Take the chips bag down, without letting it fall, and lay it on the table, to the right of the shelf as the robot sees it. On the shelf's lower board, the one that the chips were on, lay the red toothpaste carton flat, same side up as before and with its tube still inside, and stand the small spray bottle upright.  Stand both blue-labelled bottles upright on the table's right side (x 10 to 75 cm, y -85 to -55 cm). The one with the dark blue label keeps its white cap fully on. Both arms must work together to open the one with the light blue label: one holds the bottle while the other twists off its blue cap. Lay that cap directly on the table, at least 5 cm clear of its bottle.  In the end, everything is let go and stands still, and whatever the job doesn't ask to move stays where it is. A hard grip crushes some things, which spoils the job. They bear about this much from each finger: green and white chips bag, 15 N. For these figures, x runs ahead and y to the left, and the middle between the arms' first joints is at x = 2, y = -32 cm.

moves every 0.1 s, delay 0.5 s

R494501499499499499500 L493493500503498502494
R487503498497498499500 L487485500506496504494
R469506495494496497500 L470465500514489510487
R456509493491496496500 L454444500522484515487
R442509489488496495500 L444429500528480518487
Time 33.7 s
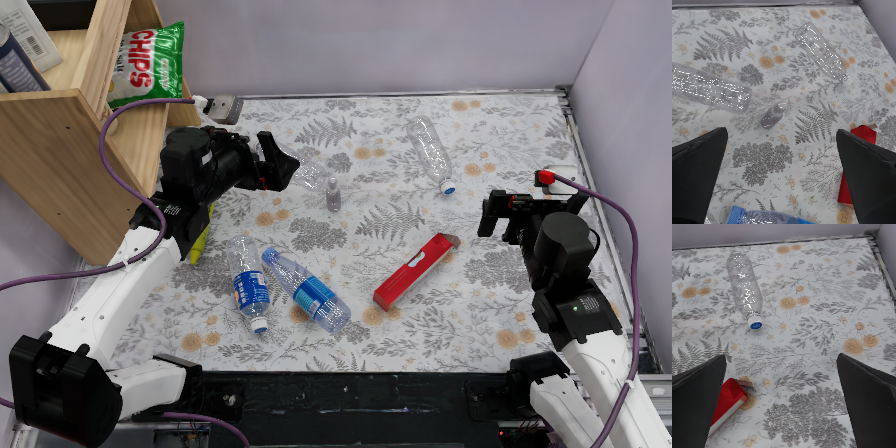C559 R570681367502520598600504497091 L469672386553528580583465457091

R437504487489498495500 L440422502530479518488
R434501485490501496500 L452438502524482516492
R432503483490503496500 L463456503517486513495
R430504482491504496500 L477472503510491509500
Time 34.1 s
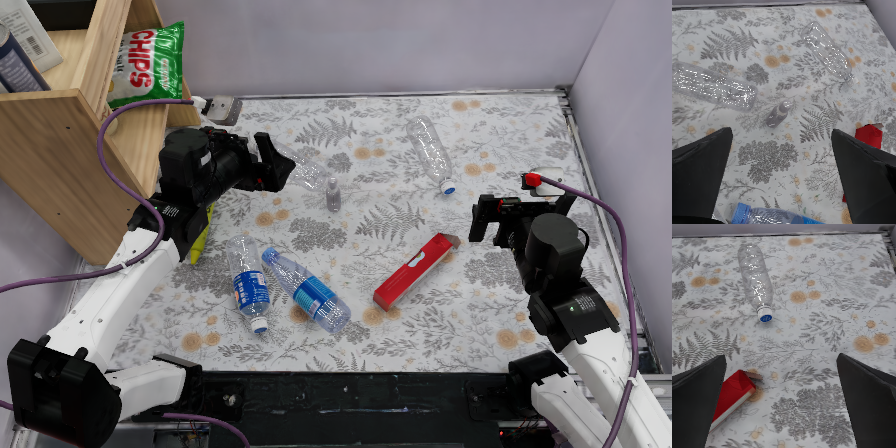C559 R563684366495524597600502504091 L466671386549528582586470459080

R428504481492505497500 L484479502507494506500
R428504479493505498500 L489480501506496503500
R427505478494504499500 L491482500506497502500
R426504478495504499500 L492483500505497501500
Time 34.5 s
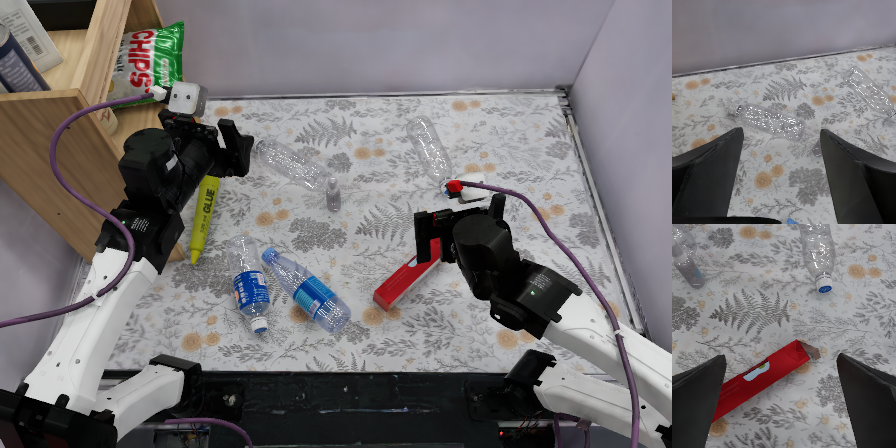C559 R538689360483540590598495520091 L452654386532513594595492469065

R425507478495503499500 L493483500505497501500
R425510477496503498500 L494484500505498501500
R425513477496503498500 L497487499504499500500
R426515477497503497500 L498493499
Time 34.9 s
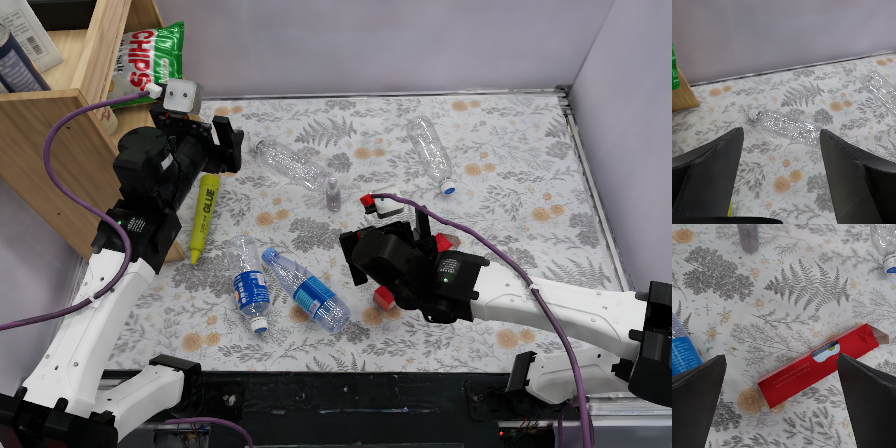C559 R507696352482554582595489528091 L449652386527511596596498473064

R427518478498503497500 L500496499
R439519482499503497500 L500497500
R450518485500503496500 L501498501
R471511491500503496500 L501498501
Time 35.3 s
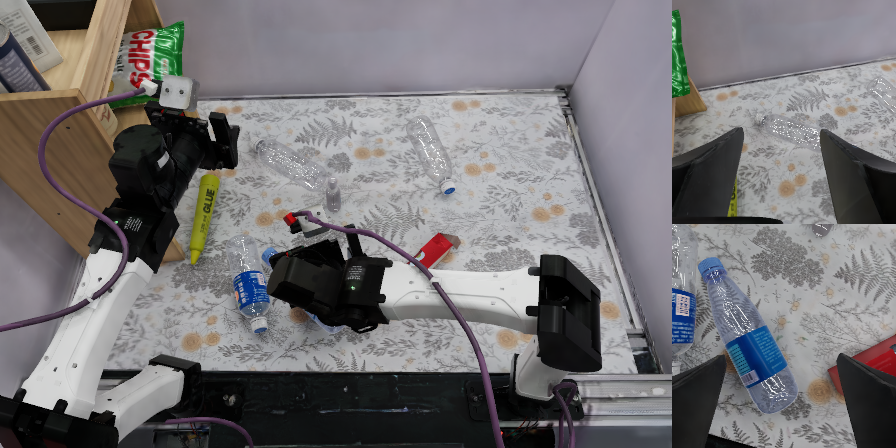C559 R480702344481561577594489532091 L448648387525509596597500475064

R484503495501503497500 L501499501
R499497497502503498500
R503492498502502499500
R503492499502502500500
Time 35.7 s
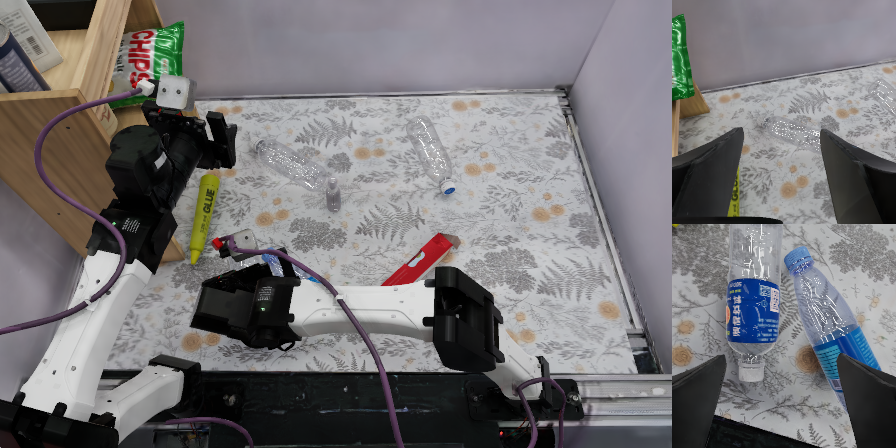C559 R455711338481565574594489533091 L447648386525508597597500475064

R502491499503502500500
R502491499503502500500 L501502500
R502491499503502500500 L501502500
R501492500503502500500 L501502500
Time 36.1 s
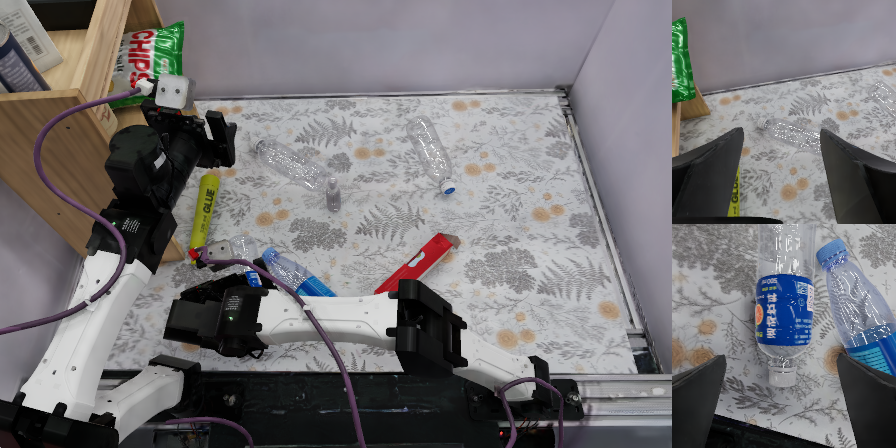C559 R451714337484566573594487533091 L447647386525507597597500475064

R502496502503502500500 L501502500
R502499503 L501502500
R502501503 L500502500
R501502502 L501502500
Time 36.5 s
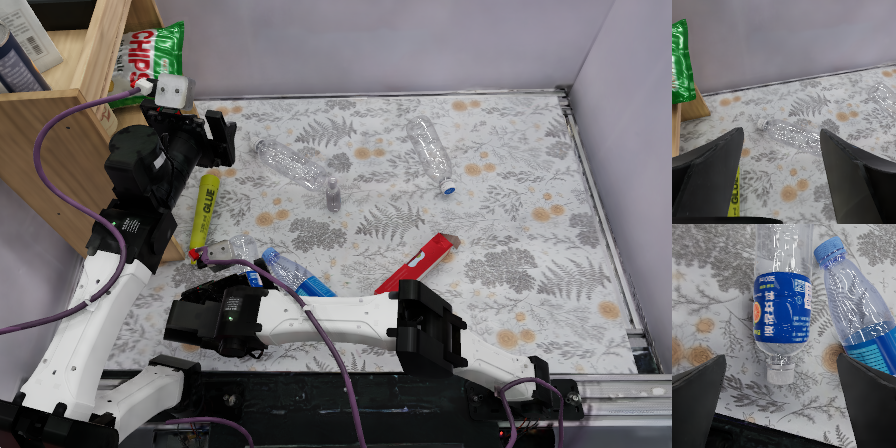C559 R451713336484566573594487532091 L447647386525506597597500475064

R501503501 L500502500
R500502501
hold
hold
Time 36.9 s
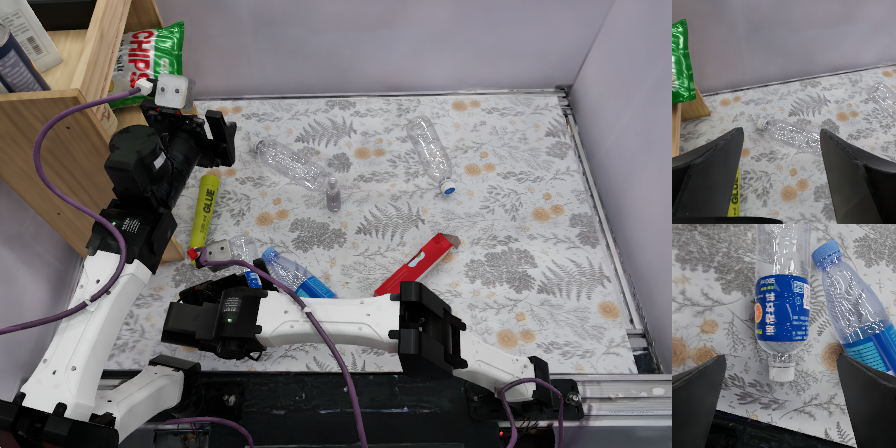C559 R451711336484564575594487531091 L447647386525506597597500475064

R500505503
R499510506
R498521513
R496531519
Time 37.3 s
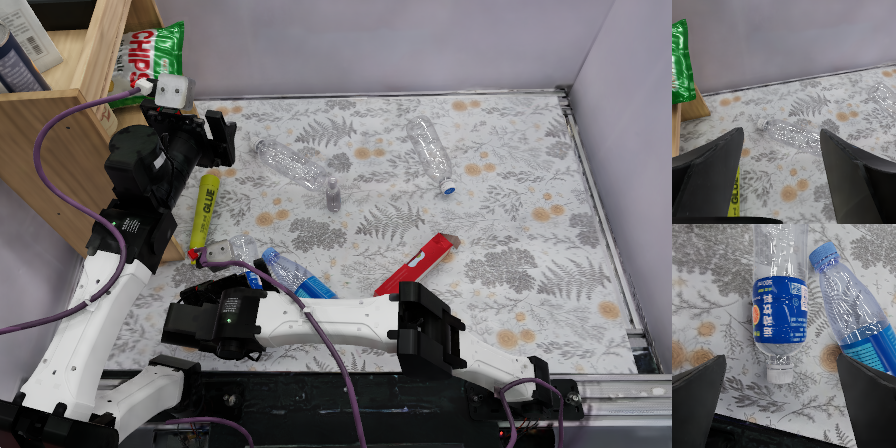C559 R451711336485564576594486530091 L447647386525506597597500475064

R495538523
R494541526
R493539524
R491535519499497503500
R490525513499496503500
R490518509498496503500
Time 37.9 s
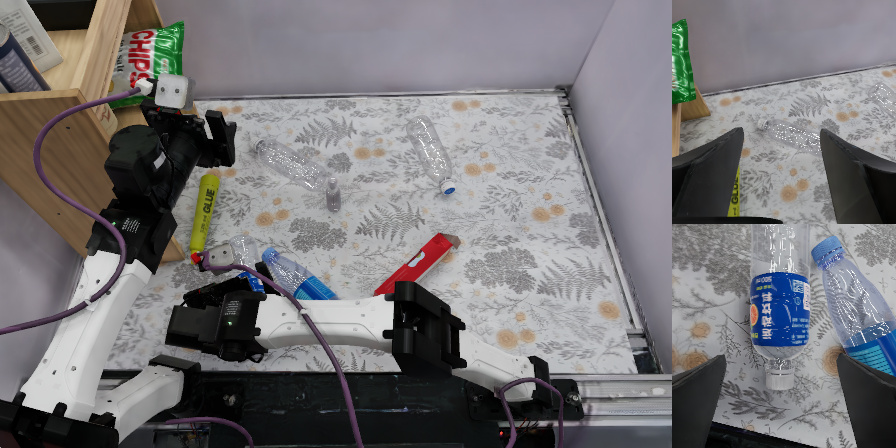C559 R451718339486564576594485530091 L447647387525506597597500475064

R491510505498497503500
R493507503498497502500
R496506501497497501500
R497507501497497500500
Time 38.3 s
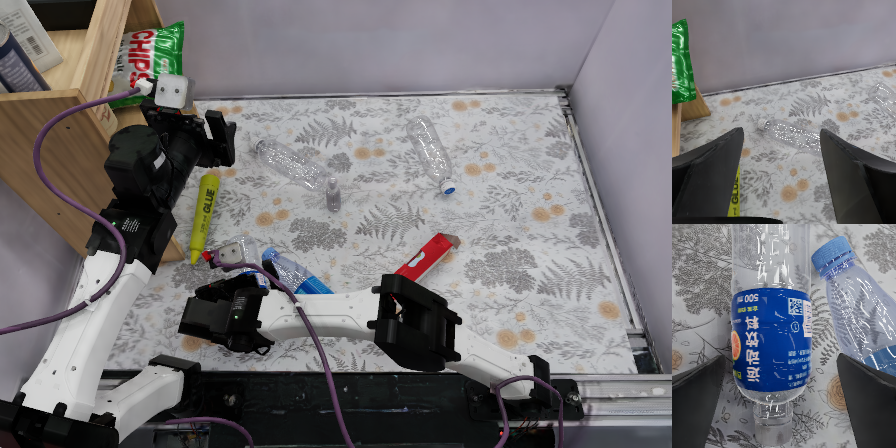C559 R452729345488563577595484528091 L447647387525506597597500475064

R498507500497497500500
R499507500497498500500
R499506500497498500500
R499503500
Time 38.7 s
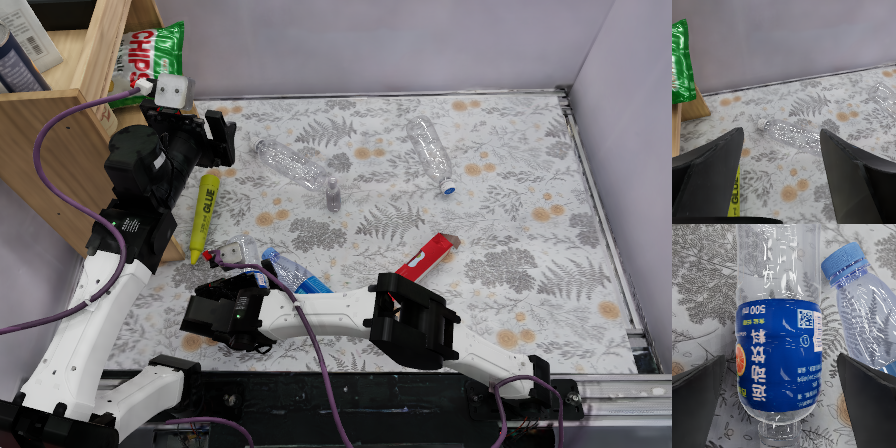C559 R450730346486562577595486529091 L447647387525506597597500475064

R498502500
hold
hold
hold
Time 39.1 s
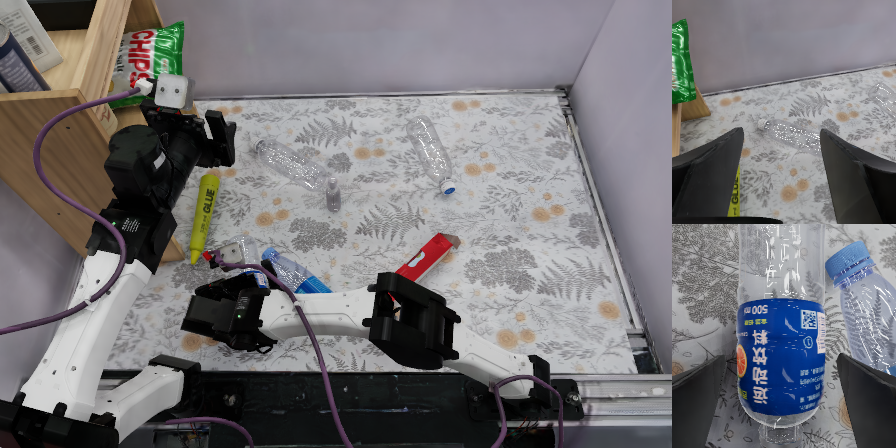C559 R450732347485563576594486530091 L447647387525506597597500475064

hold
R500499500500500500494
R500499500500500500494
R500499500500500500487
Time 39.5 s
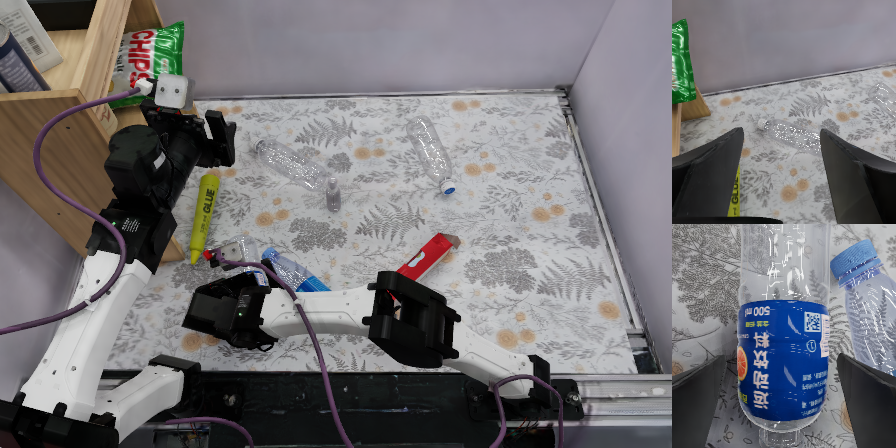C559 R450732347484564575594487531091 L447647387525506597597500475064

R500499500500500500487
R500499500500500500487
R500499500500500500487
R500499500500500500487
R500499500500500500487
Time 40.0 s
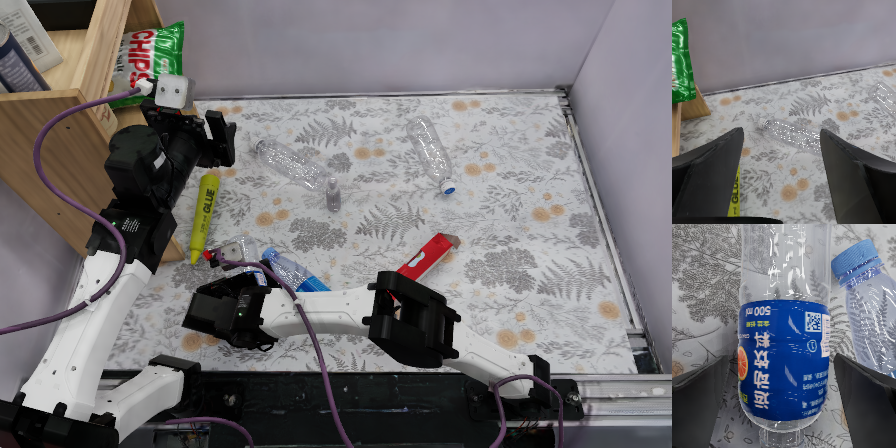C559 R450732347484564575594487531084 L447647386525507597597500475064

R500499500500500500487
R500499500500500500487
R500499500500500500487
R500499500500500500487
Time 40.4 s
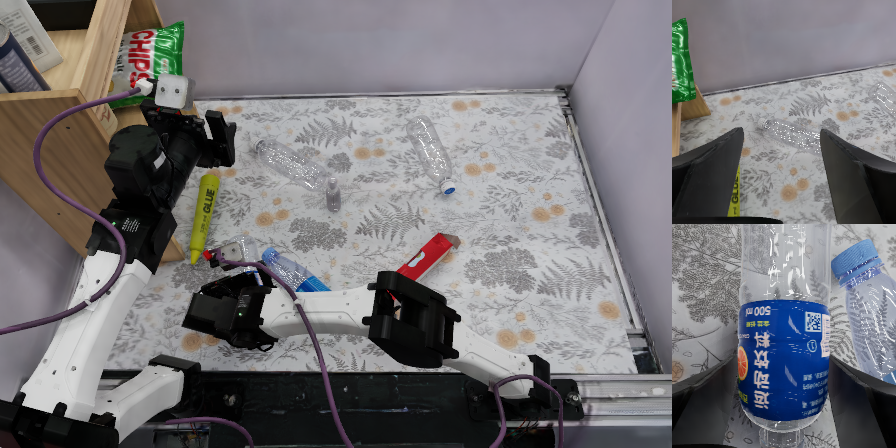C559 R450732347484564575594487531063 L447647386525507597597500475064

R500499500500500500494
R500499500500500500494
R500493500500500500494
R500487500500500500504
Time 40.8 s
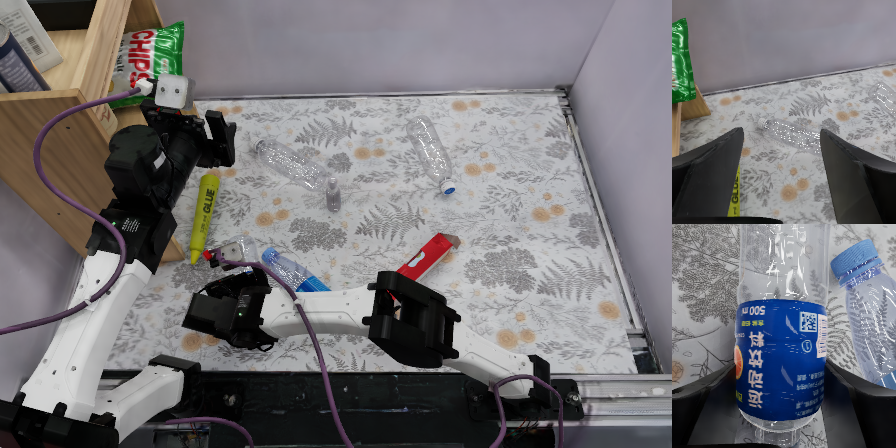C559 R450732347484564575594487532054 L447647386525507597597500475064

R503470501500500499500
R506454502500499498500
R525438508498494493500
R545428515497490487500
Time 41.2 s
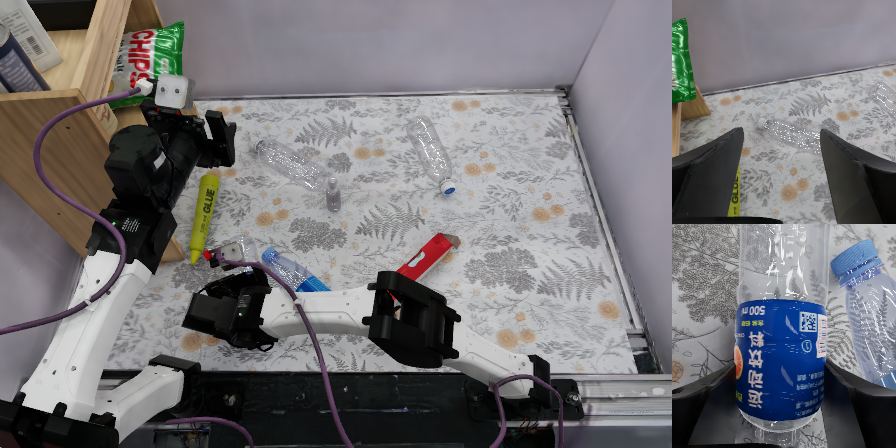C559 R450732347484564575594487532054 L447647386525507597597500475064

R568425521494487482500
R581427524493485479500
R590444522491484475500
R593461518489483472500
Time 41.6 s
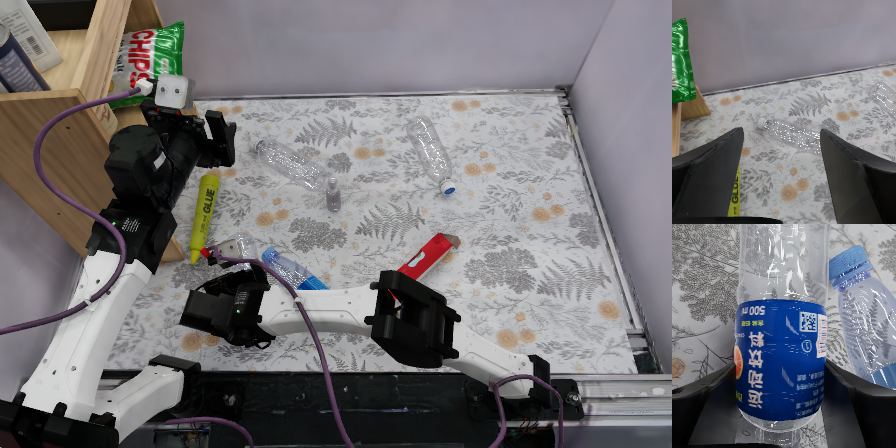C559 R450729347485565574593484532054 L447647386525507597597500475064

R594474515488483471500 L506508500498499500500
R595479513486483472500 L511516501497497500500
R596481513486483474500 L526537501494494499500
R596481513485484475500 L538553502491491499500
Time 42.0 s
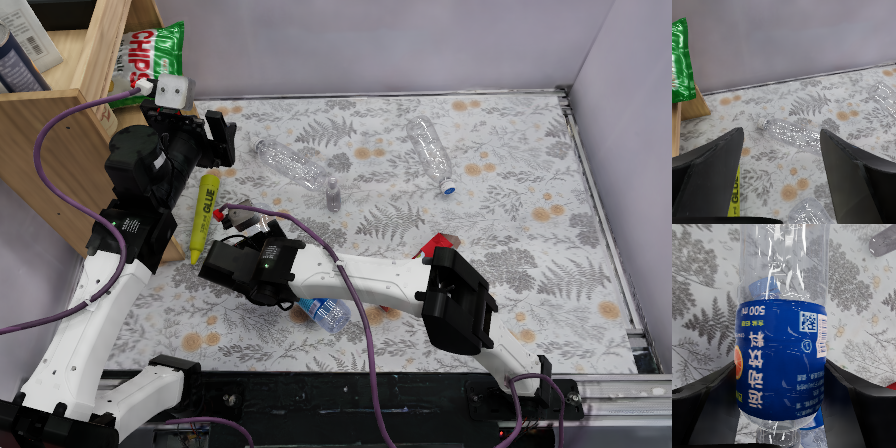C559 R471705356488571569586473542054 L447647386525507597597500475064

R596484512485484476500 L545564502491486498500
R595487512484484476500 L543564503493482498500
R595492510482484476500 L540561503497477497500
R595494510481484477500 L538557503499475496500
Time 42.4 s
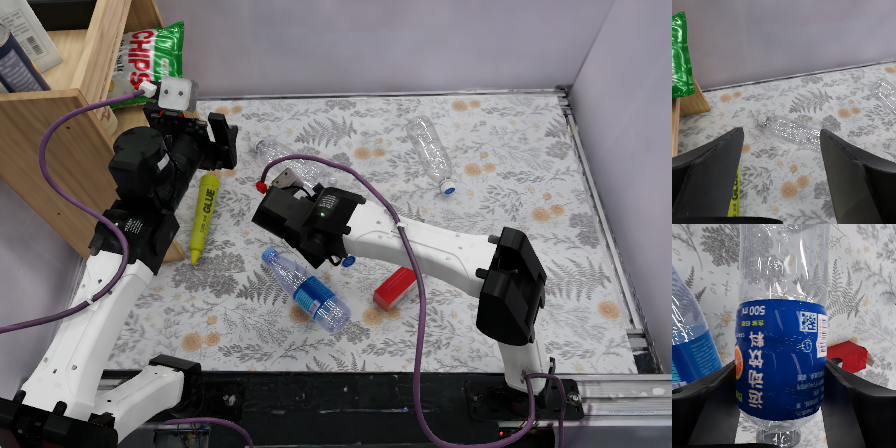C559 R495699362499579561574459554054 L449651386524509597597500476064

R594496510480484478500 L537555503502474496500
R594497509480484478500 L537555502504474495500
R593498509479483478500 L537557501506474495500
R592499509478483478500 L537558501508474494500
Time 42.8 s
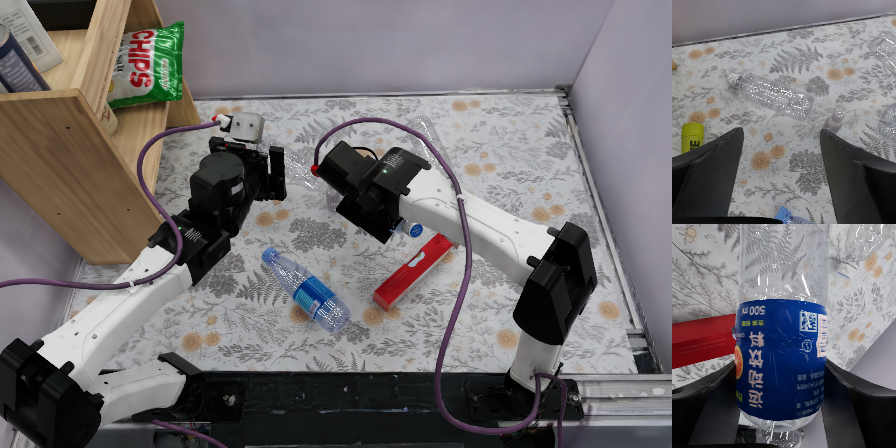C559 R524694369512585551559453566054 L466676385519526595598502480064

R591500509476482478500 L535551504510477493500
R592501510475482478500 L535539508513479491500
R593505511472482476500 L527518510514483489500
R594508512470482475500 L521505509513486489500
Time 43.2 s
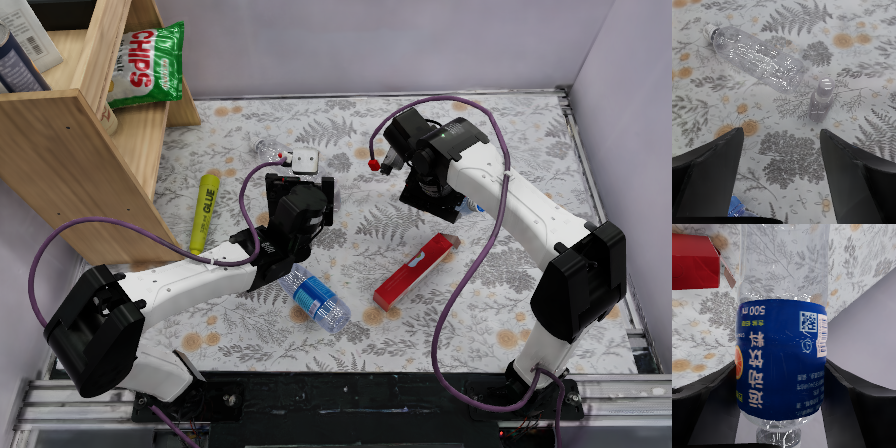C559 R558694376529589535541456579054 L482703384499533594600507499064

R592509512468481474500 L513491506511490491500
R589505514468481475500 L509485505509493493500
R566513514476483480500 L507484503507495495500
R544521513483486485500 L507487501506496496500
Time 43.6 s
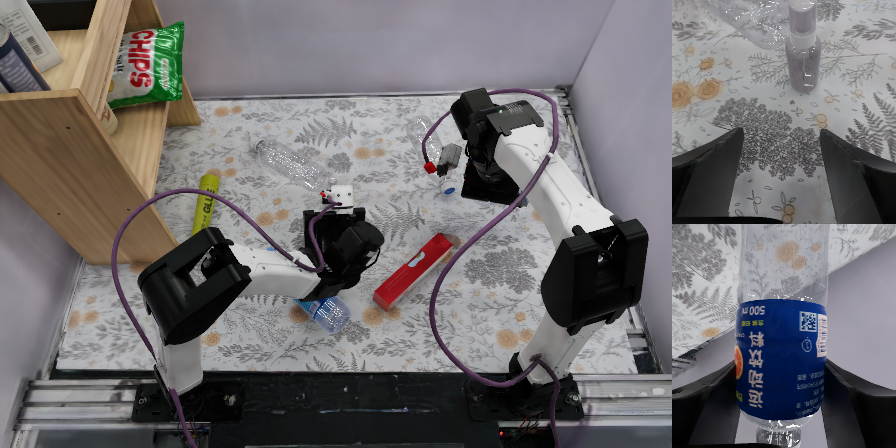C559 R586694380542589520526467591054 L491726384483532593598510515064

R521522511492490490500 L507487501505497497500
R508522507495493493500 L506488500505497498500
R505516505498496495500 L505491500504498499500
R504510503499498496500 L502495499
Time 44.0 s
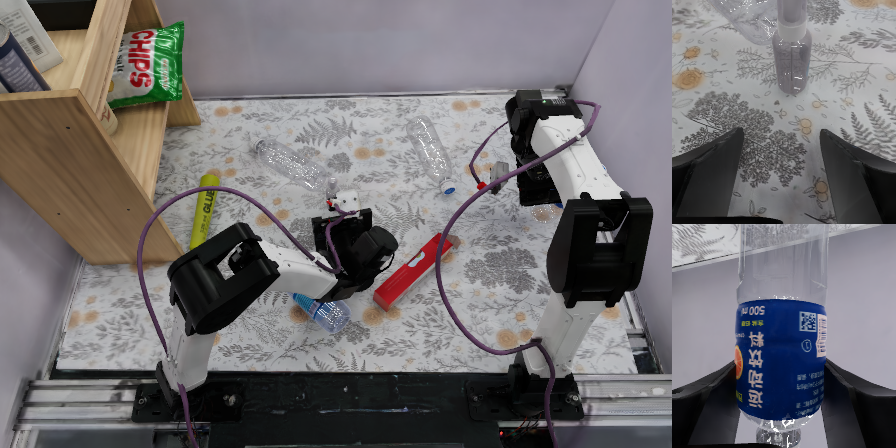C559 R611699382556583501512491599054 L493727385479528594598504521064

R503504501499498496500
R502503500499499497500
R501503498498499497500
R501503497498500498500
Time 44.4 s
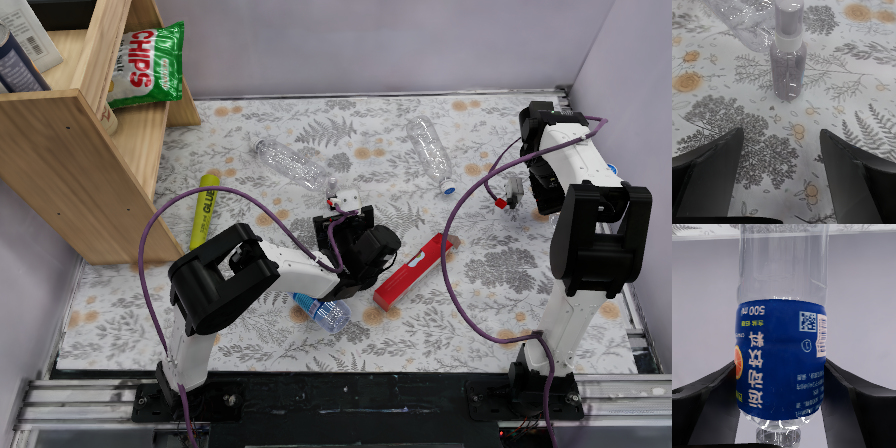C559 R619707384562579498503500600054 L494725385478525594597500523064

R501503497498500498500
R501502497
R500503497
R500502497
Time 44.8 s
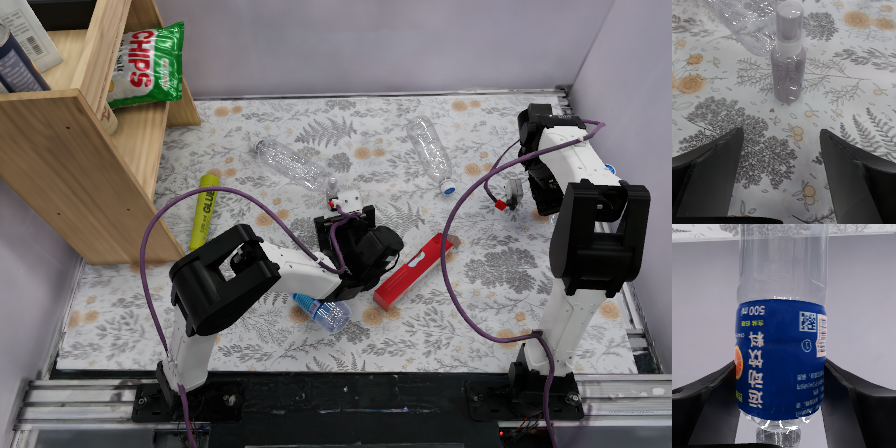C559 R619708385563578500502499600054 L494724385476524594597500525064

R499502498
R499502499
R499502499
R499502500
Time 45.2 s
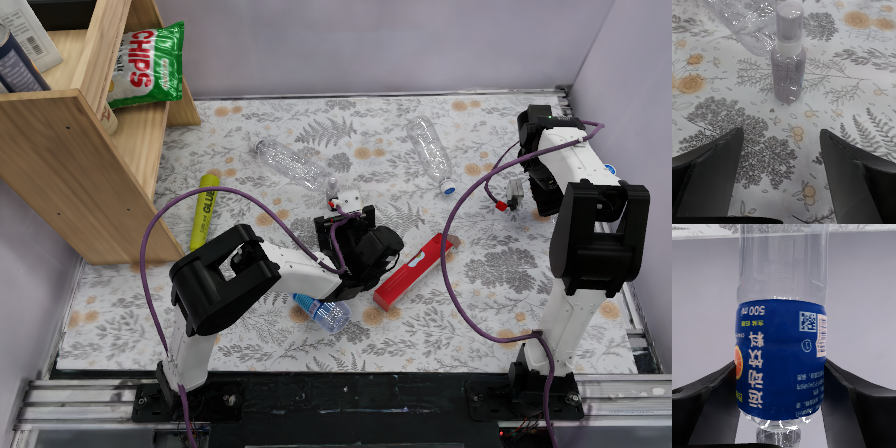C559 R620708385564576499502499600054 L494724385476524594597500525064

R499502500
R499502500
R499502500
R499502500
R499502500
R499502500
R499502500
R499502500 L500502504
R499502500 L499504508
R499502500 L497508518
L495511525
L491513534
L489513539
L492510537
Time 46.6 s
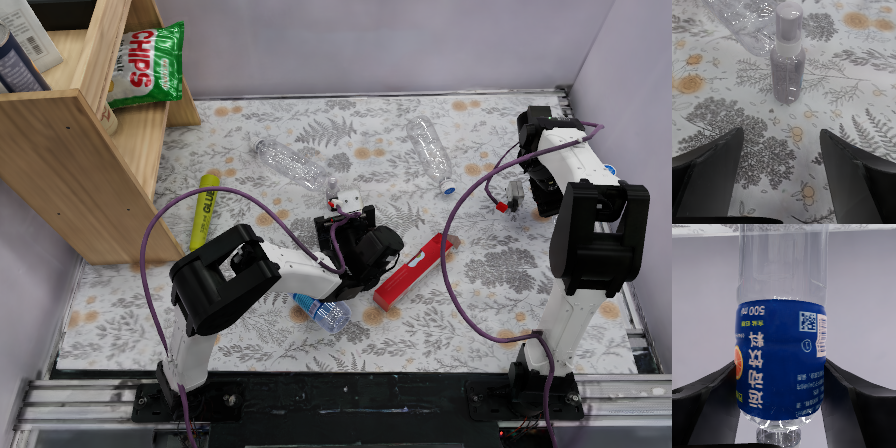C559 R620708385565576499502499600054 L495724385476523594597499524064

L495508534
L498504526
L499502519
L499500512
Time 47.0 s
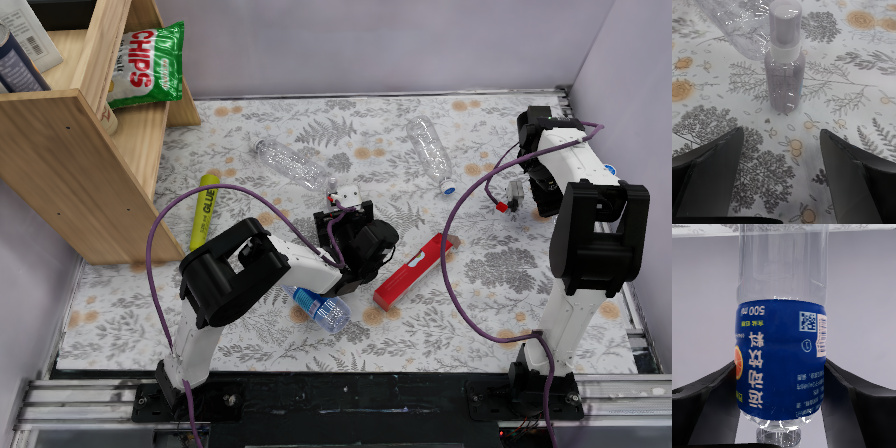C559 R620708385565576499502499600054 L492729393475524594597500525064

L499499507
L498499506
L497499505
L497500505
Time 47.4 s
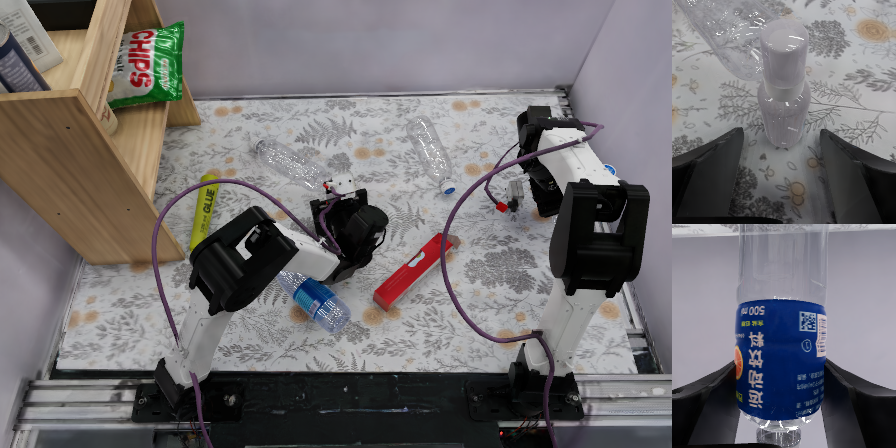C559 R620708385565576499502499600054 L491732401476524594597500525064

L497500505
L497500504
L498500503
hold
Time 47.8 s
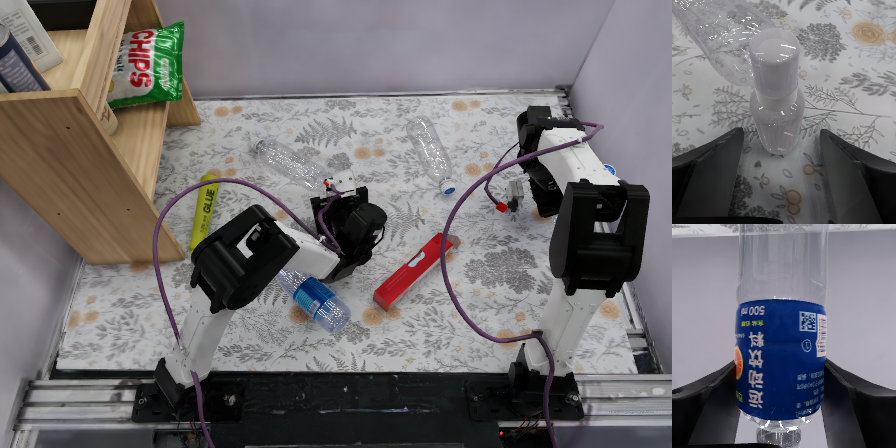C559 R620708385565576499502499600054 L492732401477524594597500524064

hold
hold
hold
R500500500499500500538 L500500499500500500494
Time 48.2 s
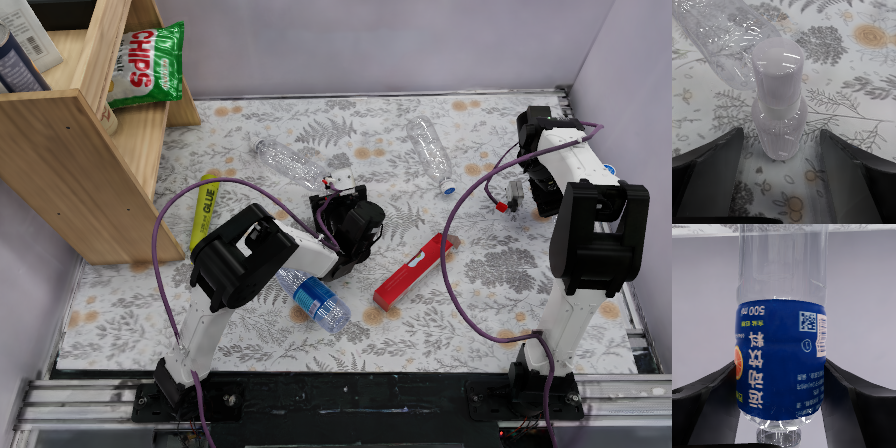C559 R620708385565576499502499600054 L491732403477524594597500524064

R500500500499500500538 L500500499500500500494
R501498500500500499530 L500500499500500500487
R502489501502500498500 L500500499500500500487
R503484501504500497500 L500500499500500500487
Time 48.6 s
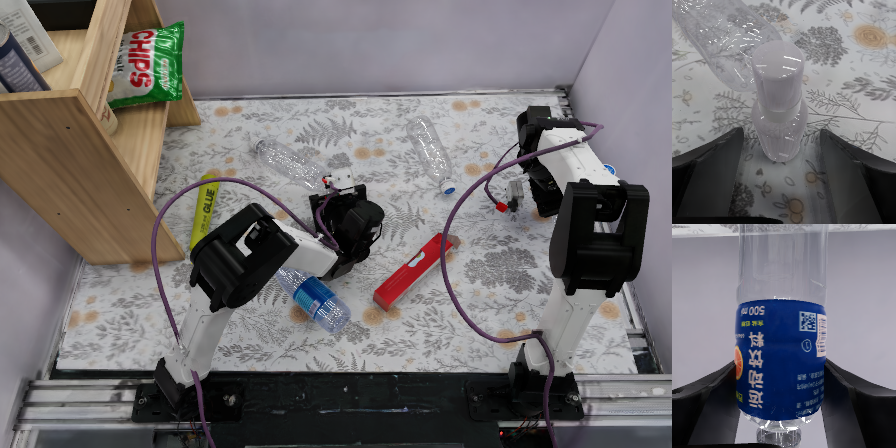C559 R620708385565576499502499600054 L491732403477524594597500524064

R503485501504500497500 L500500499500500500487
R503485501504500497500 L500500499500500500487
R502486501503500497500 L500500499500500500487
R502490501502500497500 L500500499500500500487
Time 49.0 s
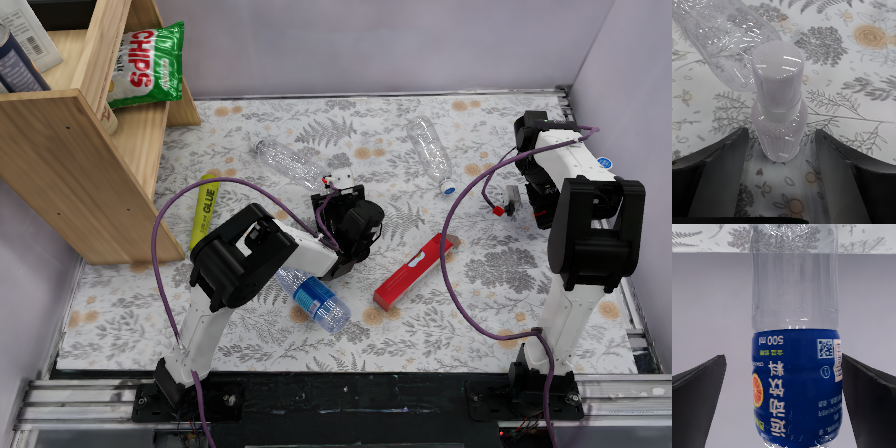C559 R619712384563578497502503600091 L491731403477524594597500524050

R502494501 L500500499500500500487
R502497501 L500500499500500500487
R501499501 L500500500500500500494
L500500500500500500494
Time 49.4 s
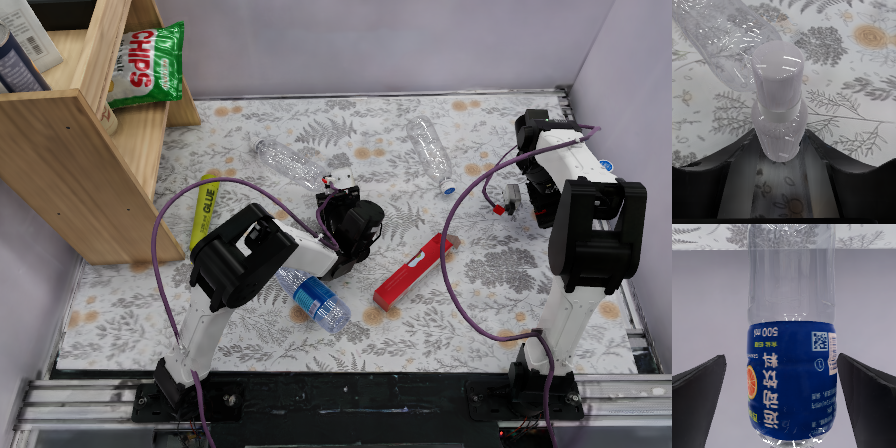C559 R619710384563578499502500600091 L491732403477524594597500524032

R494497502 L500495499500500500494
R489495502 L500489499500500500504
R474488502 L489479498500498499500
R463483501 L479468496500496499500
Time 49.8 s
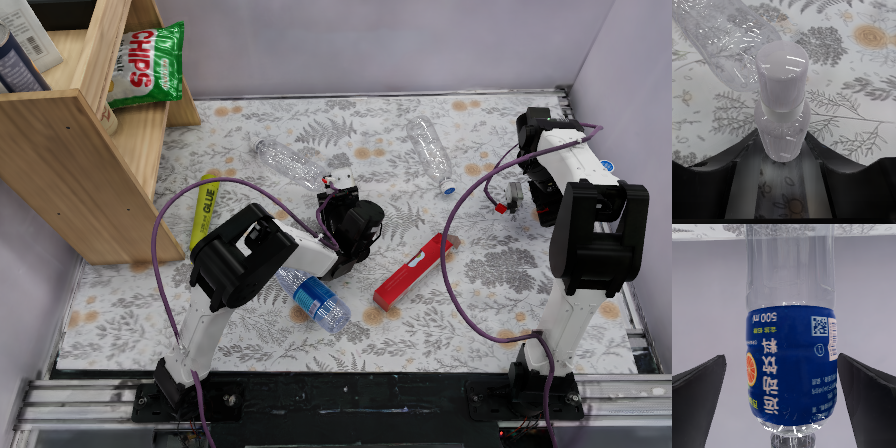C559 R620709384565576499502500600091 L491731403477524594597500524031

R452480498503504501494 L451461492499490498500
R447481494503507502494 L426458490499484496500
R449492485510519505487 L409455491499479495500
R451505477517529508490 L405454492499475496500
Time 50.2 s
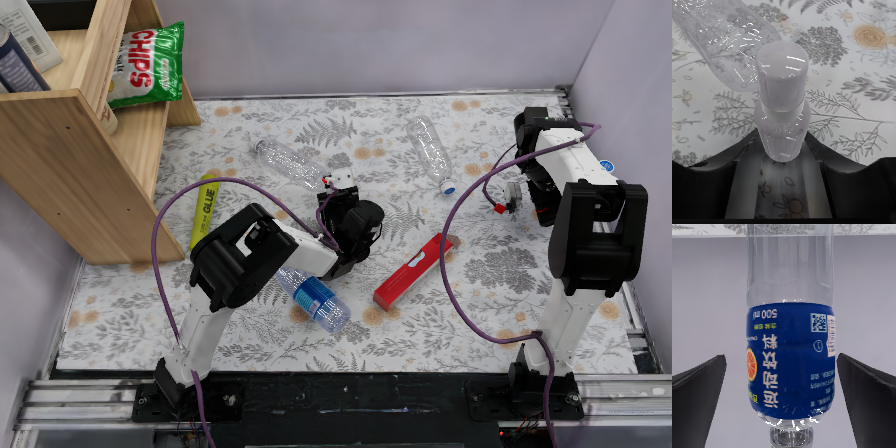C559 R617707385565576500500501600091 L491731403477524594597500524031

R453517470522538511492 L412447493499473499500
R452521468525542514500 L417443493498472501500
R449521469528544516500 L422436495498471504500
R446520471529546517500 L425428497499470505500
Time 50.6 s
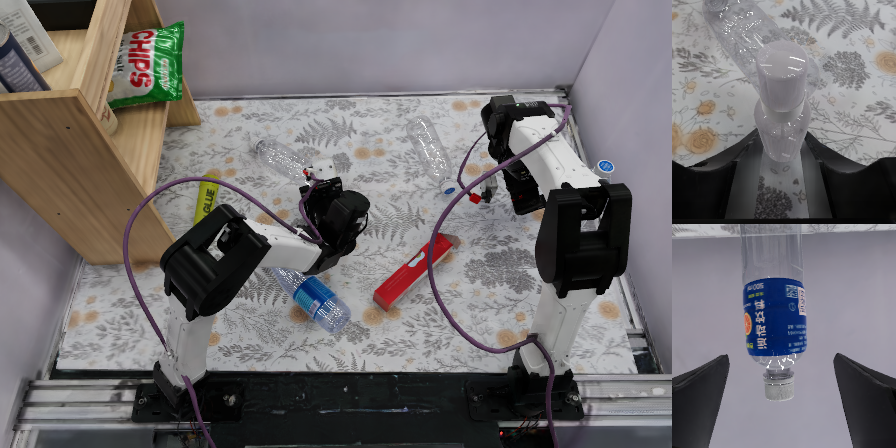C559 R603699387565576505498495600084 L479721402471525592595498531031

R444519471530547518500 L424425495499468507500
R443518470530547519500 L423426491499466509500
R442516470530547520500 L422432486498465512500
R442515469530548520500 L421441483497465514500
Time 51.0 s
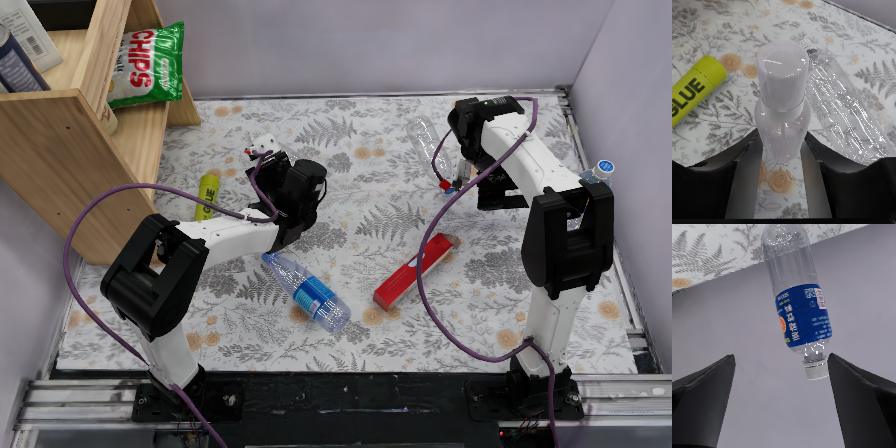C559 R588700381560580505529472592076 L452703404448526581583493555031

R442517469529548520500 L430473486493472514500
R442520472528549521500 L438497490491480513500
R442522474528549521500 L446514496492488510500
R442522477528549522500 L452518504494493507500
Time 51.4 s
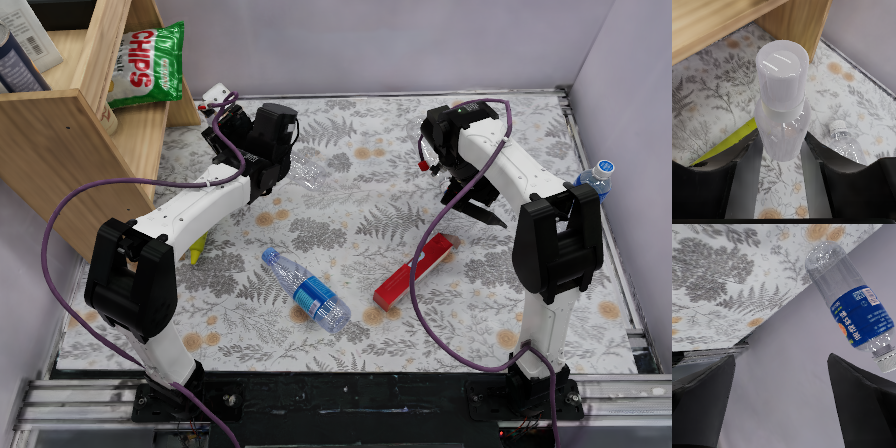C559 R574703375553585508559457568076 L435680408429523567566489574031

R443522479527550522500 L458513509496496501500
R443522481527550522500 L463505513498499496500
R446522483526551522500 L473505513498501493500
R447523485525551522500 L481509513496502493500
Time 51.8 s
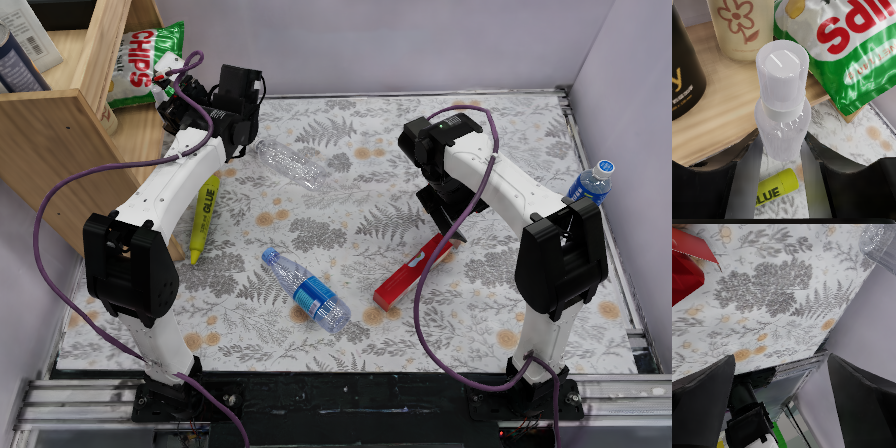C559 R558705366543589515586455523076 L413671407412517545545496589031

R453521488523549521500 L491510509496502495500
R458520490521546519500 L496510504496502497500
R469516494516538516500 L498508500497501498500
R477513497512530512500 L498505498
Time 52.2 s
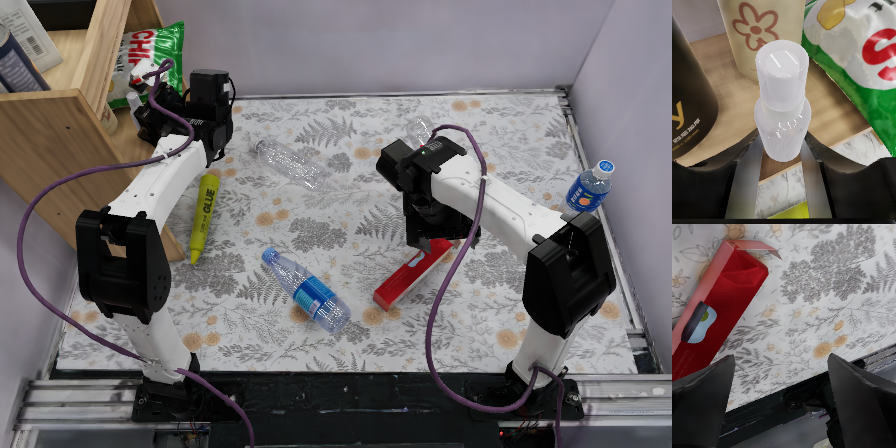C559 R543709358537590522592468477076 L400675410410518540540499592031

R487510500507521509500 L497505497
R493508501504514506500 L497504497
R496507500502509504500 L497504497
R498507499501506503500 L497504497
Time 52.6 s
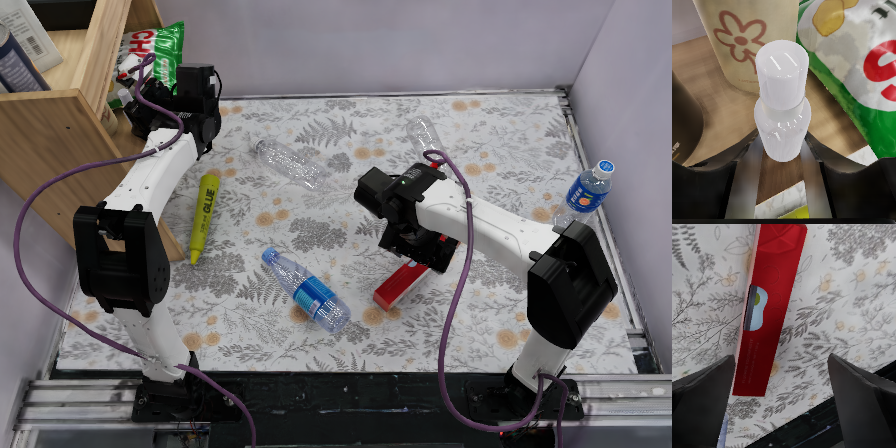C559 R531714354532590528580491440076 L398677413412522542542498591031

R498507499500505502500 L498503497
R498507498500504502500 L499502498
R498506498500503501500 L499502499
R499505498 L499502499
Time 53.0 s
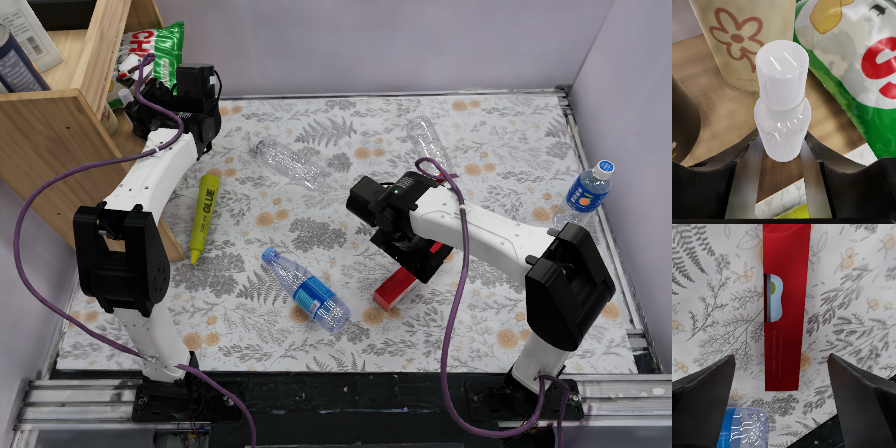C559 R528714354531590530571499430076 L398677413412523542543498590031

R498503499 L499502499
R498501499 L499502499
L499502499
L499502499
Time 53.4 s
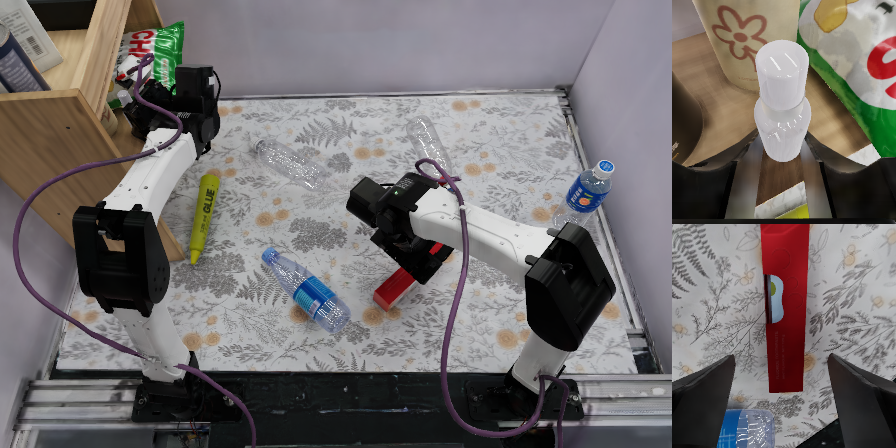C559 R528715354531590529568500427076 L398678412412523541542499591031

L499502499
L499502499
L499501499
L500502499
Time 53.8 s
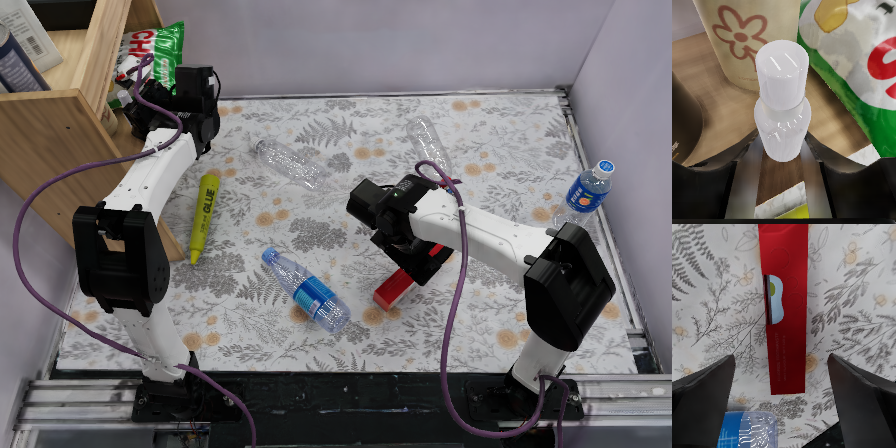C559 R528716354531590529567501426076 L398678412412523541542498591031

L500501499498500500534
L500502499498500500534
L501500500500500500527
L502496503
L503494504504501500500
L503494504504501500500
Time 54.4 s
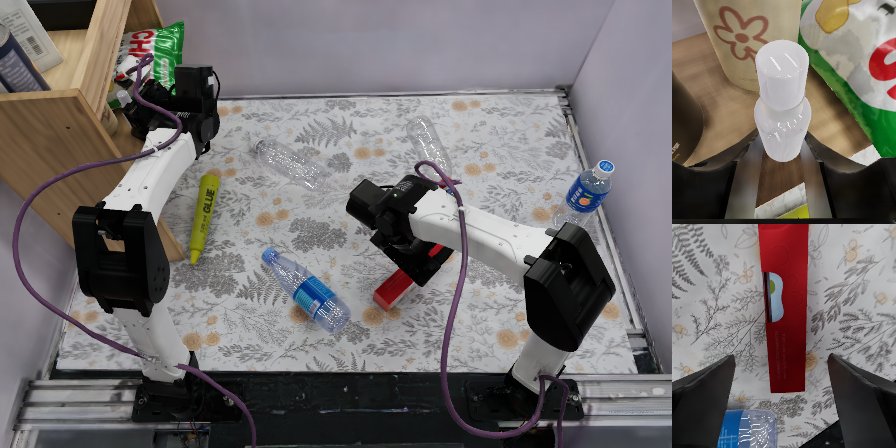C559 R528716354531591529567501426076 L397678412412524541542500591037

L503494504504501500500
L508493501504501500500
L513493498
L526491490
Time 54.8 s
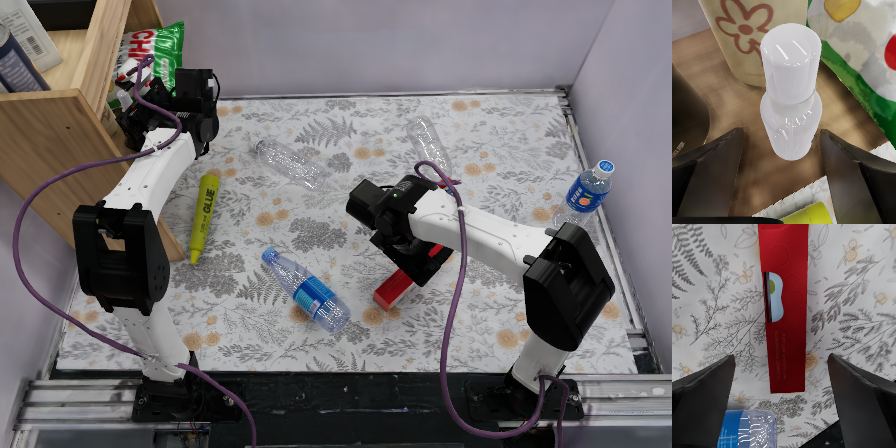C559 R528716354531591529567501426076 L397680411412525539541504591064

L538488482
L544485479496501503526
L542482478492501507526
L528485489481504515519
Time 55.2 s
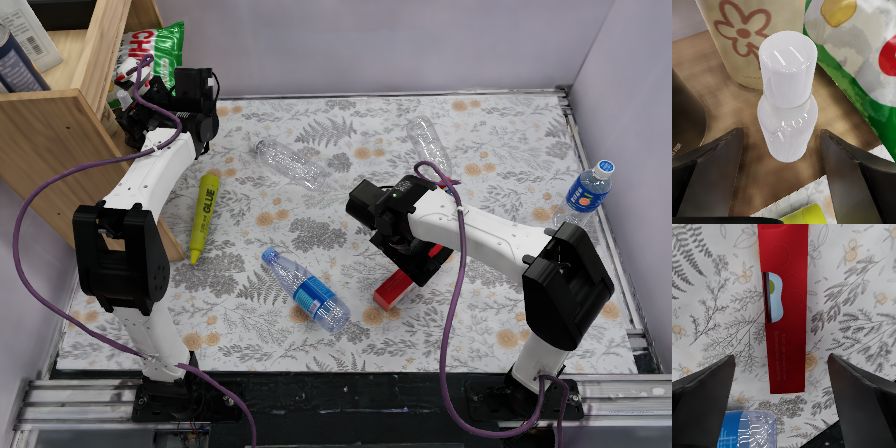C559 R528716354531591529567501426076 L397679412412524540542501591064

L516494500471507523500
L507501512463511529500
L505498520460513532500
L505490527463514533500
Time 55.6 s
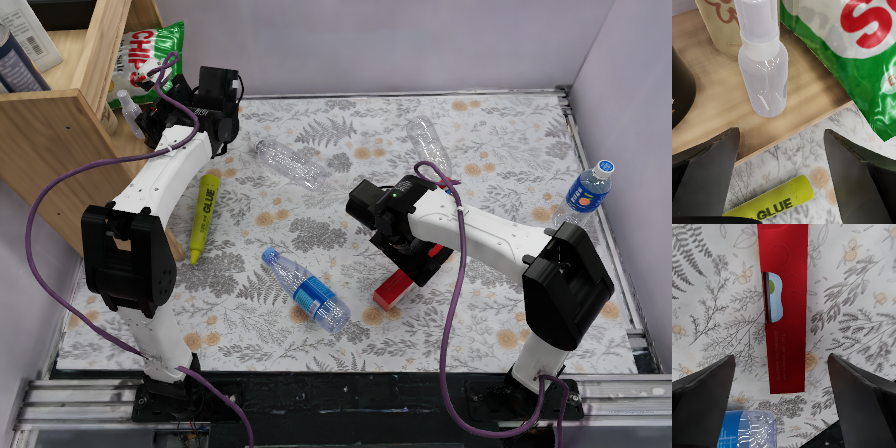C559 R528716354531591529567501426076 L412676410415526546547499588089

L505488531464515533500
R502504501 L506487536464516534500
R503509502 L507487539464516535500
R507519504 L507486544465517536500
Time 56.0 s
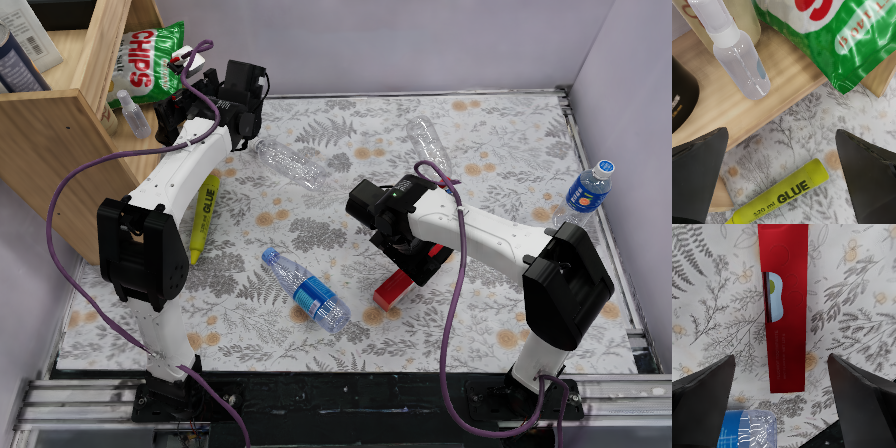C559 R528716354531591529567501426076 L417675413416522549554530579090

R510530506500499500500 L507483548467518537500
R514539508 L505479550469518538500
R514541512 L505476550471518539500
R511537515 L501476546474515538500
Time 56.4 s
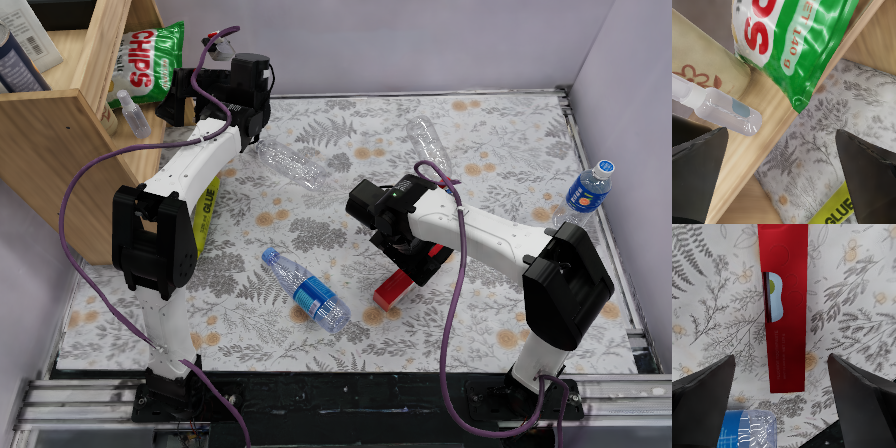C559 R528716354531591529567501426076 L418674421418516554551564558090

R508535515502500502500 L498478541477513536500
R505527513502499502500 L497480530483510529500
R504521510502499502500 L498482522488508522500
R503514507 L500483514494505514500
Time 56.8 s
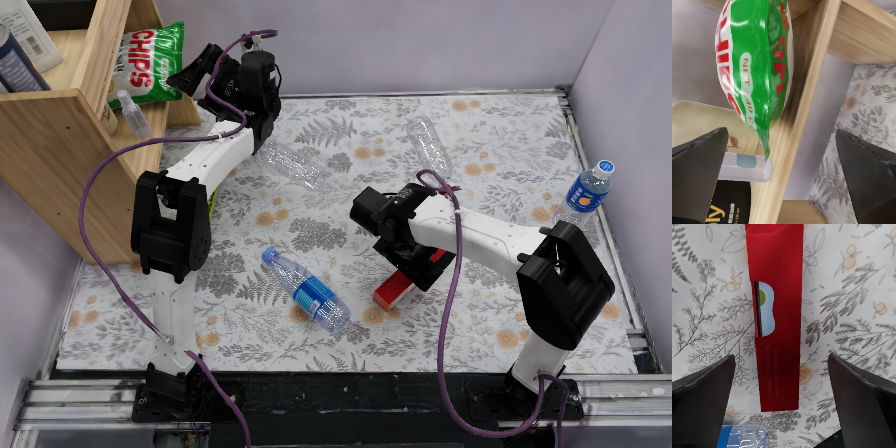C559 R531724354532591528568498427076 L421675436425508565527594519090

R503510504 L501485509498504508500
R504508502 L500489507500502505500
R505508501 L499493505501502503500
R505506500 L499494505
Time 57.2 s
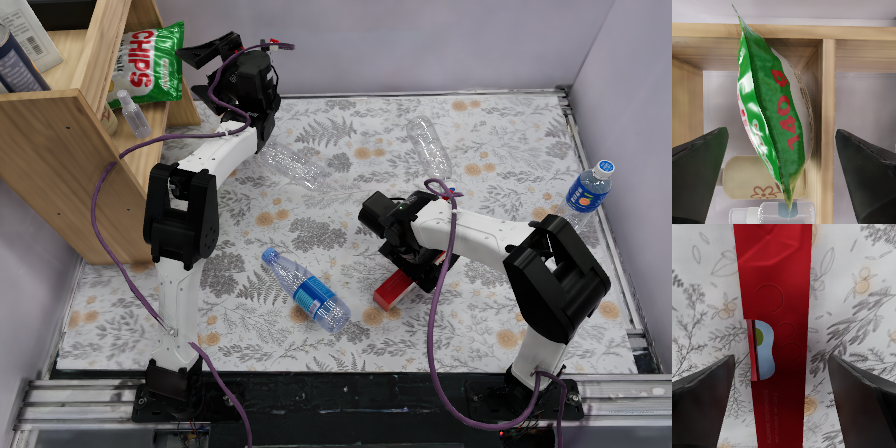C559 R533732357531591528569499427076 L420673445430502571499600496090

R502503501 L499495504
L499497504
L499498502
L499499501
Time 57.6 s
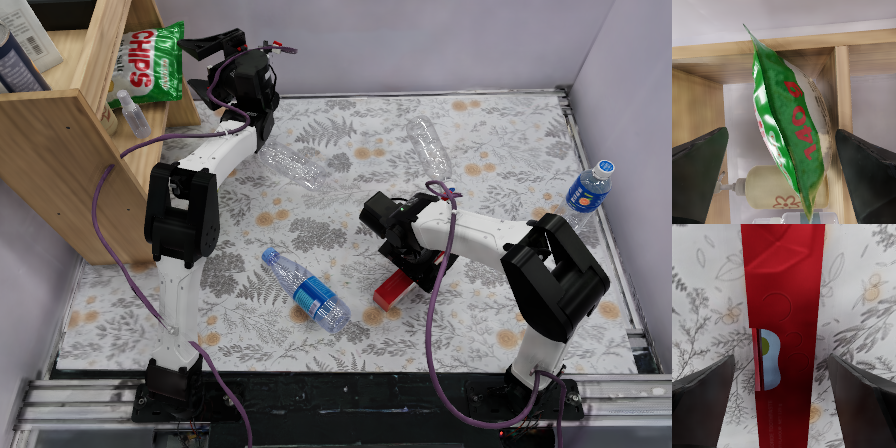C559 R533733358531591529569500428076 L421670447431500572493600493090

hold
hold
hold
hold
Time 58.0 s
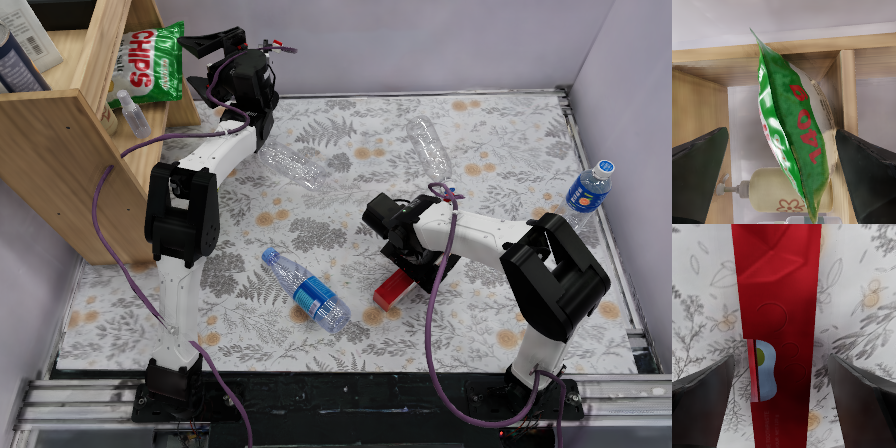C559 R534734358530591529569500428076 L421669448432498573491599495090

R501500499500501500460
R500500500500500500460
R500500500500501500460
R501500499500500500461
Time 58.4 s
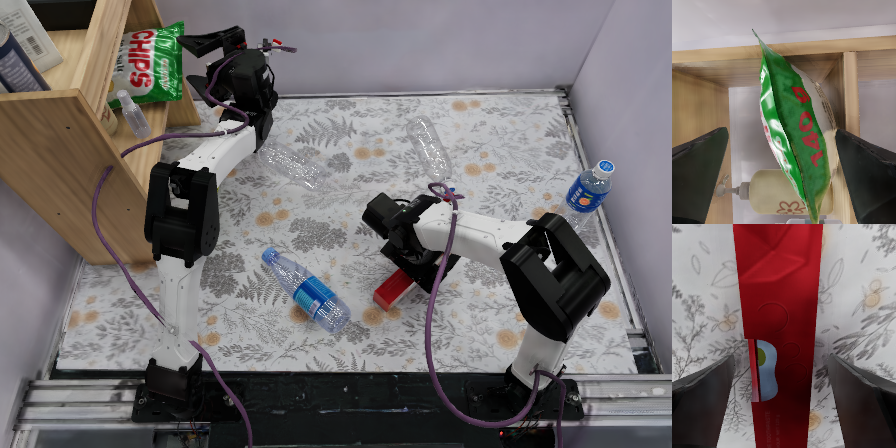C559 R534734358530591529569500428076 L421669448432498574491600495090

R501500499500500500462
R501500500500500500462
hold
R500495500 L498500502
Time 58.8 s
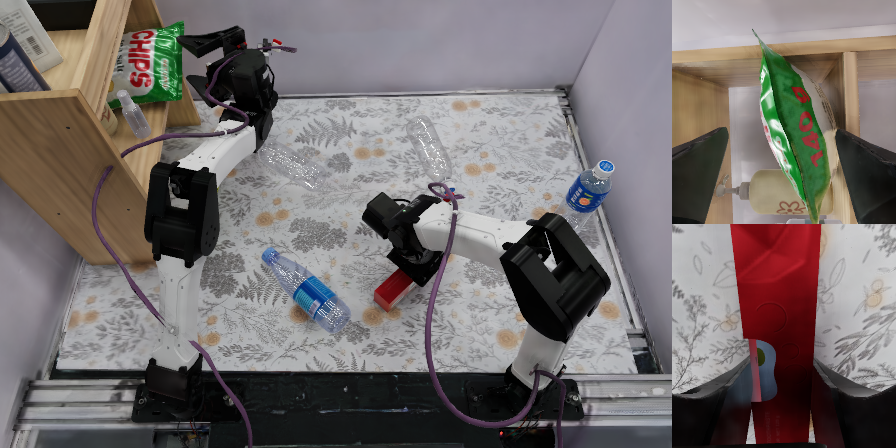C559 R534734358530591529569501427039 L421669448432498574491600495090

R501490499 L496500504
R501475499 L491500509
R501461500 L487500514
R514447505500498500490 L483502519
R525437513502496501490 L482504520
R545435518502494501490 L483506521497500500500
R558436519501491500490 L484506521496500500500
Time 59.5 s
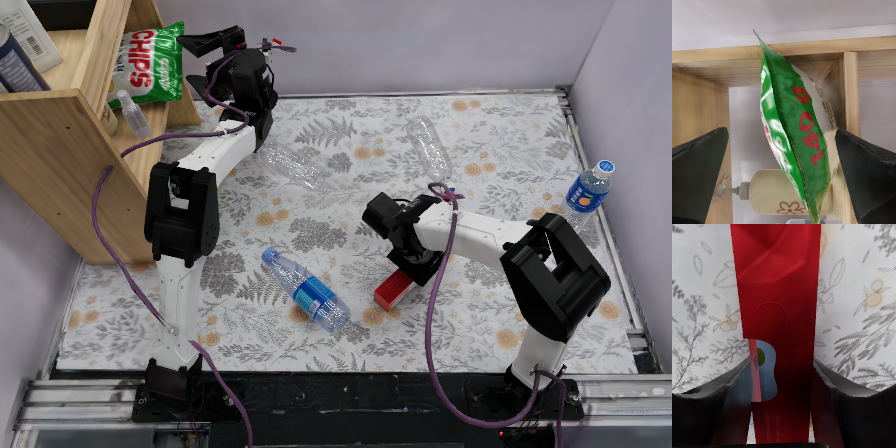C559 R534734358530591529569500427039 L420668448432497573492600496090

R558443518500489499490 L487506520496501500500
R553448517500488499490 L488507519496501500500
R536459513501488499490 L491507514496501500500
R523467510501489500490 L494507511497501500500
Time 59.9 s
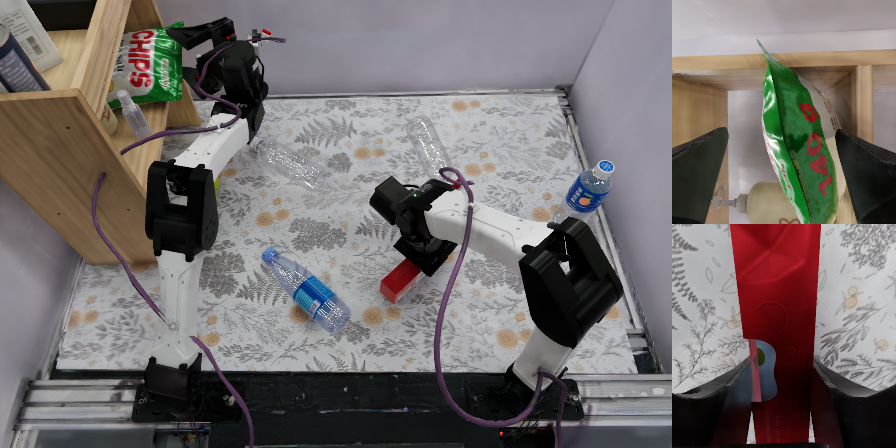C559 R540721361530591529568500427039 L414667453431496572492600498090

R509476506502490501490 L498507507497501500500
R501479505503493501490 L500506505
R496481505505495502490 L501505503
R495481506506496502490 L501504502
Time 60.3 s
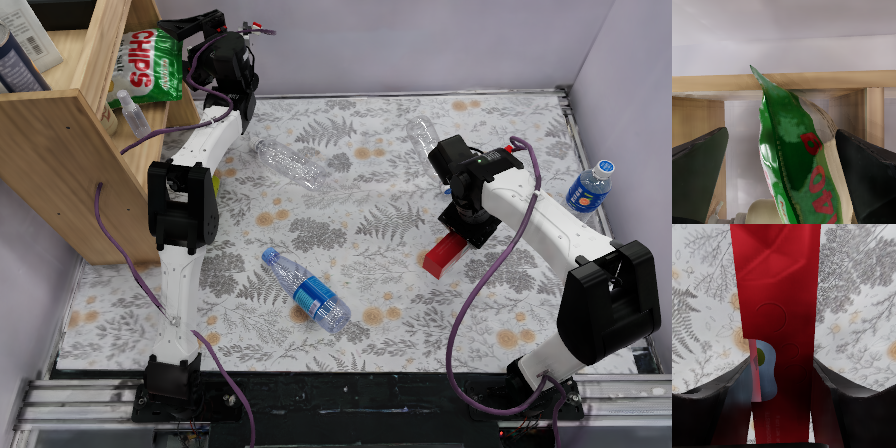C559 R560709366530591528570498429039 L409667459430496572492600498090

R496481507506497502490 L501504502
R496481507506498502490 L501504502
R497483507506499502490 L501503502
R498489505504500501490 L500502501
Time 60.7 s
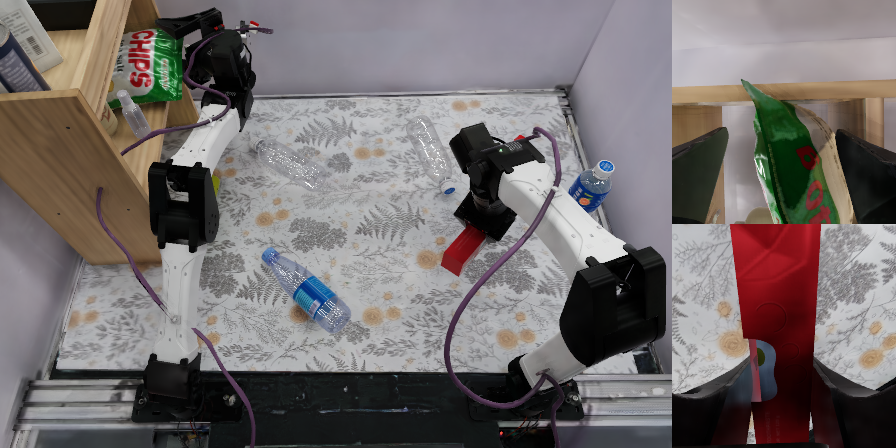C559 R563708366530592526574495433039 L408668460431497572492600497090

R499496501
hold
R500502500
R500502501
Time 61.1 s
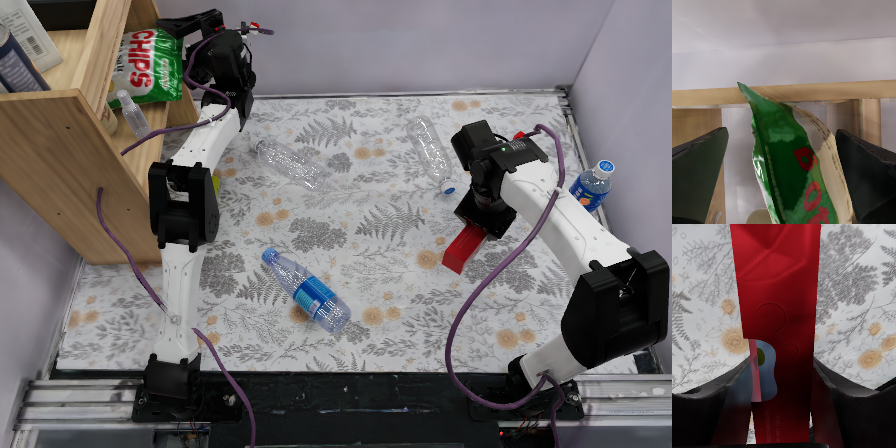C559 R562705367528591529576498435039 L409669460431498572491599495090

R500502501
R500502501
R500502501
R500502501
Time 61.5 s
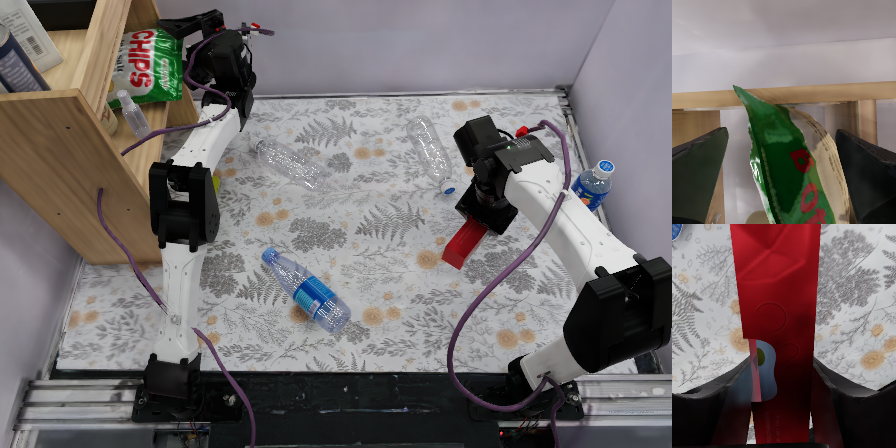C559 R562702367527591532576500435039 L409669461431498572492599495090

R500502501
R500502501
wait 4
L500497499500500500495
L500496499500500500495
L500494499500500500489
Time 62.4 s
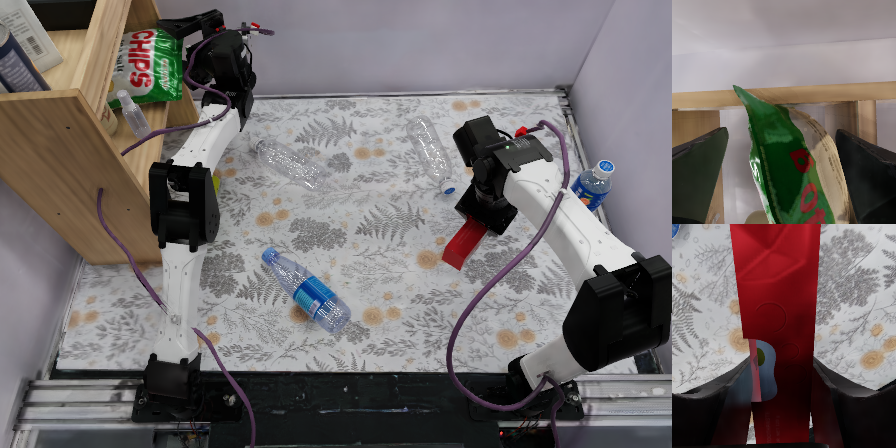C559 R562703367527591531576499435039 L409669461431498572492600495090

L500492499500500500489
L500492499500500500489
L500492499500500500489
L500493499500500500489
L500494499500500500489
L500494499500500500489
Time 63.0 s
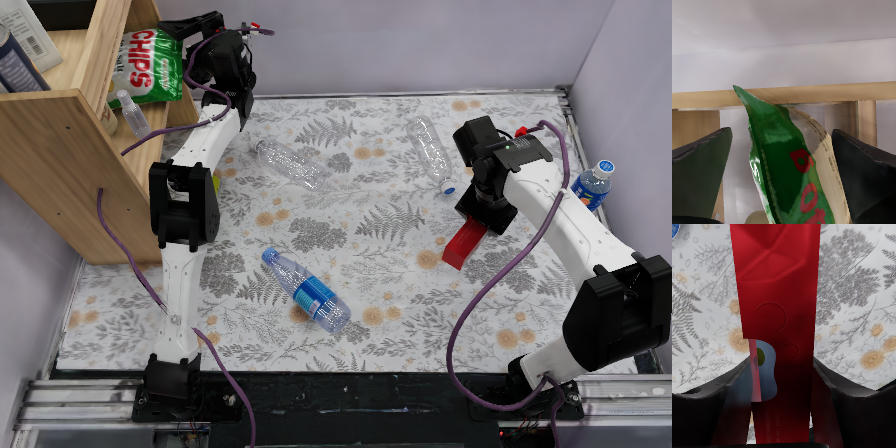C559 R562703367527591531576499435039 L409669461431498572492600495081

L500493499501500500489
L500494499501500500489
L500495500501500500489
L500497500500500500489
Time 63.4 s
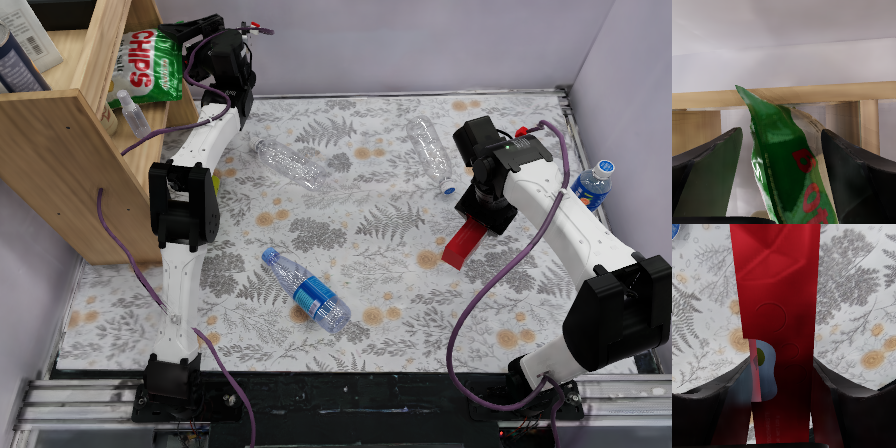C559 R562703367527591531576500435039 L409669461431498572492599494063

L500496500500500500489
L500497500500500500489
L500497500500500501489
L500498500500500501489
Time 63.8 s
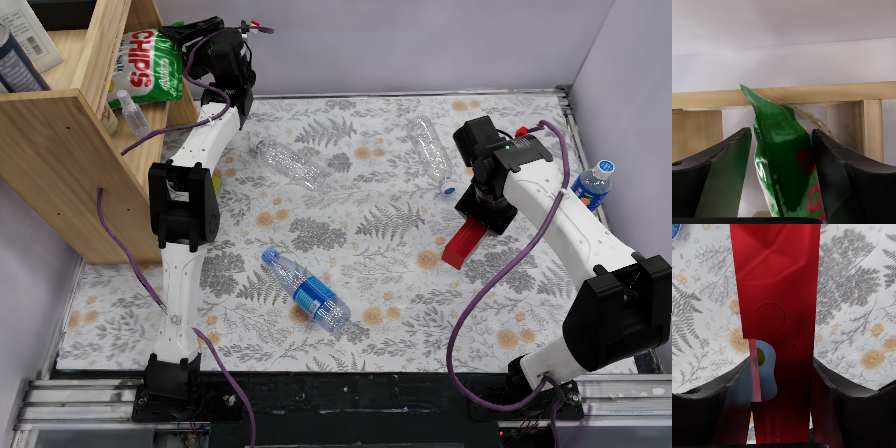C559 R562703367527591531576500435039 L409668461431498572492599494049

L500498500500500501489
L500498500500500501489
L500498500500500501495
L500498500500500501495
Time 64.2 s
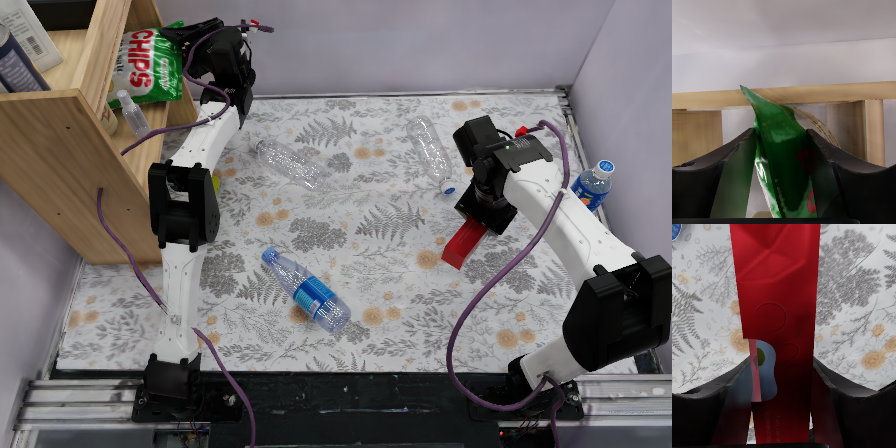C559 R562703367527591532576500435039 L409668461431499572492600494041

L500495499502500500495
L501492499504500500505
L502484498508500500500
L502476498512500499500
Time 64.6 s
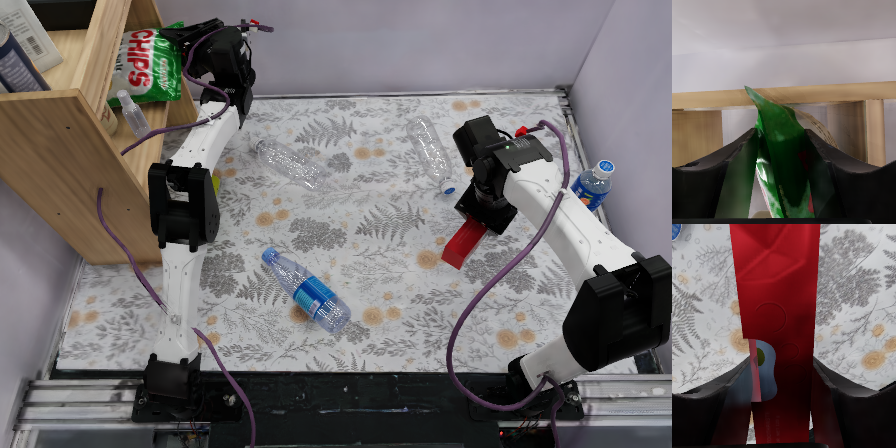C559 R562703367527591532576500435039 L409668461431499572493600494038

L503471497514500499500
L504470497515500498500
L504480498511500499500
L505489500508500499500
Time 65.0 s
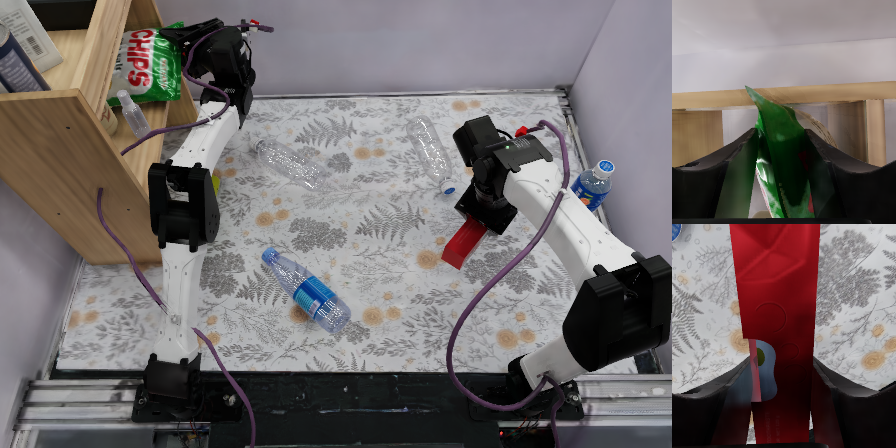C559 R562703367528591532576500435039 L409667461431498572492600495038

L505499501504500500500
L505504502
L505506501
L505506501
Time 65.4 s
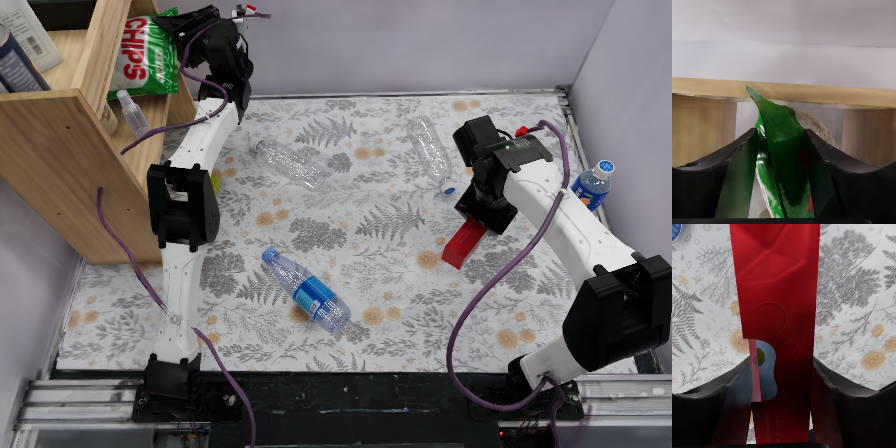C559 R562703367528591532576500435039 L409658460431490572494600507038

L505505501
L505506501
L504506501
L503506501
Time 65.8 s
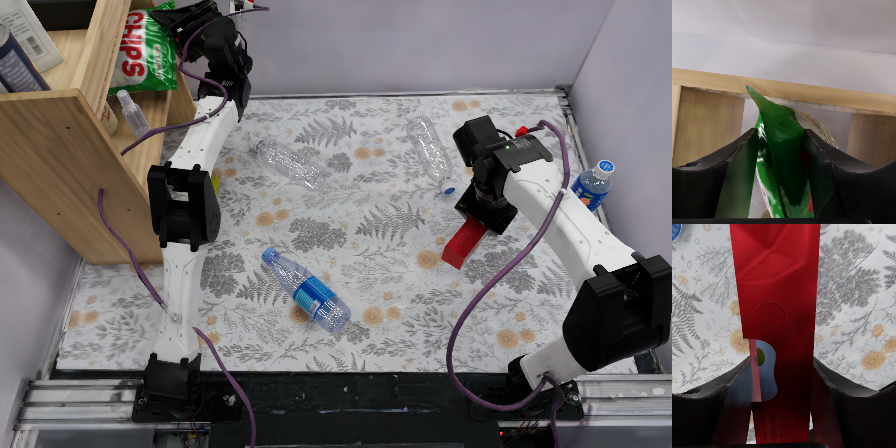C559 R562703367528591532576500435039 L409655460431487571494599512038

L502506501
L502505501
L502504501
L502503501
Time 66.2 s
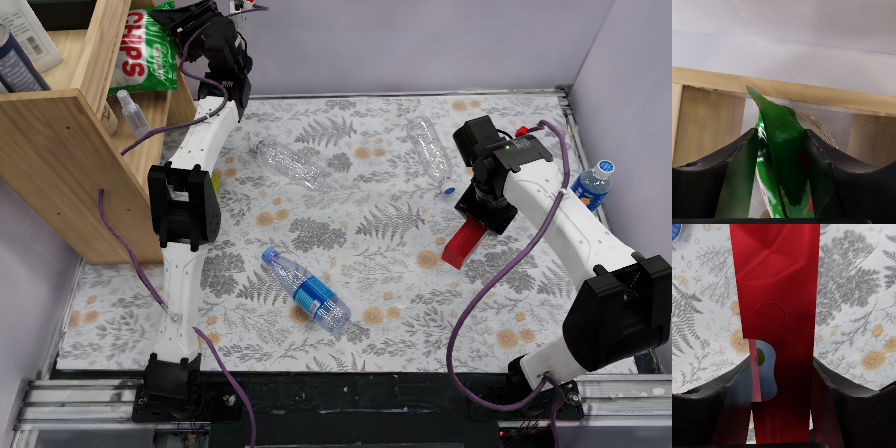C559 R562703367528591532576500435039 L408655460431486571494599513038

L502502500
L502502501
L501502500
hold
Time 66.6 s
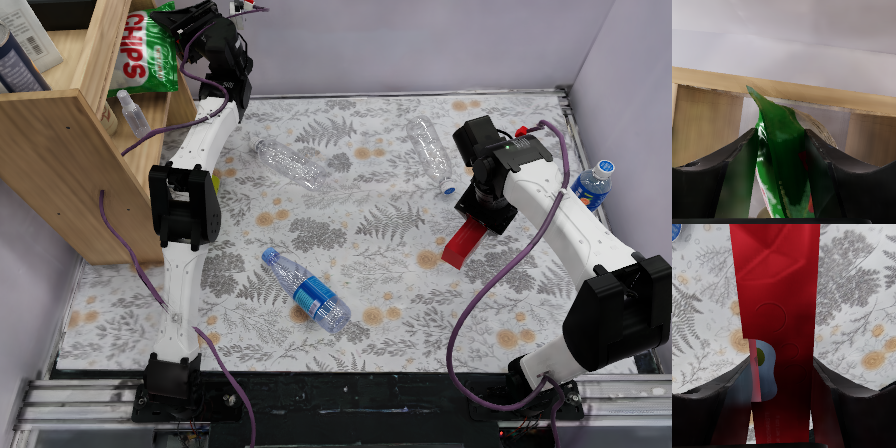C559 R562703367528591532576500435039 L408656460430486570494599513038

hold
L500498500
L499496499
L499496499
L503496499
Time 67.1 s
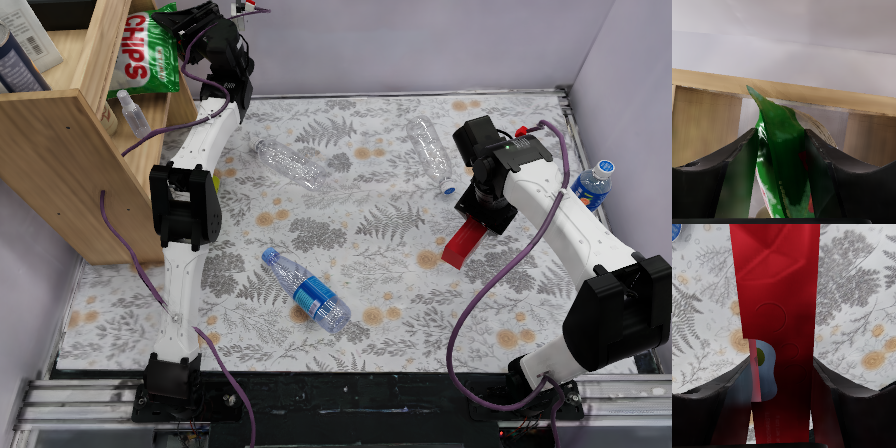C559 R562703367528591532576500435039 L409657460431487571494599512038

L507495498
L518494497501502499500
L527493495501503499500
L535492494501505500500
L538490492501505500500
L538485487501507499500
L536475482501508498500
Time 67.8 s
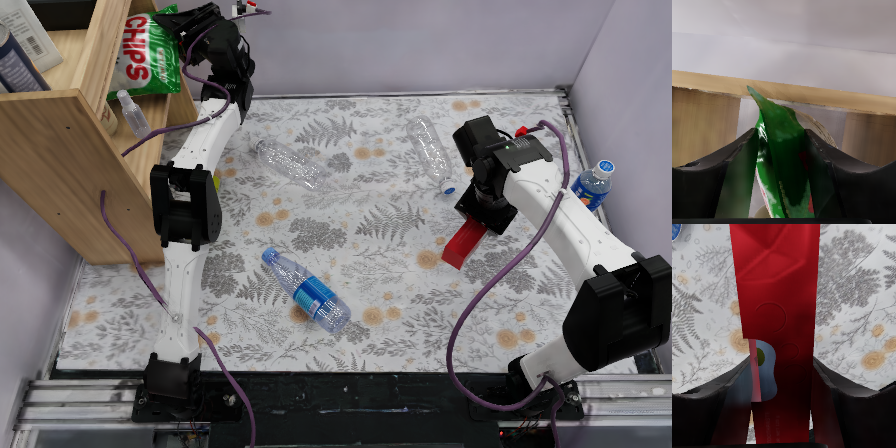C559 R562703367528591531576500435039 L410658460431487571494599512038

L536469476500511498500
L536460471501513496500
L538459467500517495500
L541463466499521494500
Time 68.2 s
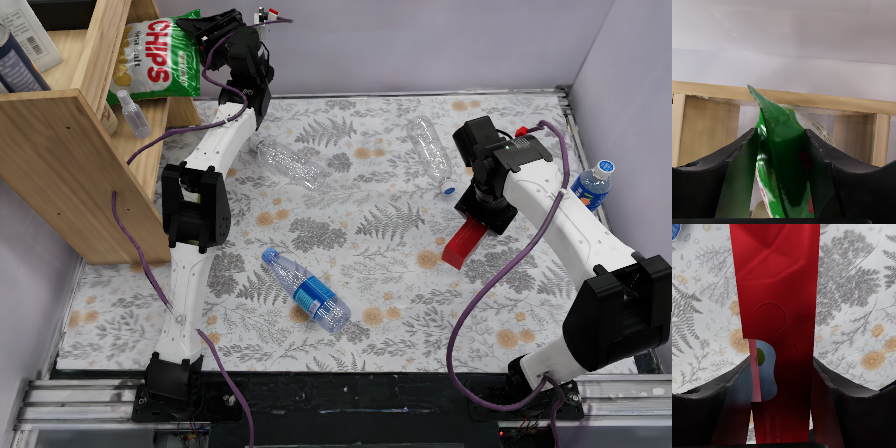C559 R562703367528591531576500435039 L421662460435489575494599509038

L544473466498525495500
L546482467497527495500
L551494475496526497500
L554501481497523499500
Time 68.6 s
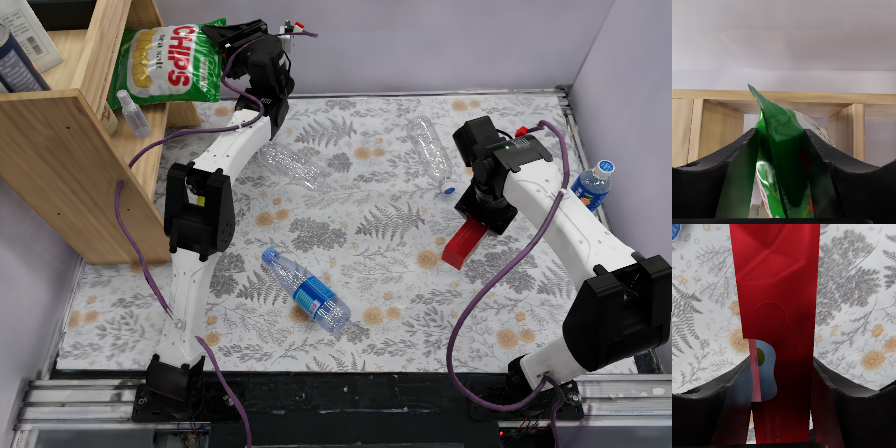C559 R562703367528591531576500435039 L434662456443494582493600503038

L556508487497520500500
L556514488497519501500
L554514488498517500500
L551512488499516499500
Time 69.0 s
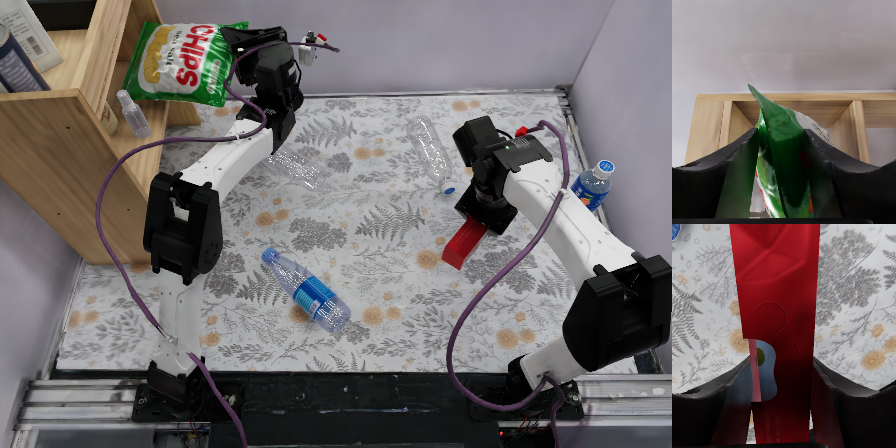C559 R562703367528591531576500435039 L447657445461499592496600499038

L550511489501516498500
L549514491501515498500
L549519492501515497500
L550525494500515497500
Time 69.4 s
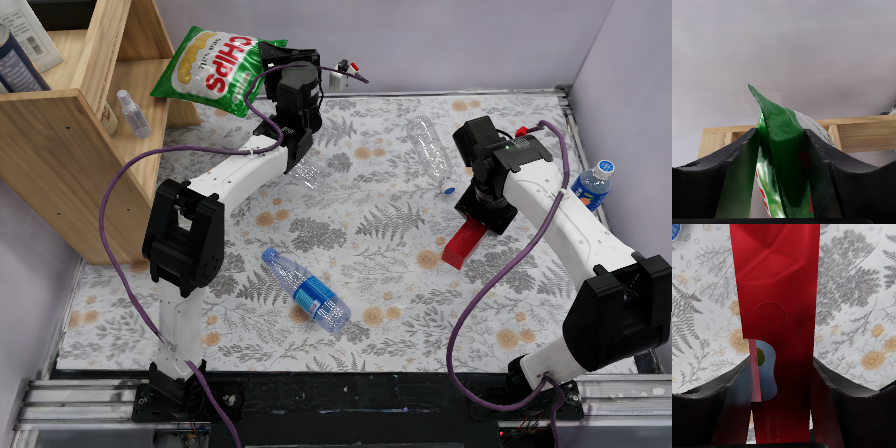C559 R562703367528591531576500435039 L467665441483506598492599492038

L551533496499516497500
L551538497499516497500
L551539497499516496500
L550536497500516494500
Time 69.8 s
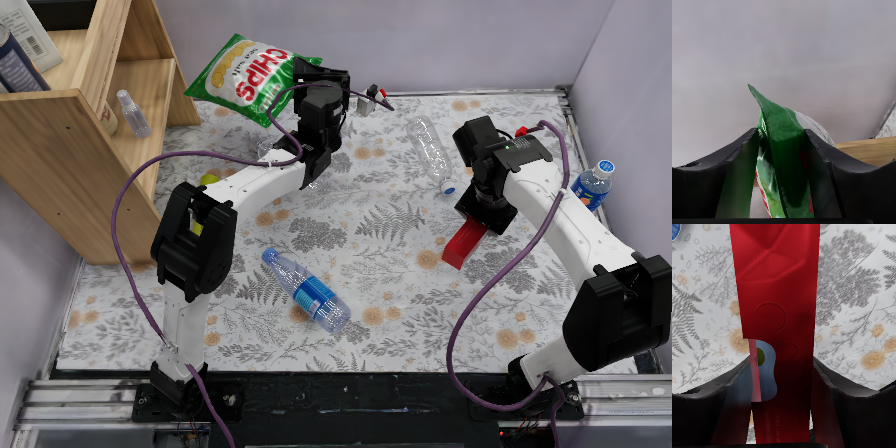C559 R562703367528591531576500435039 L482670437498508600490599492038

L549534497500516493500
L549533497501517492500
L548532498501517491500
L549531498502518490500
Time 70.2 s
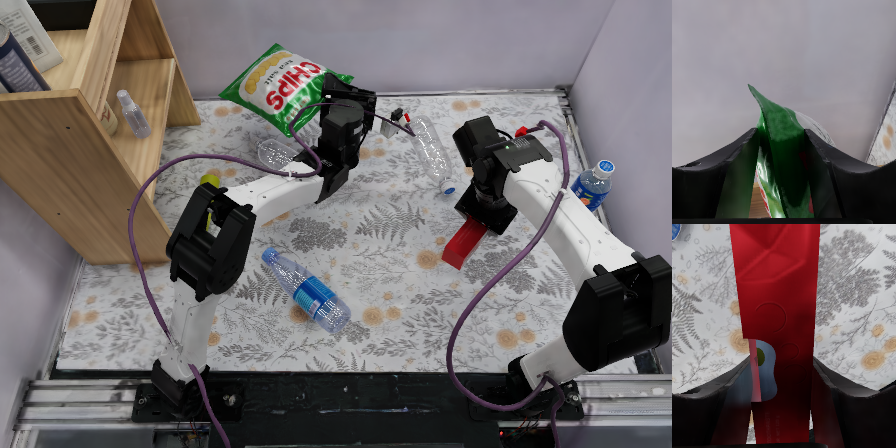C559 R562703367528591531576500435039 L497682435513512598487599490038

L546530499503517489500
L545527500504517488500
L534522502505513488500
L523518503506508489500
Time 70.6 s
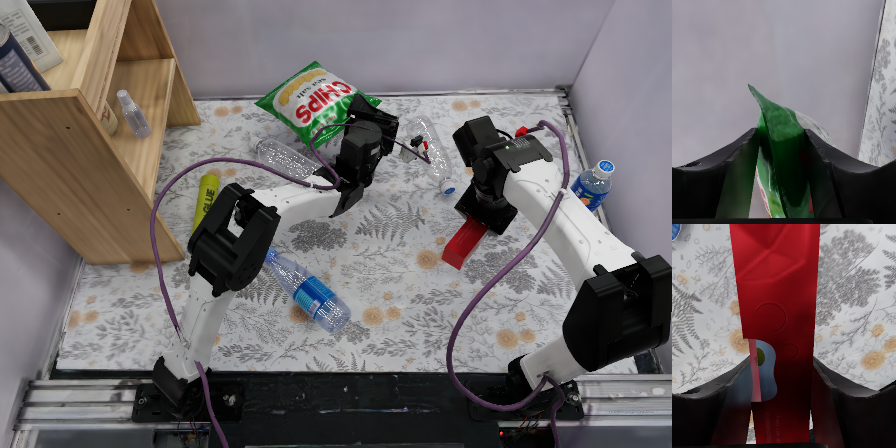C559 R562703367528591531576500435039 L511696434529515595487598489038

L513507504506504490500
L508498504507502490500
L506488505507501490500
L506484504506501491500
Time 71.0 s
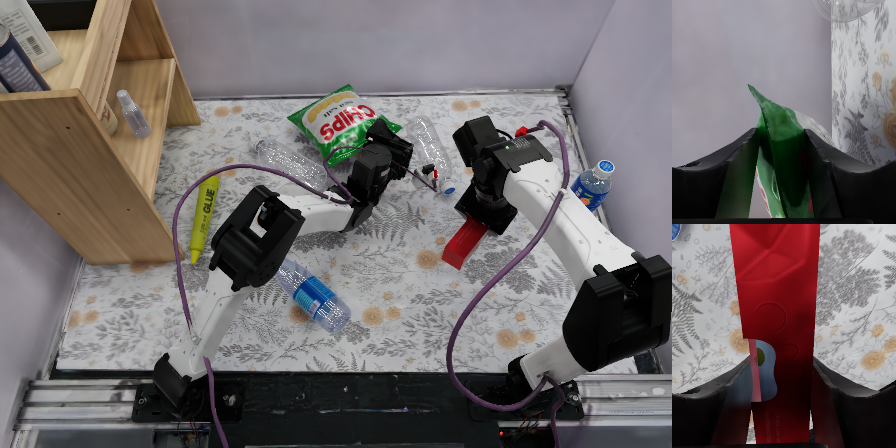C559 R562703367528591531576500435039 L523714432543518588487598487038

L505485504505501492500
L505485504504501493500
L505485504504501493500
L504486504503500493500
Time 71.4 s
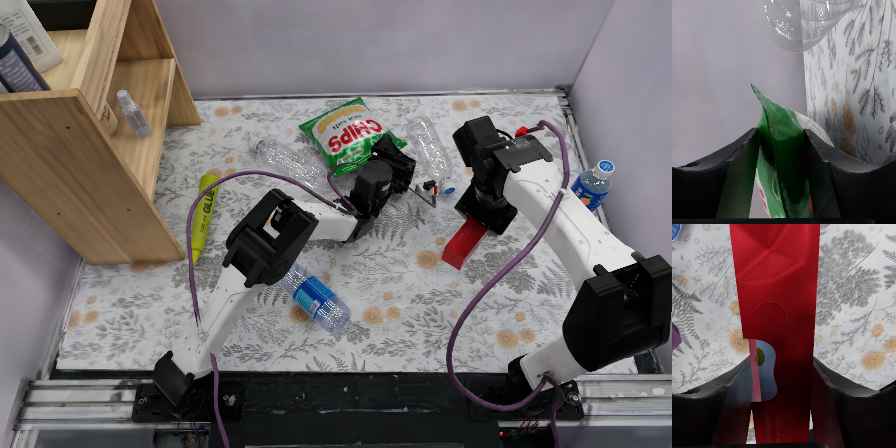C559 R562703367528591531576500435039 L524722432546516587488599488037

L504486504503500493500
L504487503503500494500
L502489502503500495500
L501493501502500497500
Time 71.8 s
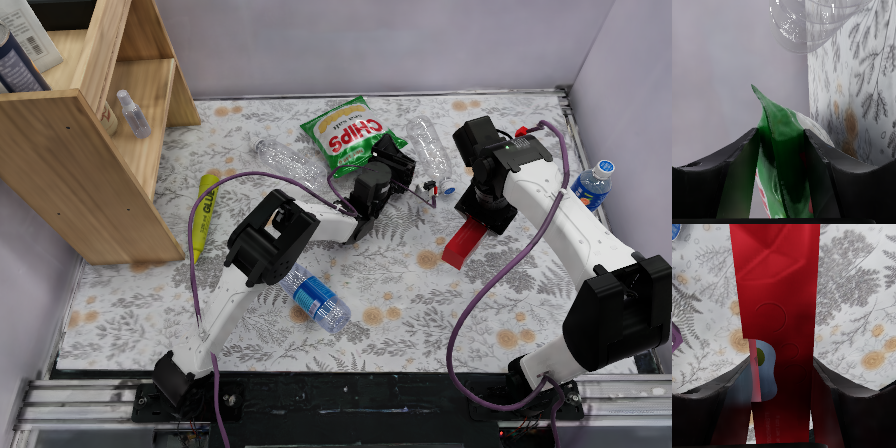C559 R562703367528591531576500435039 L525721432547514587489599489037

L500498500
hold
hold
L500502500
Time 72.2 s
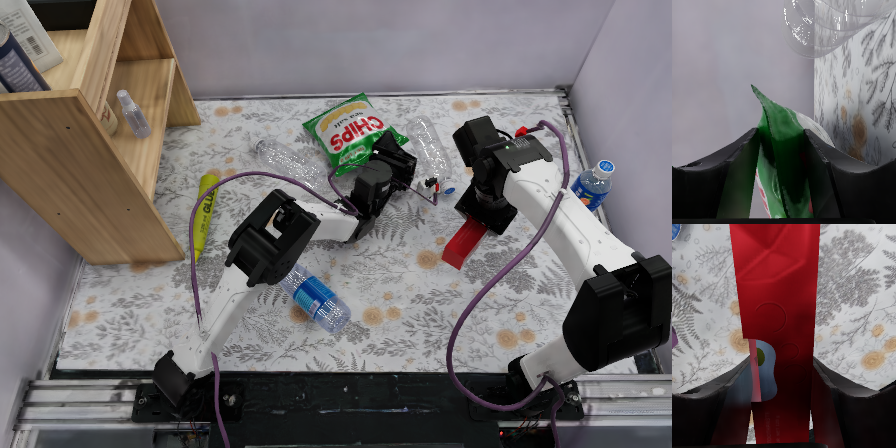C559 R562703367528591531576500435039 L526718433547510588495600492037

hold
hold
L500501500499500501505
hold
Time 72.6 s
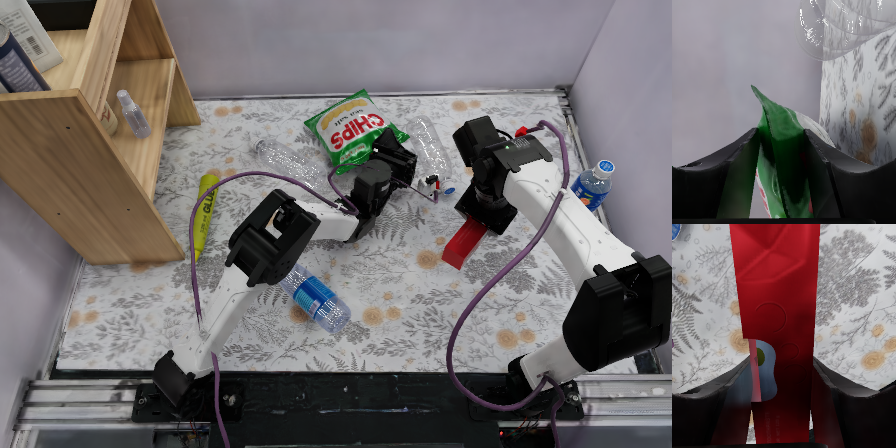C559 R562703367528591531576500435039 L526718433548508588496600493037

L500501500499500501540
L500501500500500501540
L500501500499500501540
L499503500499500501516
L499504499499500501512
L499505499499500501505
L499505499
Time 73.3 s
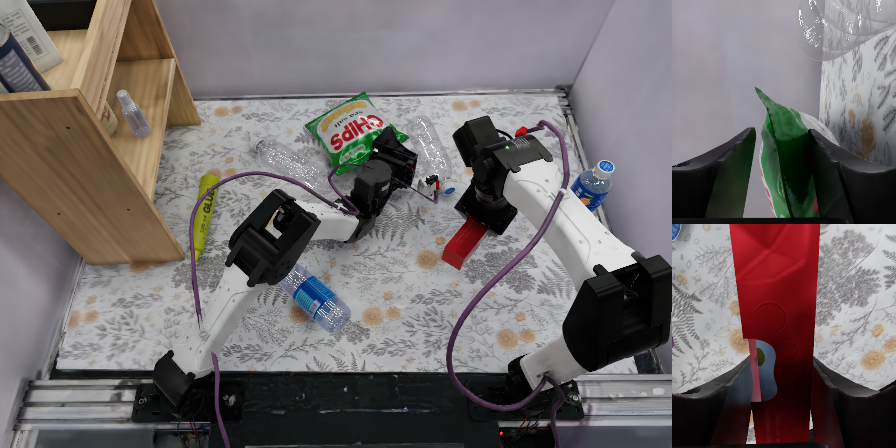C559 R562703367528591531576500435039 L526717433548508588497600493074

L499504499
L499504499
L496504494
L493503489
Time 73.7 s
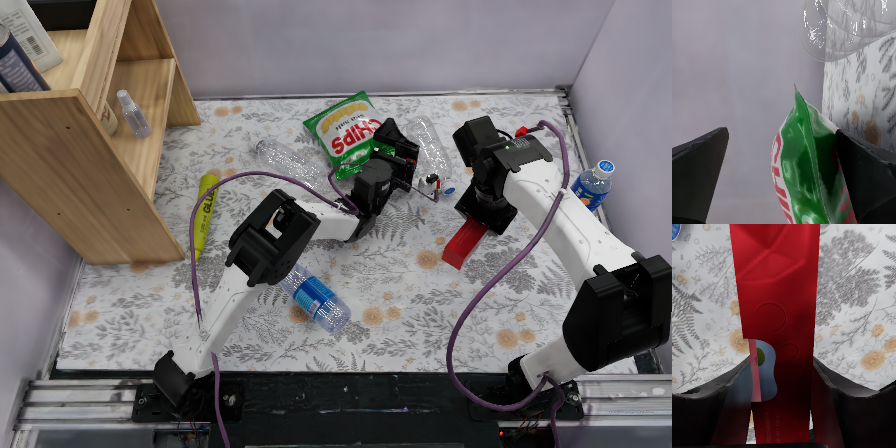C559 R562703367528591531576500435039 L526717433548507588497600493090

L485501475
L480491463
L477475453501500497495
L477472448500500496495
L483465444492498484489
L487458442484495473489
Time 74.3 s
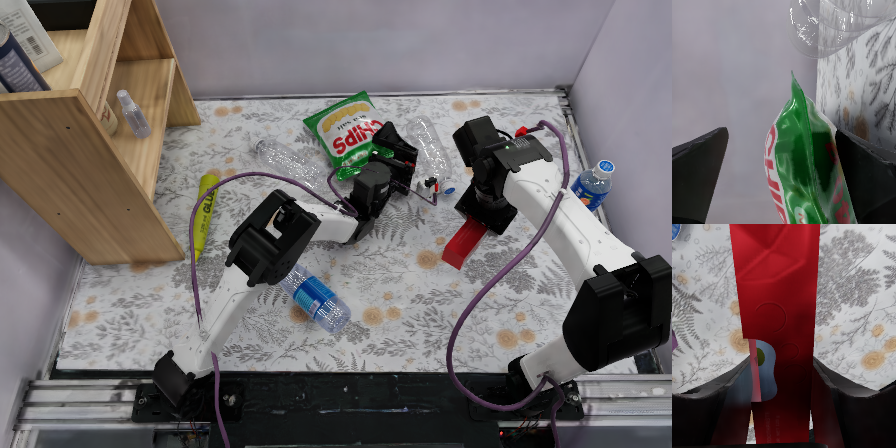C559 R562703367528591531576500435039 L524722431547511587494599490090

L495456436477492463489
L499462429471491459492
L502479421467491458495
L503495416464491459500
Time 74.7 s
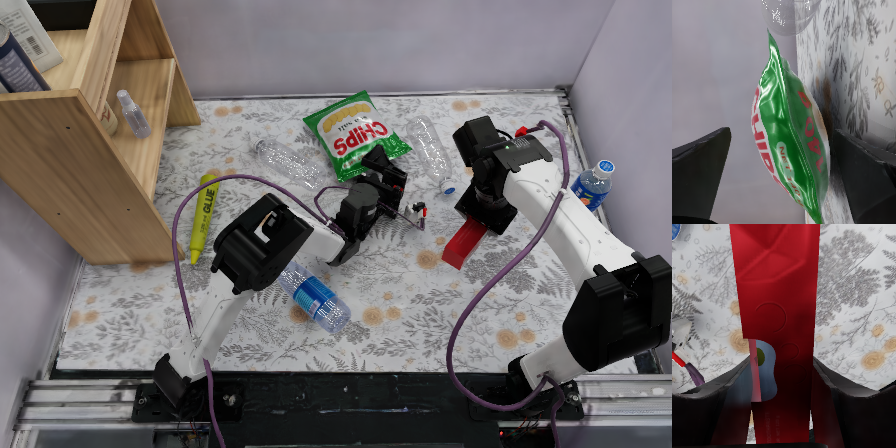C559 R562703367528591531576500435039 L518722417549516585491599486084

L507504413463491460500
L510506412463491460500
L515502413465491459500
L519499416467491458500
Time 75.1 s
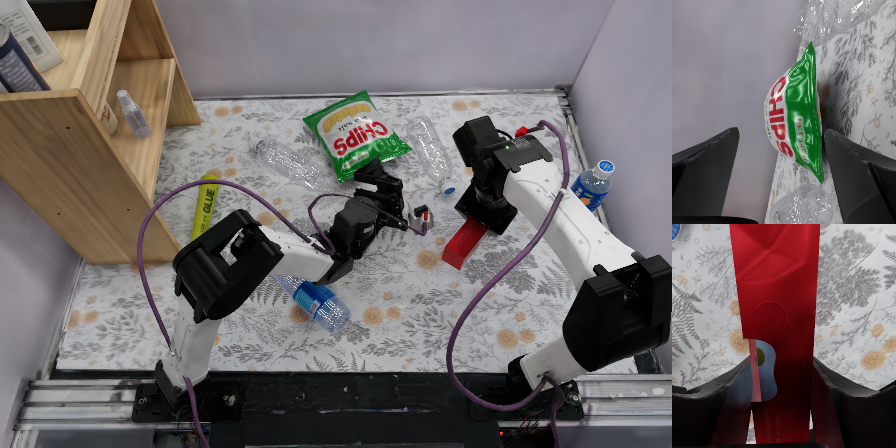C559 R562703367528591531576500435039 L519706397553514583521593470071

L521497427470492461500
L521496437473493464500
L514496458479492472500
L509493474485492478500
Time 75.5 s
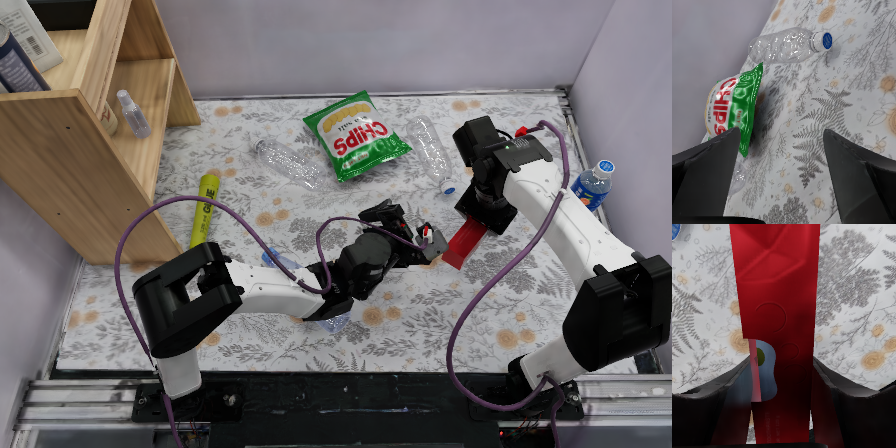C559 R562703367528591531576500435039 L528702365561519577555560442070

L503492492491492485500
L500492500494493490500
L499493504497494493500
L499494504498496495500
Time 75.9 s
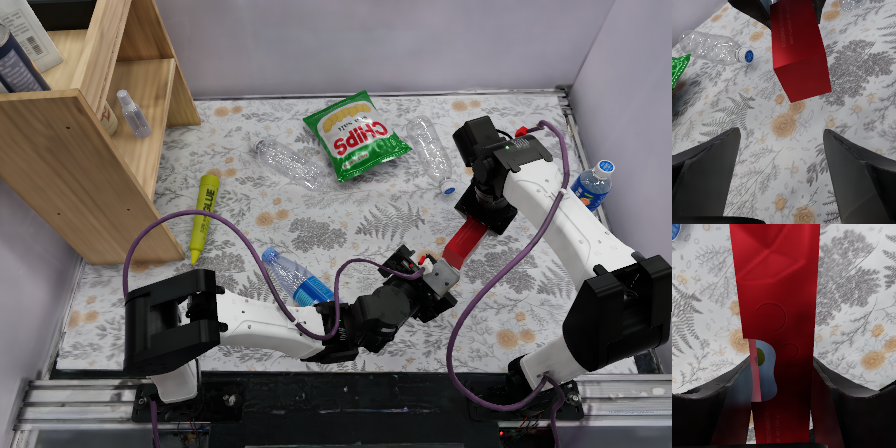C559 R562703367528591531576500435039 L537701341567517572569522431070

L499495503499496496500
L500495503499496496500
L500495503499497497500
L500496502499498498500
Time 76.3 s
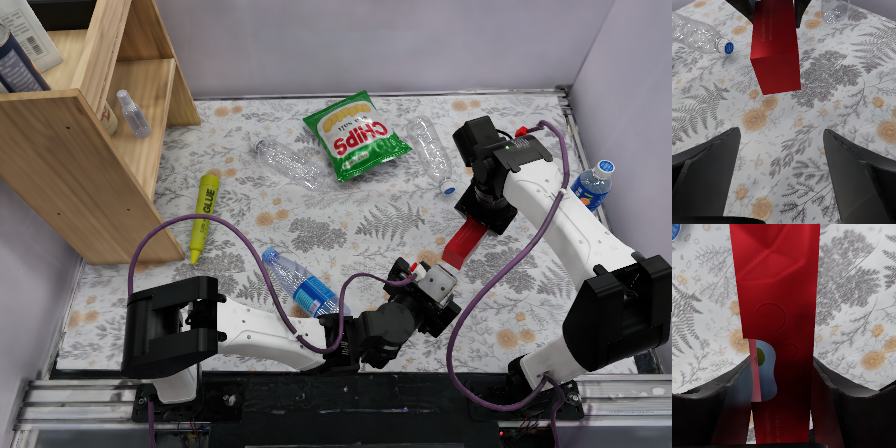C559 R562703367528591531576500435039 L538700338566516573573511432070

hold
hold
hold
hold
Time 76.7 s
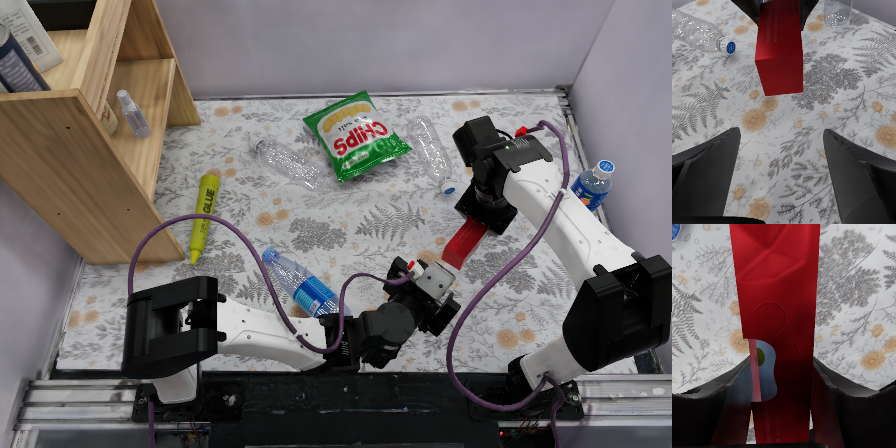C559 R562703367528591531576500435039 L538699338565515575575508434070

hold
hold
hold
hold
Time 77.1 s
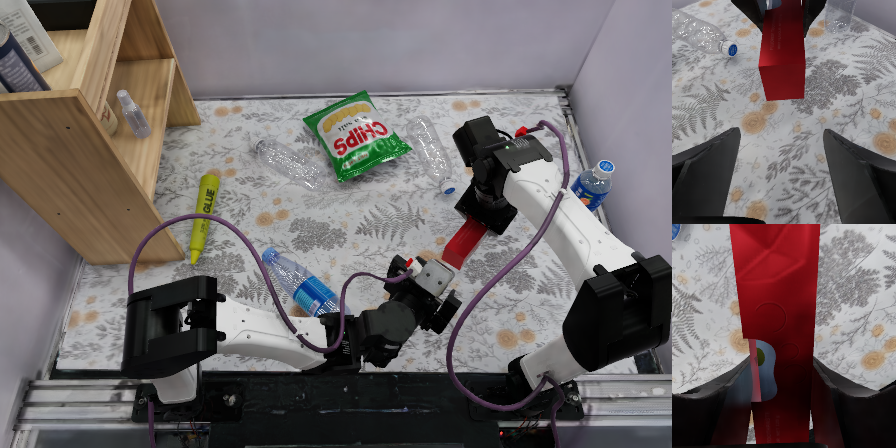C559 R562703367528591531576500435039 L538698339564514576576506435070

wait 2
L502502503
L505501505
L512501513
L518502519500501500500
L522507527
L523510530499502501500
L525509528499503501500
L526507527499504500500
L525506524499504500500
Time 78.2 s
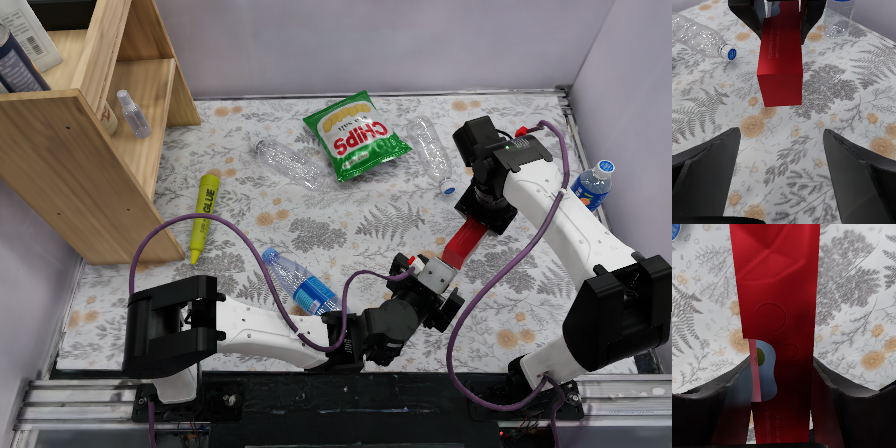C559 R562703367528591531576500435039 L541696341564513576576505435070

L523508522499504501500
L517509517499503502500
L512509512500503502500
L507510506500503503500
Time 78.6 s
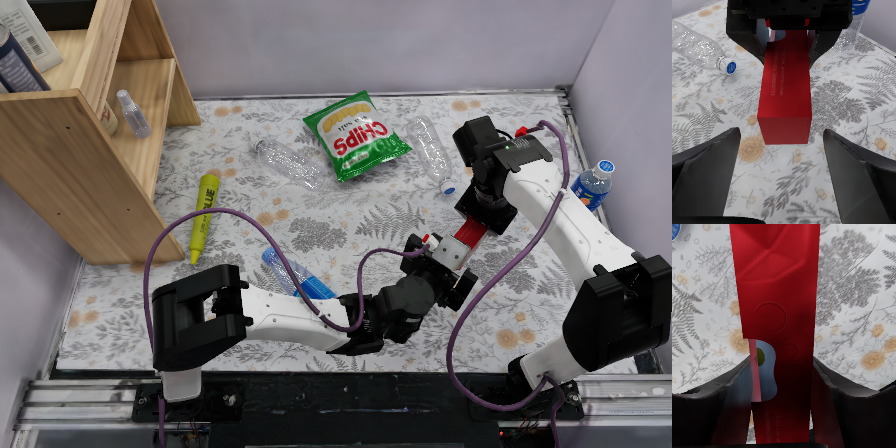C559 R562703367528591531576500435039 L547697350563512577577503436070

L504509504500502502500
L503508503500502502460
L502507503500502502460
L502507503500502502460
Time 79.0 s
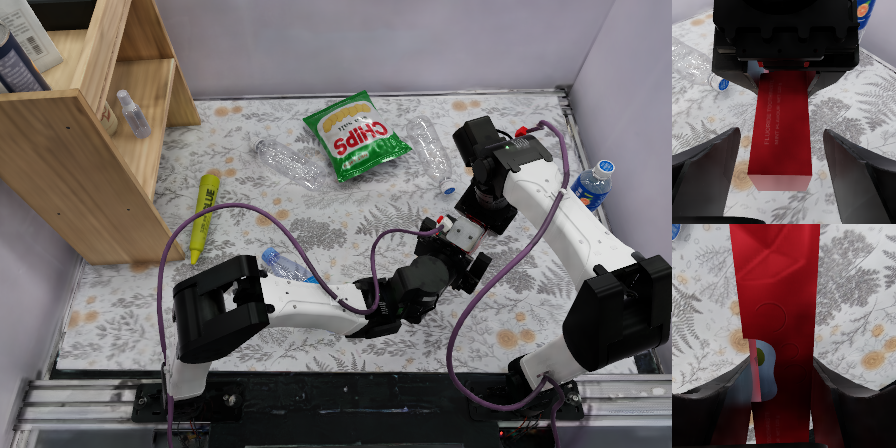C559 R562703367528591531576500435039 L553697356564512576576502436070

L503507502500502502461
L503507502500502502461
L503507502500502502461
L503507500
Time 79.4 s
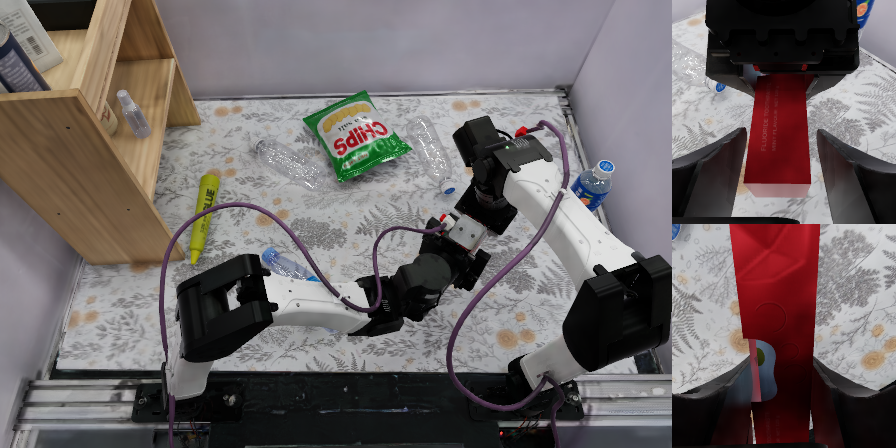C559 R562703367528591531576499435039 L553697356564512576576502435039

R498501497 L502507499
R498501497 L502506498
R497501497 L501506498
R497501497 L501506498
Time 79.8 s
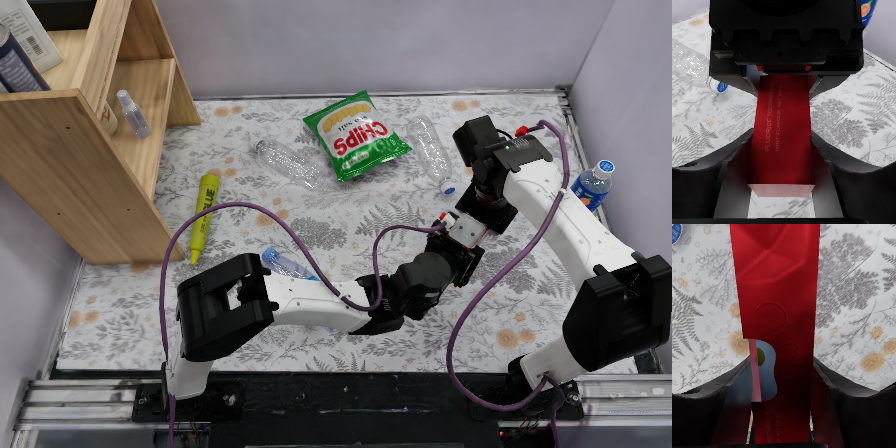C559 R563703368529590533576500435039 L553697357564512576576502435039

R497501497 L501506498
R497501497 L500506498
R497500497 L500506498
R497500497 L500506498
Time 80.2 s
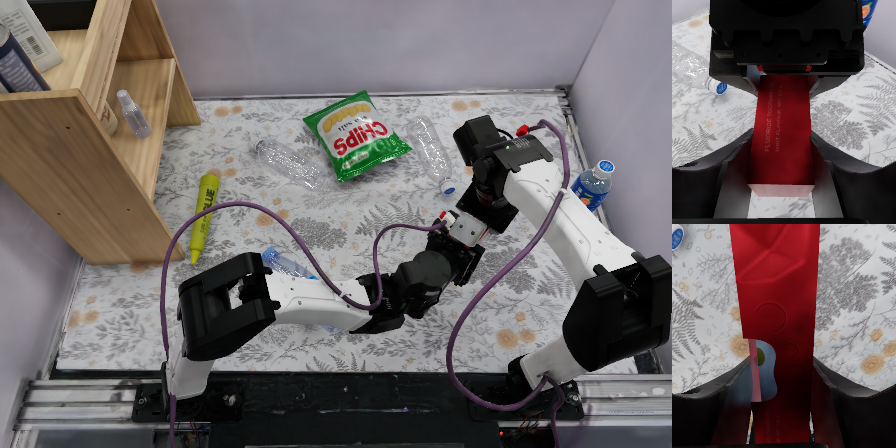C559 R563702368529590533575499434039 L554697357564512576576501435039

R497500498 L500505498
R497500499 L500506498
R497500499 L500506498
R497500499 L500506498
R497500499 L500505498
R497500499 L500505498
R497500499 L500505498
R497500499 L500505498
R497500499 L500505498
R497500499499499502537 L500506498
R497500499499499502537 L500505498
R497500499499499502535 L500505498
R505498504502501498500 L497491501500498497490
R509497507504502496500 L496473504502495491490
R509497507504502495500 L497468505502495489490
R509497507504502495500 L497469505502495489490
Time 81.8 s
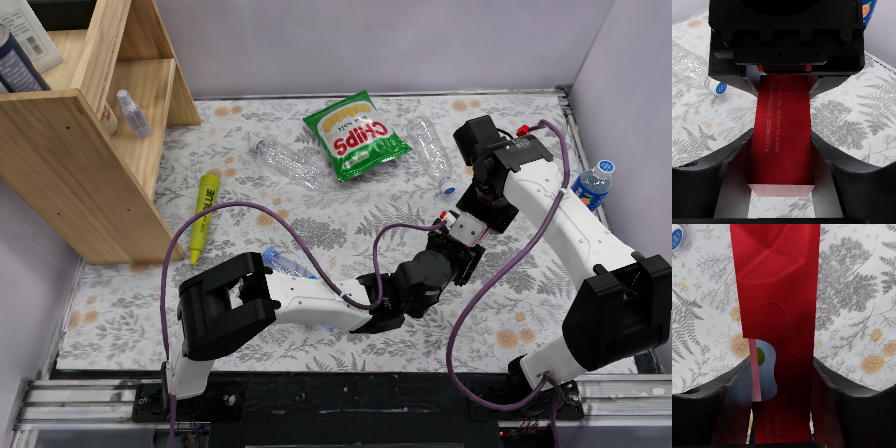C559 R561703366525592530576500435071 L555701356566515573574505432039

R510491508504501496500 L497470504502495490490
R509486508503501497500 L497473503502496491490
R509470511503500498500 L498482502501497493490
R511457512 L500494500500499497490
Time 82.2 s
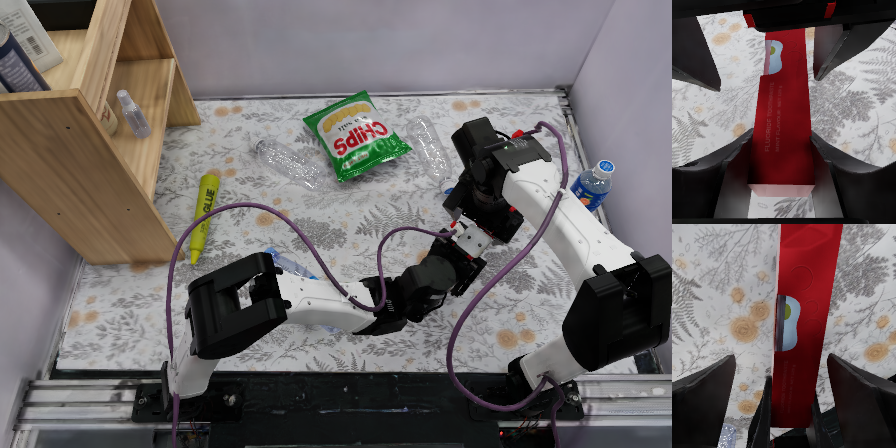C559 R560703366523593529577501436075 L555707355567521571571509430039

R513458509 L492506504499496500490
R513467503496499497500 L484511508498493503490
R510486495493499497500 L462509521498482503490
R507497492493499497500 L443502534498472502490
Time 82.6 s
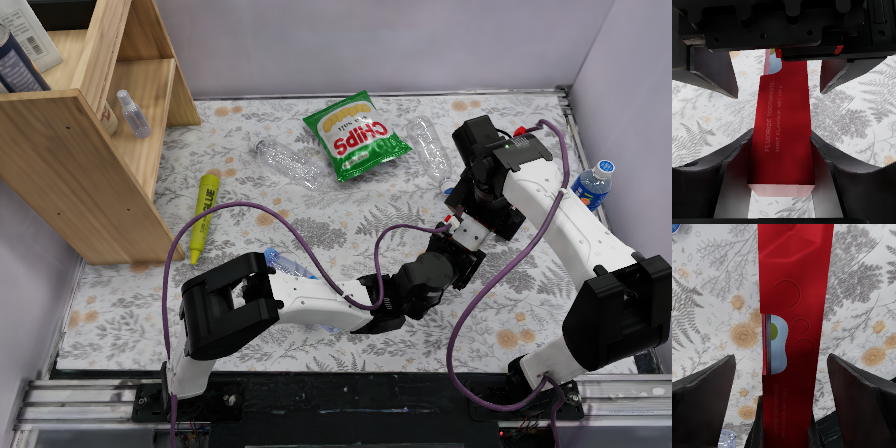C559 R561700368526591533576502435075 L554698357565513574575504434039

R505503491494499498500 L425494546498463501490
R504503493495499498500 L414490552498458501490
R503503496497499499500 L409491552497457503490
R503502497497499499500 L408494548496457505490
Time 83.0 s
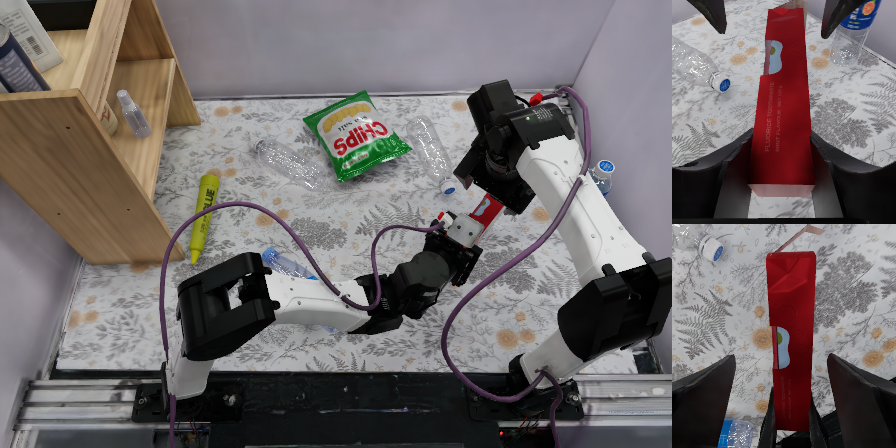C559 R564686373526589537576505435075 L551699358561513578578502438039

R495504496496495500517 L408496545495459507490
R487506495495492501517 L410494543494460508490
R466510490492481503512 L412487541494461508490
R448513485489473505500 L414480540495462507490
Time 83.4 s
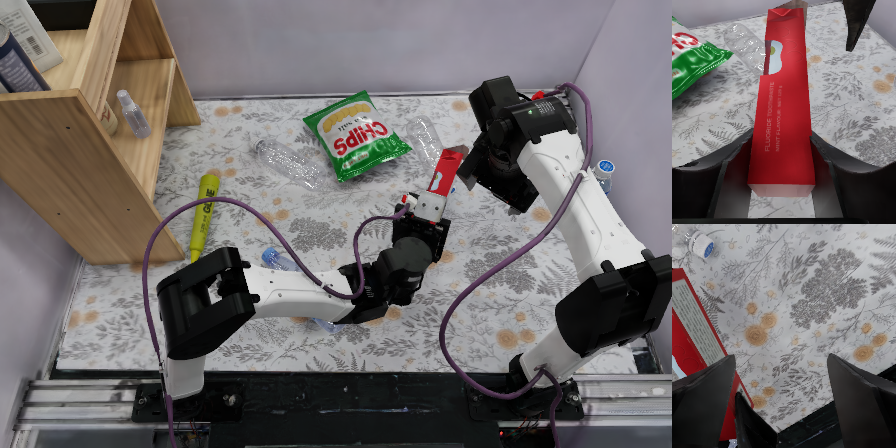C559 R564687371527590533576502435075 L530692372530510595595496470039

R430516479485464507500 L413478536495464507490
R424518475483460509500 L412480534494465508490
R423518473483459510500 L411482531493466509490
R423517471483459511500 L411483530493466509490
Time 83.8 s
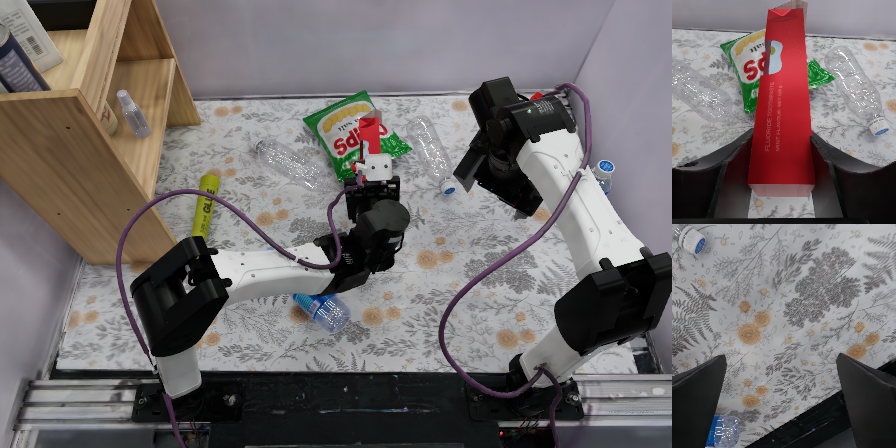C559 R564688371527591531578499437090 L507688386496512599600496505039

R423516470484458511500 L412488529492467509490
R423516469484458511500 L414497529489468510490
R424517468484458512500 L415507529487469511490
R424518467484458513500 L415511528485470511490
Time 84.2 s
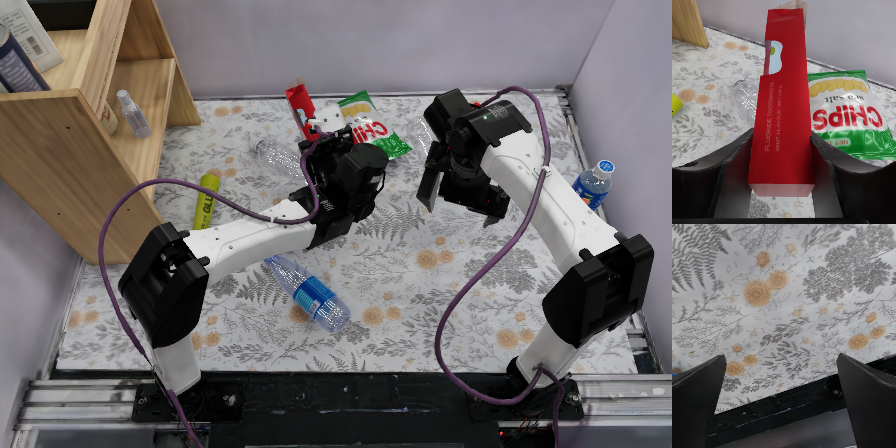C559 R544693365513596524596495471091 L480676401458512590590491543039

R426519466484457513500 L420514522485473511490
R427520465485457514500 L426513518485476510490
R433520467486460514500 L445516509485482509490
R439519468487462513500 L462517504485487509490
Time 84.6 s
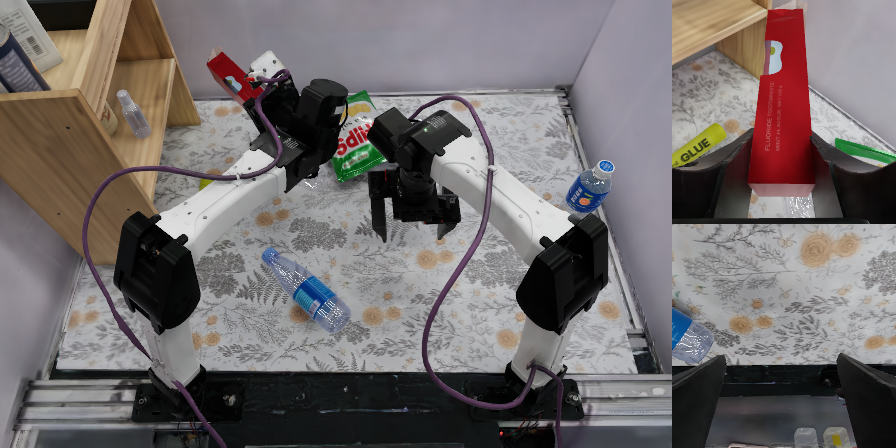C559 R524699359500599514600499507091 L457664412435512575573485566039

R453514475489471512500 L480520498485492508490
R465509480491478511500 L489522495485495508490
R480502485493487508500 L495521495486496508490
R487497489495492507500 L495521495486497508490
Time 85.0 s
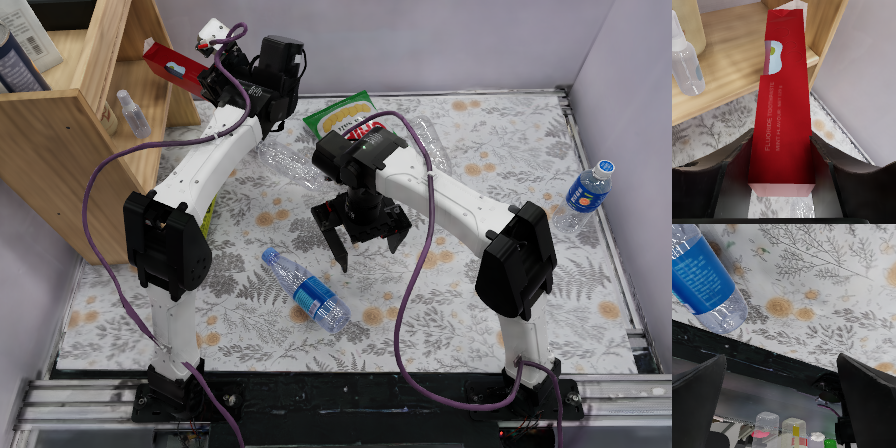C559 R502707350490599495586511550091 L431660423416513553551485585039

R489496491496496506500 L495520496487497508490
R490497490496497505500 L495519496487497508490
R491497490496498504500 L495519496487497508490
R491497490496498504500 L496515495489498506490
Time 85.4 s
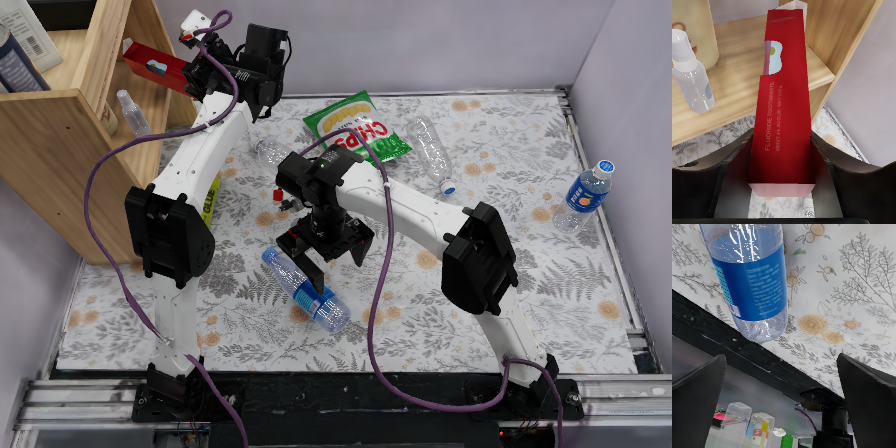C559 R492712346487598485571520567091 L427660423414513549548486587039

R492498492497498503500 L496507494492499505490
R494498494498499502500 L496498493495499503490
R497499497 L496495494
L497495495
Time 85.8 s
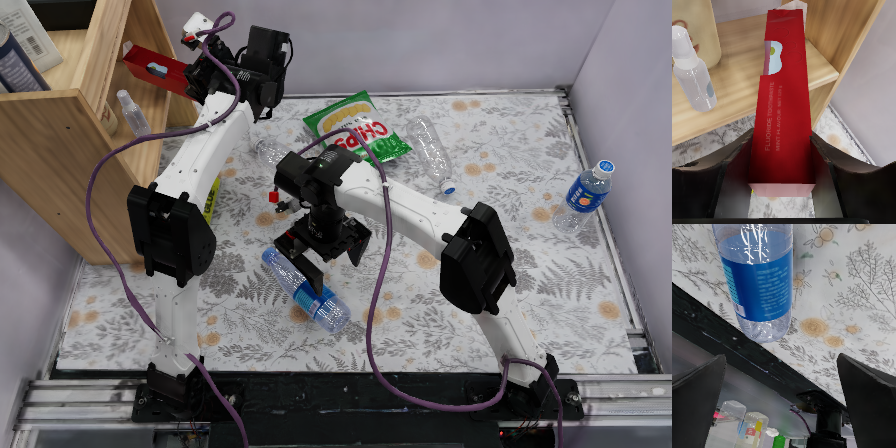C559 R491712346485598484569522569091 L427664424413513548547491588039

L498496498
L499496499
L499495499
L499496499
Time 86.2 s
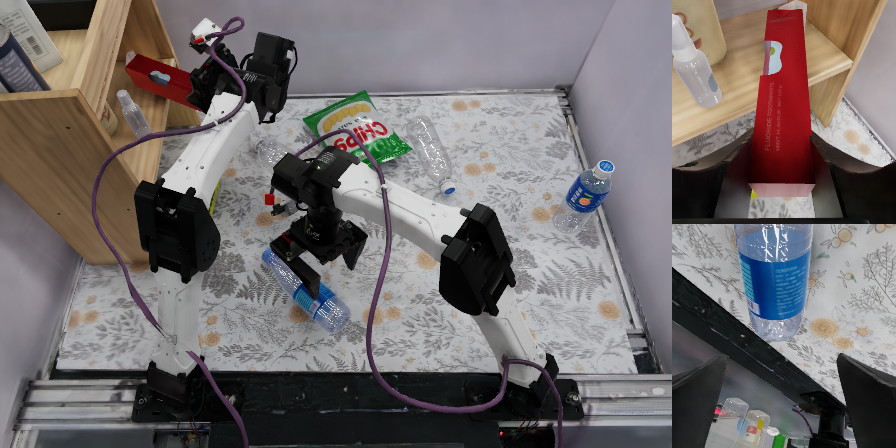C559 R489711343482597482567526569091 L426667423412513546546500589039

L499496499
L499496500
L499496500
L500496500
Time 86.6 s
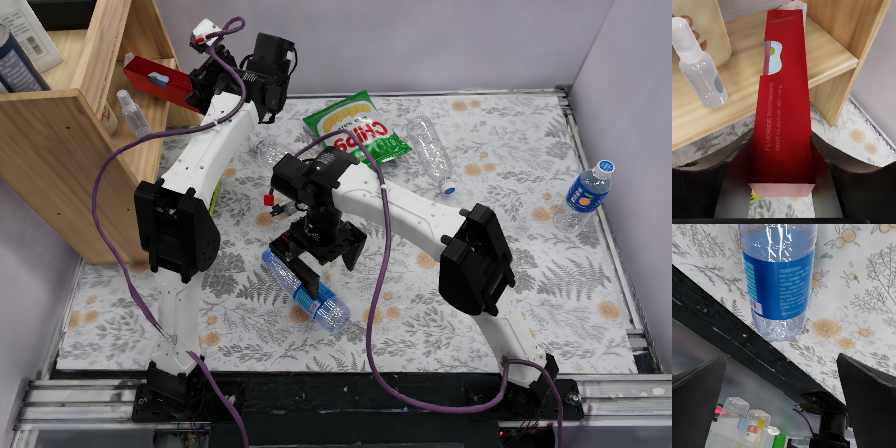C559 R489711343482597481567526569091 L426666423412513545546501589039

L500496500
L501497500
L500498499
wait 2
L495500503500499500490
L490501508
L476505519499496501490
L464508529498493502490
R499505499 L456514535498493503490
R498510497 L455523541496494503490
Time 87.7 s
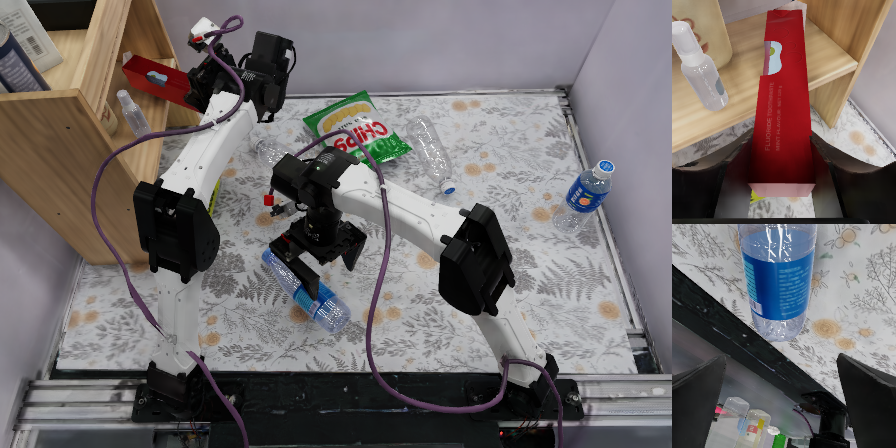C559 R489711343482597481567526569091 L426666422412512545546501589039

R496522494499501501500 L460535539494498503490
R494535490499502501500 L465539538494501503490
R491541488 L472538535495504501490
R486539489501502503500 L477535535496506498490
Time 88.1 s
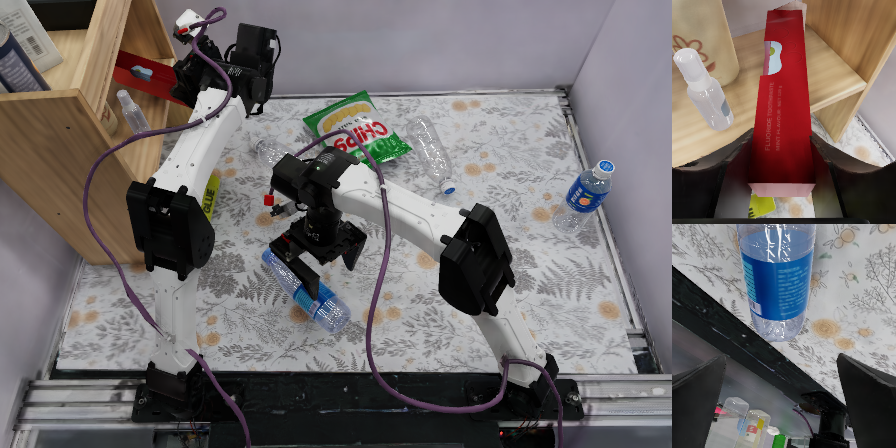C559 R489711343483597482567525569091 L415661426409511539539499592039

R483533492502501505500 L484532533497507496490
R484532494502501504500 L489534531496508495490
R488526496501501504500 L497533527496508495490
R490521497 L499533523495508495490
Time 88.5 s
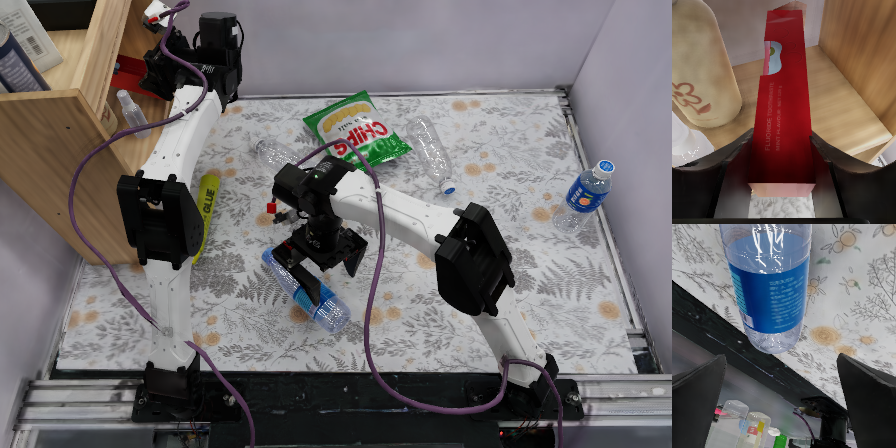C559 R489718342485597480569525568091 L402664431405508531532503595039

R494516496 L498532519495507496490
R496511496 L498532518496506496490
R498509495 L499530517497505496490
R500508494 L499529516497505497490
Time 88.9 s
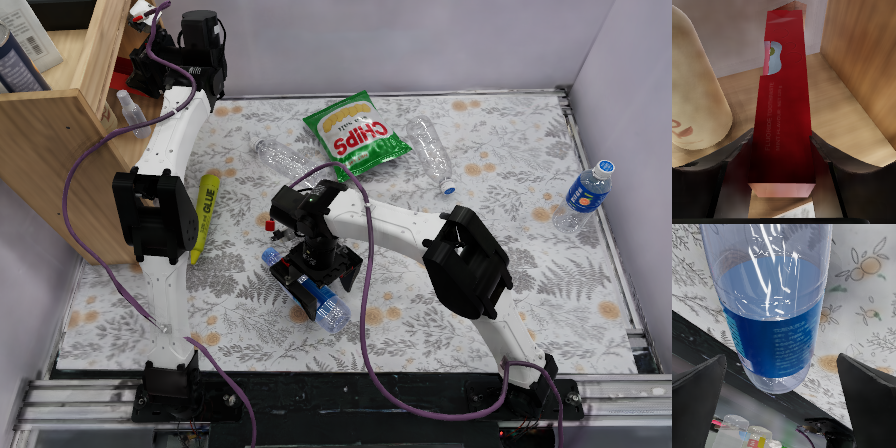C559 R486728340483597481568525568091 L395666436406509532532502595039

R501508493 L499529516497505497490
R501508493 L500528516498505497490
R501506494 L500526515498504497490
R499503496 L502522512499504498490
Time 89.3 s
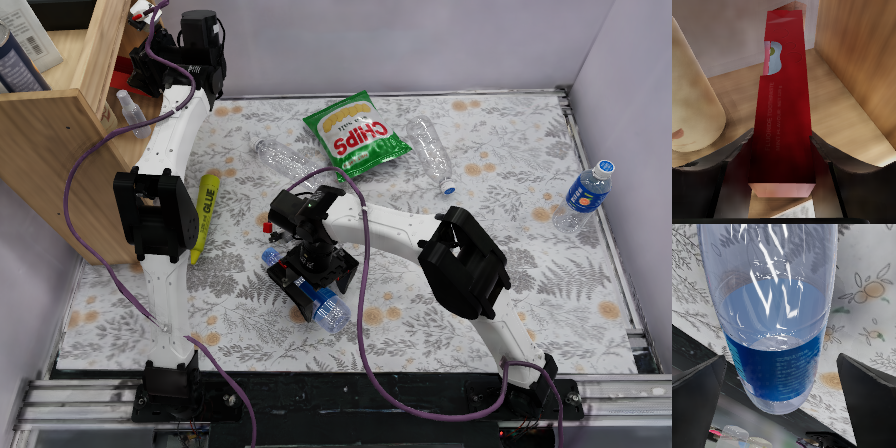C559 R484730340481597482568526568091 L395667436406510533533504594039

R499501498 L506513509499503498490
L507502504
L507500503
L506500502
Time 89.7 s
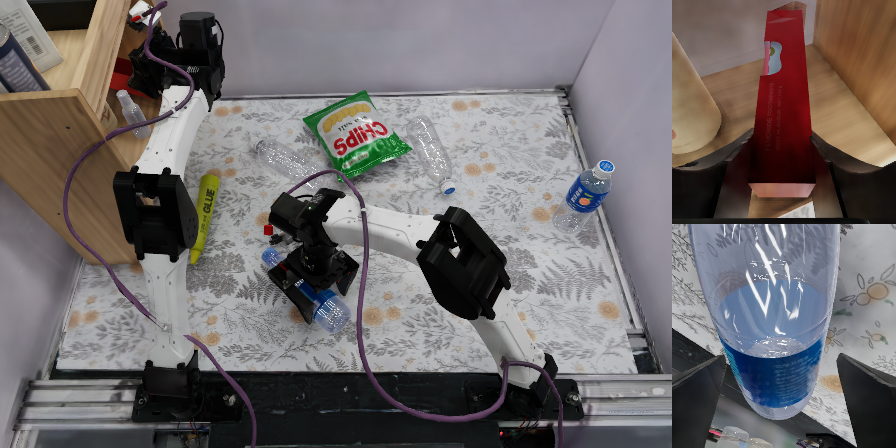C559 R485732339482597482568526568091 L393671438407512534535505594039

L504501501
L503501500
L503501500
L502501500
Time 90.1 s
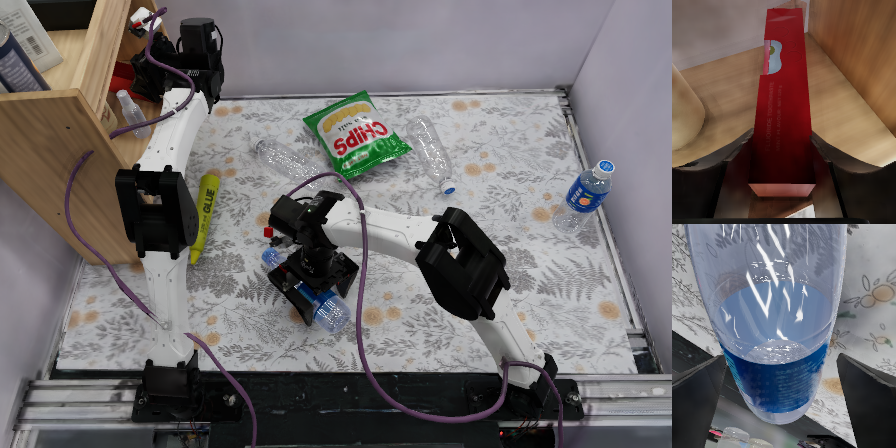C559 R485732339481596481569526568091 L393674440407513535535504593039

L502501500
L502502500
L502502500
L502501500
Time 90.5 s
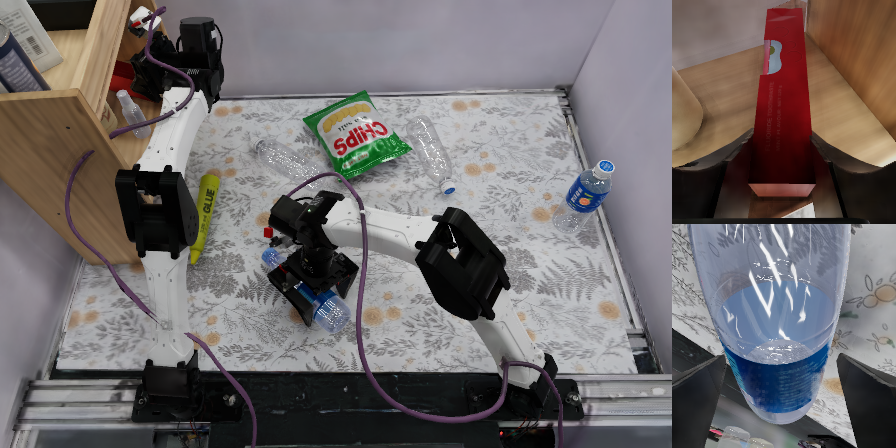C559 R485732339481596481568527568091 L393674440407514535536504593039

L502501500
L502501500
hold
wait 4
R500499500500500499460 L498500499501500500531
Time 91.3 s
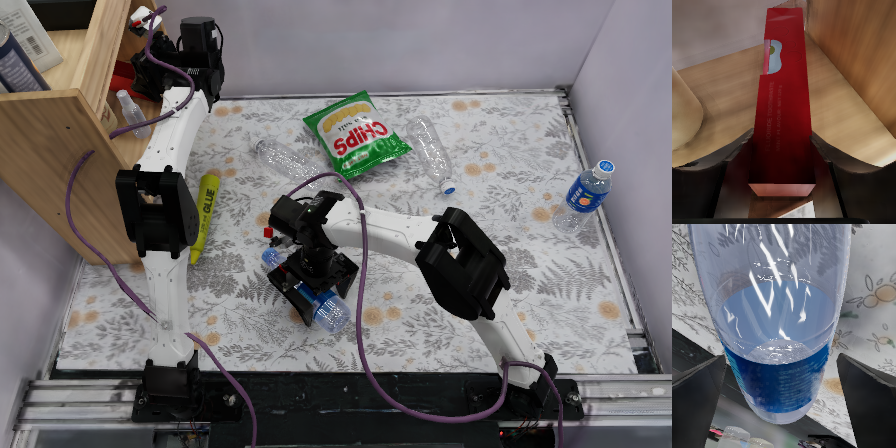C559 R485732339481596481568527568091 L394674440408514536537505593039

R500500500500500499460 L499500499501500500531
R500499500500500499460 L499500499501500500530
R499500501501500500460 L498499499
R499500501501500500460 L497498499
R499500501501500500460 L497497499
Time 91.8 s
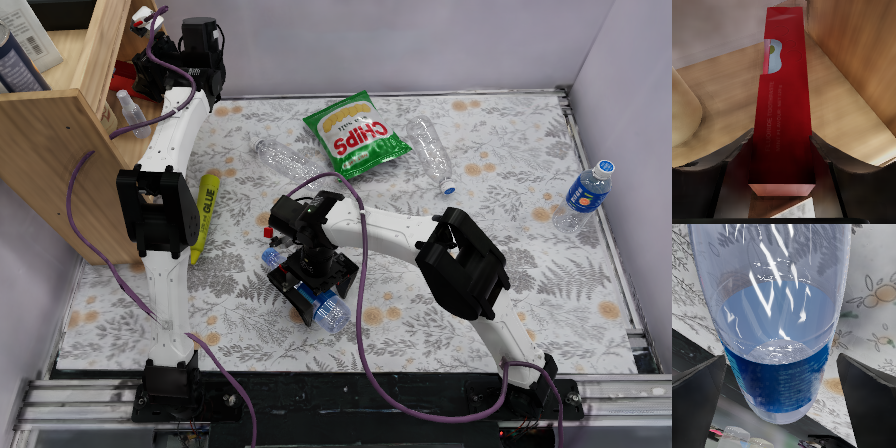C559 R485732339481596481568527568081 L394675440408514536537505593039

R500500501501500500460 L497496498
R500494501 L503494496
R500488501 L509493494
R500472503 L523490488
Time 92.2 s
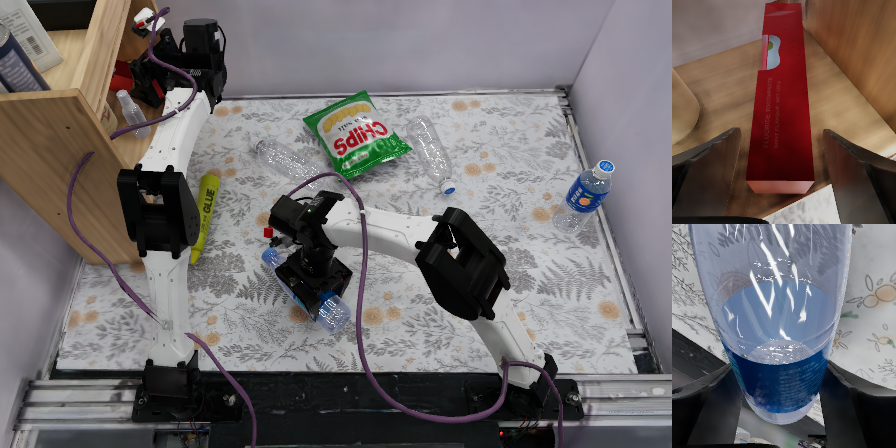C559 R484732339481596481568527568055 L395676440408515536537506593069

R499457506501500502490 L536489482
R506461531506499513490 L549486473498500501486
R515474553510497522490 L553481467497500502486
R526481559518494529490 L552472459489507502490
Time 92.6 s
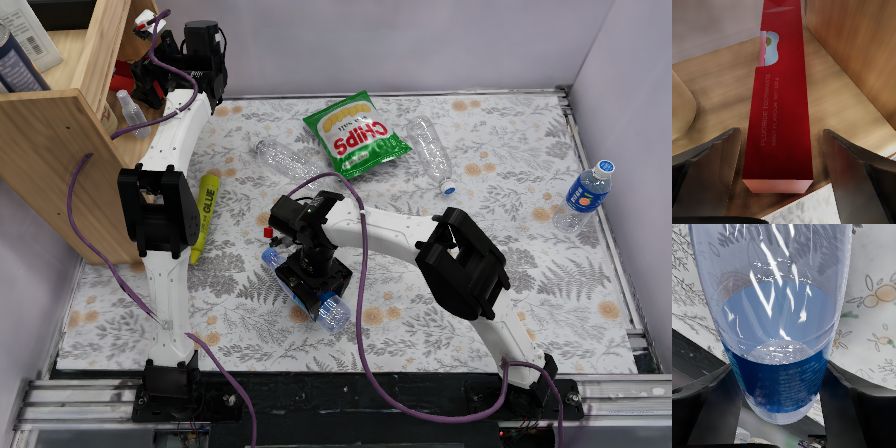C559 R485732339481596481568527568055 L395677441408515536537505593069

R525479562528492536490 L548465454481515503500
R515473547539488537490 L542466449473522506500
R503465536546485537490 L540468447469527507500
R496461532551484534490 L539473450467531509500
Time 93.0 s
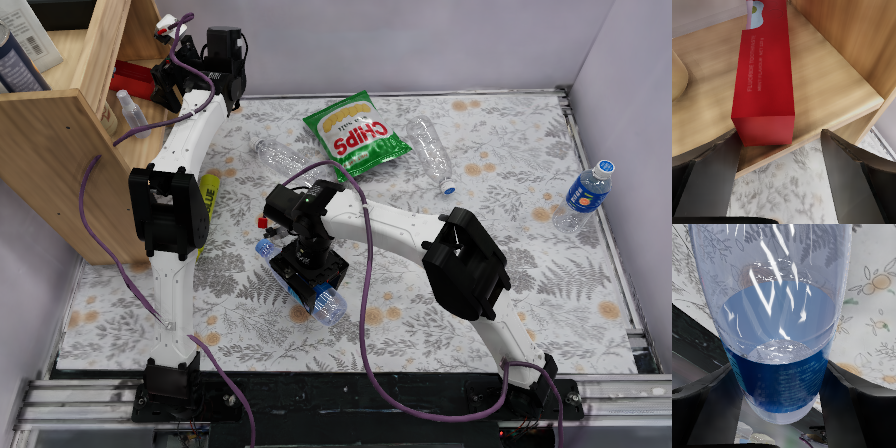C559 R485725342477596482567529568055 L409679438410517540542508590056

R497460533554486532490 L540479453466534511500
R499461534556488528490 L540487454465536514500
R501460535557490526490 L538490454465537517500
R501456537559492525490 L536489453467538519500
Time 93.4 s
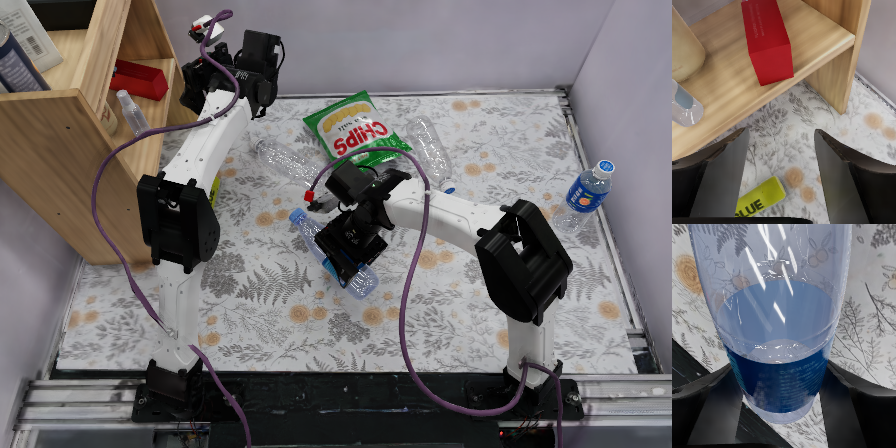C559 R499724353458591498561529574055 L424673428417522551555521581055

R501452537560493524490 L535489452469539520500
R500452536557495522490 L533489452471539521500
R499449534554496521490 L531490452472540522500
R497450531545497518490 L530492453474540523500
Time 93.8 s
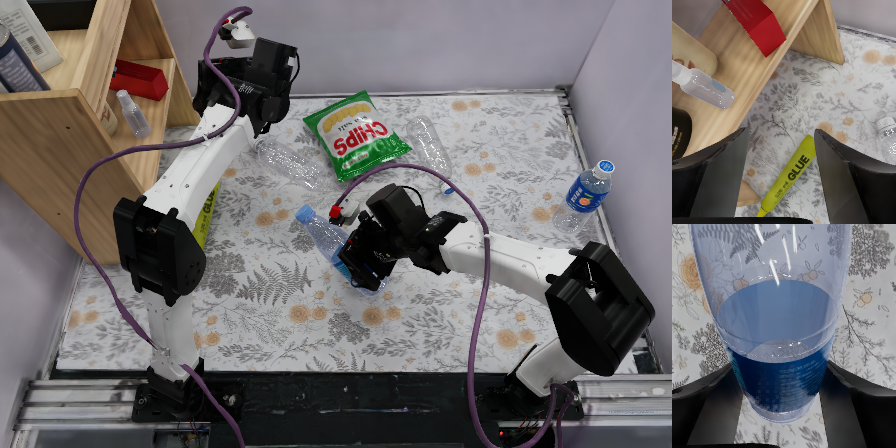C559 R503720354434570526542506590055 L439666413437534570575548545055

R498452526537499515490 L529495453475541524500
R497458520527500512490 L528497453477541524500
R499466514519500509490 L527498453478542524500
R500474511514501507490 L526500453480543525500
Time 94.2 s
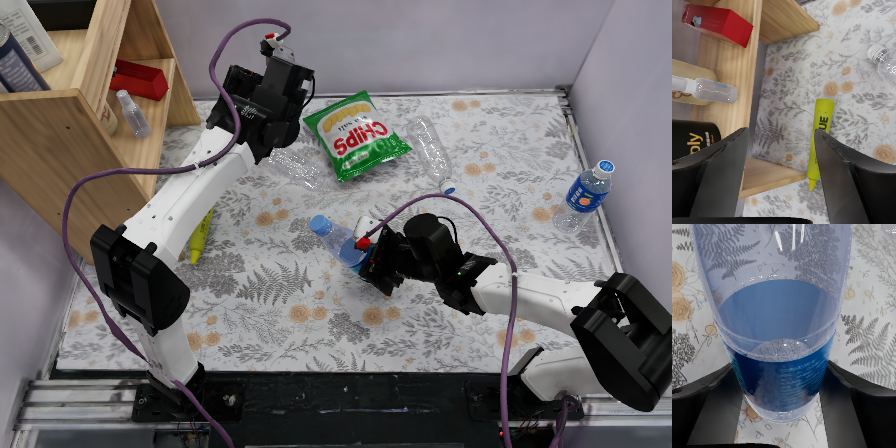C559 R505718358422544544536475590055 L451662400459544580574567501055

R502480509511501505490 L526501454481543525500
R502483507509501504490 L525503455483544524500
R503485506508501504490 L525504456484544524500
R502487505507501504490 L525505456485545523500
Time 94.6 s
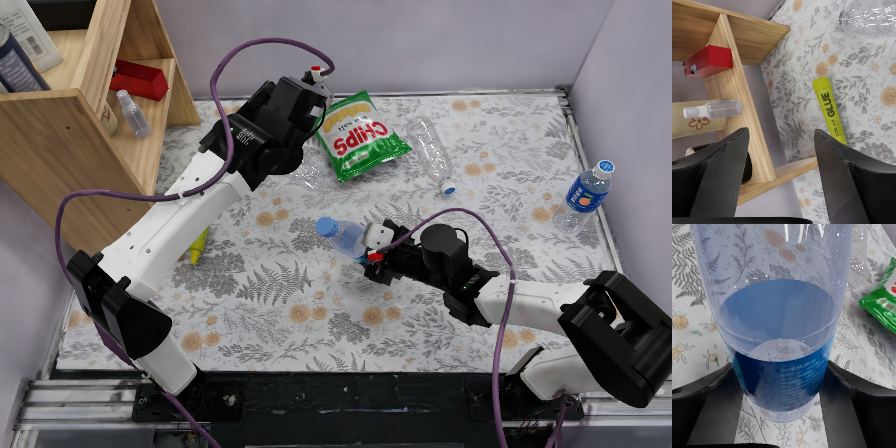C559 R504711363418526550538459583055 L461660387482554582553576461055

R501488504506501503490 L525505456486546522500
R500489503504500503490 L525506457487547521500
R499492502 L525505457488548520500
R500496501 L525504458490549517500
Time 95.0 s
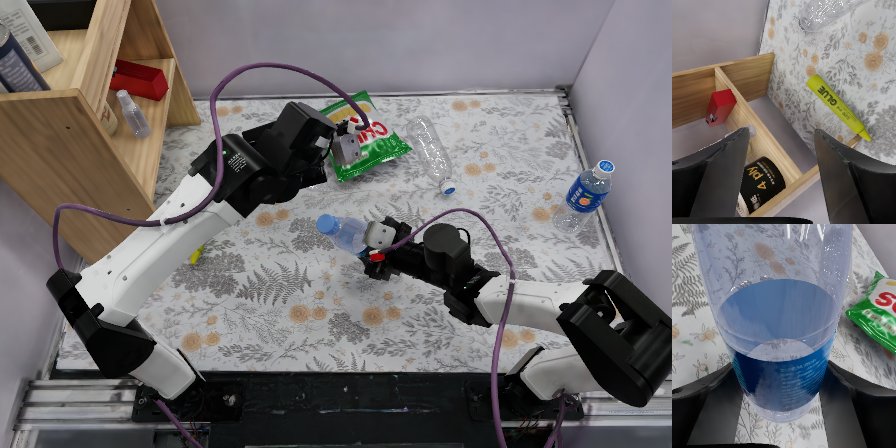C559 R504709364418523552539456581055 L471659374504564576515575436055

R499498500 L526502457491549515500
L523500461492547512500
L521499463493544510500
L516499471494535508500
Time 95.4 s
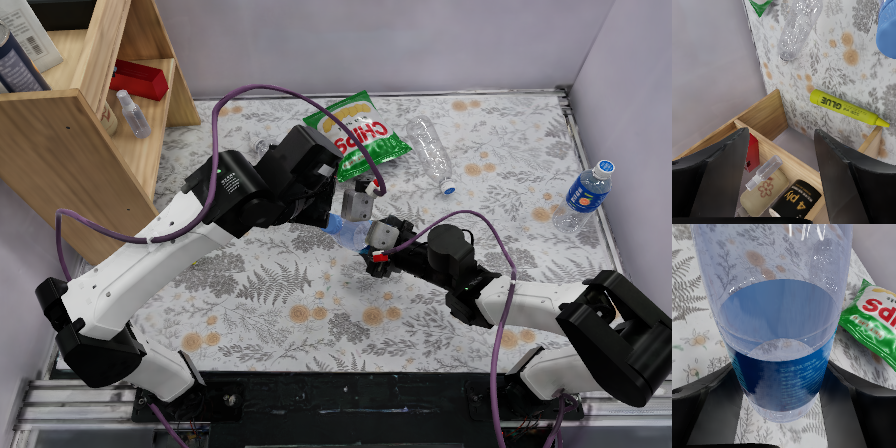C559 R505706365417518553540453578055 L479662362521575562472566430055

L511498476495527506500
L506497483497518503500
L503498488498511502500
L501499491498507502500
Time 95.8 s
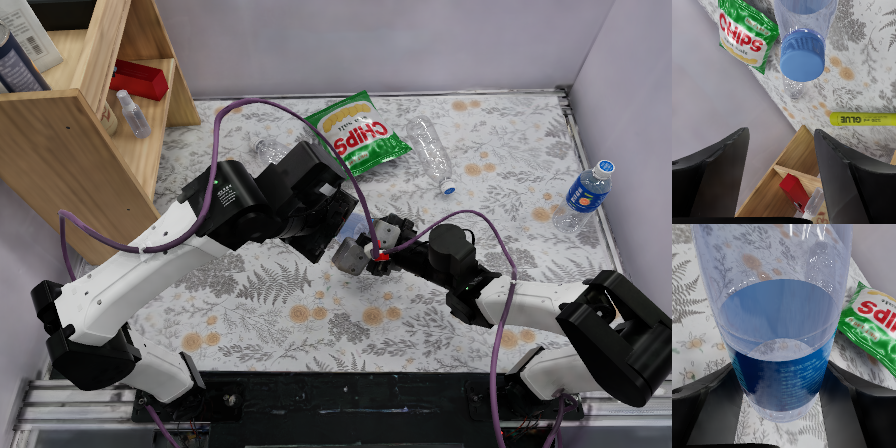C559 R505706365417517554541453578055 L487663353533583544437555445055

L499498492498505502500
L499498493498503501500
L499498494498503501500
L499498495
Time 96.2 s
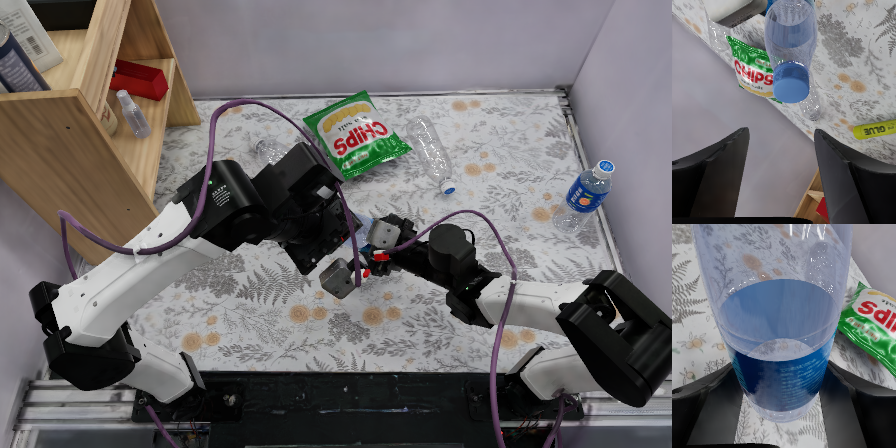C559 R505706365417517553541453578055 L490663348538585535425551457055

L499498497
hold
hold
hold
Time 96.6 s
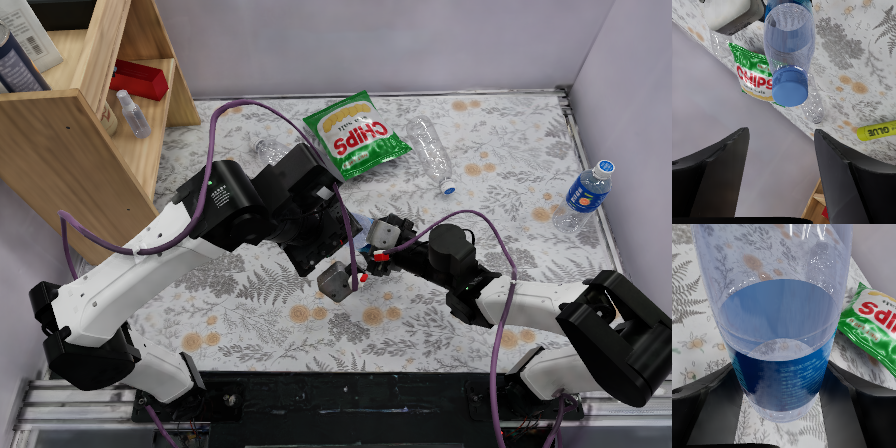C559 R505706365417517553540453578055 L490663348538586534424550459055

hold
hold
hold
hold
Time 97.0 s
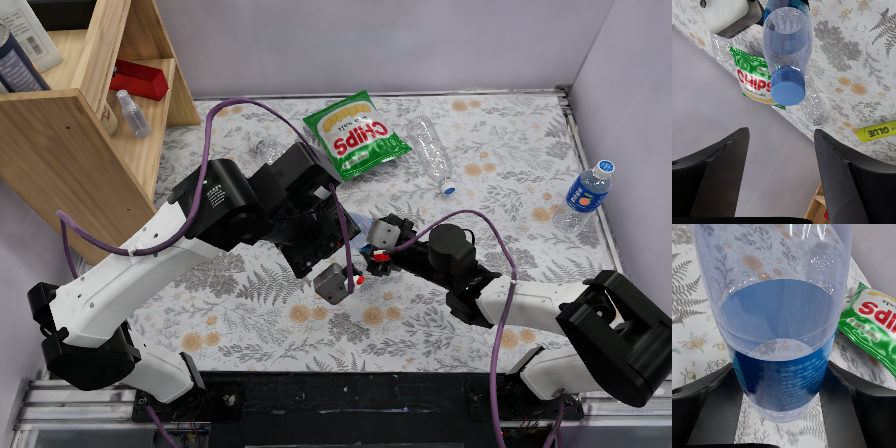C559 R505706365417518553540453578055 L489663346539586532423549460055

hold
hold
hold
L502504502
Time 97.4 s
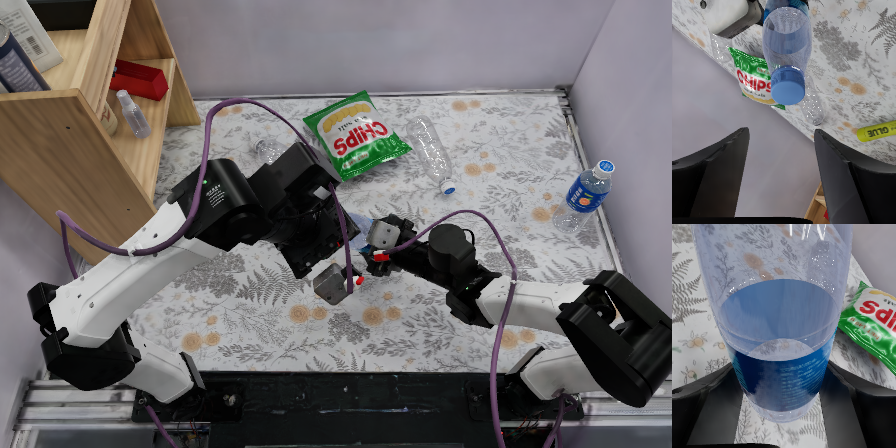C559 R505706365417518553540453579055 L490663346538587532423549460055

L503508502501499499500
L507517504502499499500
L510526506503499498500
L511524507504499497500
L512516509505499495500
L511505509505499494500
L509501509505498494500
L505498506504498496500
L502498504503498497500
L499498503503498498500
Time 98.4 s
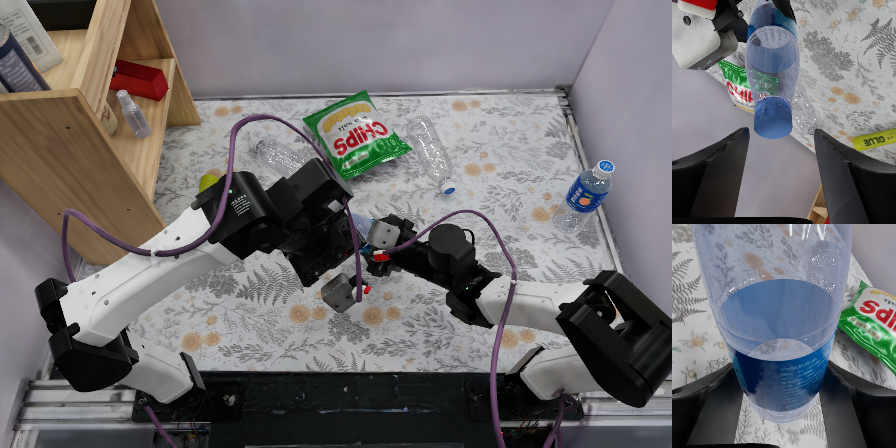C559 R505706365417518553540453579055 L491673347536589530421546459055

L499498503503498498500
L498498503503498498500
L498499502502498498500
L498498502
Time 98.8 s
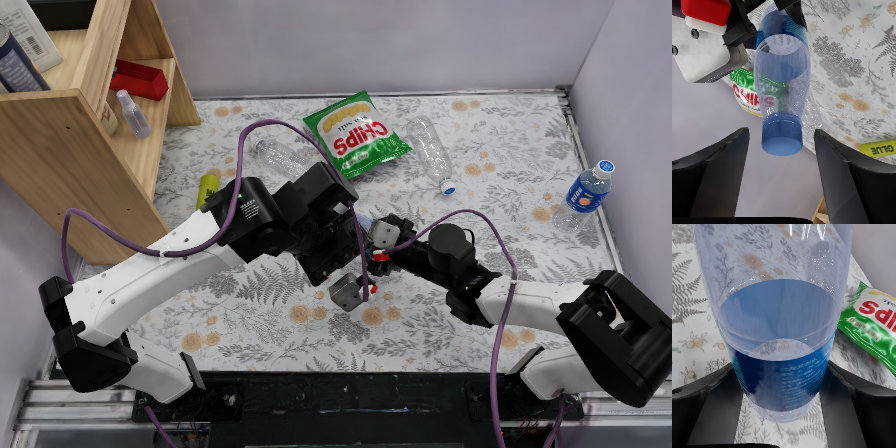C559 R505706365417518553540453579055 L494674348538587532422549460055

L498497501
L499497501
hold
hold
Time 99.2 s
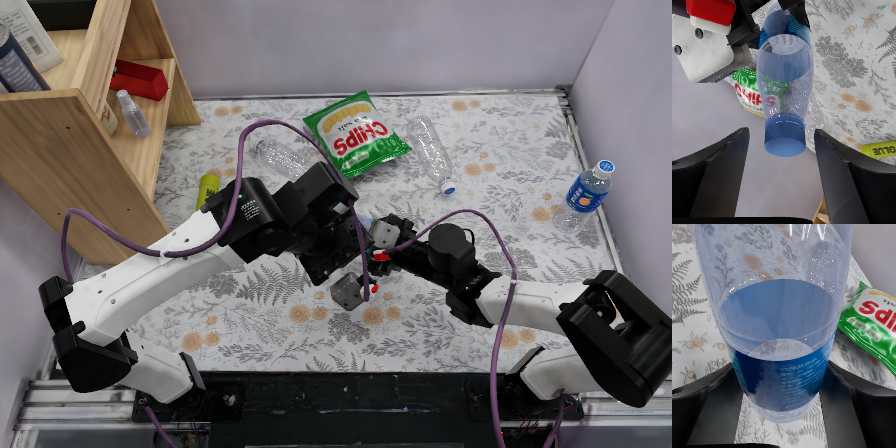C559 R505706365417518553540453578055 L495675349539586532423550460055

hold
hold
L500501500500500501460
L499501500500501501460
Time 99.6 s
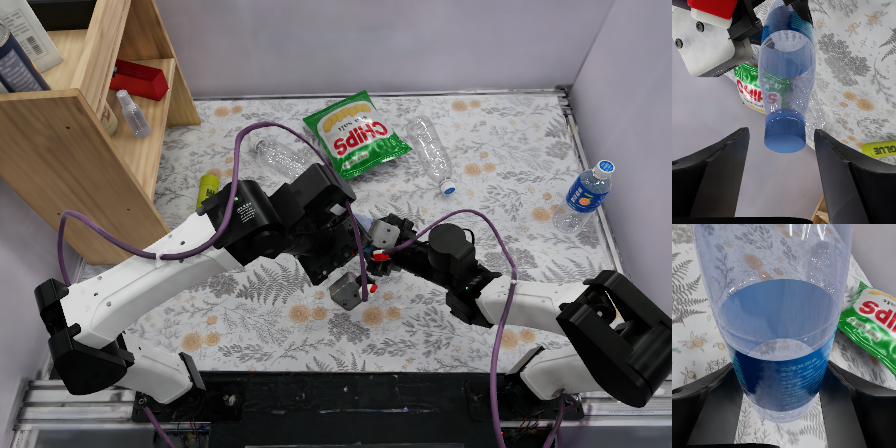C559 R505706365417518553540453579055 L494673349540585534424552461055

L500501500500501501460
L500501500500501501469
L500501500500501501469
L500501500500501501469
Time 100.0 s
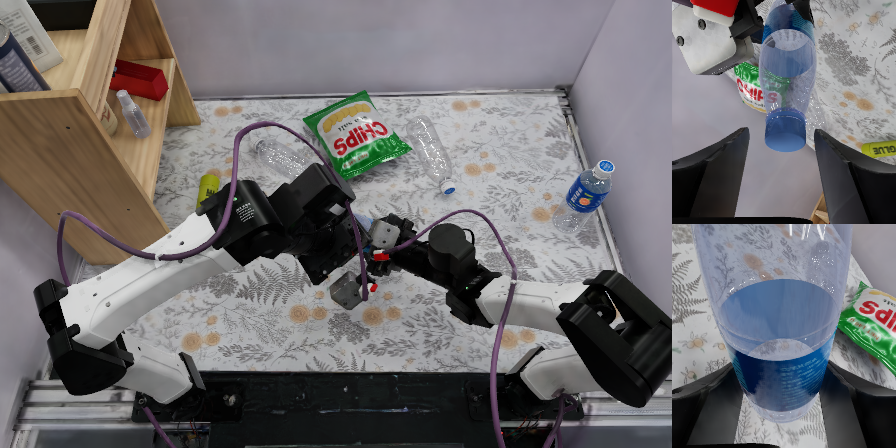C559 R505706365417518553540453579055 L494673349540585534424552460045

L500500500497494498490
L500499500494487495490
L501499501487474489490
L502498501482462484490
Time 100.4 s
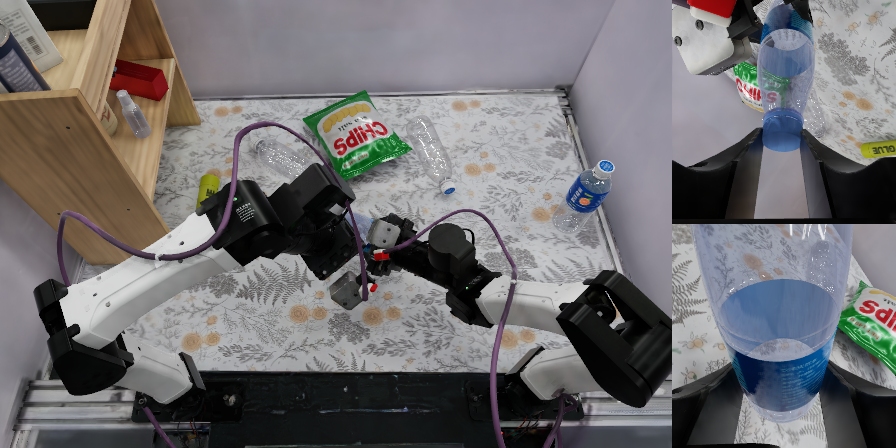C559 R505706365417518553541453579055 L494674349540585534424552460031

L502497502476451479490
L503497501472444476490
L501497502470439473490
L500497502469436472490
L499498502468435471490
L499498501467435471490
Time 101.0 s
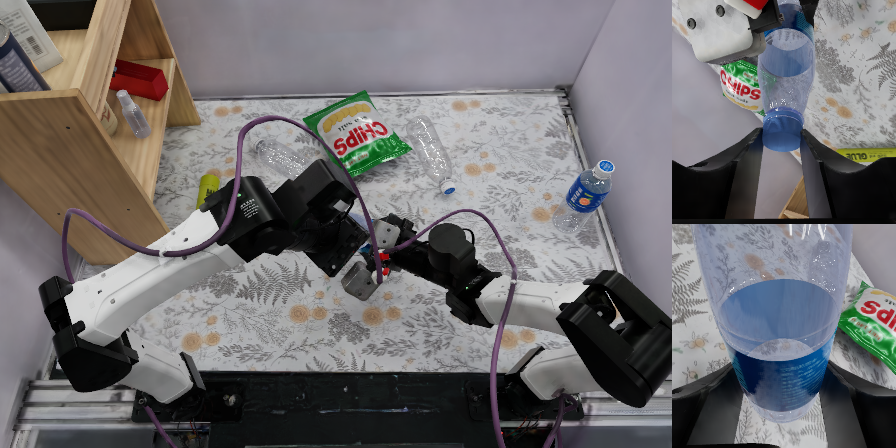C559 R505706365417518553540454579055 L495673349540585535443553437031

L498499500467435472490
L498499499466435472490
L498500498466436472490
L499501498466436472490
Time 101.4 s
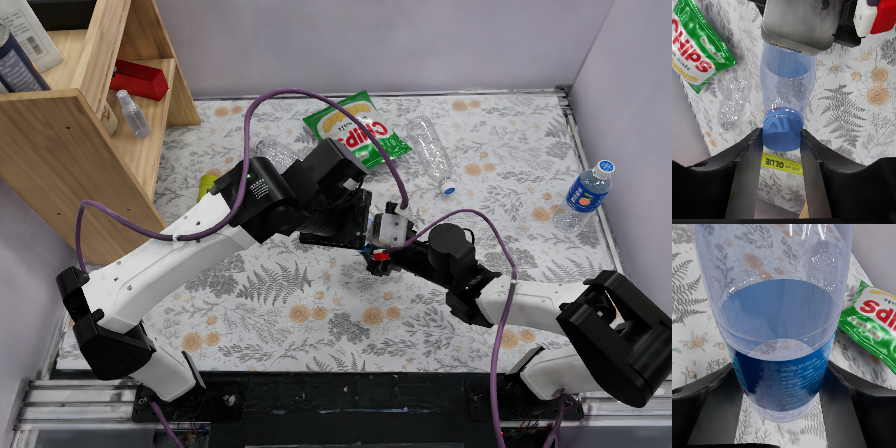C559 R505706365417518553541453579055 L495672351540584536500540408031

L500502497466436472490
R499497500 L501502496466436471490
R499496500 L501502495466436470490
R499496500 L501501494467437470490
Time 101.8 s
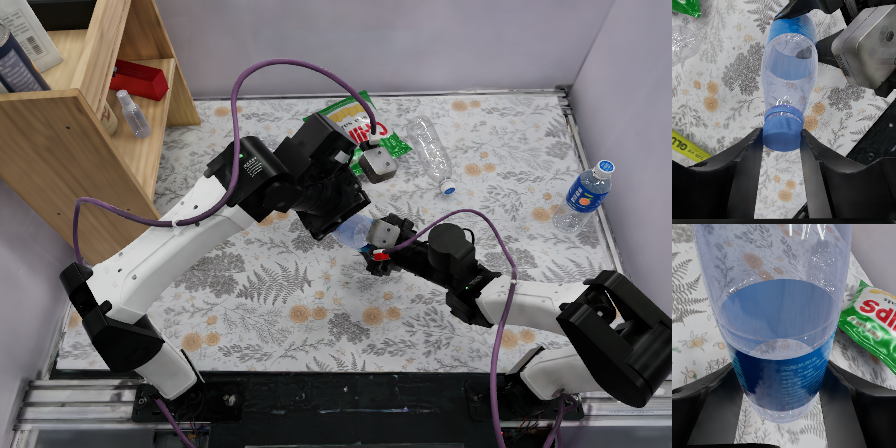C559 R505706365417518553540453579055 L493672353540584538561507421031

R499495500 L502501494467437470490
R499496500 L503501494467437470490
R500496501 L503501494469443472490
R500496501 L504501494472448474490
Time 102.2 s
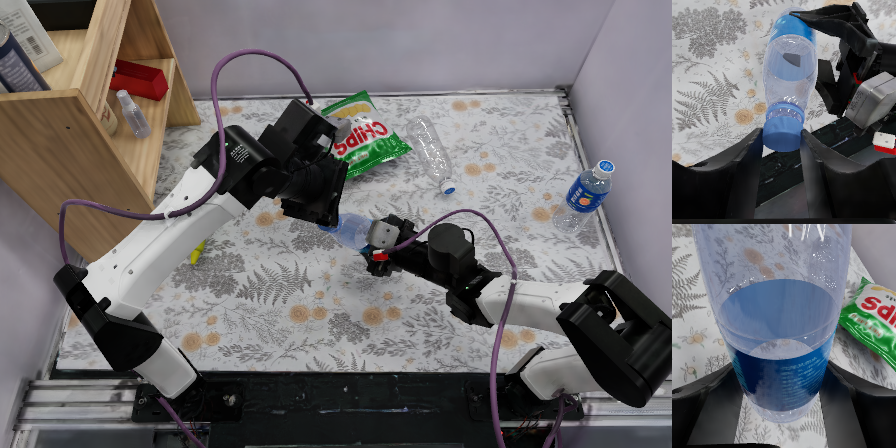C559 R505707365418520553540453579055 L492672354538584538590476464031

R500497501 L503499494479465481490
L502497494485478488490
R501502499 L498492493491490494490
R502505499 L495488491493495497490
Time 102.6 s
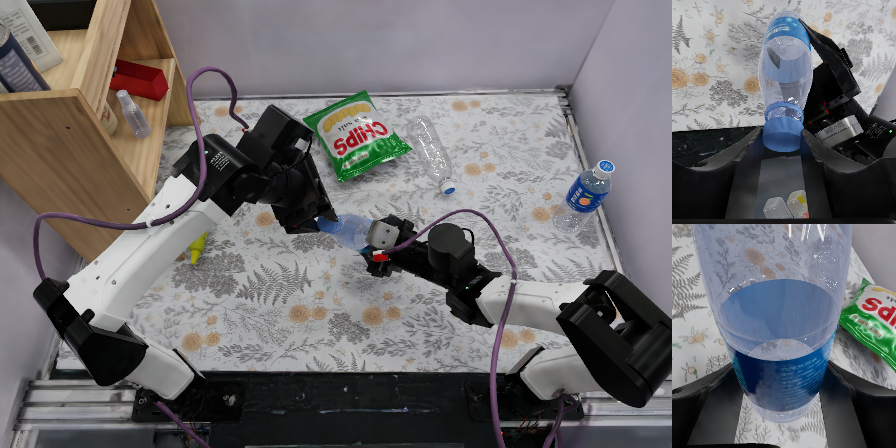C559 R505707365417520553539453579055 L490673353537584539582451528031

R502507499497501498490 L493486490495497498490
R502507498497501498490 L492485490496498499490
R502508498498500497490 L493490492496499499490
R502508499498501497490 L494493493497499500490
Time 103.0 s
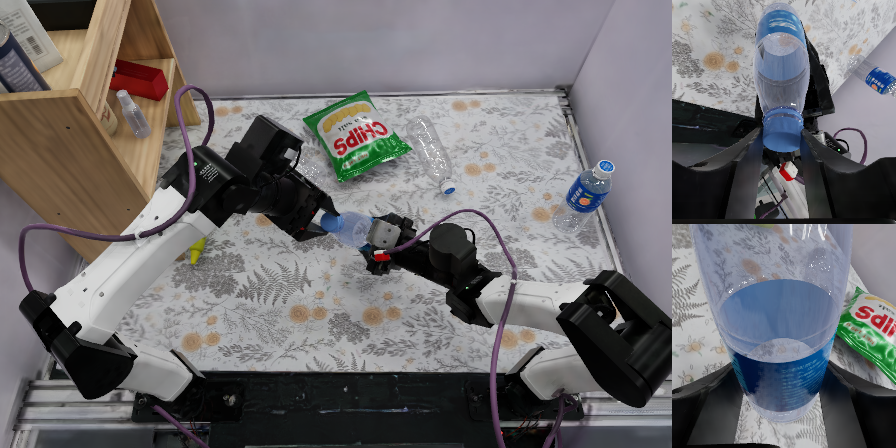C559 R504704365417515553540452578055 L491672352539584538557446562031

R503509500498501497490 L495495495
R502508499498501497490 L496494496
R502507500499501497490 L497493497
R501506499 L497493497
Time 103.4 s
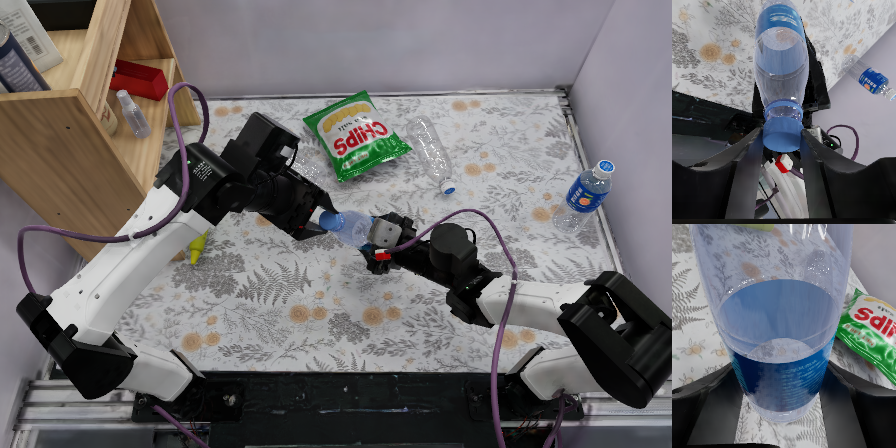C559 R504704365416515553541453578055 L490669351539584537555447564031

R501503500 L498494498
L498496499
L499498499
hold
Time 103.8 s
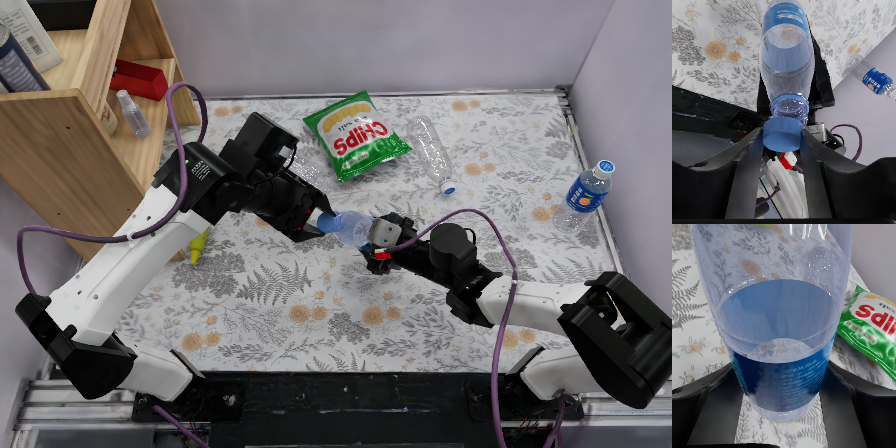C559 R505705365417517554541453578055 L489669350538585536555448565031

hold
hold
hold
R507501504499503502490
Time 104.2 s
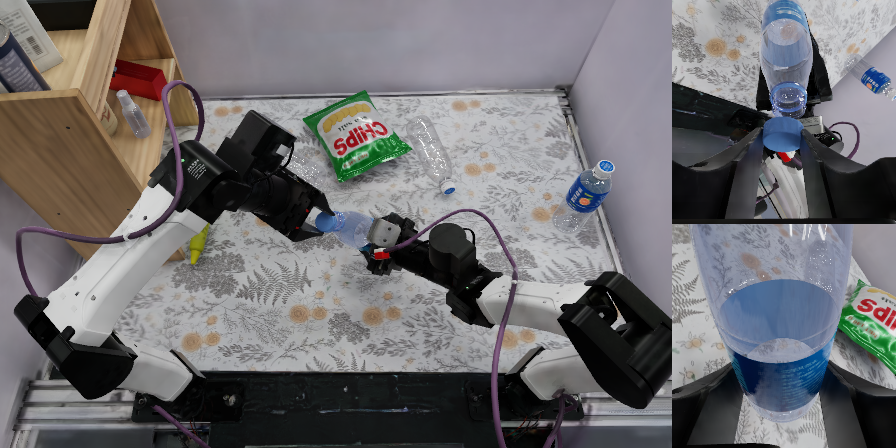C559 R505706365418518554541453578055 L489668350538585536554448566031

R514501509499508503490
R534501523497519507490
R551500535496529510490
R568495548497539514490 L501509500498501502490
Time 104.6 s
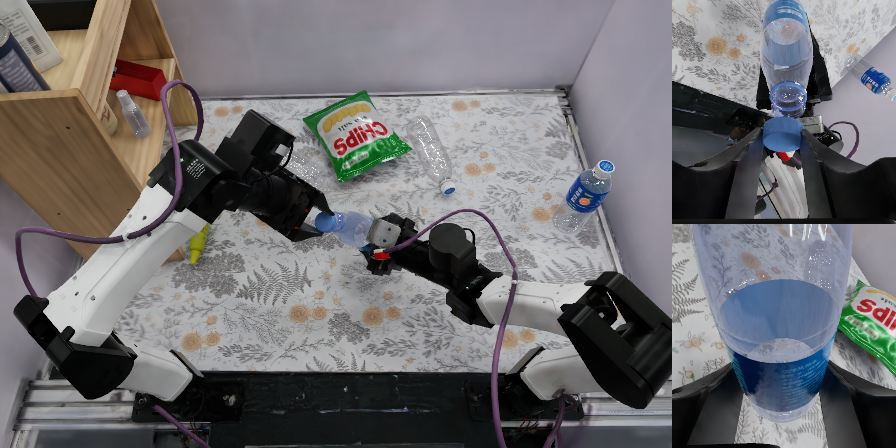C559 R505706365418518554541453578055 L489668349538585535554448566031

R575491552498543517490 L502519500496501504490
R578489553500545518490 L503545499491501509490
R581492553500546517490 L504570499486502515490
R583494552501546517490 L506594499482502520490
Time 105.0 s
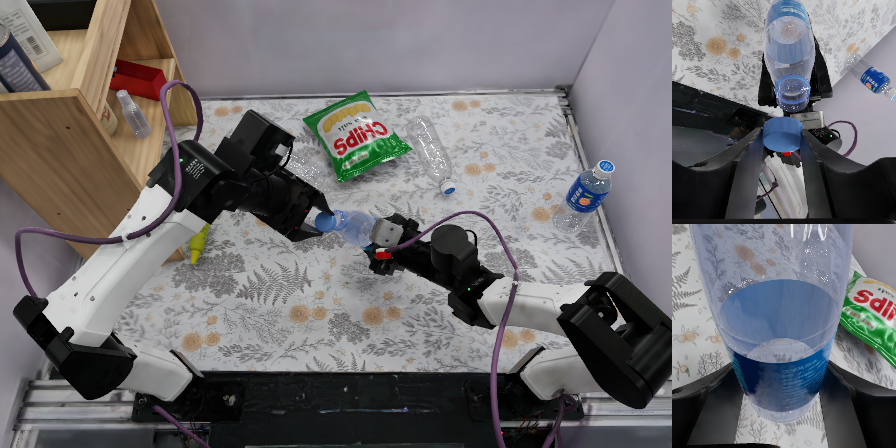C559 R512708369424519562550455574055 L489668349538585535554448566031

R583491552504546516490 L509602501481502521490
R583484555508546517490 L510603499483502521490
R583480556511546516490 L508601499485501520490
R584482554513546516490 L505594499487500519490
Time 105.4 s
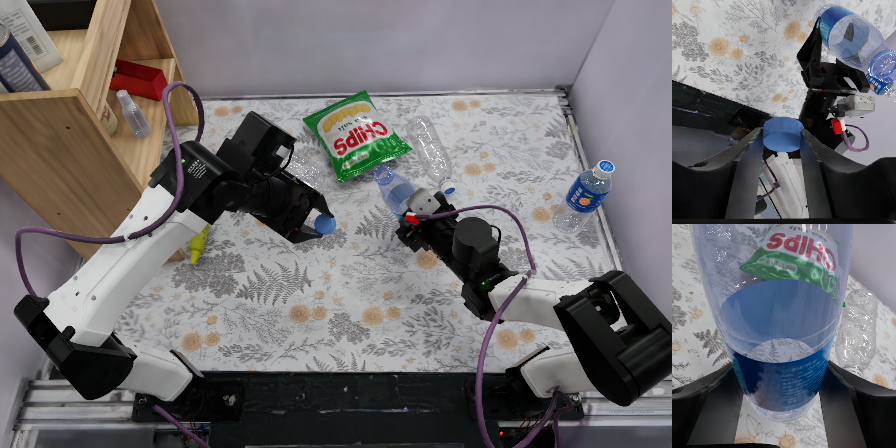C559 R534708384455514588580463547055 L488674349535589531556454569031

R585485551514547516490 L503590499489499518490
R584490547516546516490 L500578500493499513490
R583494544517547516490 L499569499497500509490
R579499539518545516490 L497553499500500506490
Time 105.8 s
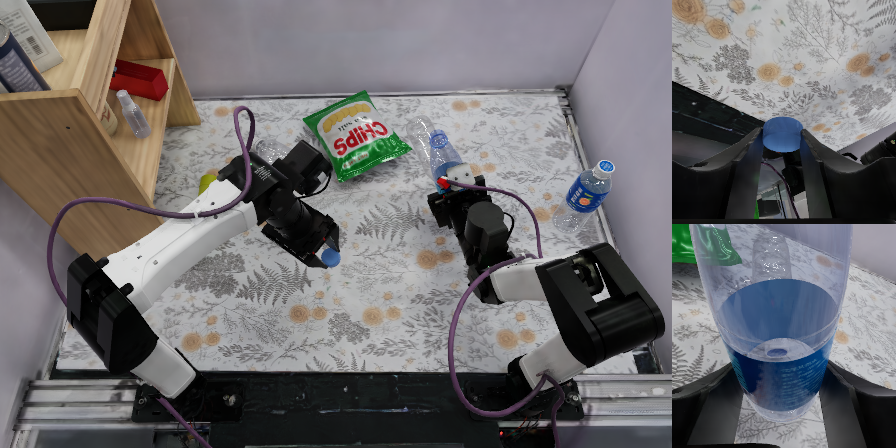C559 R558710399496513599595470507055 L490703348516598510565482574031

R575504535518543516490 L498542500501500504490
R554516522515532512490 L498531499501501504490
R535528510512521509490 L496526497500501504490
R517530500508512506490 L494521495499501505490
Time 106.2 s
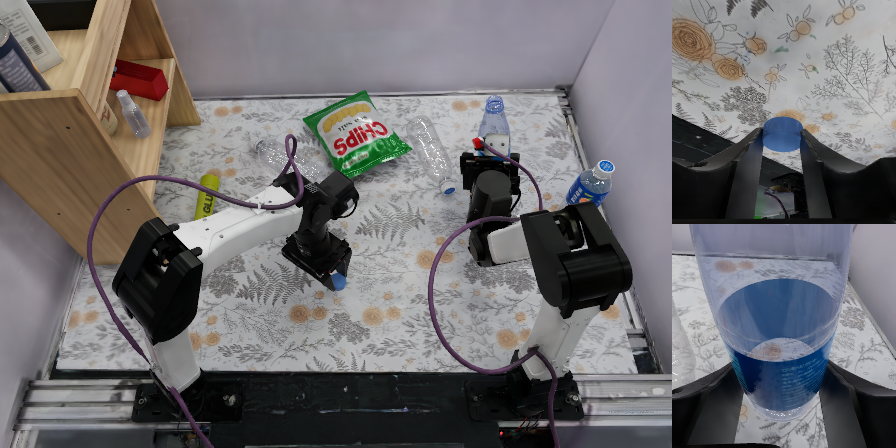C559 R582711415538506592591480463055 L491725347503600500565498576031

R509524499507507504490 L493519494499501506490
R505508502508504504490 L491518493498501507490
R504499504509502503490 L491518492498501507490
R503497504508502503490 L491518492498501507490
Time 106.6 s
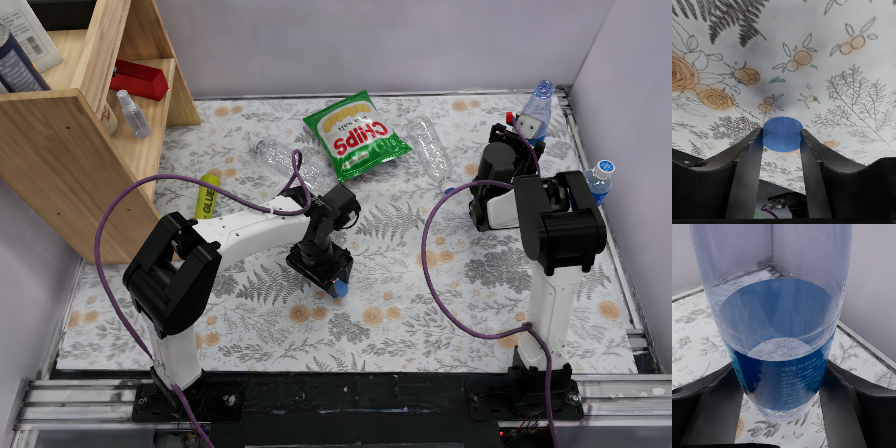C559 R599715424565502576576493435055 L493732349505600501565496576031

R503498504506502503490 L491518492498501507490
R503498504505501503490 L491516492498501506490
R503498504505501502490 L493510495498500504490
R503498504505501502490 L496503498
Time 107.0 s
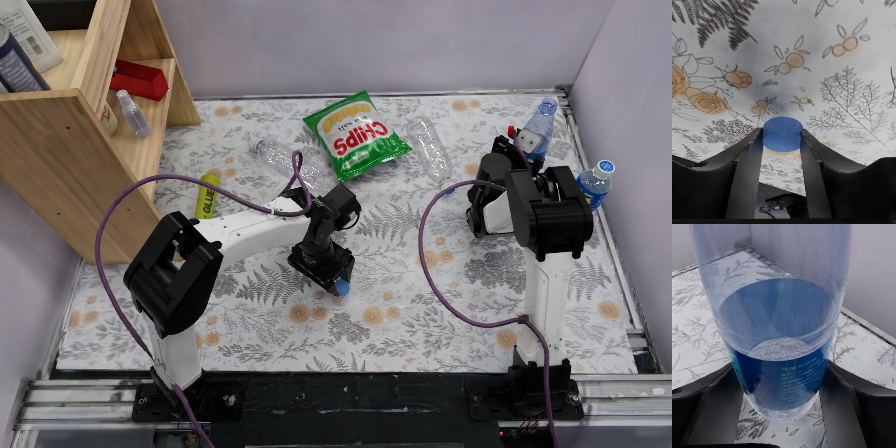C559 R602724423570503571571495430055 L493732349506600502565494576031

R502498504505501502490
R502499504504501502490
R501499503503501502490
hold
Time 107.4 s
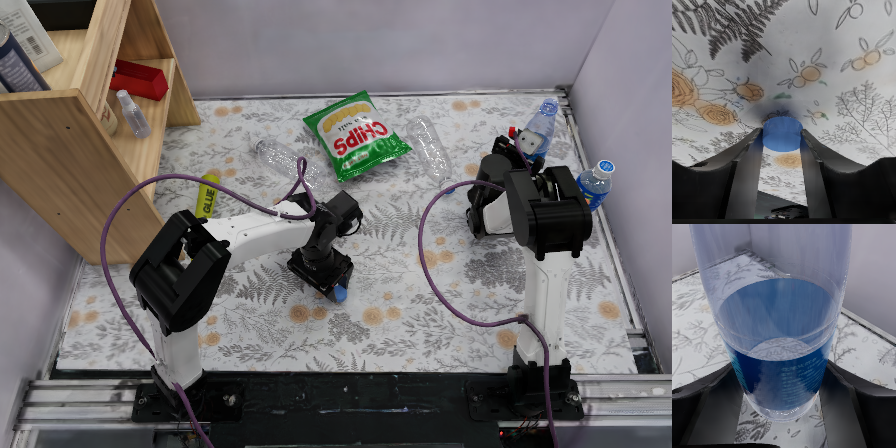C559 R602723423570502571571496430055 L491737347500600500566500575031

hold
hold
hold
hold
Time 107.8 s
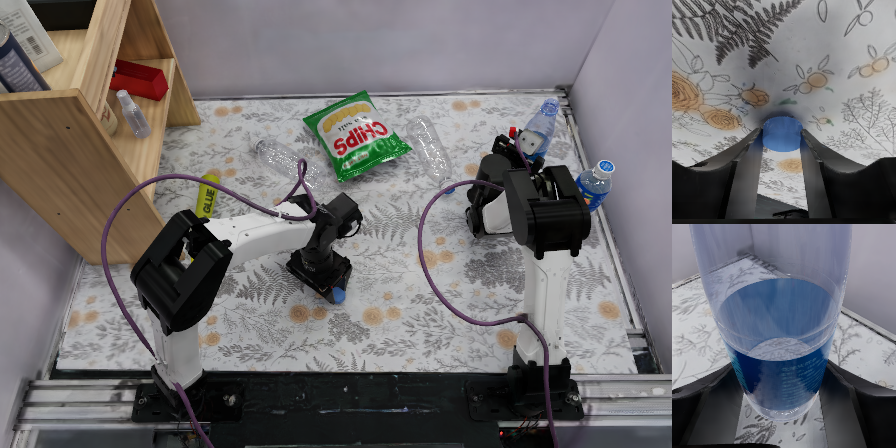C559 R602723424571501571571500429055 L491737347500600500565500576031

R500500500499500499538 L500499500500500500525
R500500500499500499538 L500499500500500500525
R500500500499500499535 L500499500500500500524
hold
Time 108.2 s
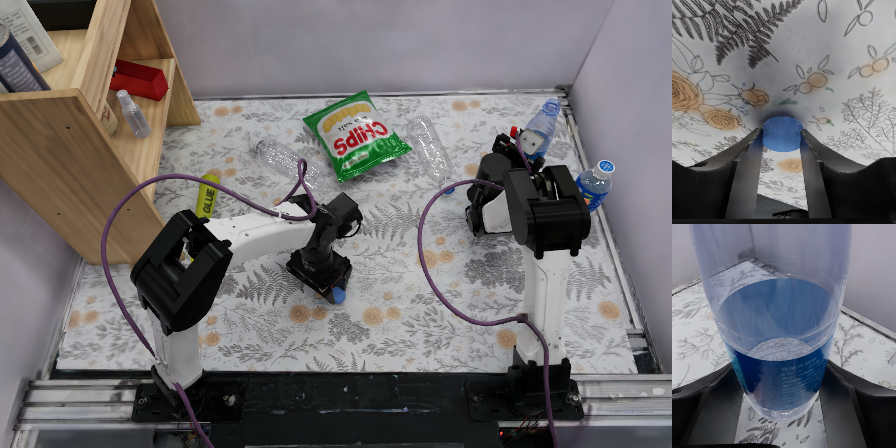C559 R602723424571501570570502429055 L491737347500600500565500576031

hold
hold
hold
R496499495 L500493500
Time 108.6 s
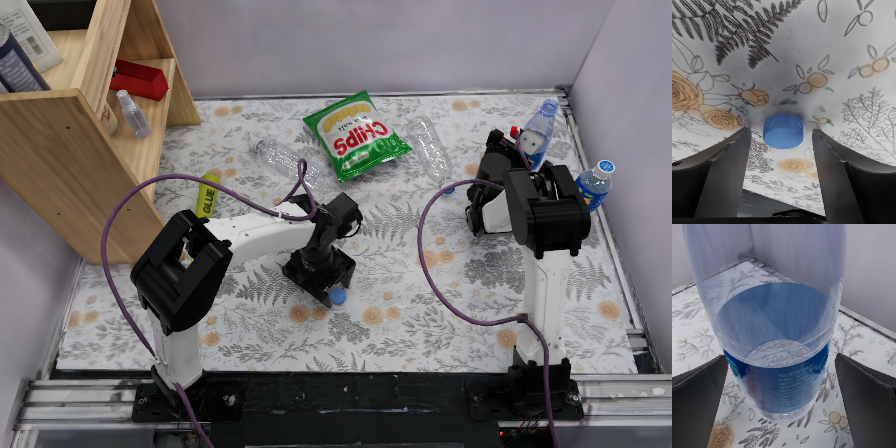C559 R602723424571500570570502429091 L491737347500600500565500576055

R492498491 L500487500
R482495480 L501469500
R472491470 L502452501
R463484461 L502442502
R461472460 L499439499
R471461466504501501500 L496453496
R481459471503502501500 L494466494
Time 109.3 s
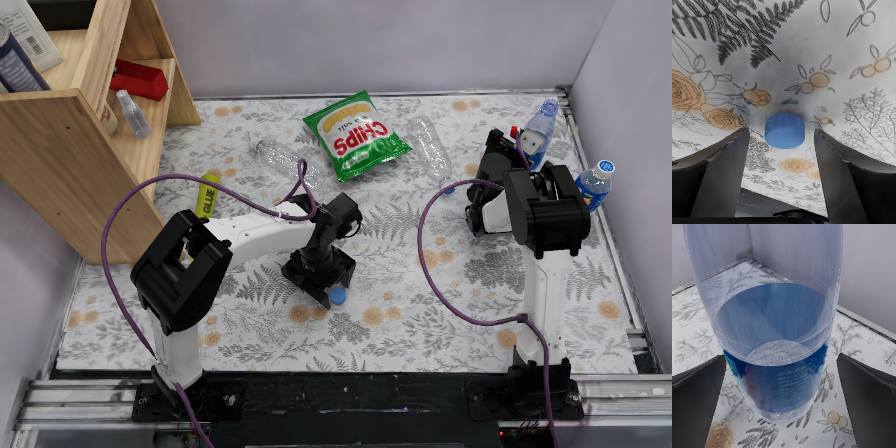C559 R602723423572500570570501428091 L490736347499600499565501576055

R492467479 L494481494
R497480483497502500500 L495488495
R498496486495501499500 L498490498
R499507488493500498500 L500491500
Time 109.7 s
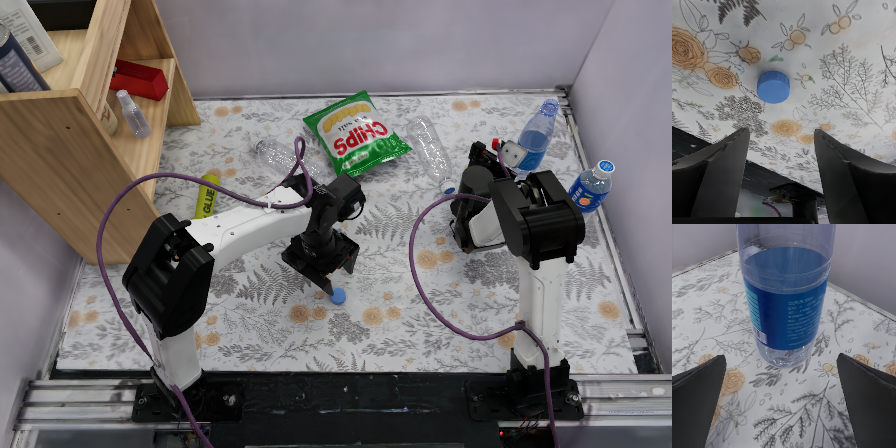C559 R589719413570501572572500430091 L493720349502600502565497576055

R499509490493500499500 L501491501
R499508491494499499500 L502491501
R499506492495499499500 L502491502
R498504493496499499500 L501492501
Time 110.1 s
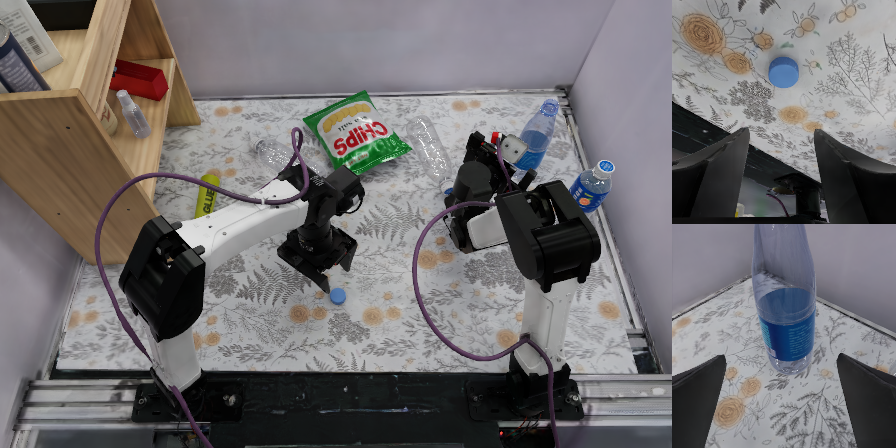C559 R587708410571497570570506429091 L491718347499600499565501576055

R498503494497499500500 L501495501
R498500497
R499500498
hold
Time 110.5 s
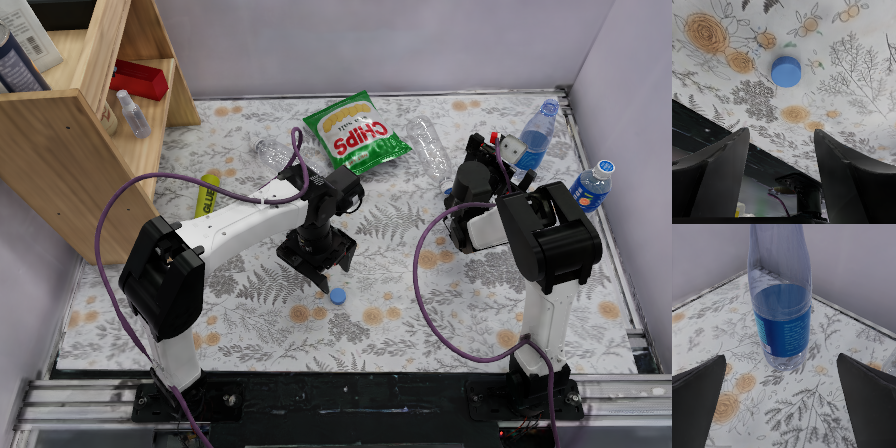C559 R587709409572499570570503428091 L491717347499600500565501576055

hold
hold
hold
hold
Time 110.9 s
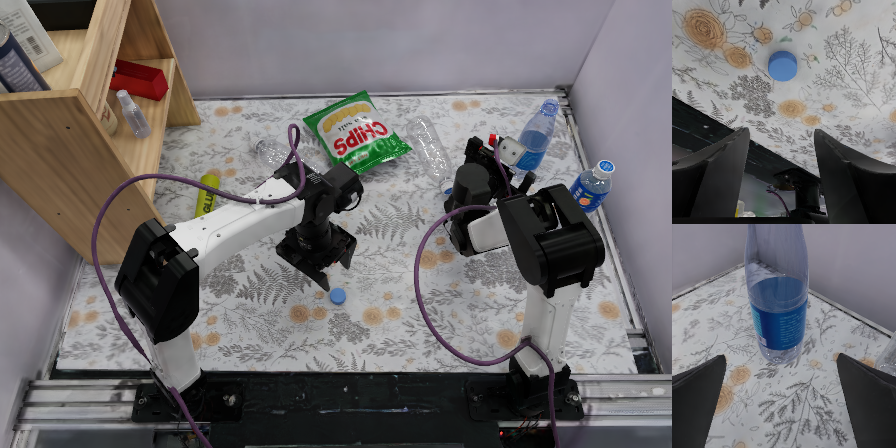C559 R586709408571501570570500429091 L491715347500600501565499576055

hold
hold
hold
hold
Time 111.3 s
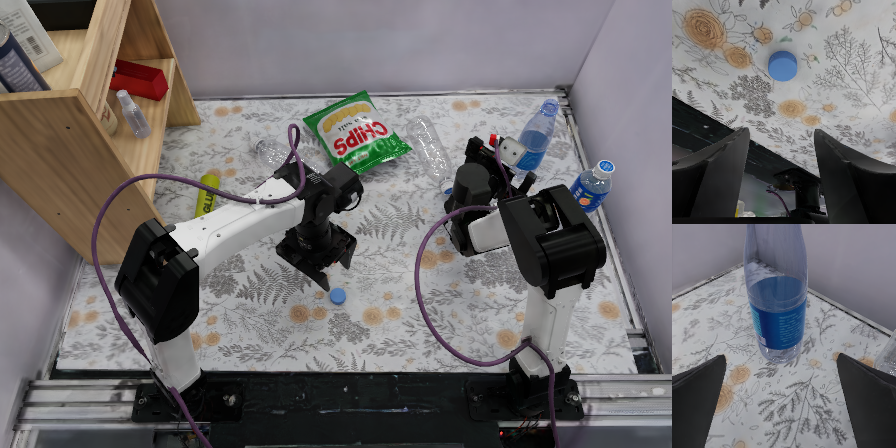C559 R586710408571501570570501429091 L491715347500600501565499576055

hold
hold
hold
hold
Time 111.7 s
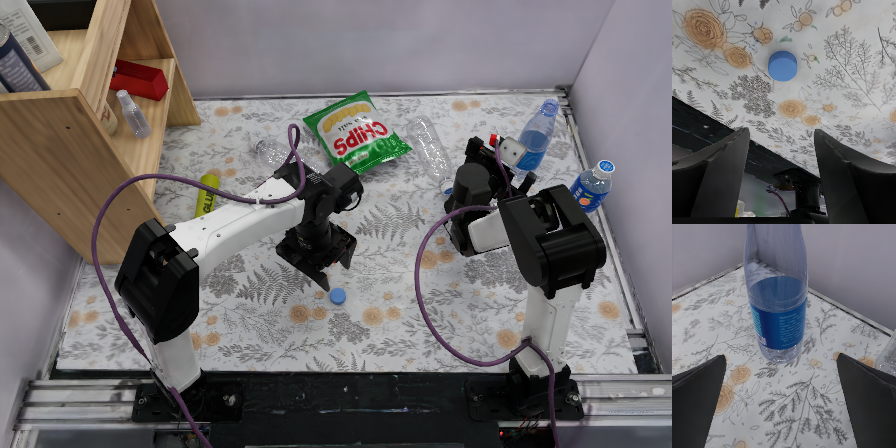C559 R586710408571501570570501429091 L491715347500600501565499576055

hold
hold
hold
hold
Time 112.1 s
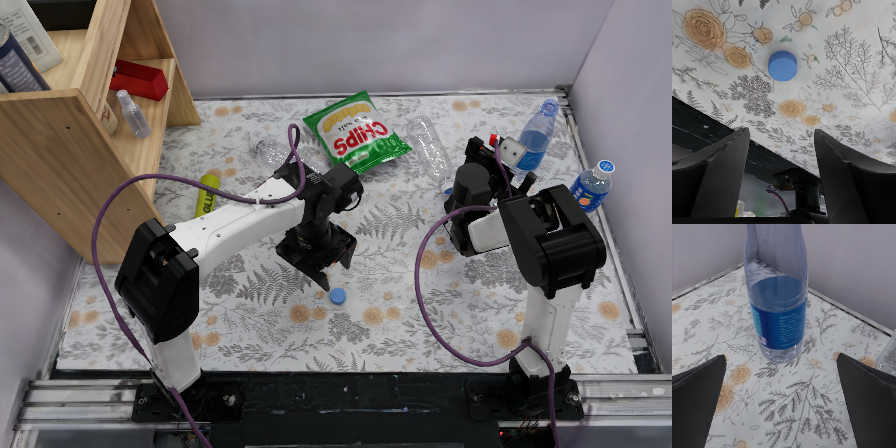C559 R586710408571501570570501429091 L491715347500600501565499576055

hold
hold
hold
hold
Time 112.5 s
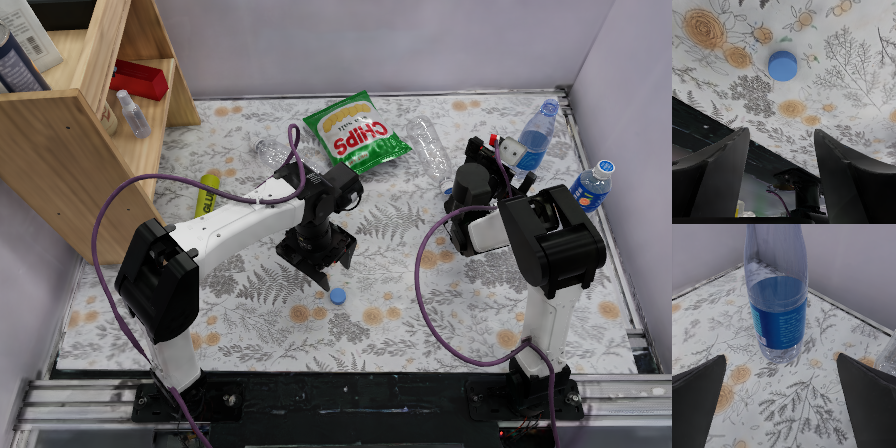C559 R586710408571501570570501429091 L491715347500600501565499576055

done
